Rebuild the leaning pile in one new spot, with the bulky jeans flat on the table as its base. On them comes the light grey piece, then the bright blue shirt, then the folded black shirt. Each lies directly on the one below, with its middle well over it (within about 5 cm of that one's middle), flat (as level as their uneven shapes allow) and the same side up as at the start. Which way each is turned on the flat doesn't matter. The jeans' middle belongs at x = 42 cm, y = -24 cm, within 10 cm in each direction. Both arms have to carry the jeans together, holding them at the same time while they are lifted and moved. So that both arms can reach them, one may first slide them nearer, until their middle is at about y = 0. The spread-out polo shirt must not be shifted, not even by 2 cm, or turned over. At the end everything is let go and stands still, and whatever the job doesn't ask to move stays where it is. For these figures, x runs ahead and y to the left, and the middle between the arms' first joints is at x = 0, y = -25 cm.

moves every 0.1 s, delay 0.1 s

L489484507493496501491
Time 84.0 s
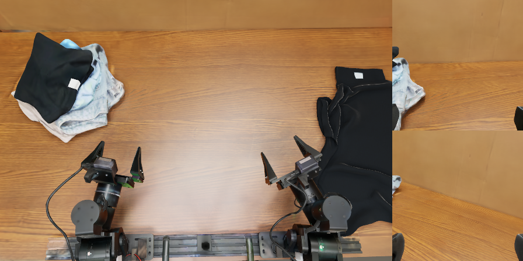C570 R554671301456498590589485543092 L453675302519506598598497481092

L478469515487492503491
L469453525485490504487
L466445532488491505491
L468456533489493505487
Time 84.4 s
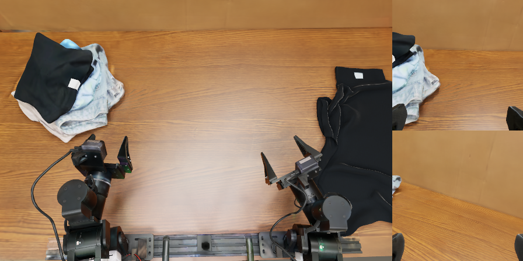C570 R554671301456498590589485543092 L445670308509525596600496492077

L471464531491495504491
L474468527493496504500
L473472528494497504492
L472476530493497503492
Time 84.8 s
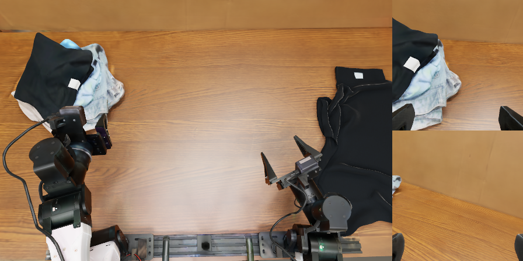C570 R554671301456498590589485543092 L434663318500542591600497501065

L471477530494497503500
L470481531494497503493
L469485530495497503493
L467488531494497502500
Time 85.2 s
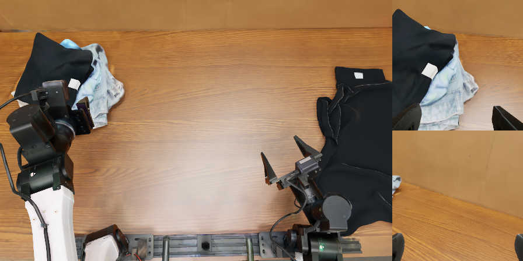C570 R554671301456498590589485543092 L424661328496553585600498507054

L477488520497498502500
L477489520498498503494
L473492522497497502494
L466496528495496502500
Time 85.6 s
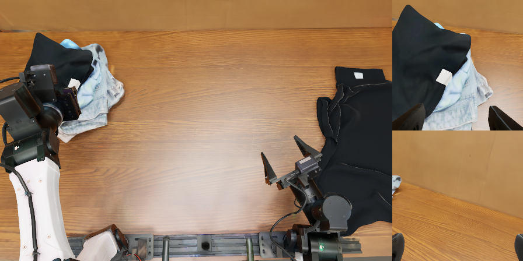C570 R554671301456498590589485543092 L416662335493560580600498510049

L475496519497497502500
L474497518497498502493
L471497520497498502493
L466500525496497502500
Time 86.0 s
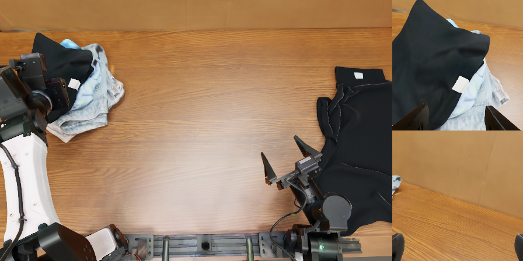C570 R554671301456498590589485543092 L408665341491566575599498513043

L475501519497498501500
L478499515498498502494
L479497513499498502494
L479497513499499502500
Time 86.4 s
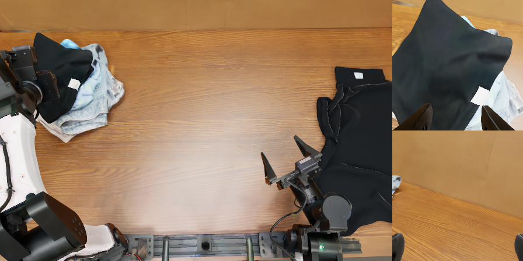C570 R554671301456498590589485543092 L400669347490570570599498516037

L482499511499499502500
L485498510499499502500
L487496509
L487495508500499502500
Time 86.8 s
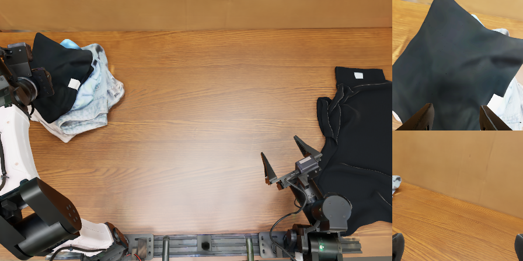C570 R554671301456498590589485543092 L396672349490573568599498517036

L487495508
L487495508500499502500
L488496508
L490495506
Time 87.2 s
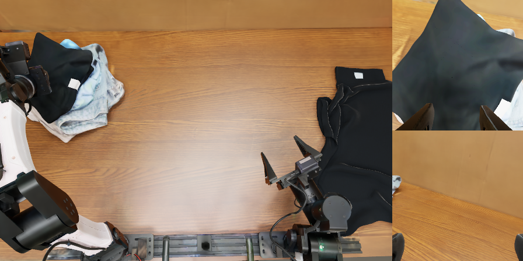C570 R554671301456498590589485543092 L394673350489574567598498518036

L492493505
L493491505
L494491505
L494492505
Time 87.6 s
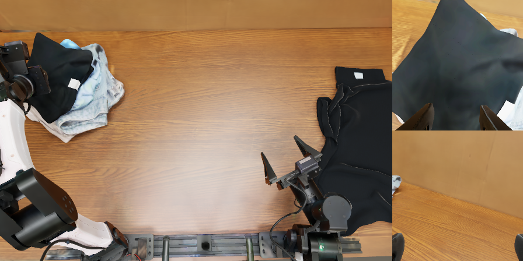C570 R554671301456498590589485543092 L393673351489574566598498518036

L494493505
L495494503
L497497501
L499498501
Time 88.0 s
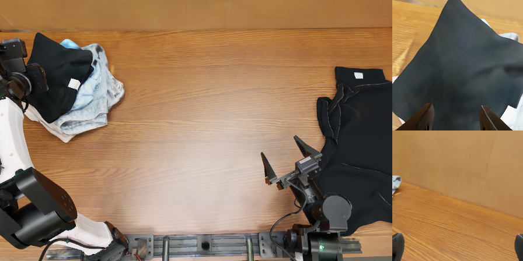C570 R554671301456498590589485543092 L392672352488573567598499518036

hold
hold
hold
hold
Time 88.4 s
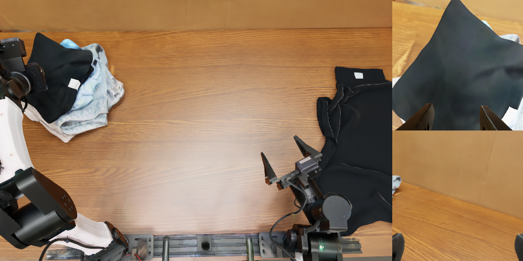C570 R554671301456498590589485543092 L391671352488573567598500518036

hold
L500513508
L500524515
L499525513
L503528510
L506527510
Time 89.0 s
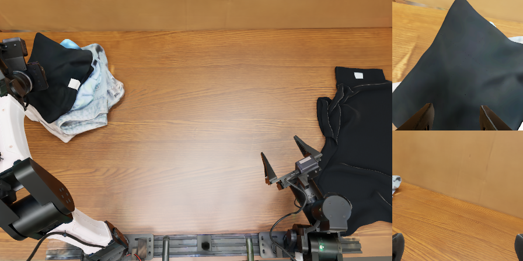C570 R554671301456498590589485543092 L389676356486572568598501519036

L508530509498501498500
L508528504496500497500
L508526501497500497500
L507522501498500498500
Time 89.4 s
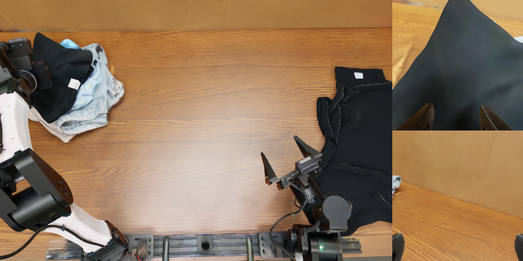C570 R554671301456498590589485543092 L389681359486572568598502518036

L508522501498500497500
L508523500498500497500
L508523499498500497500
L508522498498500497500
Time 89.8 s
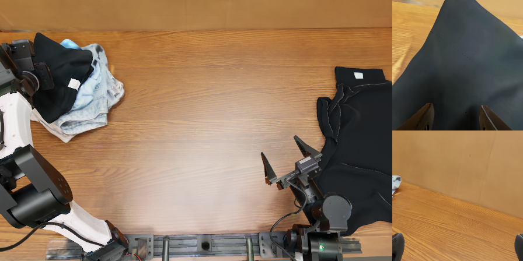C570 R554671301456498590589485543092 L389683360486572568598502518036

L509522498498500497500
L509521497498500497500
L509518497498500497500
L509515497498500497500
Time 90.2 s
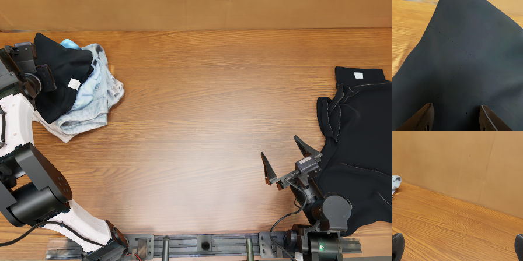C570 R554671301456498590589485543092 L389686360486572568598502518036

L508513498498500497486
L508513498498500497486
L507511498498500497493
L503507498
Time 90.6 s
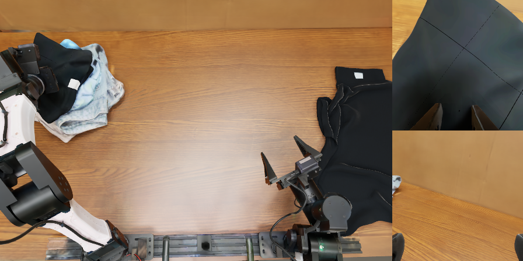C570 R554671301456498590589485543092 L390688360487573567598501517022

L502505499
L502504499
L503504499499500499478
L502504499499500499478
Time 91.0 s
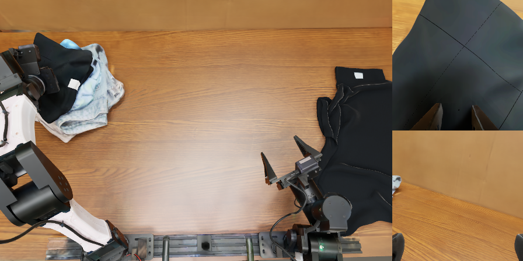C570 R554671301456498590589485543092 L390689360488573567598500518016

L500504498499500500492
L500503498499499500492
L500503498499499500492
L500502498
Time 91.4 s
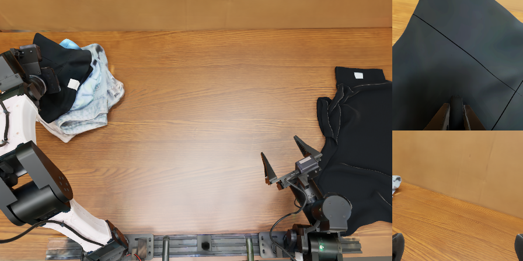C570 R554671301456498590589485543092 L391689360488573568598500518009

L500502498
L500502499
L500502499
L500502499
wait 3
L502479495498500499492
L504456491496500499492
L506440484497502500492
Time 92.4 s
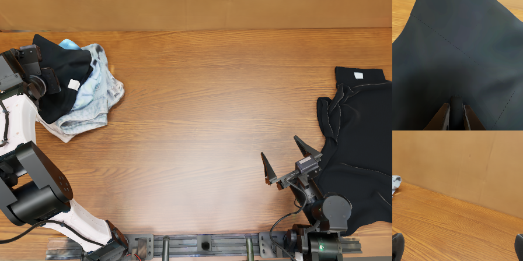C570 R554671301456498590589485543092 L391689358489576564598498519009

L507427483502504503492
L509422478507508505492
L503427489512507508492
L506429486513510508492
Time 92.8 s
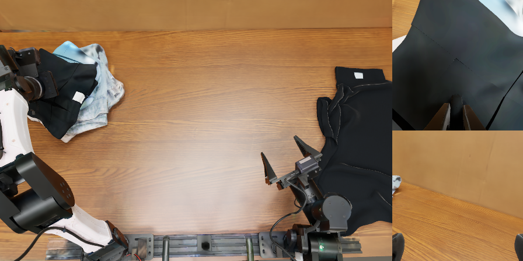C570 R554671301456498590589485543092 L396683348494585552598495518009

L508439478513511507492
L512444469512512506492
L513447468513513506492
L516454469512514506492
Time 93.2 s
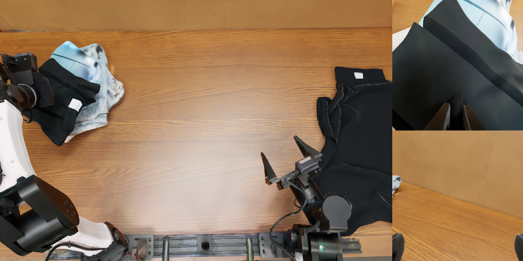C570 R554671301456498590589485543092 L399676339497585553599495513009

L517460468512515506492
L518463466512516505492
L513463479513513506492
L513466481513513506492
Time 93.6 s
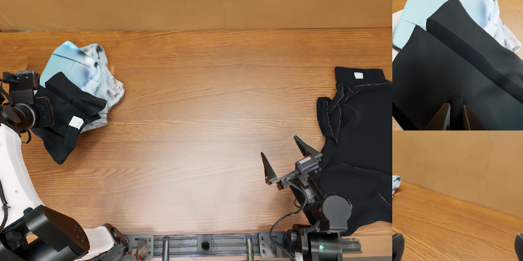C570 R554671301456498590589485543092 L404674326503585553600494504009

L515471476512513506492
L516475469512514505492
L517477469513514506492
L518480471513515506492
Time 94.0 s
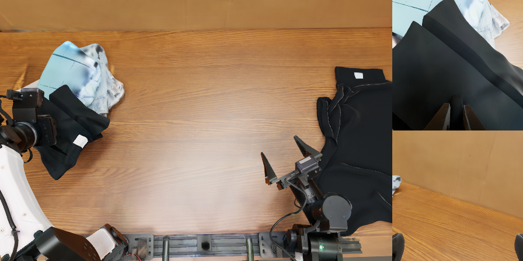C570 R554671301456498590589485543092 L408675315507584553600493497009

L518483473513515506492
L516489476513514506492
L515493477513513507492
L516497477512513507492
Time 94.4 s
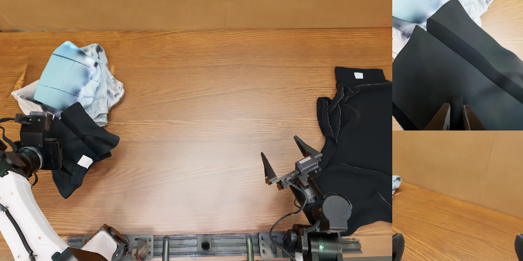C570 R554671301456498590589485543092 L413680302513583554599492490009

L510489489512511507492
L509491491513511507492
L509496488513511507492
L511504482512511507492
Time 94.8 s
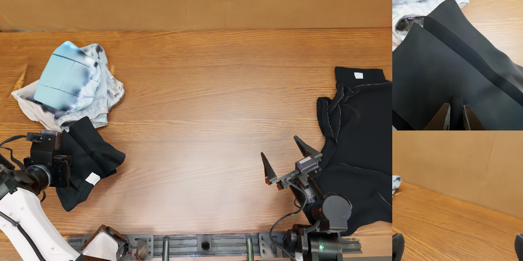C570 R554671301456498590589485543092 L417686294516583553598491484009

L507494492512510507492
L505497495513510507492
L504503495513509508492
L504506494512509508492
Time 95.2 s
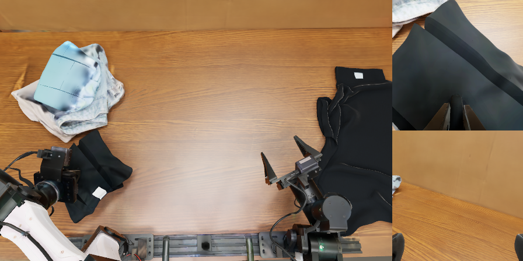C570 R554671301456498590589485543092 L421694286520583553597490480009

L496508504512508509492
L487510514513507509492
L488504515512505507492
L488504515510504505492
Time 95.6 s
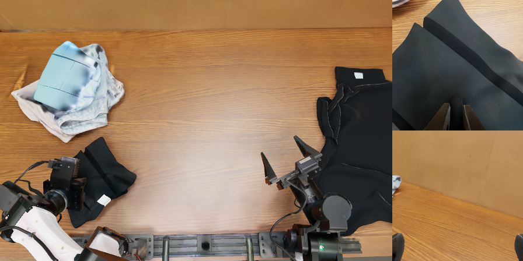C570 R554671301456498590589485543092 L421703284519582554597493476009

L486502516510504505492
L486503516509503504492
L488499514508503504492
L489496514509503505492
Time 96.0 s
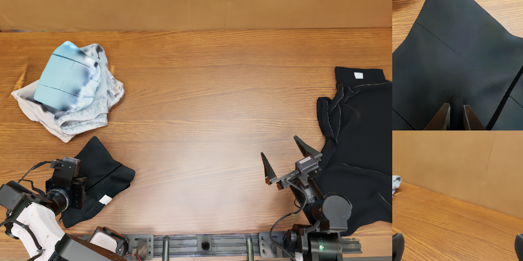C570 R554671301456498590589485543092 L419710286520581555597493475009

L488495513509503505492
L489495512508503505492
L489494512508503505492
L488493513509502506492
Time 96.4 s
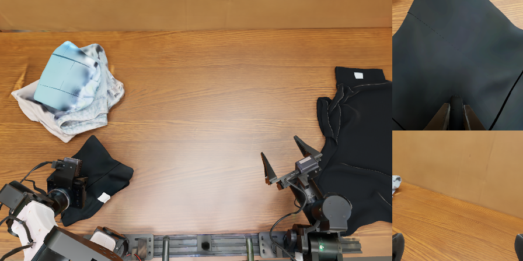C570 R554671301456498590589485543092 L419713287521581555597492475009

L488494512508502506492
L488496511507502505492
L489495509506502505492
L490494508505502505492
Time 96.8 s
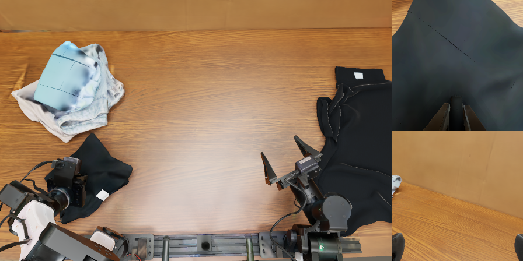C570 R554671301456498590589485543092 L418714288521579557596493474009

L490494507505502506492
L490493507505502506492
L490493506505502506492
L490493506505502506492
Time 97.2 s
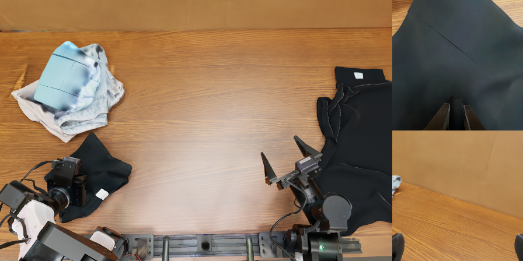C570 R554671301456498590589485543092 L418714289521579558596493474009

L490493506505502506492
L491493506504502506492
L491493506504502506492
L490493506505502506492
L490493506505502506492
L490493506504502506492
L491493506504502506492
L490493506504502506522
L490493506504502506522
L489494506504502506516
L488494505503502507500
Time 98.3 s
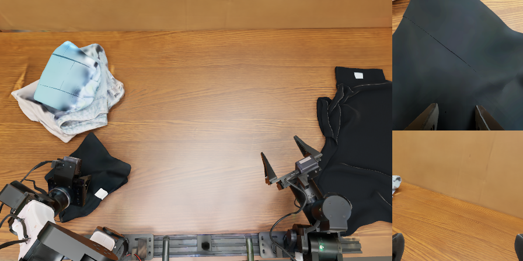C570 R554671301456498590589485543092 L418714289522578559596493474028

L489495504503501507500
L490495504502501506500
L492474500501500503500
L494452497
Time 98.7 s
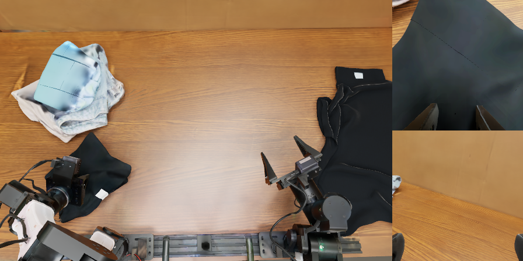C570 R554671301456498590589485543092 L417714289520578559596496473029

L488442512504497504500
L483444527507495506500
L487454536506491501500
L491460540505487497500
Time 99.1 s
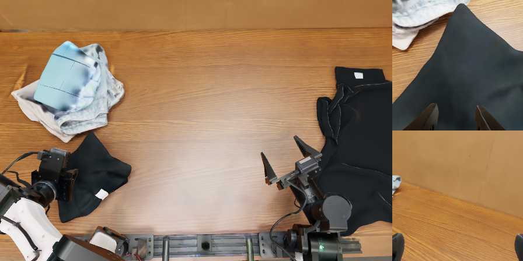C570 R554671301456498590589485543092 L412700292514579559597502474029

L490468543505485496500
L489474543504483495500
L490482540502484493500
L490486540502484492500
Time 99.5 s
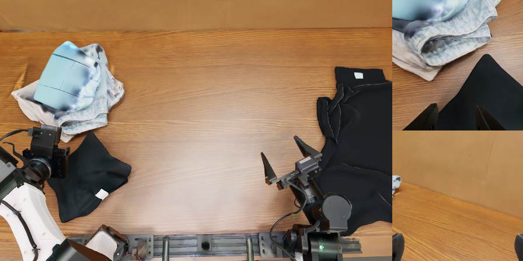C570 R554671301456498590589485543092 L408691306506577563599506484029

L489486542503484493500
L490485543503484494500
L490485543503484495500
L488484543503484495500
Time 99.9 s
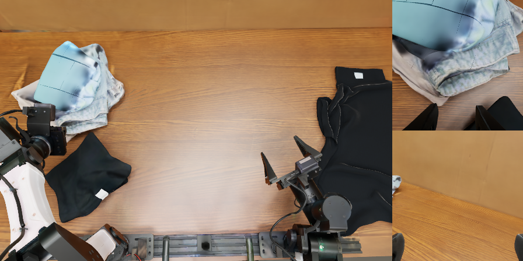C570 R554671301456498590589485543092 L405689319499576564600504497029

L487485543503484495500
L487485544504484496500
L488485544504484496500
L489485541504485496500
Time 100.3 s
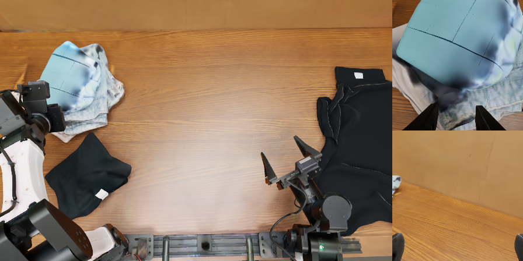C570 R554671301456498590589485543092 L400687333490576565599503511029

L492487530503488497500
L494487526503490497500
L495487524504492497500
L496488524504493497500
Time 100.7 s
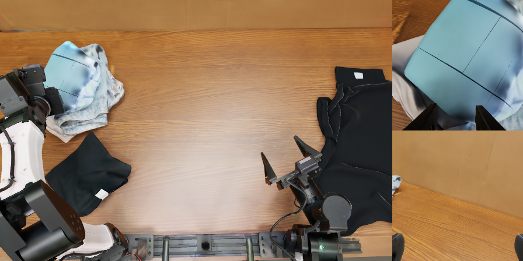C570 R554671301456498590589485543092 L397685342483575564598503522029

L498491520503494497500
L499491518503495497500
L500490516503496497500
L501490515503497498500
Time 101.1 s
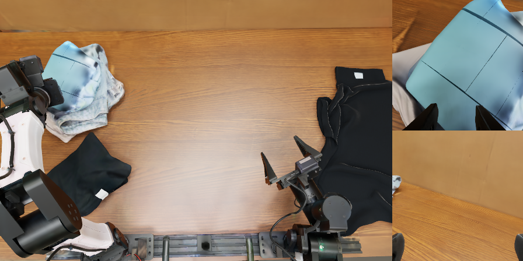C570 R554671301456498590589485543092 L395684348480575564596502527029

L502491514503497498500
L502493514502497497500
L502493514502497497500
L503493511502498497500
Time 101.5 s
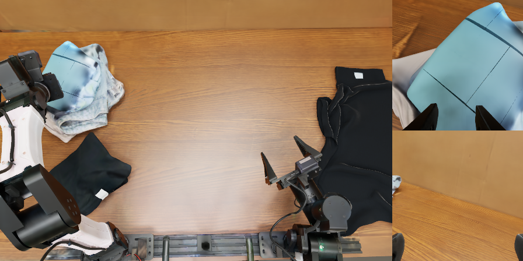C570 R554671301456498590589485543092 L394683351478574564595503530029

L504494507502499497500
L505494505502500497500
L505495505502500497500
L505495505502500497500
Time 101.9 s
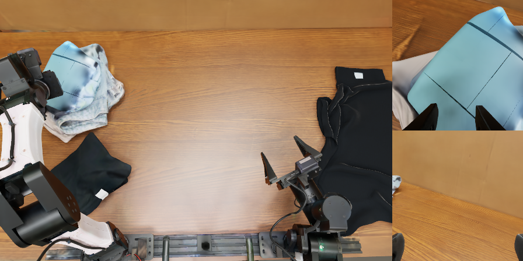C570 R554671301456498590589485543092 L394683352477574563595503532029

L505495505502500497500
L505495505502501497500
L504497503
L503499502
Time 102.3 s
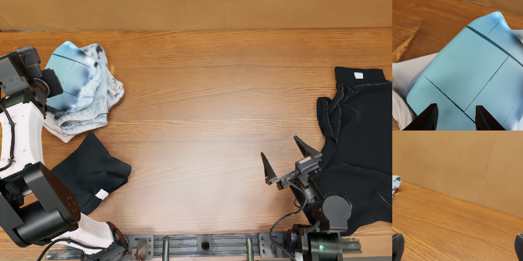C570 R554671301456498590589485543092 L394681352477573564595501533029

L503501501
L502500501
hold
hold
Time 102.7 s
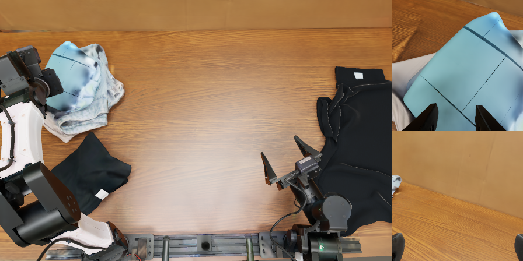C570 R554671301456498590589485543092 L394681353478573565595500532029

hold
hold
hold
L498513508
L496524516500499500500
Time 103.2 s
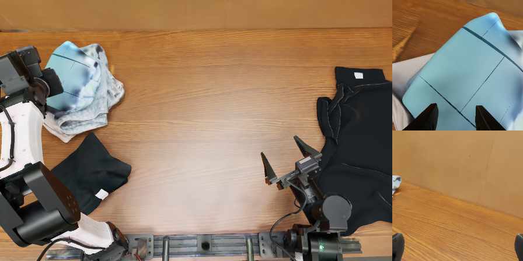C570 R554671301456498590589485543092 L395682353479573565595500532029

L496524514
L497523512
L495515512
L495516512
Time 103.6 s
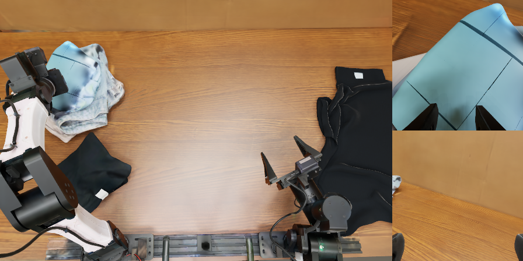C570 R554671301456498590589485543092 L394690358480574564595499531029

L495513507
L495510505
L495506505501498502500
L496508504501498502500
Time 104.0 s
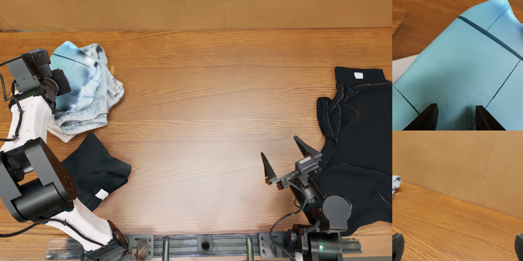C570 R554671301456498590589485543092 L394695360480574564595498531029

L497509503
L497510501
L497512499
L497514497498498501500
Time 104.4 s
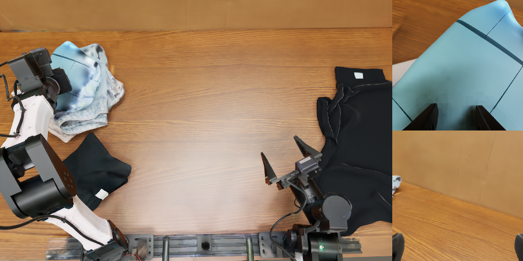C570 R554671301456498590589485543092 L393696362480573566595499531029

L498515496498498501500
L498513495498498501500
L499511495498498501500
L499511494498498500492
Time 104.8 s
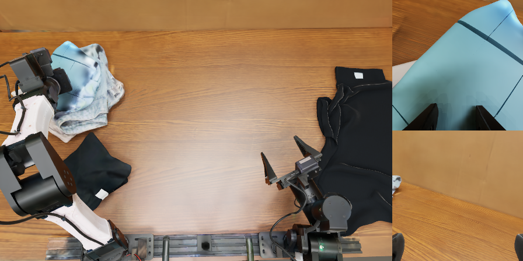C570 R554671301456498590589485543092 L393697363480572566595499531029

L499511494498498500492
L499511494498498500495
L499511494498498500500
L500511493497498500500
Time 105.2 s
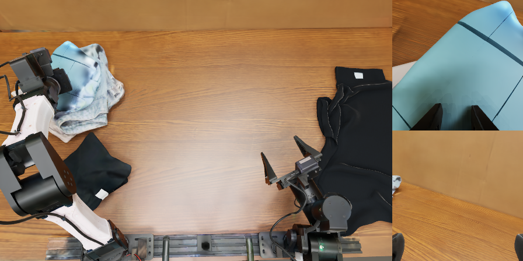C570 R554671301456498590589485543092 L393697363479572567595499531022

L500511493497498500500
L499509493497498500478
L499504497498499501479
L500501499500500500492
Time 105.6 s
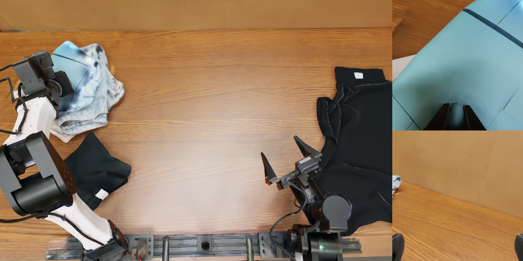C570 R554671301456498590589485543092 L393700362478573564594500533009

L500500500500500500492
L500500500500500500492
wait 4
L498477497
L496455494
L493433493501501500492
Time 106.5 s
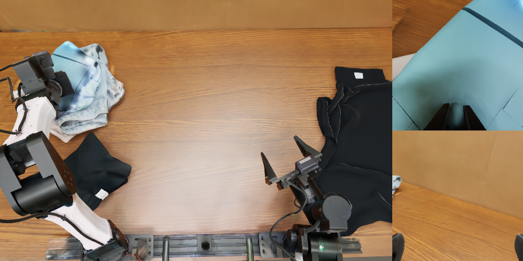C570 R554671301456498590589485543092 L393700361479575562594500533009

L489415494505501502492
L488422502510502504492
L483422498512503506492
L482424490510504505492
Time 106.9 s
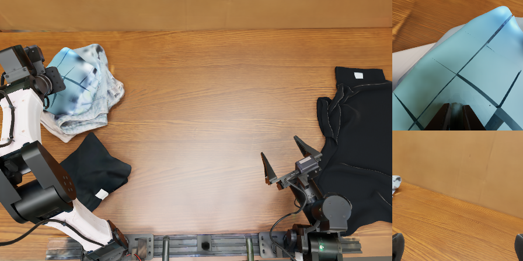C570 R554671301456498590589485543092 L392689356481580556594499534009

L477425481510505505492
L482430490513505506492
L482433487513507507492
L488442490511507506492
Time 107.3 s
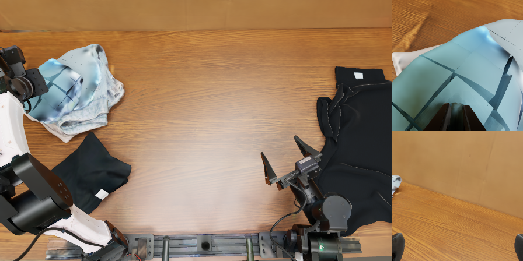C570 R554671301456498590589485543092 L386681349481581556594498534009

L486449484510509506492
L480453478511509506492
L480455475511509506492
L482465473510509506492
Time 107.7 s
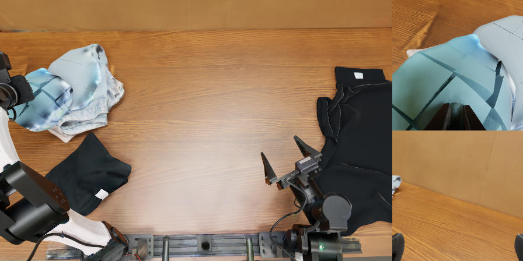C570 R554671301456498590589485543092 L379678342483580557595497531009

L487477471509510505492
L488484473508511505492
L487488475508510505492
L487490478509510506492
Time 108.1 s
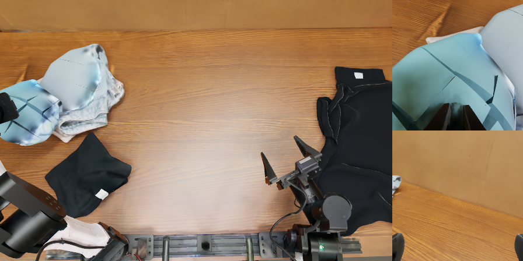C570 R554671301456498590589485543092 L372681331486580558596496529009

L487492479509510506492
L486494479508510507492
L485496481508509507492
L485498483508508506492
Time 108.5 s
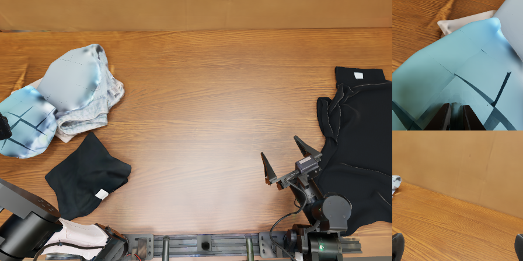C570 R554671301456498590589485543092 L366687322488579560597496525009

L482501483507508505492
L479505483506507505492
L482505488506507504492
L483508489505506504492
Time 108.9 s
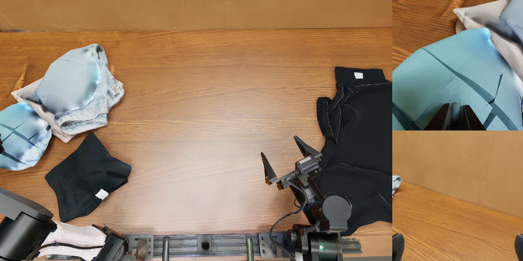C570 R554671301456498590589485543092 L360692314488578562597497523009

L481510489506506504492
L486505493506506503492
L484508491505505503492
L482510490506505504492
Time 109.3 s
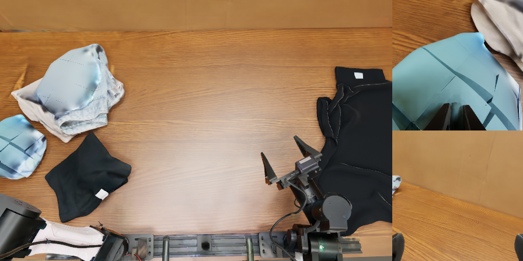C570 R554671301456498590589485543092 L354700309488578562597497523009

L486505495506505504492
L485509491505505503492
L483509491505505504492
L484505494505505504492
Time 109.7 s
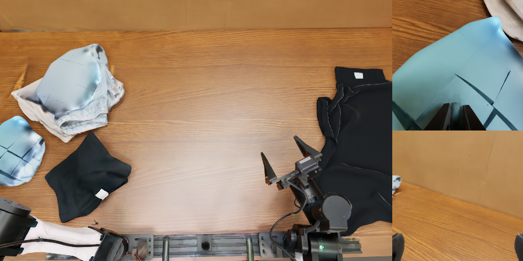C570 R554671301456498590589485543092 L350707305489577562598497522009

L483503494505504504492
L482498496506504505492
L480497496506504506492
L480492498506504507492
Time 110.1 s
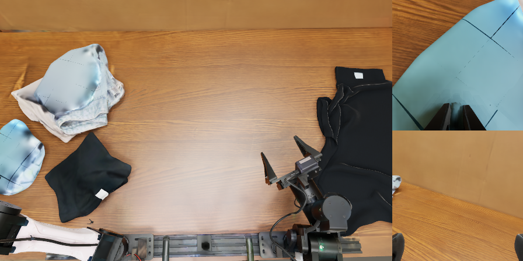C570 R554671301456498590589485543092 L348715301492578563598494521009

L480490499505503507492
L479489499505503508492
L479489498504502507492
L479490498504502507492
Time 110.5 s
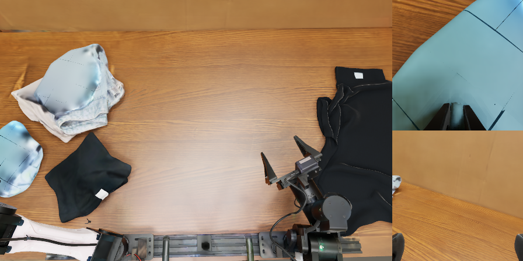C570 R554671301456498590589485543092 L346717300493577564598493519009

L479491497504501507492
L480493496503501507492
L479494495502501507492
L480494496502500507492
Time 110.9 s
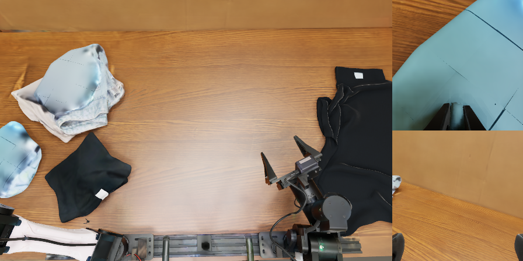C570 R554671301456498590589485543092 L345718299493575566598493518009

L481493496501500507492
L482493496500500506492
L483493495500500506492
L483493496500499506492
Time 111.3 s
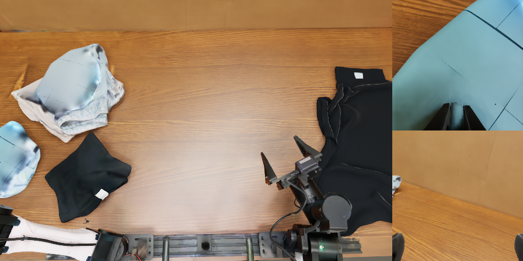C570 R554671301456498590589485543092 L344718299493574567598494517009

L484493495500499505492
L487494496500499505492
L490494497500500504492
L496495500
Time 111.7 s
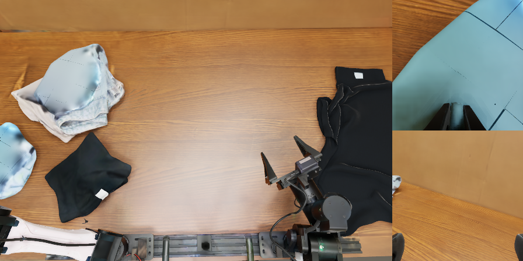C570 R554671301456498590589485543092 L341717298490574566598497518009

L498495502
L501497503
L501497503
L502497503
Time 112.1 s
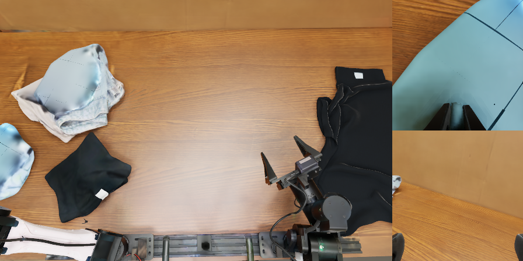C570 R554671301456498590589485543092 L340717298488574566598499518009

L501497502
L501497502
L501497502
L502498502
L502498502
L502498502
L501498502
L501498502
L501498501
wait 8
L500499500500500500522
L500499500500500500522
L500499500500500500516
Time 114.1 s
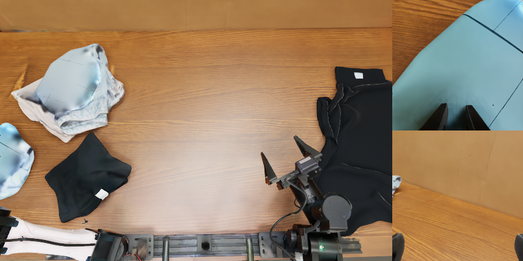C570 R554671301456498590589485543092 L340716298489574567598499518021

hold
hold
hold
L500479497
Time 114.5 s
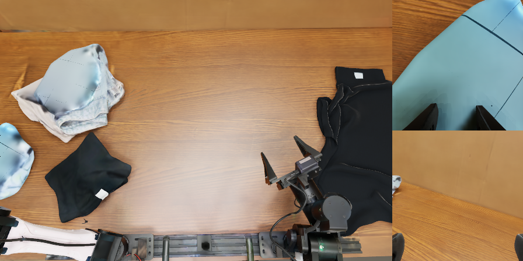C570 R554671301456498590589485543092 L340716298489574567598499518029

L500458495
L505448503500499503507
L508445511501498507507
L519456517501497505500
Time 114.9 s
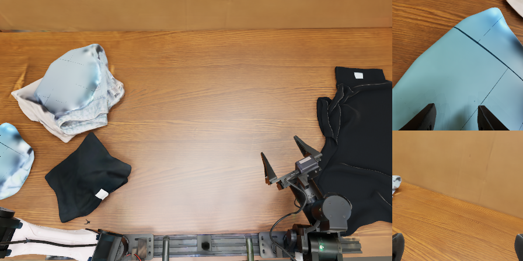C570 R554671301456498590589485543092 L342706298490574566598497518034

L531470523500497500500
L538488525499496497500
L537497525498495496500
L532501520498494496500
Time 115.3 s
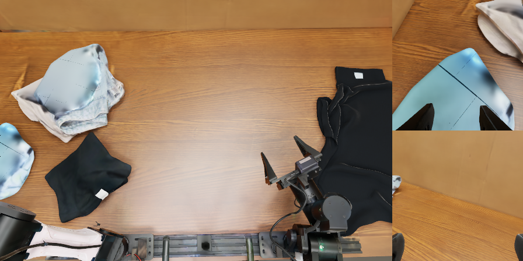C570 R554671301456498590589485543092 L350693306487572568599502517035

L531502520498493496500
L532502521498492497500
L533503522498492497500
L533503522497492497500
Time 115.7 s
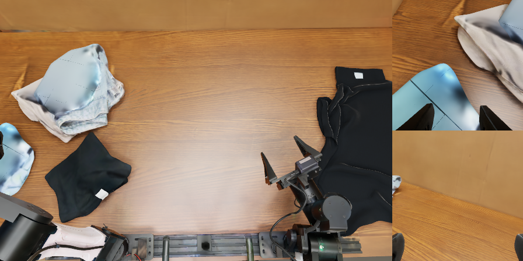C570 R554671301456498590589485543092 L361691315486572568598501519035

L532504521497492497500
L531504520498492497500
L531504520498492498500
L531504520498491498500
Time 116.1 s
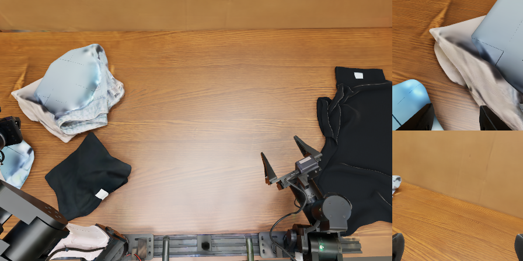C570 R554671301456498590589485543092 L372690325486572568598500520035

L530504520498491498500
L529504520498491498500
L527503519498490499500
L526503517498491499500
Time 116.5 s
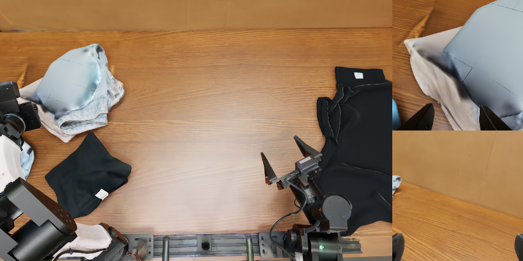C570 R554671301456498590589485543092 L383688334485572568597500522035

L516504509498491500500
L511504506498491500500
L509503506499492501500
L511501508499493501500
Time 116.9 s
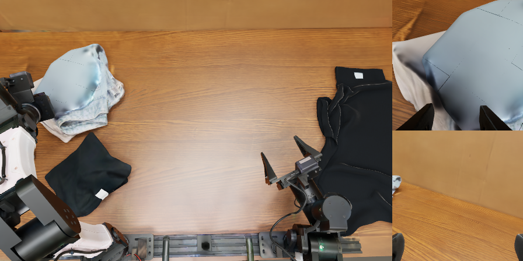C570 R554671301456498590589485543092 L390689340483573566597499526035

L509501507499494501500
L506500505500494501500
L504500505500494501500
L503499505500495501500
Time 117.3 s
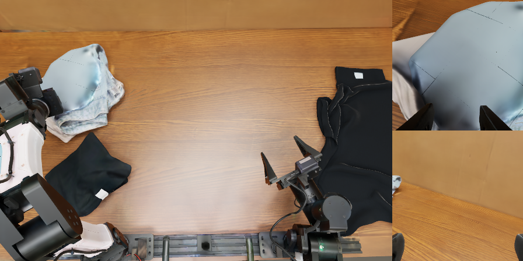C570 R554671301456498590589485543092 L395689342483574565596499527036

L503499506500495501500
L502498506500495501500
L502498507500496502500
L500499505500496502500
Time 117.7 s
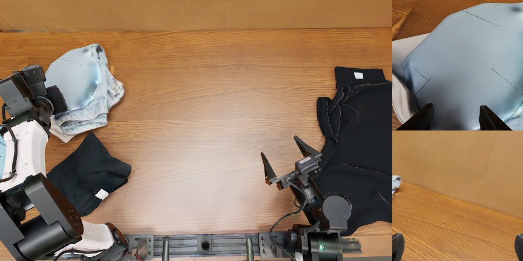C570 R554671301456498590589485543092 L397688344482574565596498528036

L498501502500496501500
L496501501500496501500
L496501501500496501500
L496501501500497501500
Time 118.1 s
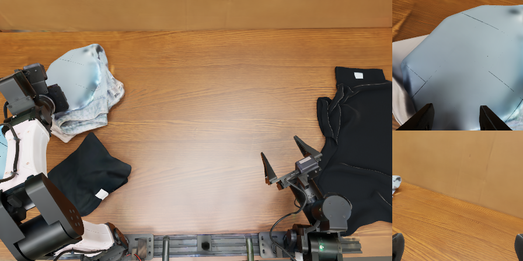C570 R554671301456498590589485543092 L397688344482573565596498529036

L496501501500497501500
L497501501
L498501502
L500502501
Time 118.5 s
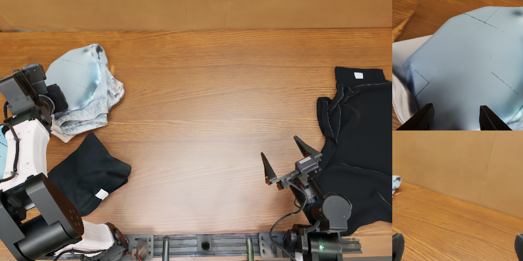C570 R554671301456498590589485543092 L397688344480573565595499531036

L500502501
L500502501
L500502501
L500502500
L500502500
L500501500
L500501500
L500501500
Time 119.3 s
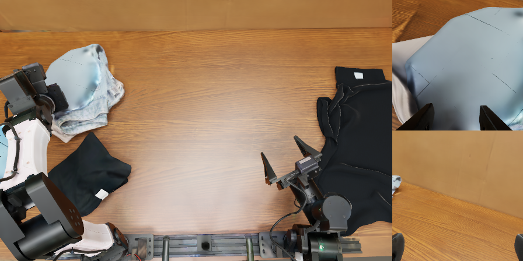C570 R554671301456498590589485543092 L396688345479573565595499532036

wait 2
L498512509
L495523517
L497525514
L499525511
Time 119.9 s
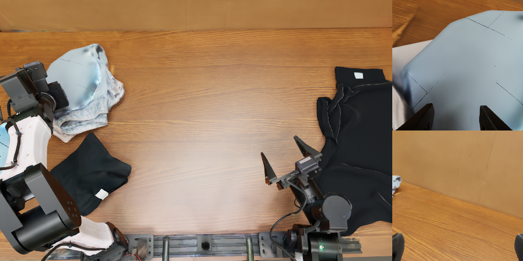C570 R554671301456498590589485543092 L395692348479573565595499531036

L498518511
L497518512
L498514506
L499512504
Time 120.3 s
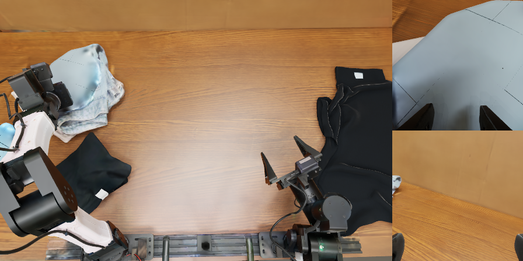C570 R554671301456498590589485543092 L394699352480573565595499531036

L499509504
L499511504
L500513502
L500512501
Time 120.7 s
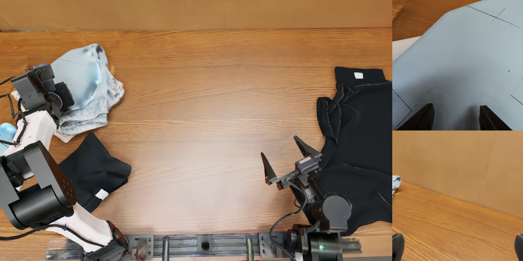C570 R554671301456498590589485543092 L394702354479573565595499531036

L501510500
L502512498
L502512497
L503512496
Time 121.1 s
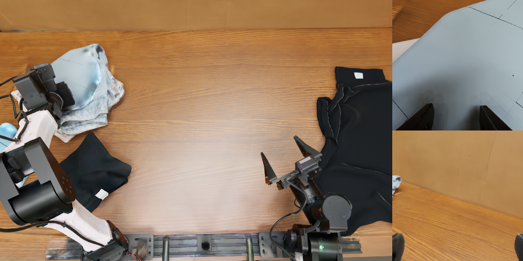C570 R554671301456498590589485543092 L393704355479572566595500531036

L503512494497499499500
L503510494497499499485
L503509494498499499485
L503510494498499499493
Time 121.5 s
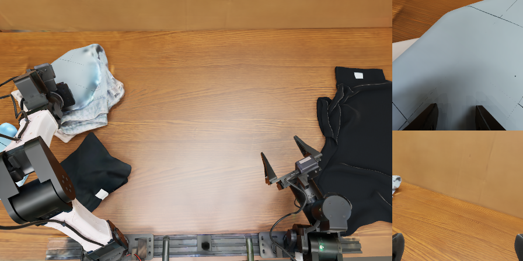C570 R554671301456498590589485543092 L393704355479572566595500531026

L503510494
L504511494497500499500
L503509495
L502506496498500499478
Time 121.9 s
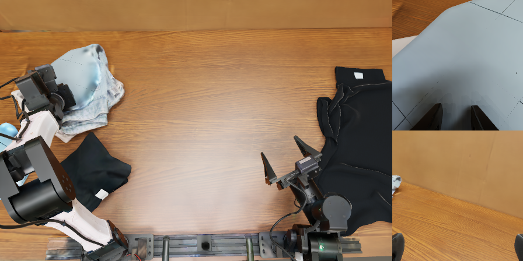C570 R554671301456498590589485543092 L393705355478572566595500531022

L501503497499500499478
L499502497499499500492
L499502497499499500492
L499502497499499500492
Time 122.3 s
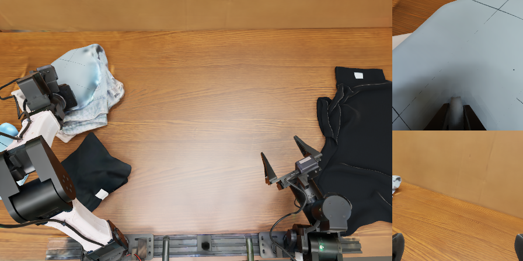C570 R554671301456498590589485543092 L394706355479573565595499531009

L499502497
L499502497
L499502498
L499501498
L499501498
L499501498
L499501498
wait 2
R493487504497497499493 L506500502499506500492
R486475508495494498493 L512500505500511500492
R481461510494492497500 L518499508500516500492
R486466506498494497500 L516499508500515500492
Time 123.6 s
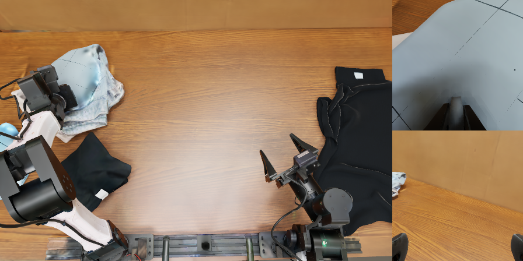C570 R552668303452505588587488548086 L394706355479573565595500530009

R485470511498494497494 L521499511500518499492
R482473516496493496494 L526498514501522498492
R478470521494492496500 L531498517502525497492
R476469524495492496494 L535498520502527497492
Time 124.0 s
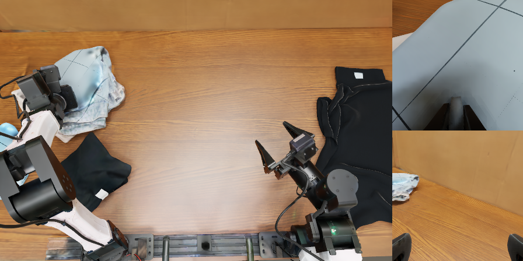C570 R546659307445511583582489556081 L396706355482574565597503522009

R474470525496492495494 L539498522503529496492
R474473526496493495500 L541497523503530496492
R474477527496493495494 L544498523503530496492
R473480529497493496494 L547497524504531495492
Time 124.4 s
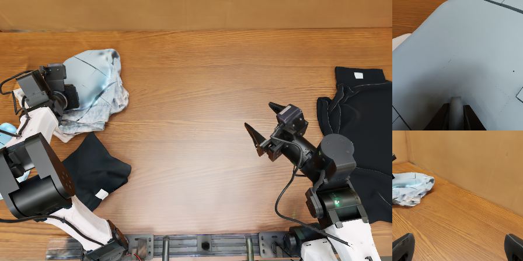C570 R537651316438521575575491565074 L399707357492575565600504507009

R472483529497493496500 L550498524504531495492
R469488529497493495495 L552498524504531494492
R468489528497493495495 L554497524505531494492
R468491529498493496500 L553496523505531494492
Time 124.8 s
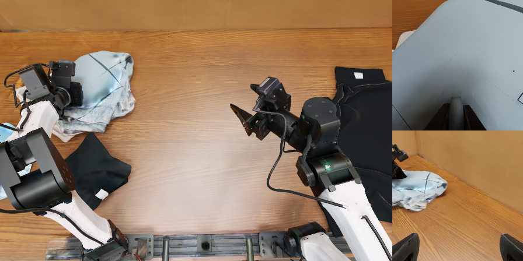C570 R527649326432529568569493572067 L405708361504576564599505488009

R468495528498493496495 L554496522505531493492
R466500527498493496495 L555496522505531493492
R464502526498493496500 L556497521505531493492
R476500517499495497500 L549496518505525493492
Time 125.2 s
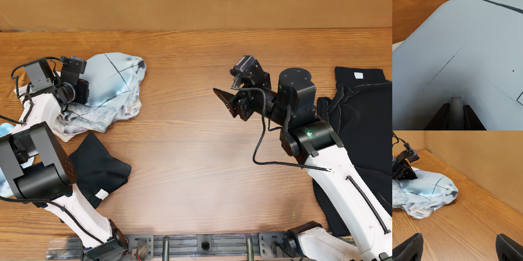C570 R517650336429535560563494578062 L412709364516578561595504470009

R476502516499495497495 L542495514506520492492
R472503518499495497495 L535494511505515492492
R464507522498493496500 L532494510505513492492
R475508515499495497500 L532494510504512492492
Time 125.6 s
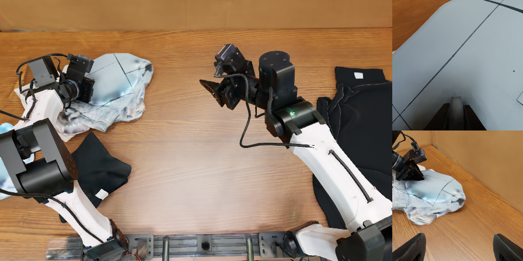C570 R508652342426540555558495581057 L416709366521577560592504461009

R475509514499495497500 L531494510504512492492
R471509515500495497500 L528494509504510492492
R463513518499494497500 L522493507504508493492
R474513512499496497500 L514493504503505494492
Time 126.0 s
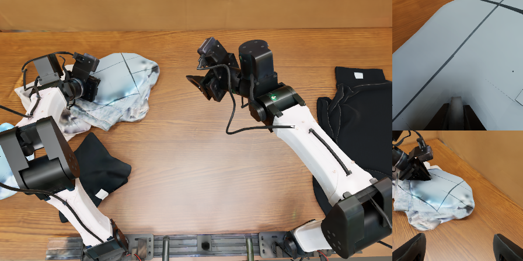C570 R499657348425544549553496585057 L421710368528576559589502455009

R475515511499496497493 L507493503503503496492
R472514512499495497493 L500493503502501498492
R465519514499494496500 L497493503
R474517509498495497500 L495493503
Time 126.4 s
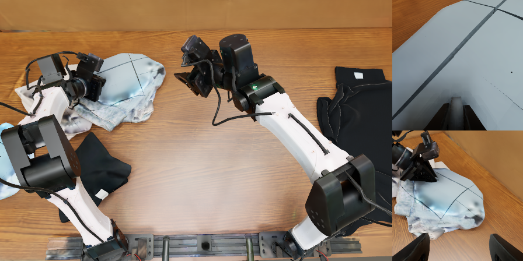C570 R491663352424547544549497587051 L425710368534574558587498451009

R474519507499496497500 L495494502
R472518508499495497500 L495495502
R465523509499494497500 L495495502
R474520505499495497500 L495496502
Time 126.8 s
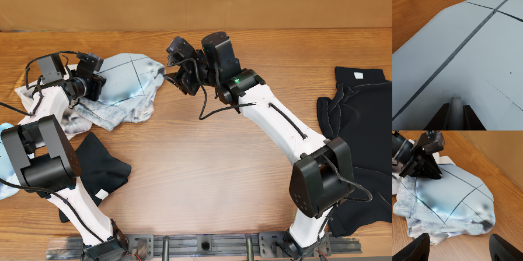C570 R482670355423551539544498590051 L425709368535574558587498451009

R475523504499496497493 L495496502
R472522505499495497493 L496496501
R468524506499494497500 L496497501
R475523503499495497500 L496497501
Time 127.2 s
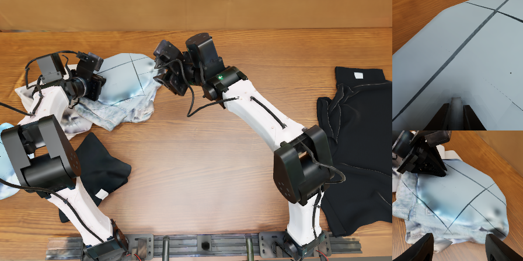C570 R474677357423554534540500592045 L425709368535574558587498451009

R479521501499496497500 L496497501
R481515501500497498500 L496497501
R481513501500497498500 L496497501
R483515500500497498500 L496497501
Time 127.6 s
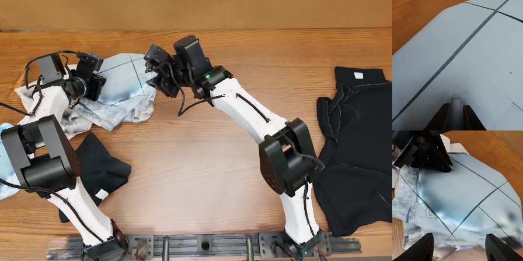C570 R469684357423557530537501593045 L425709368535573558587498451009

R485514500500497498500 L497497501
R488512501 L497497501
R488510500 L498497501
R489509500500498499500 L498498501
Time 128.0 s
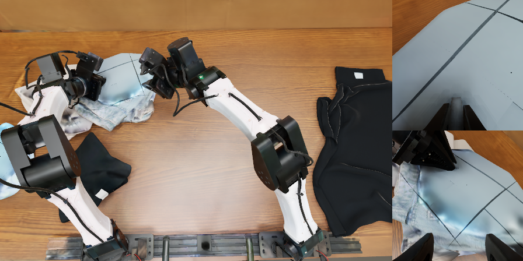C570 R465687358423558528535501594045 L425709368535573558587498451009

R488510500 L499498500
R488510500 L498498500
R490509499 L499498500
R492506499
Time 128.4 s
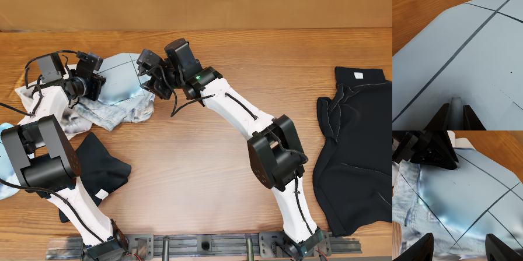C570 R464690358423558527534501594045 L425709368535573558587498451009

R494503500
R494502501 L499498500
R494502501 L499498500
R494502501
R496503500
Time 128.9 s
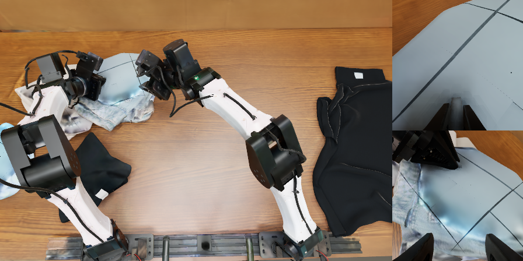C570 R463690358423558526533501594045 L425709368535573558587498451009

R497503500
R499502500
hold
hold
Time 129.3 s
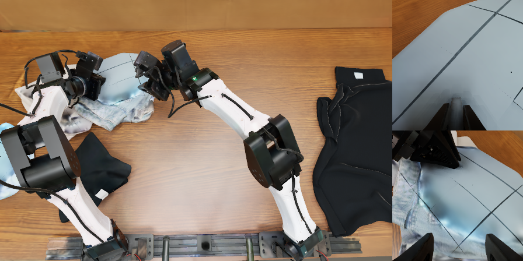C570 R462691358424559526533501594045 L425708369534573559587498451009

hold
R491512502
R484523504
R485524502499499499500
R487527500
R489519503
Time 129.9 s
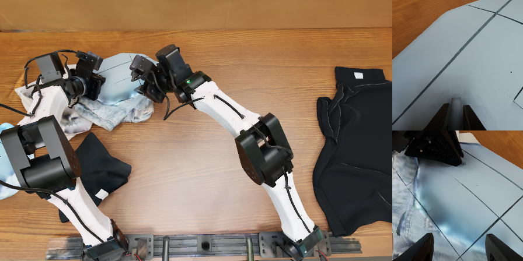C570 R457698358424559525532500595045 L425708369534573559587498451009

R490515504
R493510503
R495510502
R495508503
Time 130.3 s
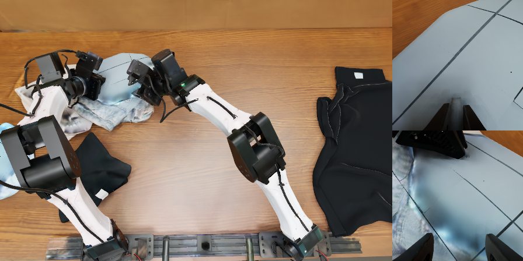C570 R455703359424560525531500595045 L425708369534573559587499451009

R496509502
R497510501
R498510500
R499510500
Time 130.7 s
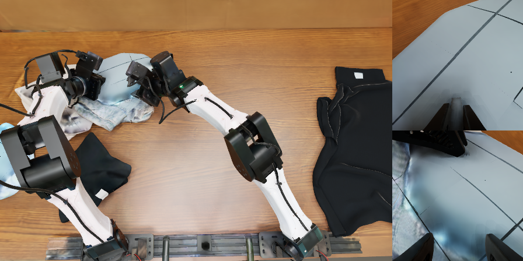C570 R453706359424559525531499595044 L425708369534573559587499451009

R500511500
R501511500
R501510499
R501508498
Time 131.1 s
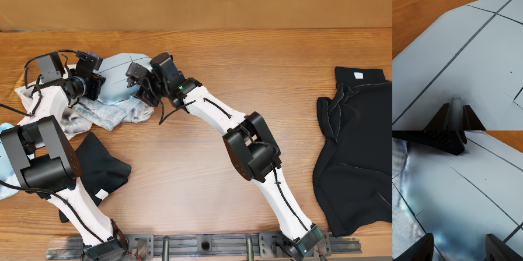C570 R453707360423559526531499595044 L425708369534573559587499451009

R501507498498501500477
R501506498498501500477
R502507498497501499489
R502508497497501499500
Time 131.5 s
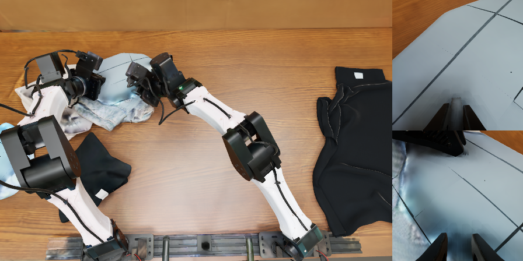C570 R453707360423558526531499595022 L425708369534573559587499451009

R502507497
R502506497
R501503499499500499479
R501503499499500499479
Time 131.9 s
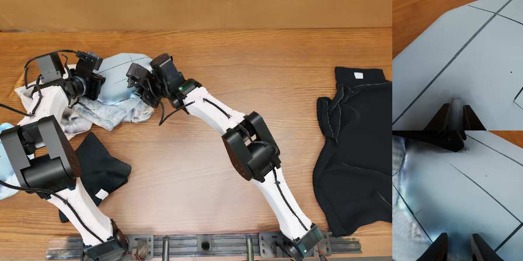C570 R453708360423559526532500595016 L425708369534573559587499451009

R501502498499500500491
R501502498499500500491
R501502498500500500491
R501502498
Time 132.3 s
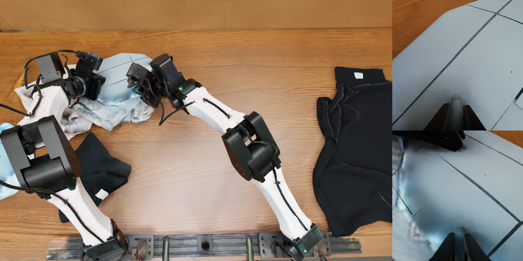C570 R453709360423559526533500595010 L425708369534573559587499451009

R501502498
R501501498
R501501498
R501501498
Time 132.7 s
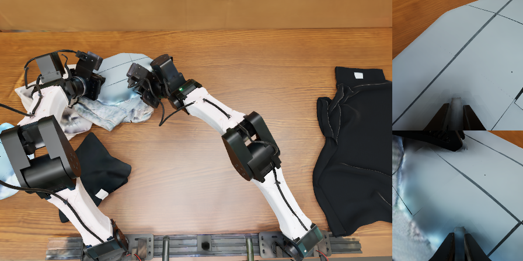C570 R453709360423558527533500594010 L425708369534573559587499451009

hold
hold
hold
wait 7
R501485499 L501486500
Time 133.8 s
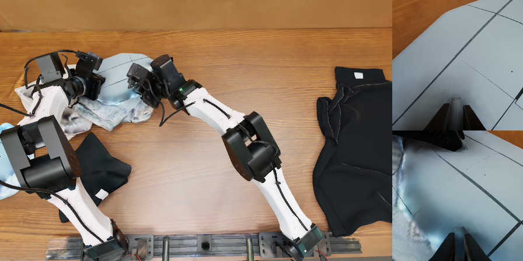C570 R453709360423558527533500594010 L425708369534573559587499451009

R502470499 L502472500
R502454500 L502457501
R500438505503499503491 L500446506504500501492
R500428508505499505491 L500441509507499502492
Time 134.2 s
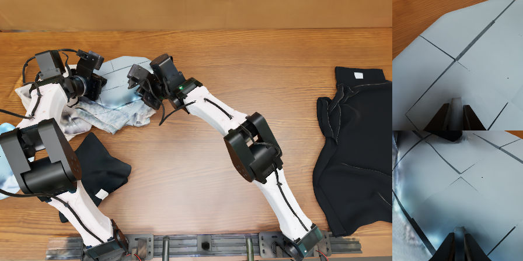C570 R455708357427564523533504594010 L427705365536576553587493451009

R502422510508499507491 L502433512509499503492
R510422510510500508491 L510433512510500503492
R517424510510500508491 L517432512512500502492
R528435506509500507491 L529437509512500501492
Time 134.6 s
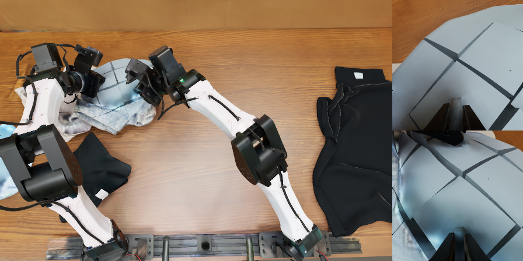C570 R457697355427565521532506595010 L429698363534579551588494452009

R538448503507500506491 L537444506511500500492
R542461500506499505491 L542456501509500499492
R541466498507498506491 L542469496507499498492
R533471498507497505491 L533477497506498498492
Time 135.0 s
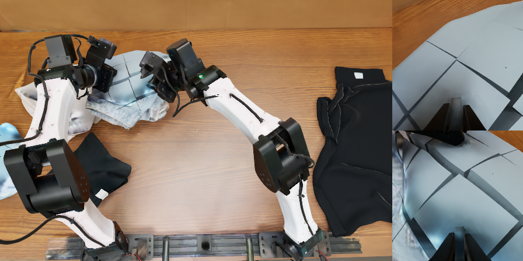C570 R469689353427564524535505594010 L442688363534577554586497450009

R532472497507497505491 L532478497506498498492
R534470498508497506491 L535477498507498499492
R532469499508497506491 L532475498507498499492
R535469500508497506491 L534474499508498499492
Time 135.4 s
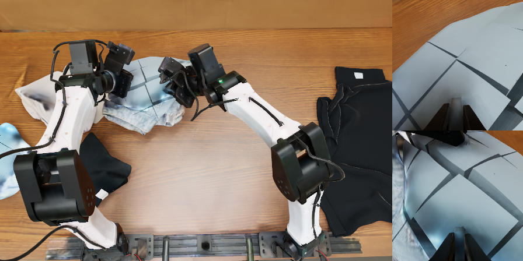C570 R482689349427565523535506594010 L454689359534578553586497450009

R536470499509497506491 L536475498507498498492
R532471499509496506491 L532477498507497498492
R534473499509497505491 L533479499507497499492
R535474499509496505491 L535480498507497499492
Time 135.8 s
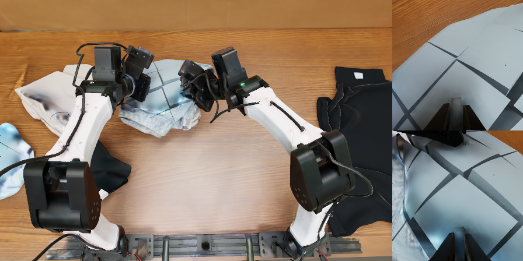C570 R494689346427564523535507593010 L466689356534577554586497449009

R529475500509496505491 L528481500506497499492
R528479501509496505491 L527485500506497498492
R529485499509497504491 L528490499506497498492
R528493499509497504491 L527498500506497498492
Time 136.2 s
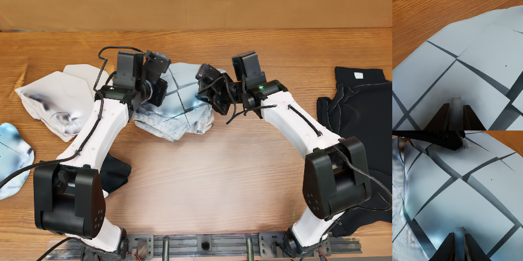C570 R505689344426564523535507593010 L478690353534577554586498449009

R525497501510497504491 L525503501506498499492
R516504505510496504491 L515513503506497499492
R509508506509496504491 L508520505505497499492
R503503507509496504491 L503517506503498499492
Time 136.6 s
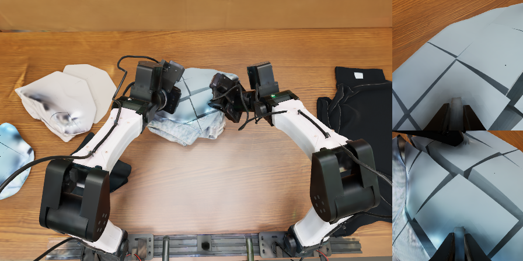C570 R513696341426563524535506593010 L486695351534575557586499449009

R501506508507497503491 L502520506
R501509508505497503491 L503520507
R502511508504498502491 L503520507
R501509508504498502491 L503517506
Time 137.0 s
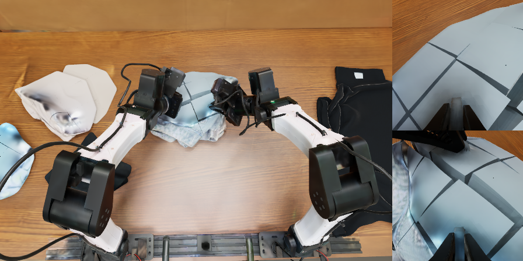C570 R514701341425561525534503594010 L486702351534574558587499450009

R501506508505498503491 L502514506
R500504508505498503491 L501512507
R500503508504498502491 L501512506
R499502508504497502491 L501513506
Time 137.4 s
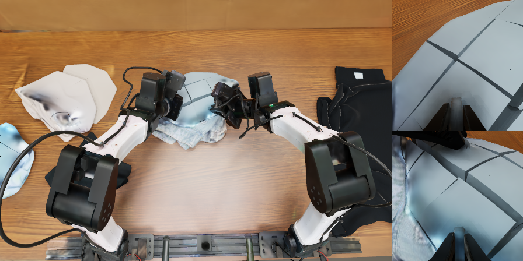C570 R515705341425561525534503594010 L486706351534574558587499450009

R500502508504498502491 L501514505
R500503508504498502491 L501515505
R500501507504498502491 L501514505
R500499507504498502491 L500512504
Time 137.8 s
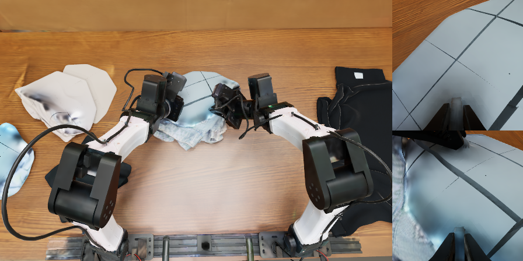C570 R515707341425561525534503594010 L487708351535573559587499450009

R500497507504498503492 L500510504
R499496507504498503521 L500510504500499501522
R499496506503498503521 L500510504499499501522
R499495507503498503515 L499511503498499501516
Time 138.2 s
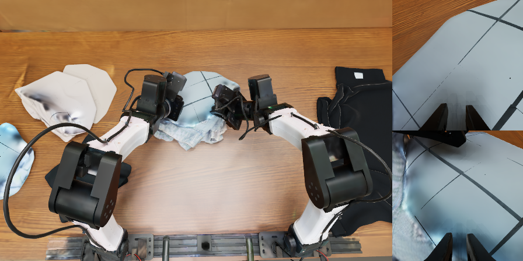C570 R515709341425561525534503594021 L487707352535572561587500450021

R499492510504499502500 L500514499496500501500
R499492510504500501500 L501510499497500500500
R500492510504501501500 L501504500
R500492510503501501500
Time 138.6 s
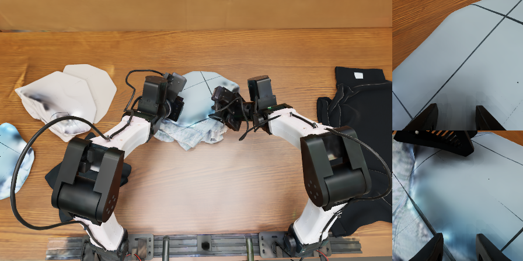C570 R514709340423560523531503595029 L487710352534573560587500451029

R500493508
R500495506
R500498502
hold
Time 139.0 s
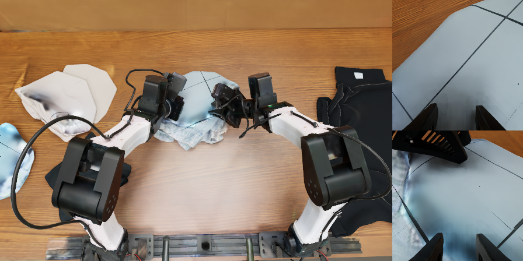C570 R514707342423559525532501595029 L487710353534573560587500451029

hold
hold
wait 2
R506478498 L499478498500500500505
R512456496 L497457495500500500505
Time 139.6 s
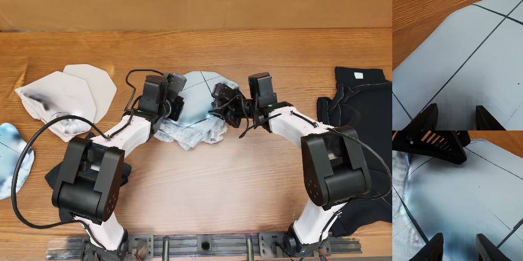C570 R514707342423559525532502595029 L486711352533574558587499451031

R519445493504501502500 L489448498503499499507
R521439494510501505500 L483441505509498498505
R519453490508501504500 L480454504508498498500
R522468481504501504500 L476469499505498499500
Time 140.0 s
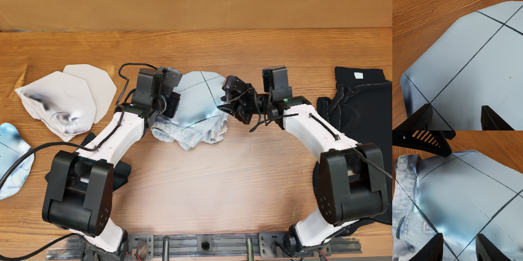C570 R521693341423558528536502593029 L482701351531576557589499454038

R525477474503502504500 L474474497504499499500
R525480473502502504500 L474474497505500499500
R526482472503502505500 L471477497505500499500
R528485470503503506500 L468484496505500500500
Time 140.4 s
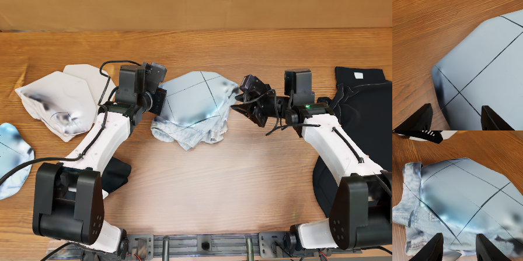C570 R531685337423554534540500591029 L472696351528576559591498459038

R531488468503503506500 L465490494504499500500
R530488467503503506500 L464495491503500500500
R529488468504503507500 L464498489502500500500
R529489467504503507500 L464499490502500500500
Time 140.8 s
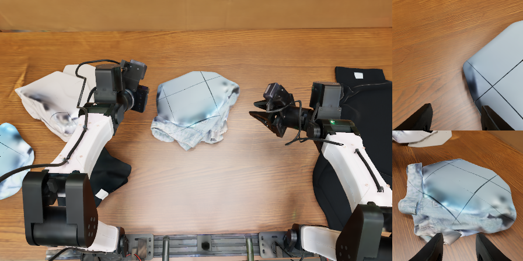C570 R543680330423548542548500588029 L458694352524574562594499465038

R517493474503500505500 L478498490
R516493475504500505500 L479498490502502501500
R520493473504501506500 L475499490502501501500
R528491469505503506500 L468500490502500500500
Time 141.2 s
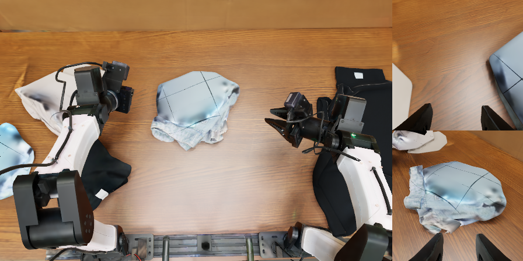C570 R552677323423543547553502585029 L447695352521574564595499470038

R516492477506500504500 L477501490
R503495486507497502500 L478503490501502500500
R495499491505496501500 L474505491501501500500
R495501491502497501500 L468506491500500500500
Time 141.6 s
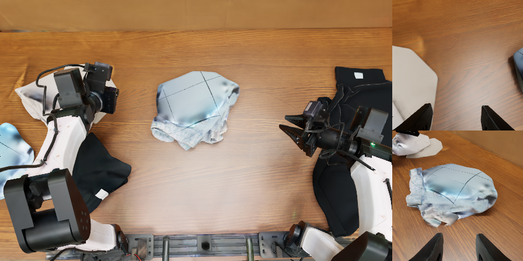C570 R559674318423539552556500583029 L436695351518573566597499474038

R495502491 L464509492500499500500
R496502492 L465509494500500500500
R497502494 L465506497501501500500
R498502496 L464501499502501501500
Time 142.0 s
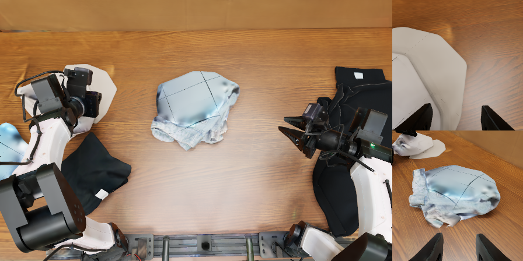C570 R558674317422537551554500584029 L422698348514574566598498481038

R499501498 L464500500502500501500
R499501499 L467501500502500501500
L479500500
L484500500502503500500
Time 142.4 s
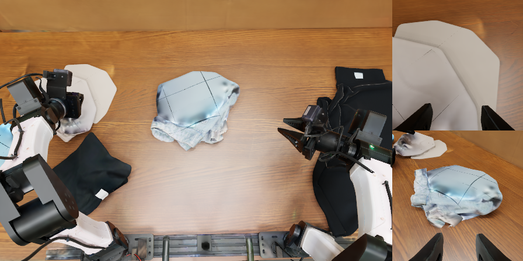C570 R558675316422537550554500584029 L408699348510574566599499486038

L486499500502503500500
L485499501502502500500
L487500500
L491499501502502501500
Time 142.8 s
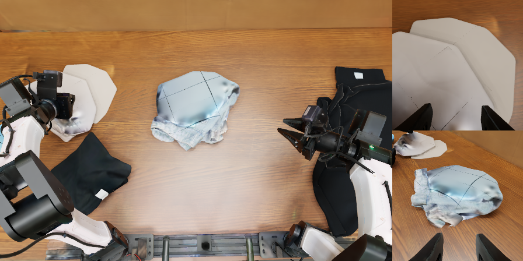C570 R558675316422537550554500584029 L402700348509574567599499488038

L493499500502503501500
L494498501502503501500
L493498501502502500500
L494499501
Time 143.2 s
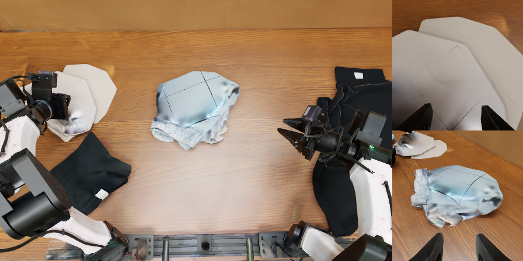C570 R558675316422537550554500584029 L398700348508574567599499489038

L495499500
L498499500501503500500
L500498501501503501500
L502498501502503501500
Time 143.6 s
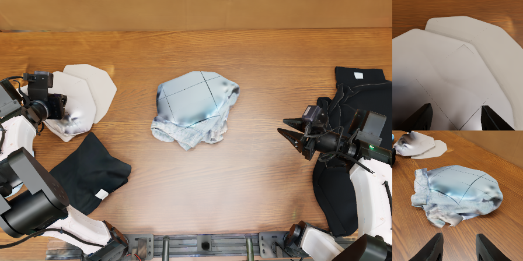C570 R558675316422537550554500584029 L396700348507574567600499491038

L502498501502503501500
L503499501501503500500
L503499501501503500500
L502499501501503500500
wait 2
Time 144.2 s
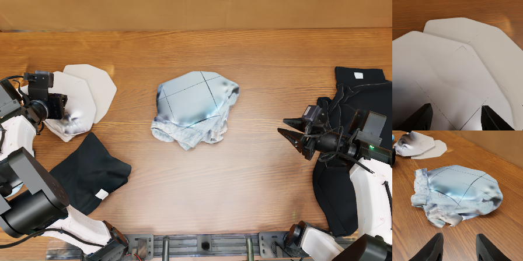C570 R558675316422537550554500584029 L396700348509573567599499488038

hold
hold
hold
hold
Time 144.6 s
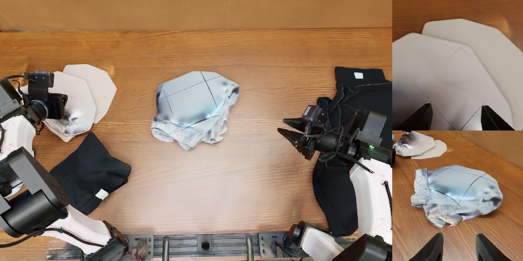C570 R558675316422537550554500584029 L396700348509573568599499487038

hold
L501512508
L502524516500501500500
L502524515
L505523514
L506516516
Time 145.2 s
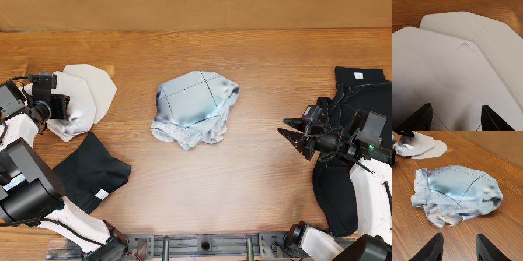C570 R558675316422537550554500584029 L395707351510574567599498487038

L505516516
L504512510
L502511508500499500500
L501509508
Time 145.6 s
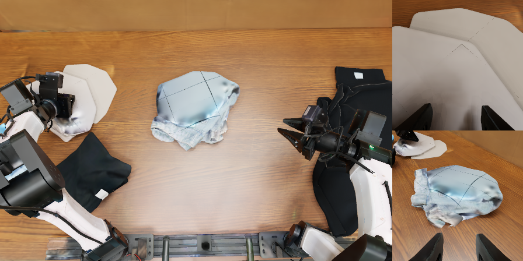C570 R558675316422537550554500584029 L397712354511573567599498485038

L502510508
L504510506
L504509505
L503508504
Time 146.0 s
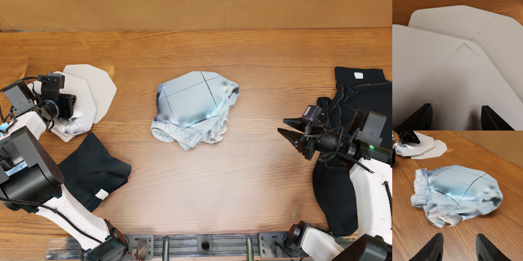C570 R558675316422537550554500584029 L396715356511573568599499485038

L503510503
L504510502
L504508501
L505505500
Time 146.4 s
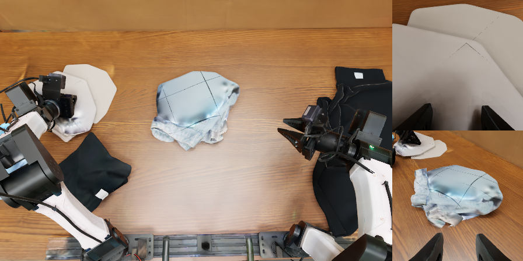C570 R558675316422537550554500584029 L396717357511572568599499485038

L505505500499499500482
L505505500499499500482
L505505500499499500491
L503506499
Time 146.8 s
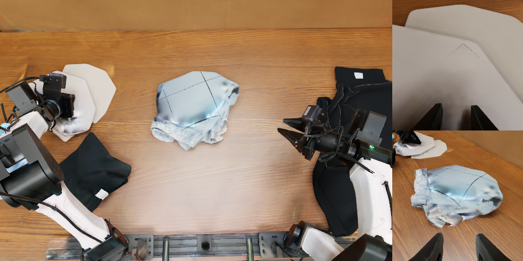C570 R558675316422537550554500584029 L396717357511572568599500484022

L503506497
L503505497
L503504497499500499479
L503503498499500499479
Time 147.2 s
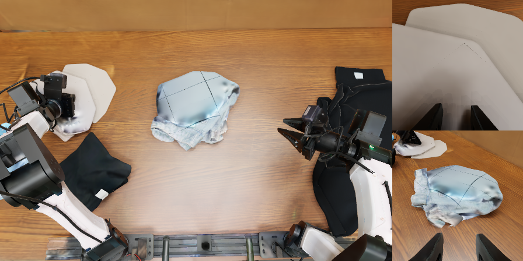C570 R558675316422537550554500584029 L397718357510572568599500485016

L500502498499499500492
L500502497499499500492
L500502498499499500492
L500502498
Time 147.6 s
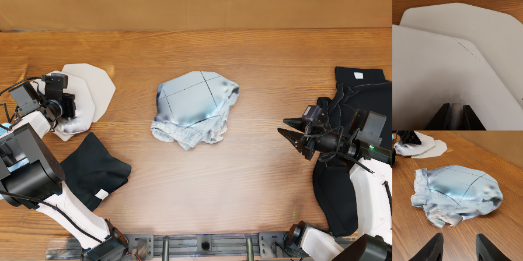C570 R558675316422537550554500584029 L397718357510572568599500485009

L500502498
L500502498
L500502498
L501502498
L500501498
L500501498
L500501498
L501501498
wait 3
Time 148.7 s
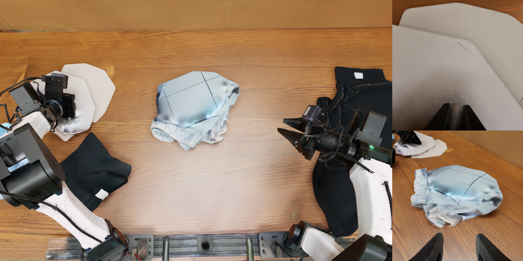C570 R558675316422537550554500584029 L397718357510572568599500486009

hold
hold
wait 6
L502477500
L504454500
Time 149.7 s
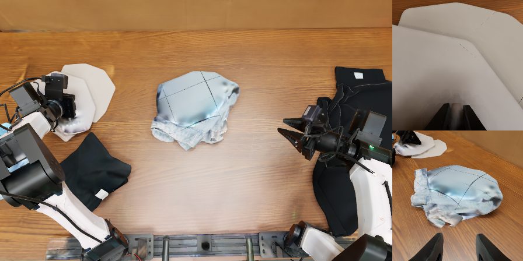C570 R558675316422537550554500584029 L397718357510573568599499486009

L504430503
L500412513506501504492
L494419523512502506492
L491433527515502507492
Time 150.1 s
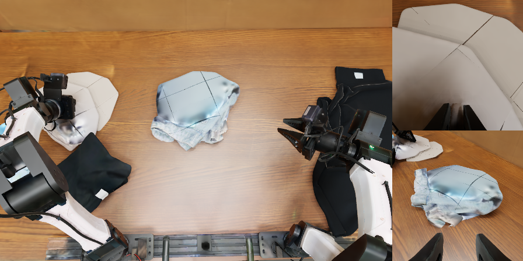C570 R558675316422537550554500584029 L401710350513581557599493488010

L494426524514502505492
L498409521512502504492
L495410525515502506492
L492420529519502508492
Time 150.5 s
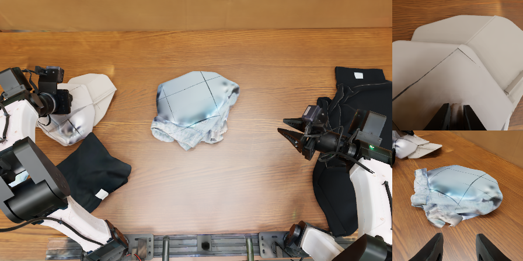C570 R558675316422537550554500584029 L402701350513583554599492488010

L500421523517503506492
L509416517513504504492
L506418520515504505492
L500424523519503506492
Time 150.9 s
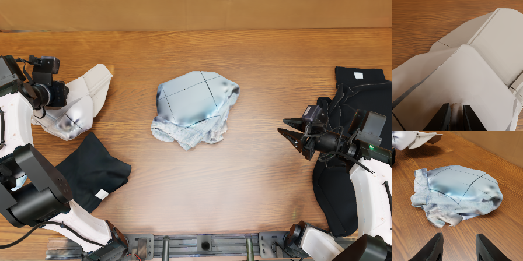C570 R558675316422537550554500584029 L404691350514583553599492487010

L509427518518505505492
L522426513515508504492
L519428515516507504492
L509431519518505505492
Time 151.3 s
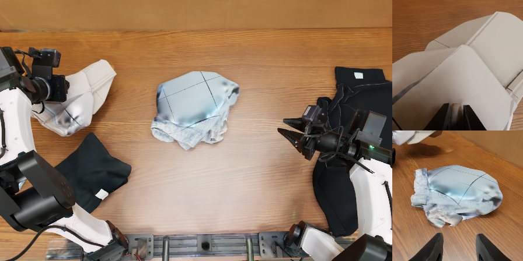C570 R558675316422537550554500584029 L408684351515583553598492484010

L515437515517507504492
L528440511515509503492
L534440511516511503492
L538441510517512503492
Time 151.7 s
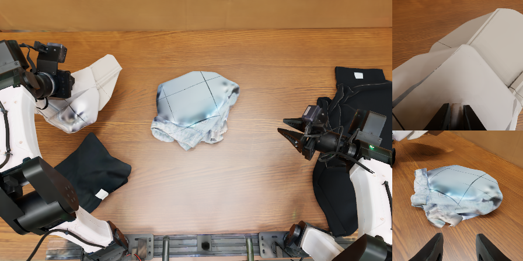C570 R558675316422537550554500584029 L415679351517582554598494479010

L540449507516512502492
L546457503513514501492
L535463504512511500492
L535463504512511500492
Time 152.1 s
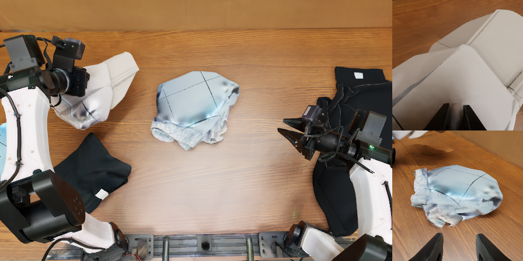C570 R558675316422537550554500584029 L427674351522581555595496469010

L538463503513512500492
L546462503513514500492
L536462504513511500492
L535462505514511499492
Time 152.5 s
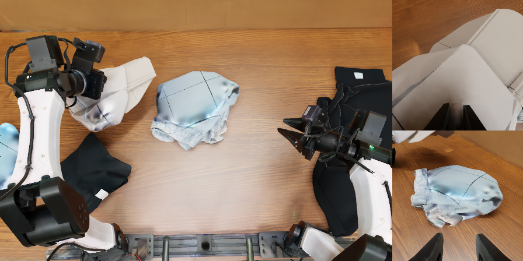C570 R558675316422537550554500584029 L439674349527581551591495460010

L538463504513511499492
L545463503513513499492
L535462505514510498492
L534463505513509498492
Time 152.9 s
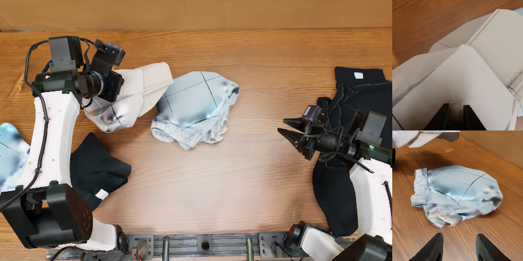C570 R558675316422537550554500584029 L451674347532581548587495450010

L537464505513509497492
L546465504513511497492
L535464505513509497492
L534464505513508497492
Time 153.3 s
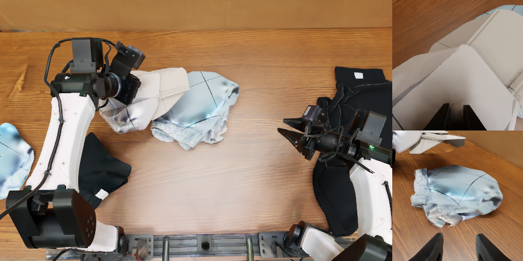C570 R558675316422537550554500584029 L463675346537581545581495442010

L537465505513508496492
L545466504512509496492
L535465504512507495492
L535466505512507495492
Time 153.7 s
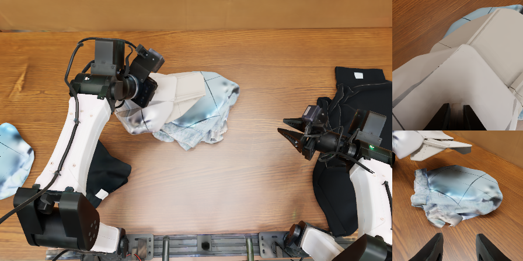C570 R558675316422537550554500584029 L474675344540581542576496435010

L538469506512507495492
L546470504511509495492
L536471505510507495492
L535475506509506495492
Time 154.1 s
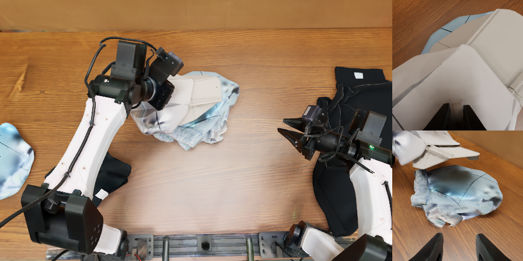C570 R558675316422537550554500584029 L486675342544580540571497430010

L539477508509506495492
L546480507509507494492
L545491508508507494492
L540498509507506494492
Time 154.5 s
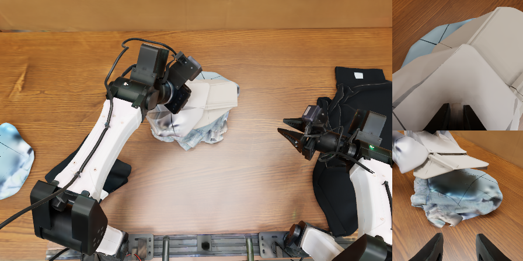C570 R558675316422537550554500584029 L497675340546579539566498425010

L526512508505504495492
L516520508505503495492
L509510509505502495492
L508509509505502495492
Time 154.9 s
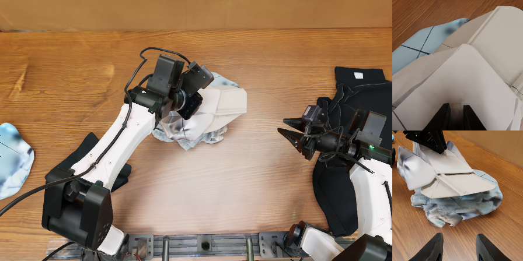C570 R558675316422537550554500584029 L503686340548579538564498423010

L509511512506502495492
L509507511506502495492
L508509509504502496492
L509506511505502495492
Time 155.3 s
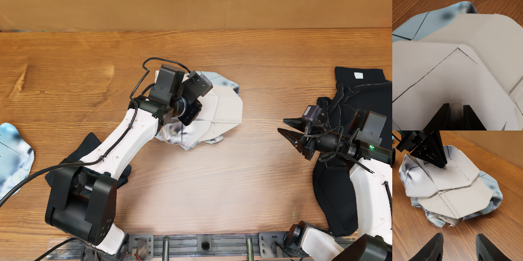C570 R558675316422537550554500584029 L503695339548579538564498423010

L509504513506502495492
L509501511506502495492
L508499511505502495492
L508497511505502495492
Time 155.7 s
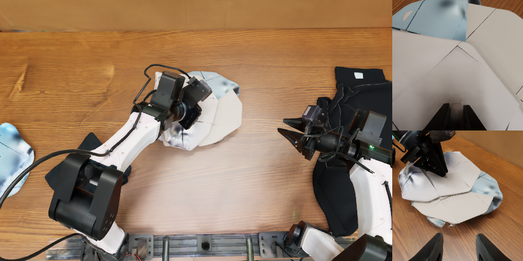C570 R558675316422537550554500584029 L503701340548578539564499423010

L509496511505502496492
L509495511505502496492
L509495512504502496492
L509498511504502496492
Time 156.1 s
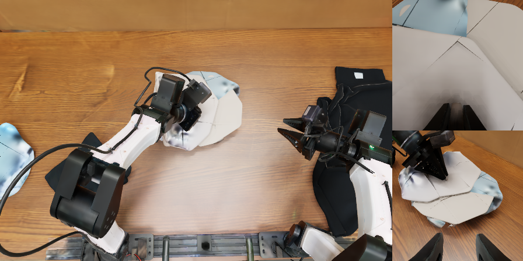C570 R558675316422537550554500584029 L503704339549578539564499423010

L508500511504502496492
L508500511504502496492
L508499510503502496492
L508498510502502497492
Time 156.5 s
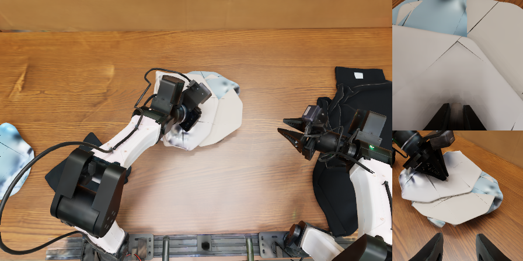C570 R558675316422537550554500584029 L503704340549577541564500423010

L508498510502502497492
L508498510502502497492
L508498510502502497492
L507497508502502497492
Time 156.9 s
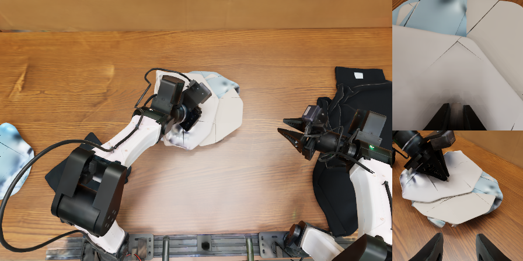C570 R558675316422537550554500584029 L504704340550576541564500423010

L506496508502502497492
L506496507501502498492
L505496506
L505495506
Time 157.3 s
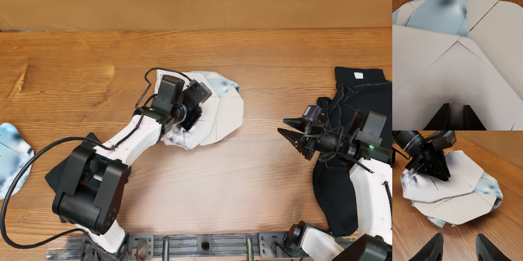C570 R558675316422537550554500584029 L504705341551576541563500423010

L504496504
L503496503
L503496503
L502496502
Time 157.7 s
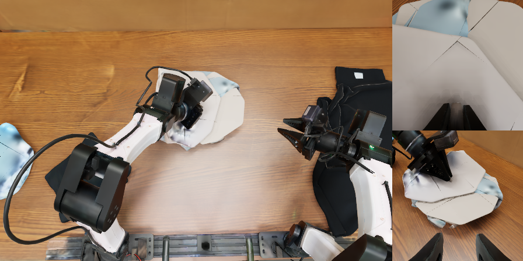C570 R558675316422537550554500584029 L505705342551575541563499422010

L502496501
L501496501
L501496501
L501496501
L501496501
L501496501
L501497501
L501497501
L501497500
L501497500
L500497501
L501497500
L501497500
L500498500
L500498500
L500498500
L500498500
L500498500
hold
L500498500501500499522
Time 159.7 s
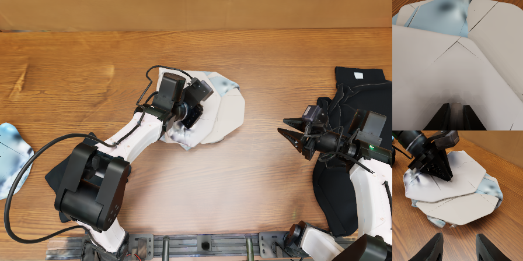C570 R558675316422537550554500584029 L505704342552575541562499422010

L500498500501500499522
L500499500501499500515
L498500501
L498500501
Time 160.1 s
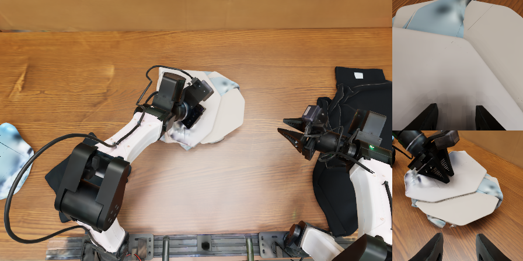C570 R558675316422537550554500584029 L506704342553575540562499421029

L498500500
L495478498
L492456496
L481446495502496500500
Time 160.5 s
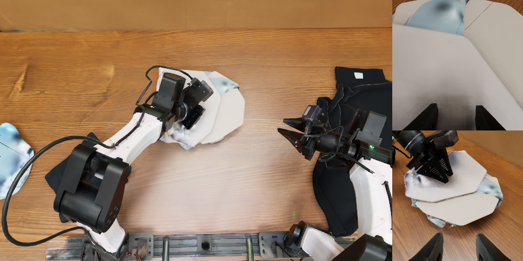C570 R558675316422537550554500584029 L505703340551577538562498422029

L473443500506494498500
L464460495504492498500
L459475492502490499500
L466490489499492500500
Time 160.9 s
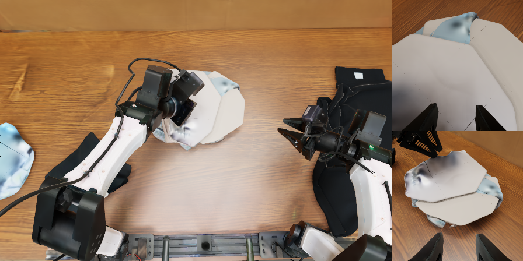C570 R558675316422537550554500584029 L497686339550573546567501425029

L465502485497492501500
L461507484497492501500
L455508482497490500500
L469506487497494500500
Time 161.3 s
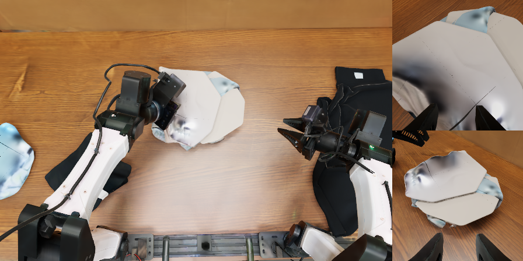C570 R558675316422537550554500584029 L485683335546573551574501432029

L471506486497494500500
L468508484497494500500
L461509481497492499500
L472506486498495499500
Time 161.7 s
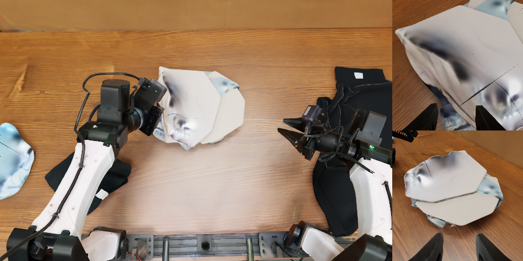C570 R558675316422537550554500584029 L473683332540573555580502440029

L473507485497495499500
L469509483497495499500
L461509481497493499500
L473507485498496499500
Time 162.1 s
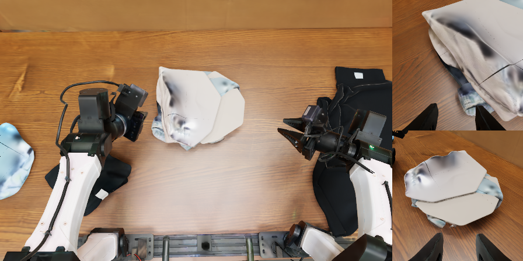C570 R558675316422537550554500584029 L461684328535573559585502447029

L475507485498496499500
L471508483497495498500
L463509480497493498500
L475507485498496498500
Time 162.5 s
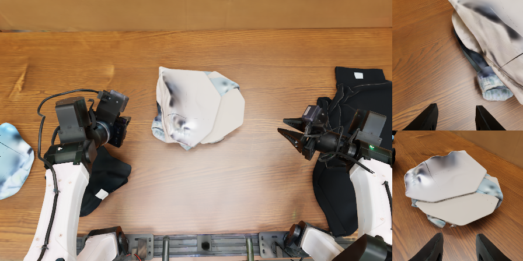C570 R558675316422537550554500584029 L450684324529573562589502455029

L477507485498497498500
L473508484498496498500
L465509481498494498500
L477508485498496498500
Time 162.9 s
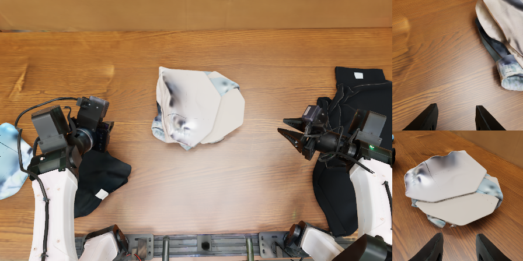C570 R558675316422537550554500584029 L438684321524573564593502463029

L478507486498497498500
L473507484498496498500
L465507483499494498500
L477506488499497498500
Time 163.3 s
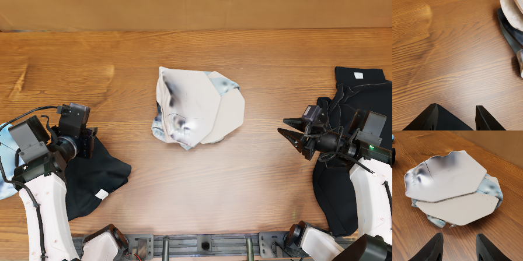C570 R558675316422537550554500584029 L427685316518573566596502472029

L478507488499497497500
L473508487499496496500
L465508485499494496500
L477506491499497497500
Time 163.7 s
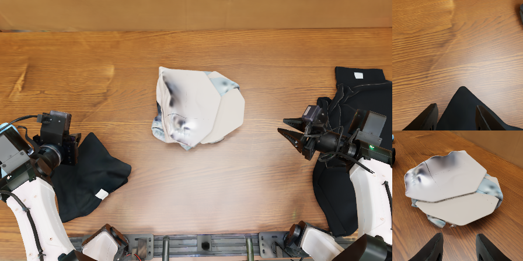C570 R558675316422537550554500584029 L416686312512573567598502480029

L476503493500497497500
L469502492501496498500
L461503489501494498500
L474502493501497498500
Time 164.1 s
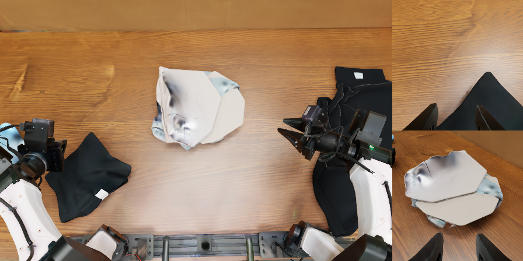C570 R558675316422537550554500584029 L406688308507573567599501488029

L474503494501498498500
L469504492501497498500
L461506489501495498500
L473504493501497498500
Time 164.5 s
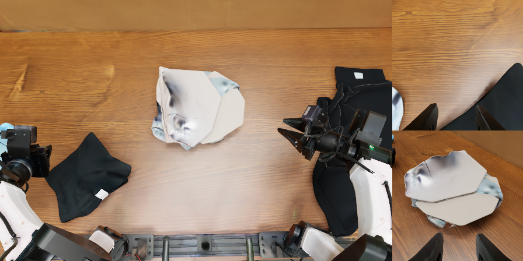C570 R558675316422537550554500584029 L395690304503574568600501495029

L472505494502497498500
L467506493502497498500
L460509490502495498500
L471506494502497499500
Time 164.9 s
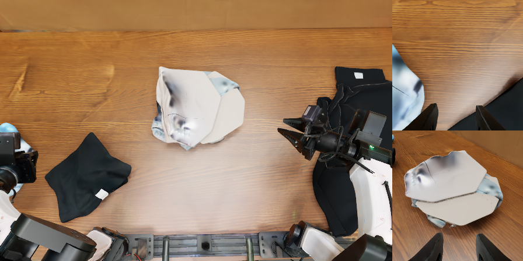C570 R558675316422537550554500584029 L385692300499574567600500501029

L471506494502497499500
L466507492502496499500
L460509490502495499500
L470508492502497498500
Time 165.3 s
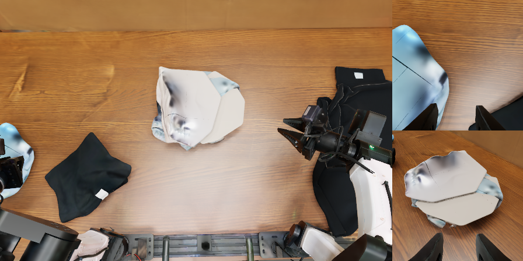C570 R558675316422537550554500584029 L375695297495574567600500507029

L475507494502498499500
L477505496502498499500
L478506496502498499500
L480506496502498498500
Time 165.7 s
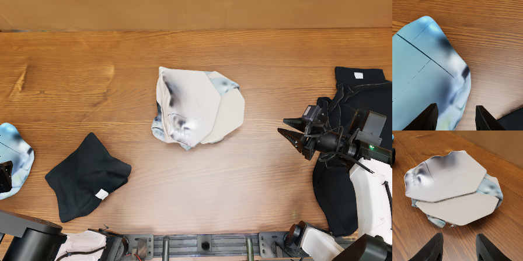C570 R558675316422537550554500584029 L367697294492574567599501511029

L483506496502498498500
L486505497502499498500
L487504498502499498500
L488504498502499498500
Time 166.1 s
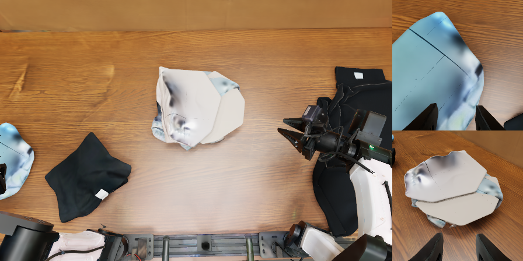C570 R558675316422537550554500584029 L362698293490574566599501514029

L488504498502499498500
L488505498502499498500
L490504499
L493504500
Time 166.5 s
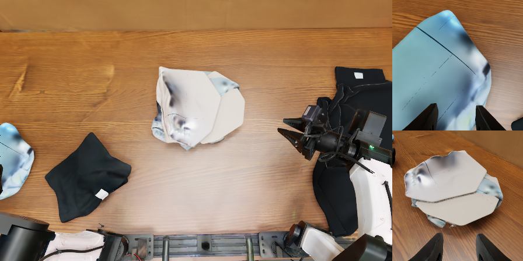C570 R558675316422537550554500584029 L360699292489574566599501515029

L495503501
L495503501
L495503501
L496503501
L497503500
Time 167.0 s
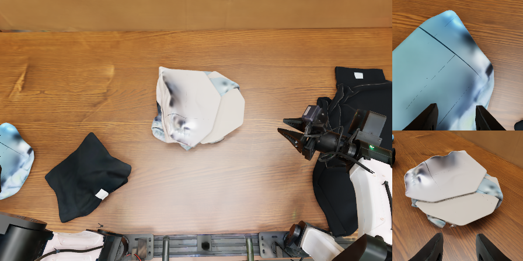C570 R558675316422537550554500584029 L359699292490574567599500515029

hold
hold
hold
hold
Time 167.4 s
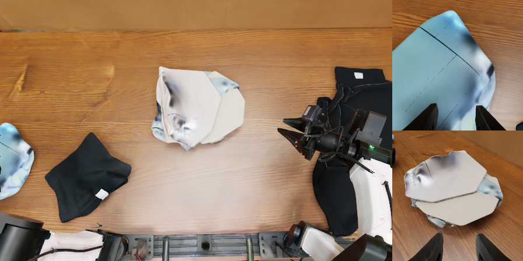C570 R558675316422537550554500584029 L358700292490573568599499515029

hold
hold
L499513508
L498524516500501500500
L502525513
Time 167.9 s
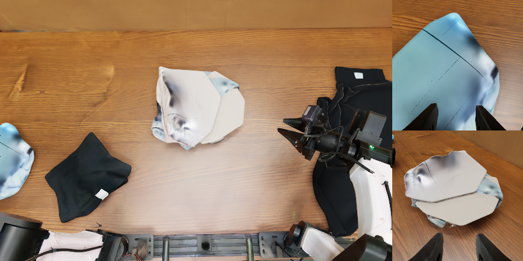C570 R558675316422537550554500584029 L356700293488572569599502515029

L509529514499500495500
L509528512498500495500
L511531511498499494500
L512526507497499494500
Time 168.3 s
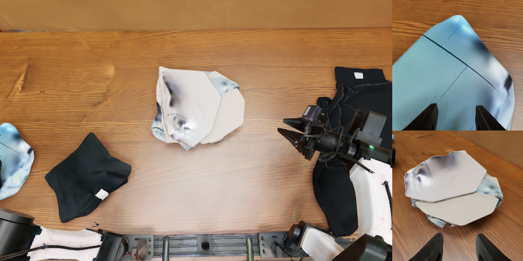C570 R558675316422537550554500584029 L354706298488571570599504513029

L511523504497498495500
L510521502497498495500
L511523502497498495500
L512523502497499495500
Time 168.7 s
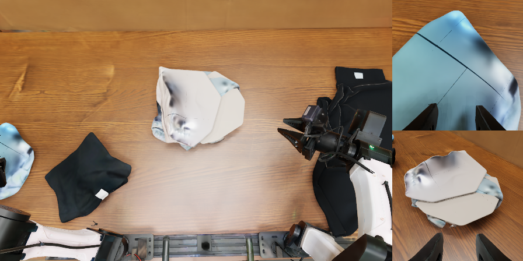C570 R558675316422537550554500584029 L354710300489571570599503512029

L512522501497499495500
L512521500497499495500
L512521499497499495500
L512519499497498495500
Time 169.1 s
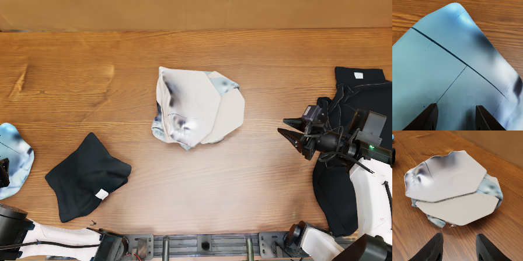C570 R558675316422537550554500584029 L354713301489571570599503512029

L512516499497498495500
L512514499497499496500
L511513499497499496491
L512513499497499496491
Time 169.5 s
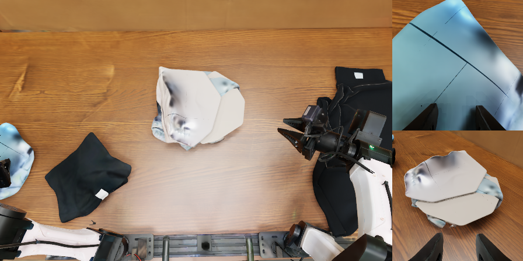C570 R558675316422537550554500584029 L354715301489571570599502513027

L511512499497499496500
L509509499498499496500
L506507499499499497500
L506506499
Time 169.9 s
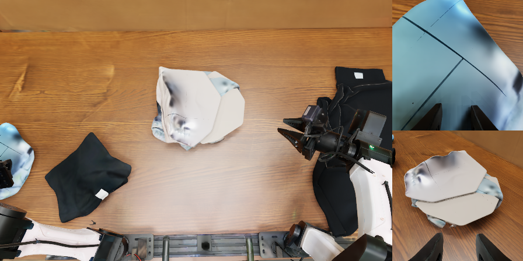C570 R558675316422537550554500584029 L355716300490572569599501513022

L506506499499500498479
L506505499499500498479
L502504498498500499495
L501504498498499500495
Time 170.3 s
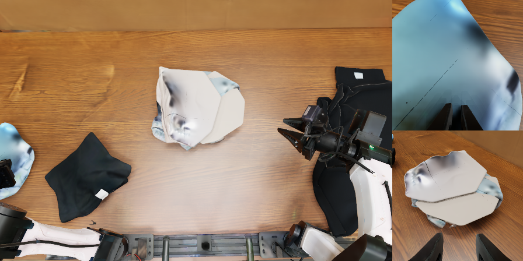C570 R558675316422537550554500584029 L356717301491571569599500513003

L501503498
L502503498
L502503498
L502502498
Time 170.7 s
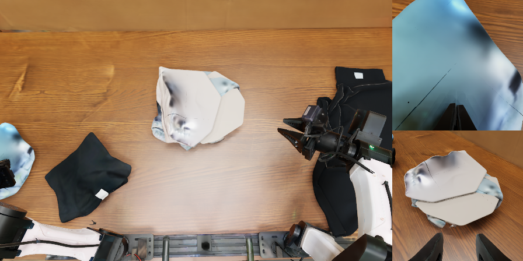C570 R558675316422537550554500584029 L356717301491572569599500513000

L502502498
L502502499
L501502499
L501501499
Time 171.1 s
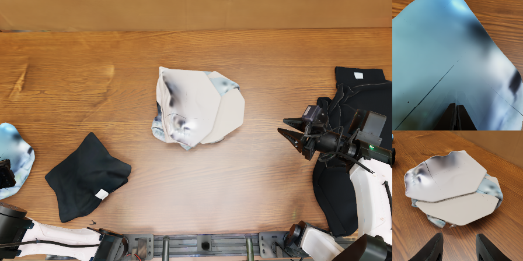C570 R558675316422537550554500584029 L356717301491572569599500513000

L501501499
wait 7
L501501499500500500533
L501501499500500500533
L501502499499500499520
L503504499
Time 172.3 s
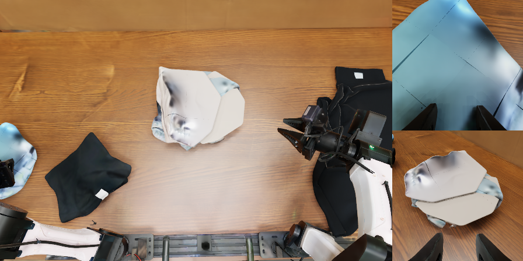C570 R558675316422537550554500584029 L356716301489571569599502514030

L502504499
L502504500
L502506500
L502509500
L502508500
L502508499
L502508499499500498490
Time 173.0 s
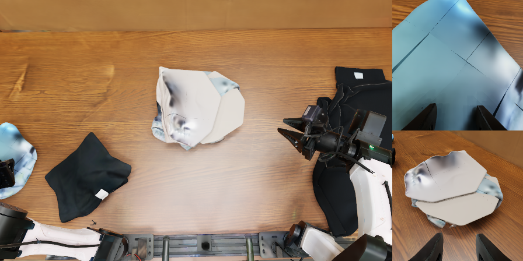C570 R558675316422537550554500584029 L356716301489571569599501514030

L502508500499500498490
L501507500500500499495
L499505500
L500505500
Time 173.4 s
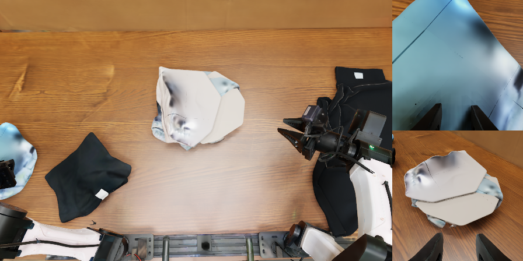C570 R558675316422537550554500584029 L356717301490572569599500514022

L501505500
L501505500500500499479
L501505500500500499479
L497505498498499500494
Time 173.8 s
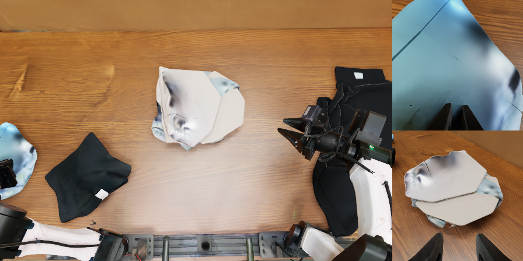C570 R558675316422537550554500584029 L357717301491571570599499513003

L499505498
L498504499
L498504499
L498504499
L498504499
L498504499
L498504499
L498504499
L498504499
L498504499
L498504499
L498504499
L498504499
L498504499
L498504499
L498504499
L498494499
L498485499
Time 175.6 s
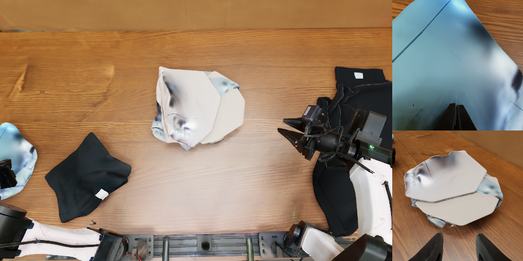C570 R558675316422537550554500584029 L357717301491571570599500513000

L501483500499498501516
L503481501500497502516
L506481502501495502529
L507479505502495503518
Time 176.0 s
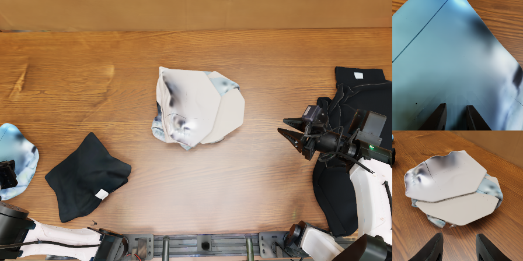C570 R558675316422537550554500584029 L359717300492574567599498515019

L504482505502496503512
L502489505503497502505
L500493505503498502500
L500496505503499501500
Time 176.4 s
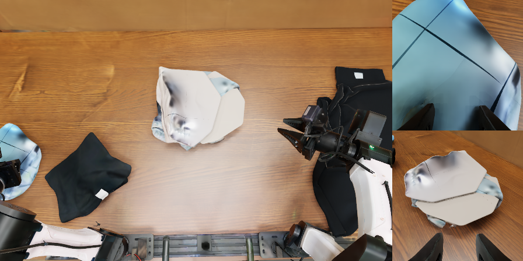C570 R558675316422537550554500584029 L360716300488574566598499519034

L500498505
L500501505
L501504505
L501507504
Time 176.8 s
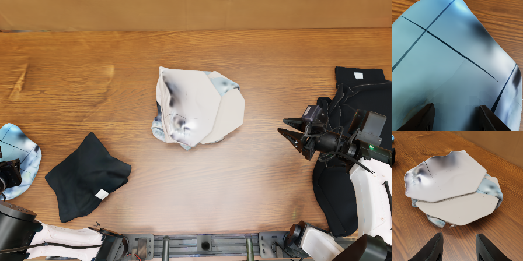C570 R558675316422537550554500584029 L360716300487573567598500519034

L501508504
L502507504
L502507503
L502507503
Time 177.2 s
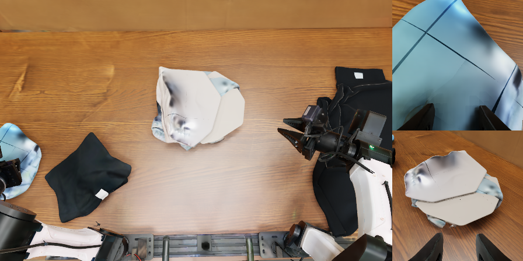C570 R558675316422537550554500584029 L360716301486572568598501519034

L502507503
L502507503
L502507503
L502507503
L502507503
L502507503
L502507503
L503507503
L502507503
L502507503
L502493503
L502479503
L501465504
L498453505
L492454507504500505500
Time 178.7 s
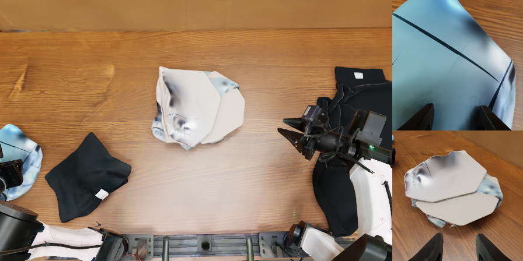C570 R558675316422537550554500584029 L363716299491576564598495519035

L483456509507500510500
L480458511508500511500
L480458511508500511500
L480458511508500511500
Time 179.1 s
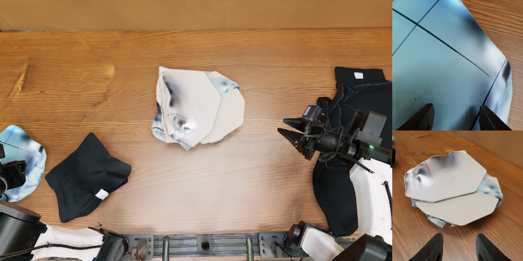C570 R558675316422537550554500584029 L366715298494579562598491520035

L479458511509501512500
L482462510508501510500
L489473508506501507500
L494486504504500503500
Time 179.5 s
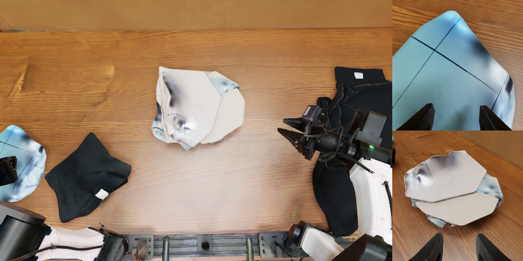C570 R558675316422537550554500584029 L362707300489575565598498520035

L498495501
L498498500
hold
hold
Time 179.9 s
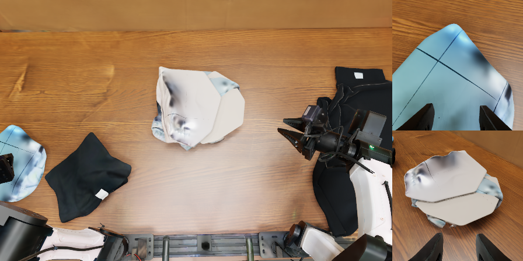C570 R558675316422537550554500584029 L361705301488573567598498519035

hold
L507506499500497501500
L514512499500494501500
L524521495498491497500
L529530494496491494500
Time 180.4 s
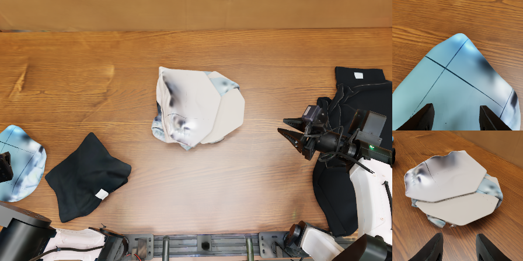C570 R558675316422537550554500584029 L361703302482570569597504522035

L522527494496493494500
L515526493496495494500
L510526494496496496500
L510525494496498496500
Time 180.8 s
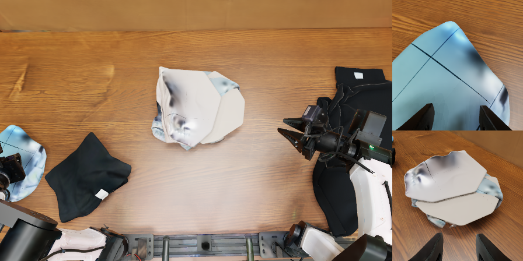C570 R558675316422537550554500584029 L364707302479570569596502528035

L512529494495498495500
L512530494495499494500
L513533494495499494500
L513533494495499493500
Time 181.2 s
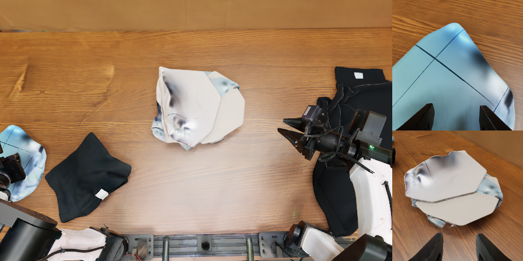C570 R558675316422537550554500584029 L364708302476568569596504529035

L514533494495499493500
L513533494495499493500
L514534494495500493500
L514533493494500493500
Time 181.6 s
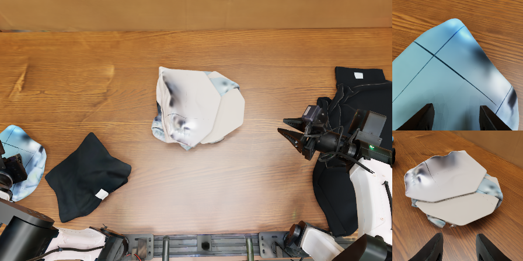C570 R558675316422537550554500584029 L364710302476568569596504529035

L514530494494500493500
L514527494495500494500
L513526494495500494485
L513526494495500494485
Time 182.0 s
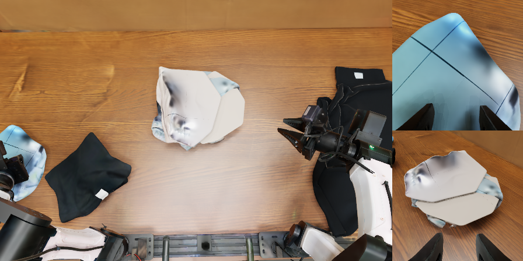C570 R558675316422537550554500584029 L364712302477569569596503529032

L514526494495500494493
L511521495496500496500
L506511497497500498500
L503506498
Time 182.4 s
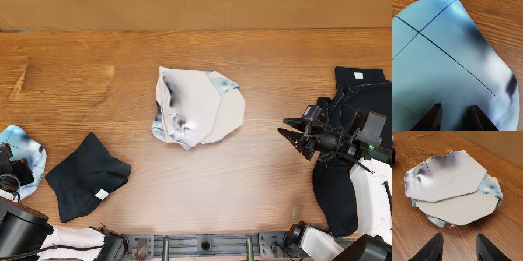C570 R558675316422537550554500584029 L366717301480572567596500530022

L503505498498500499479
L503505498498500499479
L501505497498499499491
L501504497499499499492
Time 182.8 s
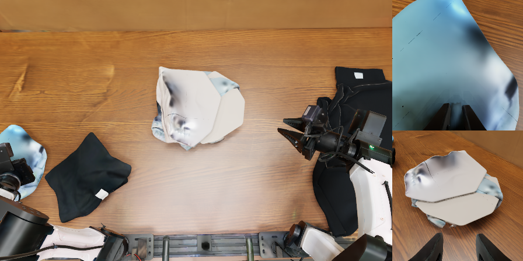C570 R558675316422537550554500584029 L367717301480572567596500529009

L501504497499499499492
L502504498
L502503498
L502503498
L502503498
L502503498
L502503498
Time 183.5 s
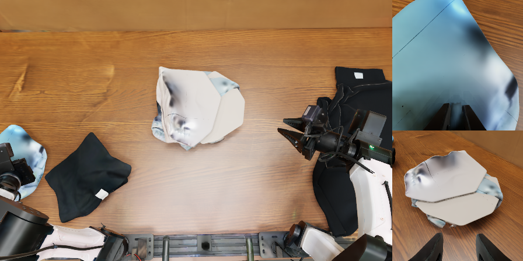C570 R558675316422537550554500584029 L367717301480572567596500529009

L501503498
L501503498
L501503498
L501502498
L501503498
L501502498
L501502499
L501502499
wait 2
L502478500
L504454501
L503432503
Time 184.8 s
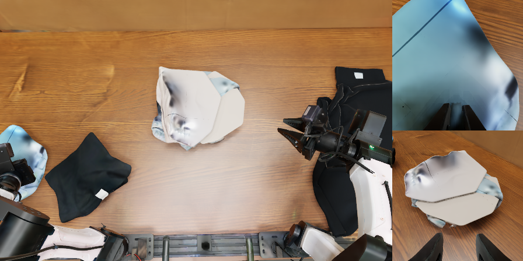C570 R558675316422537550554500584029 L369717300483574565595497530009

L492411511504501508492
L483418518508502512492
L479432521511502514492
L483424521511502513492
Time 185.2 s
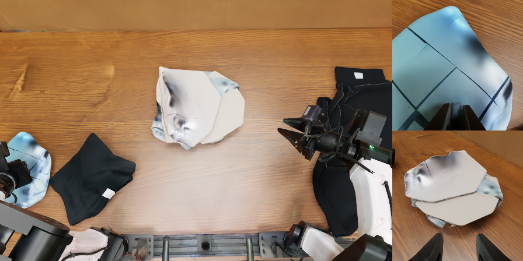C570 R558675316422537550554500584029 L373707296487581557594492532009

L486429520510503511492
L482430522512503514492
L483416523513503514492
L488425521512503512492
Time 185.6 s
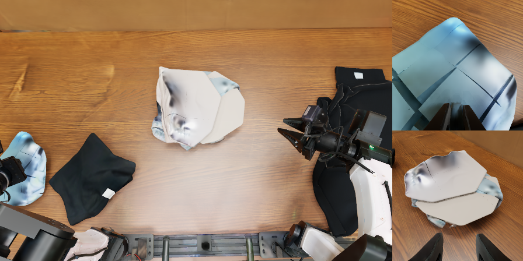C570 R558675316422537550554500584029 L373701296488582555594492532009

L484428522514503515492
L488417522513503514492
L491424520512503512492
L487428522514503515492
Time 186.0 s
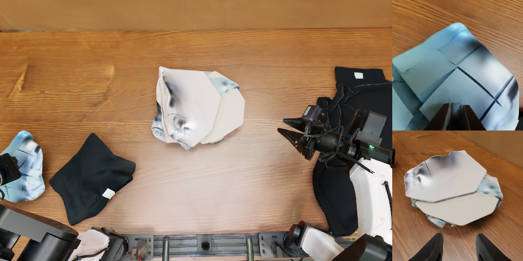C570 R558675316422537550554500584029 L374694297489583555594491532009

L491416521514502514492
L494423520513503512492
L490427521514503514492
L499423523514503514492
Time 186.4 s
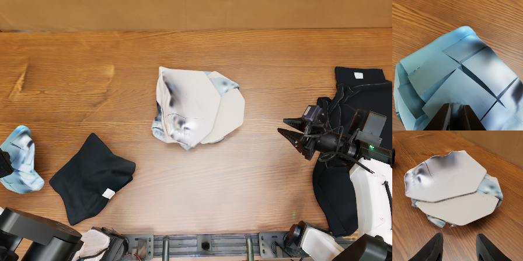C570 R558675316422537550554500584029 L373686298488583555594492532009

L502430521512503512492
L499432520513503513492
L502422521514503513492
L503428519513503512492
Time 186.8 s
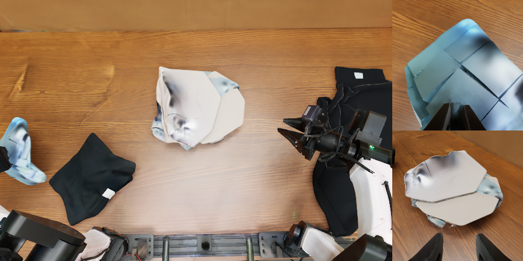C570 R558675316422537550554500584029 L375682299489583554595492531009

L499431520514503514492
L510430523514503513492
L525427528513504512492
L521428526514504512492
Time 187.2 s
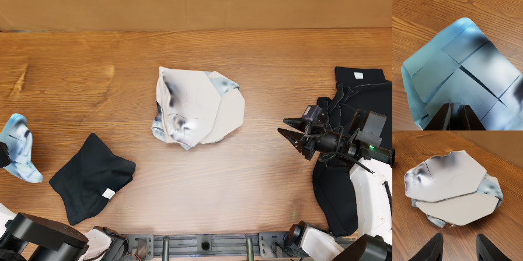C570 R558675316422537550554500584029 L379677302489584554595493530009

L508432520516502513492
L512440520515501511492
L525444526514503510492
L535443529514504510492
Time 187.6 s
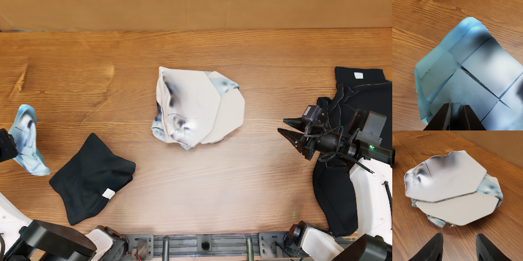C570 R558675316422537550554500584029 L384672306489583555596495528009

L538447528514503509492
L539454527513502507492
L540459527513502506492
L528460521513501505492
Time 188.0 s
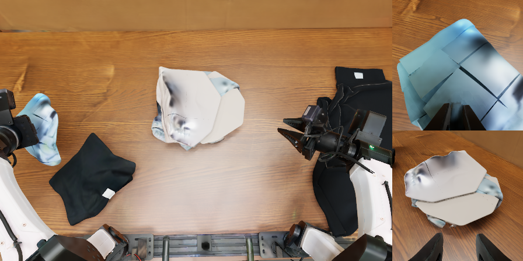C570 R558675316422537550554500584029 L397668313489582555597498522009

L528458520514500505492
L531457522515500505492
L539458526515502505492
L528457520515501504492
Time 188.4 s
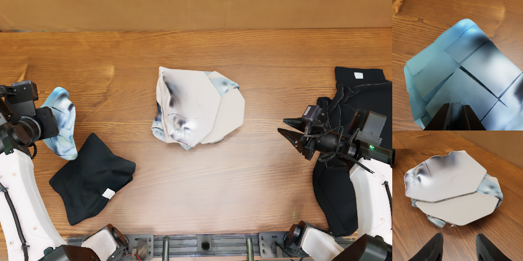C570 R558675316422537550554500584029 L408669318490583555598499520009

L528458520515500503492
L532458522515500503492
L541457526515502502492
L529457521516501502492
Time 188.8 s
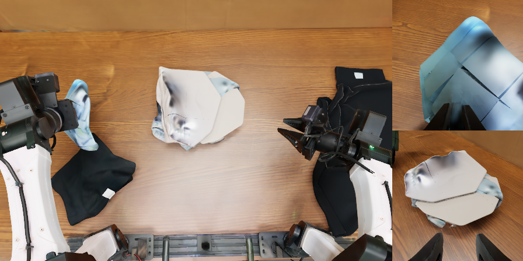C570 R558675316422537550554500584029 L419669323490583555599501516009

L527457522516500501492
L530458524516500501492
L539459528515501500492
L529459525515500499492
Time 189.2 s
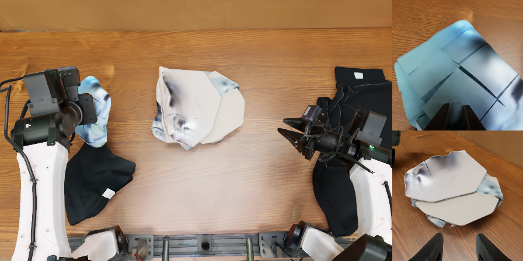C570 R558675316422537550554500584029 L429669327490583556599503513009

L528458527515499499492
L532453531517500499492
L540451534518501498492
L529452529517500497492
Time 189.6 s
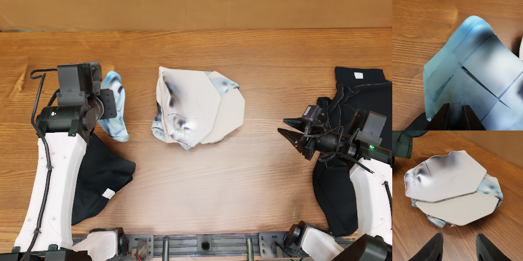C570 R558675316422537550554500584029 L440671332490584554599504511009

L529452529517499497492
L534452531517500496492
L543454534517501496492
L533454529517500495492
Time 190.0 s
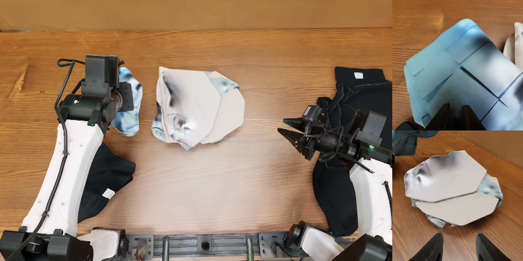C570 R558675316422537550554500584029 L450672337490583554599506509009

L532454529517500495492
L535454531517500494492
L544455534517501494492
L535456529516500494492
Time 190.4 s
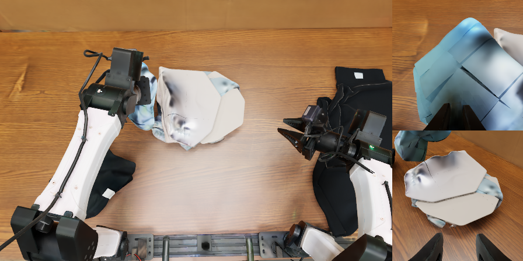C570 R558675316422537550554500584029 L460673342490583555600507507009

L535455529516500493492
L538454531517500493492
L546455533516501492492
L537456527515500492492
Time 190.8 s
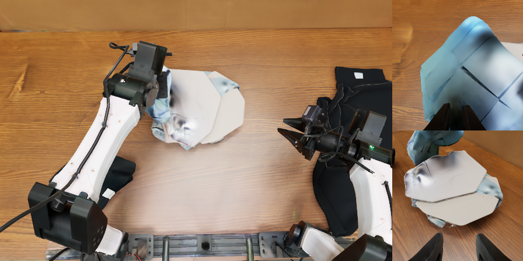C570 R558675316422537550554500584029 L470674347491582556600508505009

L537458525515500492492
L540459524515500492492
L545460525514500492492
L547467518514500491492
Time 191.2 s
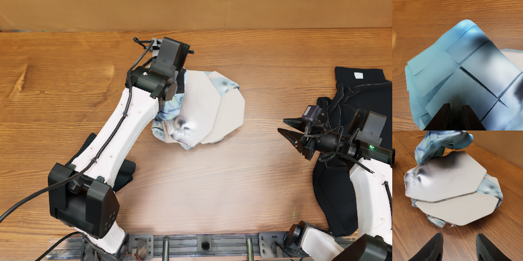C570 R558675316422537550554500584029 L480676352491582557600509503009

L545471511514499491492
L538470508513499491492
L536478505512499491492
L536485504512498491492
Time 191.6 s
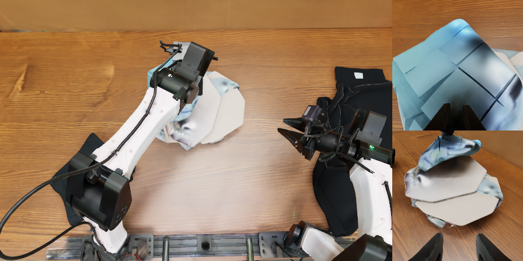C570 R558675316422537550554500584029 L491680352491581559600509502009

L530484503511499491492
L530492500509499492492
L531497500509499492492
L527492502508499492492
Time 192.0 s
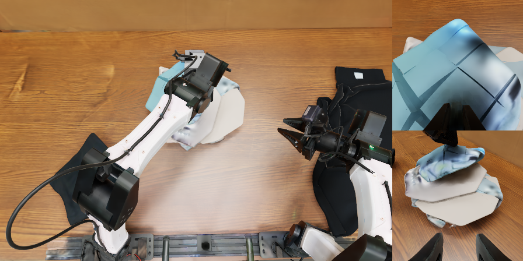C570 R558675316422537550554500584029 L498685350492579561600508503009

L530496500507499492492
L531495502508499491492
L529492502508499491492
L530494501507500491492
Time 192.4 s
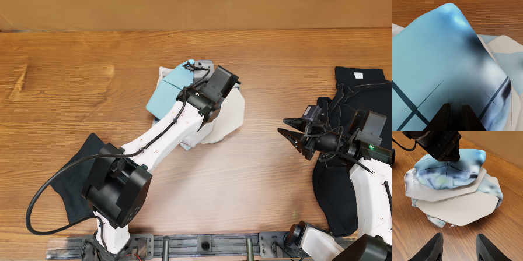C570 R558675316422537550554500584029 L503693348491578562600509504009

L530491502507500490492
L531492502506500490492
L530489502506501490492
L529487503506501490492
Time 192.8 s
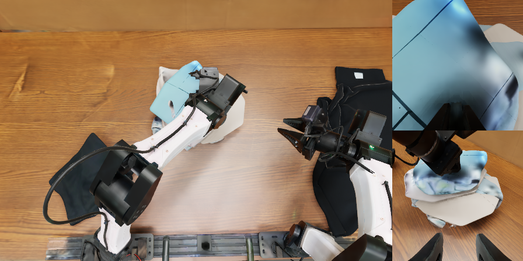C570 R558675316422537550554500584029 L506698347489577563599510505009

L528488503505502490492
L528490502504502490492
L529491501504503490492
L530493501503504490492
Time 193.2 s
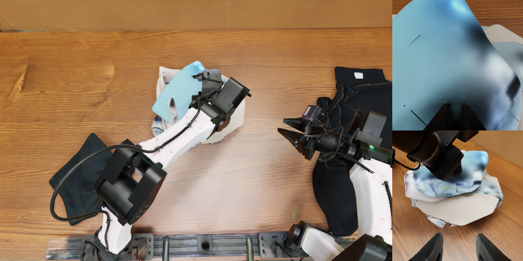C570 R558675316422537550554500584029 L508698347487575565599510508009

L530495500502504490492
L531496499501504489492
L531496499501504489492
L530495499500505489492
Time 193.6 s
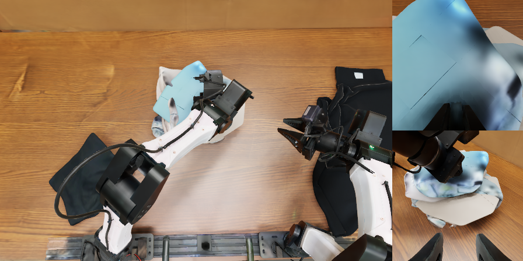C570 R558675316422537550554500584029 L508699347485574566599511509009

L530495499500505489492
L530495499500506488492
L530495500500506488492
L530495499500506488492
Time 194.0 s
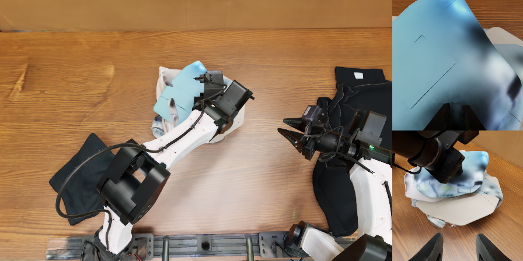C570 R558675316422537550554500584029 L509699347486573567599511510009

L525496498498505490492
L521496498498505492492
L517495499498504493492
L512495499499503495492
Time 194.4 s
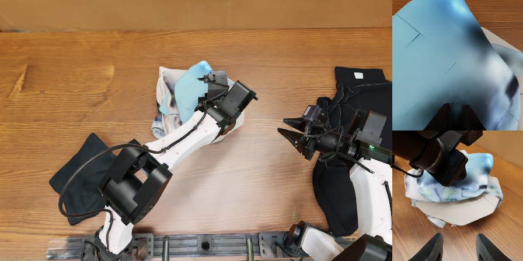C570 R558675316422537550554500584029 L514699347492574567600504507009

L506495501500502497492
L501495502
L499495503
L499495503
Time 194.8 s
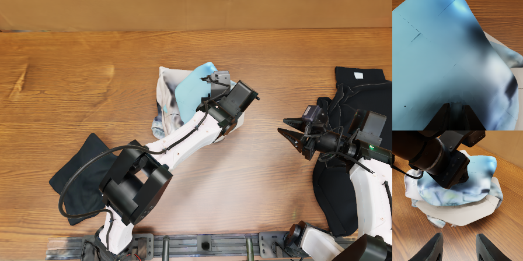C570 R558675316422537550554500584029 L516699346496575566600501504009

L498496503
L498496503
L497496502
L497496502
L497496502
L497496502
L497496502
L497497502
L498497502501499501522
L498497501501499501522
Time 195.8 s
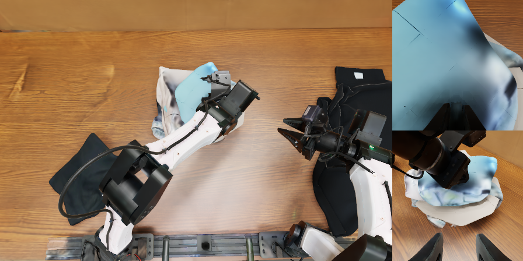C570 R558675316422537550554500584029 L517699346497575566600500504011

L498497501501499501516
L498497502
L498497501
L498497501
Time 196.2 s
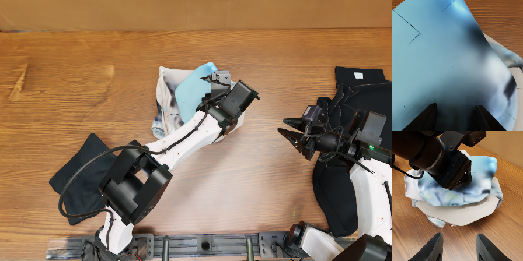C570 R558675316422537550554500584029 L517699346498575566600500504029

L497476498
L497453494
L488446488502500499505
L480444483505500496505
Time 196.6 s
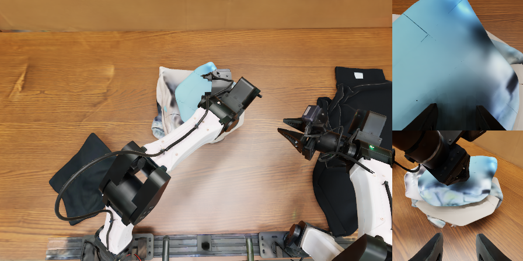C570 R558675316422537550554500584029 L516694344495577563600504503031

L470455478504501497500
L461475473
L465493475498501502500
L463503476496501502500
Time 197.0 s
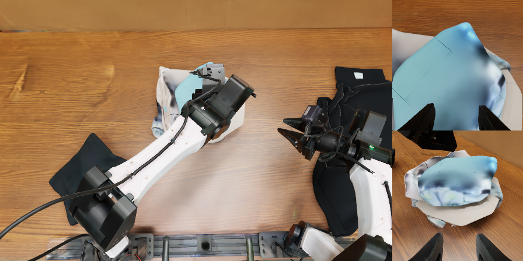C570 R558675316422537550554500584029 L509678338499573568600499502034

L461506474496502501500
L458505472497502500500
L471502480
L472503480499503500500
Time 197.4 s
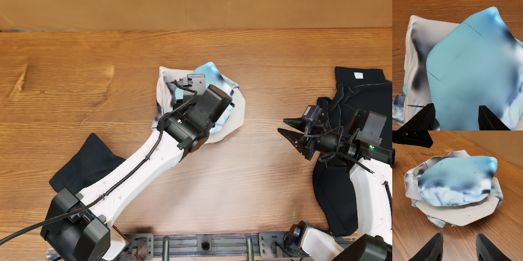C570 R558675316422537550554500584029 L498678331498575567600501501034

L468507478498503500500
L460509473497503501500
L471505480
L473505479498503499500
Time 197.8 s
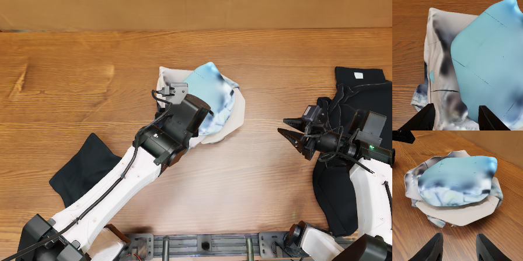C570 R558675316422537550554500584029 L488678325499575567600501500034

L469509476497503500500
L462510472497503500500
L473509478498503500500
L473511477497504500500
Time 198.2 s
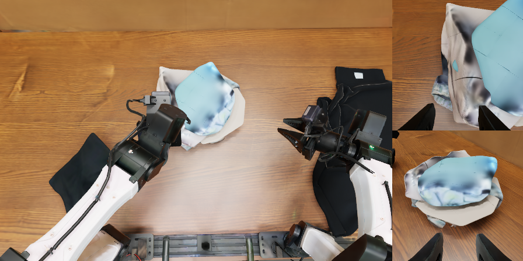C570 R558675316422537550554500584029 L478677319501574568600500499034

L470515474495504501500
L463514470496504501500
L475511477497504500500
L476513477496505500500
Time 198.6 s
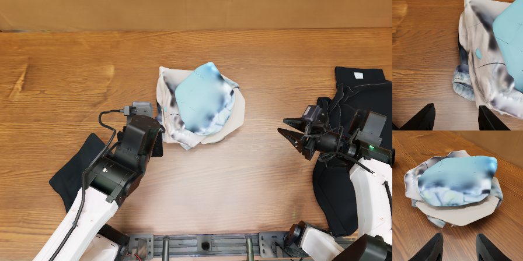C570 R558675316422537550554500584029 L467677313501574568600500498034

L474517474495505500500
L468519469495505500500
L480515477496506500500
L482517478496507500500
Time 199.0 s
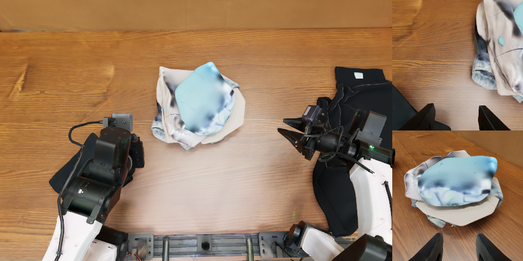C570 R558675316422537550554500584029 L456677306501574568600501498034

L479522475495507499500
L472524470495507499500
L485518478497508499500
L490520480497510498500
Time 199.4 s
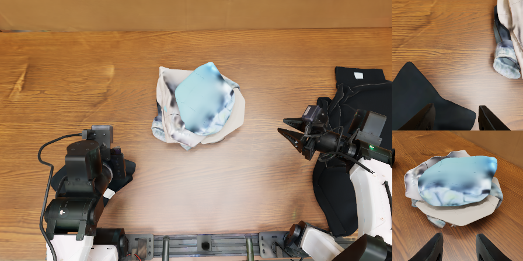C570 R558675316422537550554500584029 L445680300499575567600502500034

L486524477497510498500
L479527473497509498500
L492521481498511498500
L496520484500513497500
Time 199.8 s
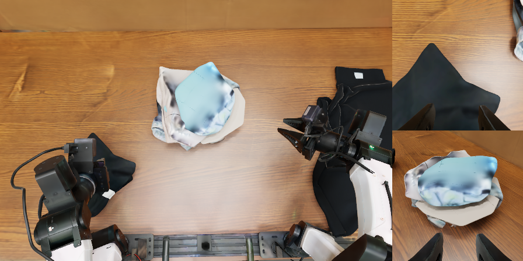C570 R558675316422537550554500584029 L434684293497576565600503501034

L491522482500512496500
L486525479500510497500
L495519486502513497500
L499517490503513497500
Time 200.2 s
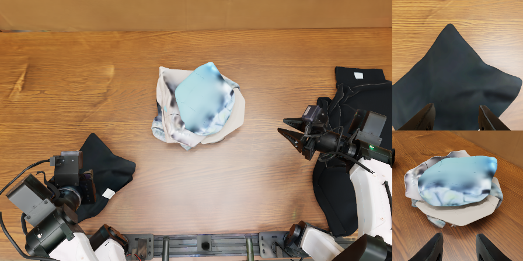C570 R558675316422537550554500584029 L426689286498578563600503500034

L499516491504512497500
L499516491504509497500
L501514493504509497500
L503511495504507497500
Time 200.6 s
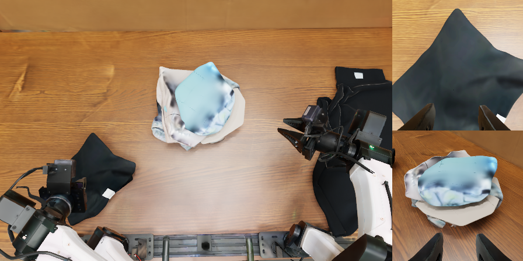C570 R558675316422537550554500584029 L421692282501578563600503494034

L504510497503506497500
L504509497503505496500
L504509497503504496500
L504508497504503496500
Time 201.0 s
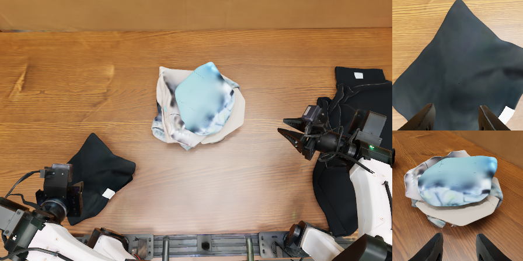C570 R558675316422537550554500584029 L419695280504578562599503490034

L504507497504502496500
L506506499504502495500
L508505501504502495500
L509504502504502495500
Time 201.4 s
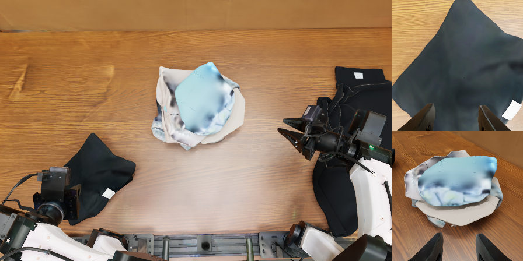C570 R558675316422537550554500584029 L417696279504578562599504489034

L509503502503501495500
L509503502503500495500
L509503502503500495500
L508503501503500495500
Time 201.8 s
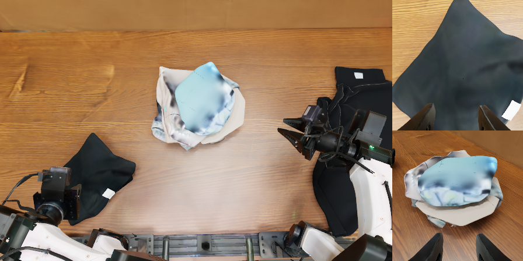C570 R558675316422537550554500584029 L418696279505578563599503488034

L506503501502500496500
L503502501
L502501500
hold
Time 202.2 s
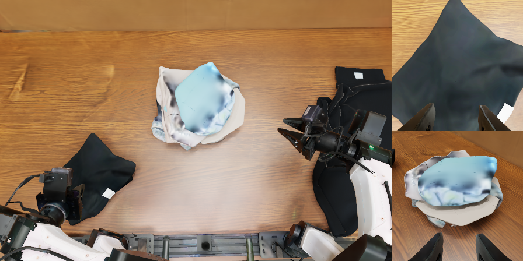C570 R558675316422537550554500584029 L419697279508576564599500488034

hold
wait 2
L501513508
L503524515
L504523513
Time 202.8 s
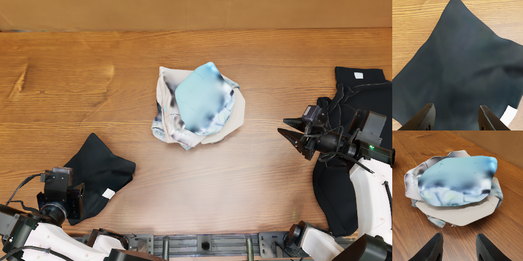C570 R558675316422537550554500584029 L419699281508575565599502486034

L505523510497497496500
L501521511498497498500
L502521510497497497500
L501515506497497497500
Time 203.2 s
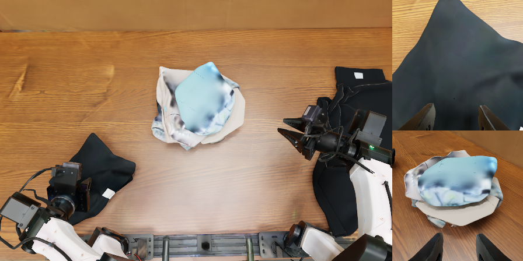C570 R558675316422537550554500584029 L421706286509575566599502484034

L500513504497497498500
L498512503498497500500
L499512503498497500500
L499511502498498499500
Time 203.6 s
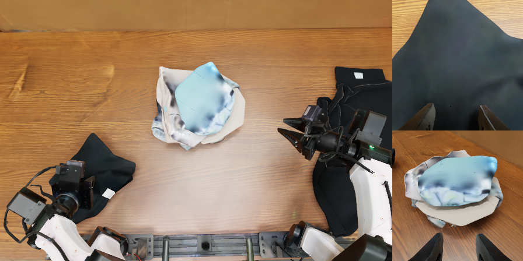C570 R558675316422537550554500584029 L421710287510575565599500485034

L499510502498498499500
L498510501
L498510501
L498508500
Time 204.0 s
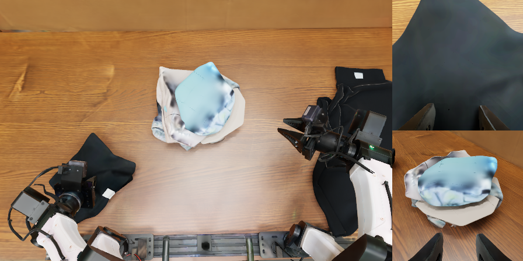C570 R558675316422537550554500584029 L421714288510575565599499485034

L499506500
L499505500
L499504499498498500487
L499504499498498500487
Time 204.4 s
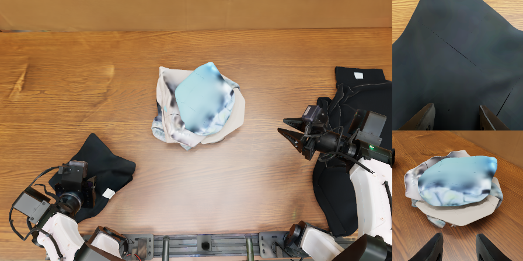C570 R558675316422537550554500584029 L421714288510575566599500485031

L500505499498498500493
L502505498497499499500
L502504498
L502504498
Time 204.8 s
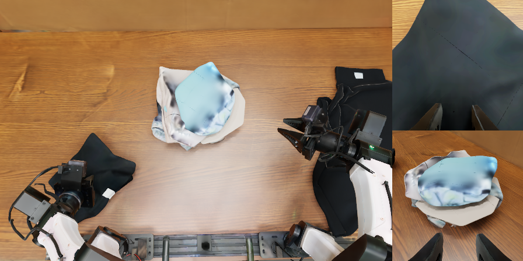C570 R558675316422537550554500584029 L420714289509575566599501486022

L502504498498499499478
L502503498498500499478
L502504497498499499492
L501504497498499499492
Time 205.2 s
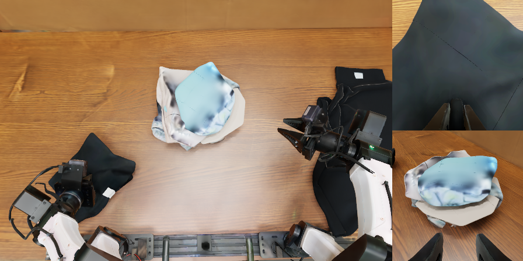C570 R558675316422537550554500584029 L421714289509575566599501486010

L501504497498499499492
L501503497
L501503497
L500502498
L500502498
L500502498
L500502498
L500502499
L500502499
hold
L502478500
L504454501
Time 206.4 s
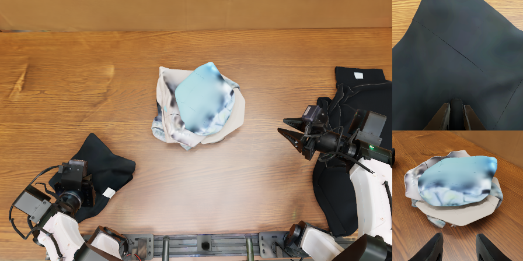C570 R558675316422537550554500584029 L421714288510575565599499486009

L501433505503500503492
L491416517509501509492
L486429521512502511492
L489425523514502510492
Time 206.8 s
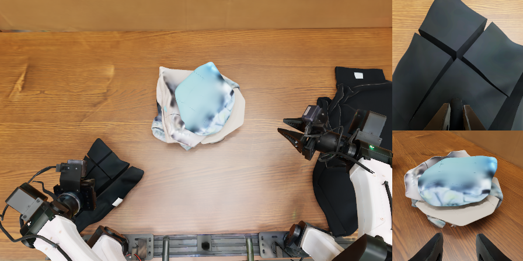C570 R558675316422537550554500584029 L426703284513581557599491490009

L496418521513503507492
L495427521514503508492
L499426525516503509492
L510428524514503506492
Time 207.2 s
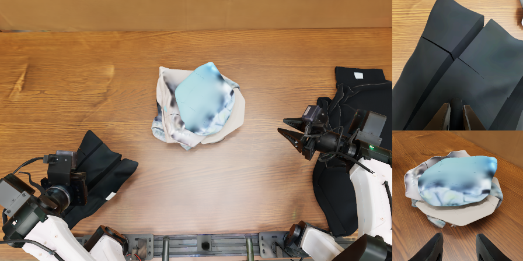C570 R558675316422537550554500584029 L425689286512581557599493490009

L520425528514503506492
L526427531515501506492
L532441530513499504492
L533451529512496502492
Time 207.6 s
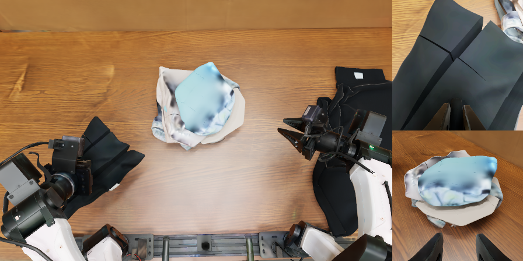C570 R558675316422537550554500584029 L434677292513581558599496483009

L529456528512494501492
L528458528513493501492
L529459530514493500492
L532461532514494499492
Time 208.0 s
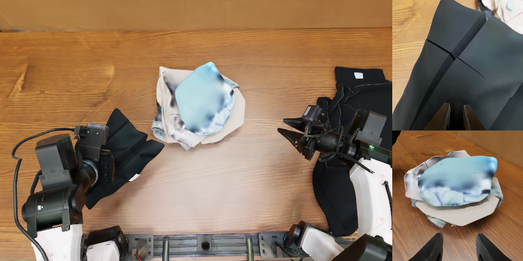C570 R558675316422537550554500584029 L446675298511582557598499482009

L522462526513494498492
L523460527514494498492
L529458530515495497492
L537457534515497496492
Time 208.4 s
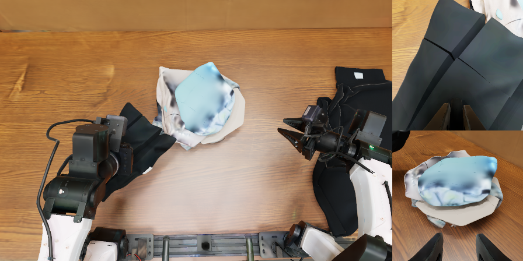C570 R558675316422537550554500584029 L455676302508582556599502484009

L527458528514496496492
L528458528514496495492
L534457531514497494492
L542457534514498494492
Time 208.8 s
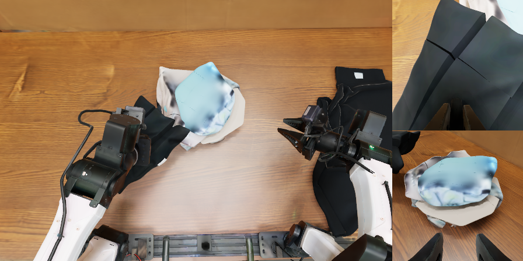C570 R558675316422537550554500584029 L464676308505582557599504485009

L532459528514498493492
L533459528514498493492
L538458530513499492492
L547458535513500492492
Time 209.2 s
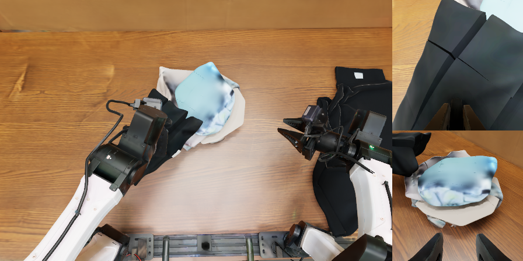C570 R558675316422537550554500584029 L473676313503582557599506486009

L536459529513499492492
L537459528513499492492
L541458530512499491492
L549458533512500491492
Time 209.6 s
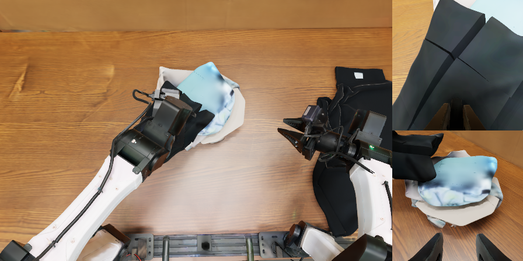C570 R558675316422537550554500584029 L483676319502581558599507487009

L538460527512500491492
L539461526512500491492
L543459529511500491492
L550459533511500491492
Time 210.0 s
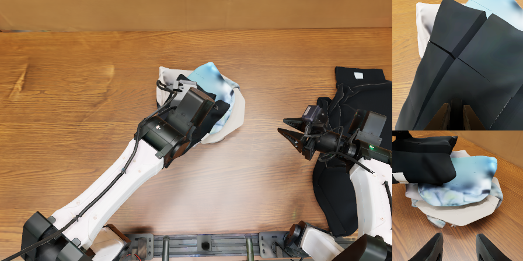C570 R558675316422537550554500584029 L493675325502581559599507487009

L539462525510500491492
L538464524510500491492
L542463526510500491492
L549463529510500491492
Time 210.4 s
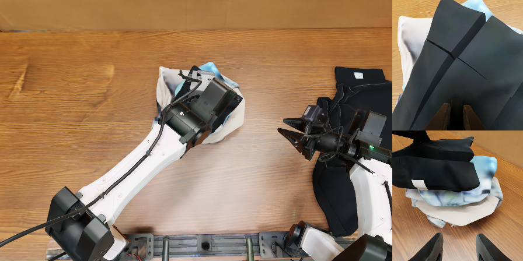C570 R558675316422537550554500584029 L503675331502580560599507488009

L547474527509501492492
L543481526509500491492
L525491523509500491492
L511494523509501491492
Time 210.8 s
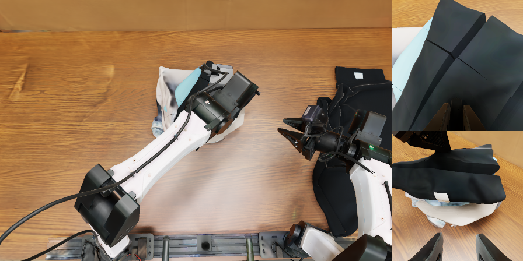C570 R558675316422537550554500584029 L514679337501580560599507488009

L503489516508501492492
L496493513505502495492
L495492515506502495492
L494491516506503495492
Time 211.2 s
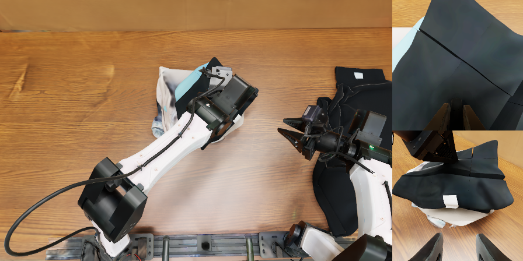C570 R558675316422537550554500584029 L514685340503578562599504490009

L496486514506502495492
L498483513506503495492
L498485512505502496492
L497487512505502496492
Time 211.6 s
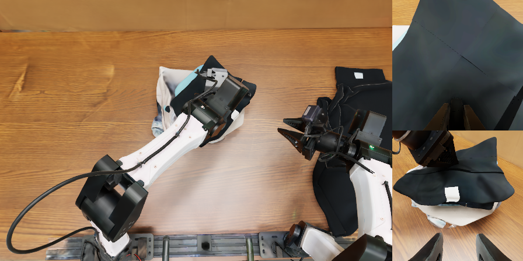C570 R558675316422537550554500584029 L513689341505577563599503489009

L496489512505502496492
L496491512504501497492
L495493512503501498492
L494496513503501498492
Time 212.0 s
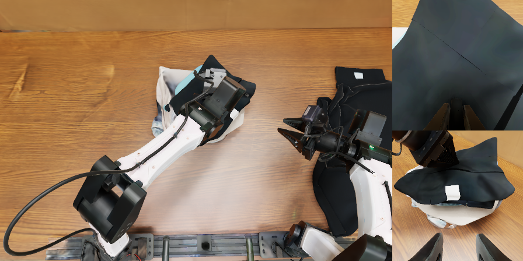C570 R558675316422537550554500584029 L512689342506576565599502488009

L494495512503501498492
L495495511
L495495510
L495494510
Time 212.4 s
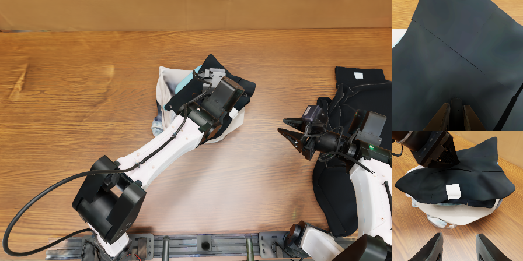C570 R558675316422537550554500584029 L512690342507575565599501488009

L495494510
L495494510
L495494510
L495494510
L495494510
L495494511
L495494511
L495494510
L495494510
L495494510
L495494510502501499522
L495494510502501499522
L495494510501501499516
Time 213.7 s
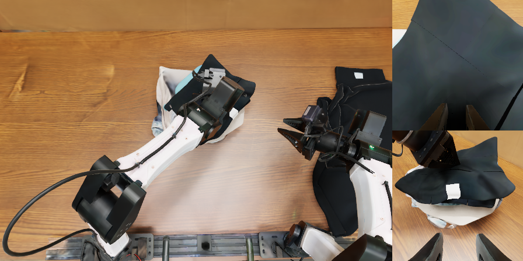C570 R558675316422537550554500584029 L512690343507575566599501488021

L499494506
L502494504
L502494504
L500473497
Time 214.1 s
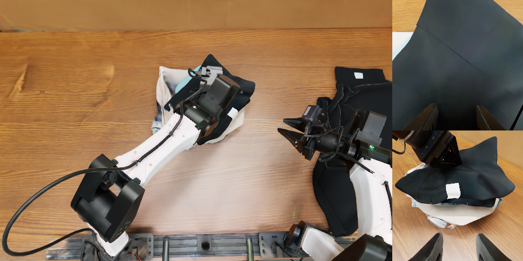C570 R558675316422537550554500584029 L510690344508575565599501487029

L498452491
L488443484504501498500
L481436481508502495500
L475440480509502494500
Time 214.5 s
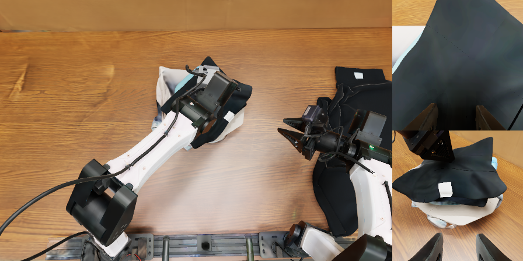C570 R558675316422537550554500584029 L506684341505578562599504487030

L472456475507504496500
L479473477504505497500
L479482476502506497500
L477483476503507497500
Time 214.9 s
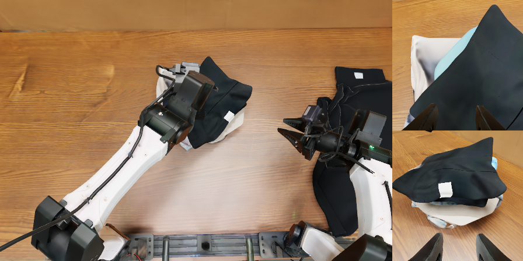C570 R558675316422537550554500584030 L494672336506574567599503489030

L473483475503507496500
L487483481504507496500
L488483482504508496500
L484486481503508496500
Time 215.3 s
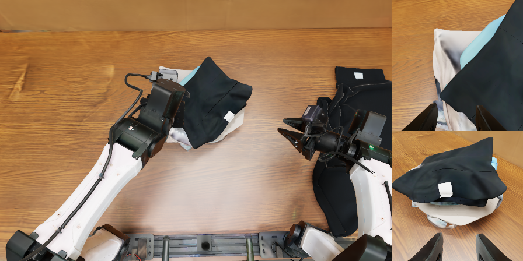C570 R558675316422537550554500584029 L482671330506573568599503487030

L476485478504508496500
L488483483505508496500
L489485482504509496500
L485489480503509496500
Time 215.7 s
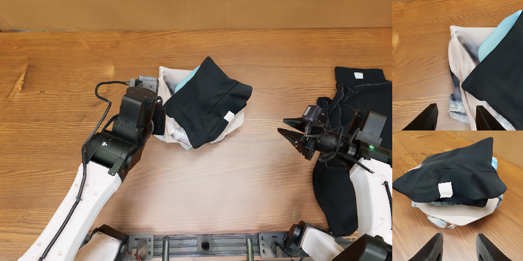C570 R558675316422537550554500584029 L471668326508572569599503486030

L477489476503509496500
L490487482504509497500
L492487482504510497500
L487490481503511497500
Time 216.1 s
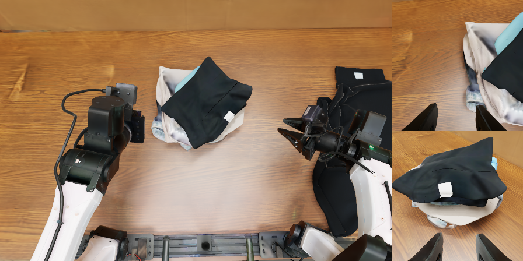C570 R558675316422537550554500584030 L460667321509571570599502485030

L481490478503510497500
L493488484504511497500
L500489486504512497500
L500491487504511497500
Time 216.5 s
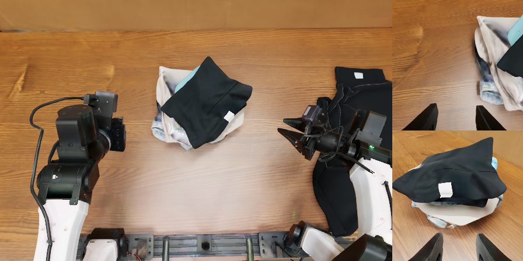C570 R558675316422537550554500584029 L450666316510570570599502484030

L499491487504510497500
L502489489505510497500
L506490491504510497500
L508491493504509497500
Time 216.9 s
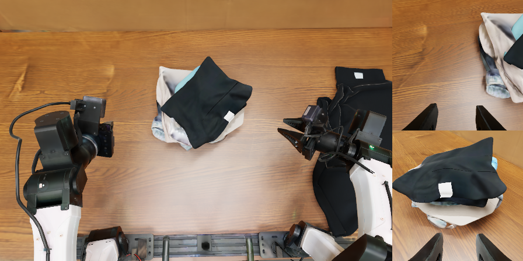C570 R558675316422537550554500584029 L444666313512570570598502481030

L508490494504508497500
L507490494504508497500
L507490494504507497500
L507488494505507498500
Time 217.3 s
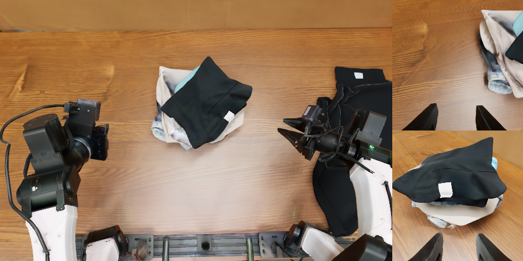C570 R558675316422537550554500584030 L442666312514570570598501480030

L510488495505507498500
L512488497505507498500
L514489498504506498500
L514490498504506498500
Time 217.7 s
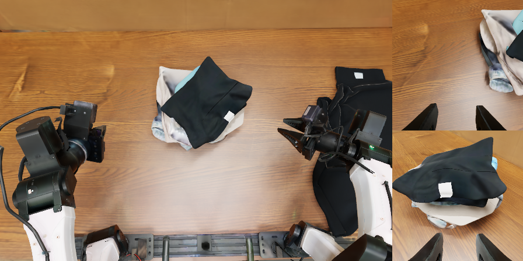C570 R558675316422537550554500584030 L441665311515569570598501478030

L513490498504505498500
L513490498504505498500
L510491499503504498500
L508495500502503498500
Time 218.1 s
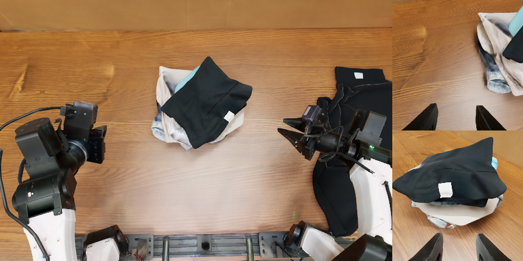C570 R558675316422537550554500584030 L442664310517568572597501476030

L505496500
L503497500
L501497501
hold
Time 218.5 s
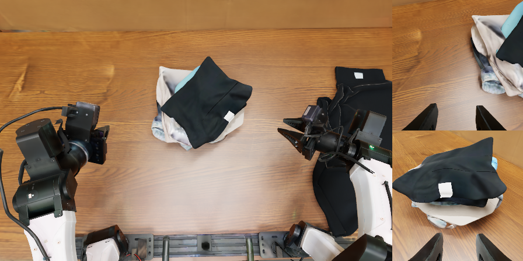C570 R558675316422537550554500584030 L444663310519567572597500474030

hold
hold
hold
hold
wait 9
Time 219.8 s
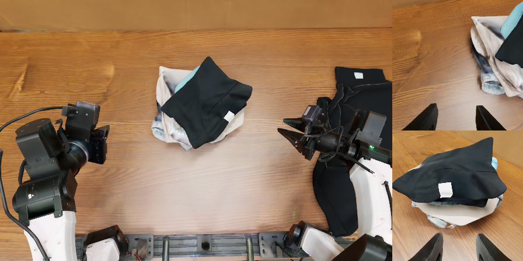C570 R558675316422537550554500584030 L444663310520567572596500474030

hold
hold
hold
hold
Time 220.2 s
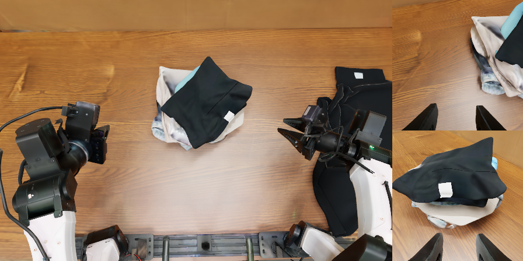C570 R558675316422537550554500584030 L444663310520567572596500474030

done
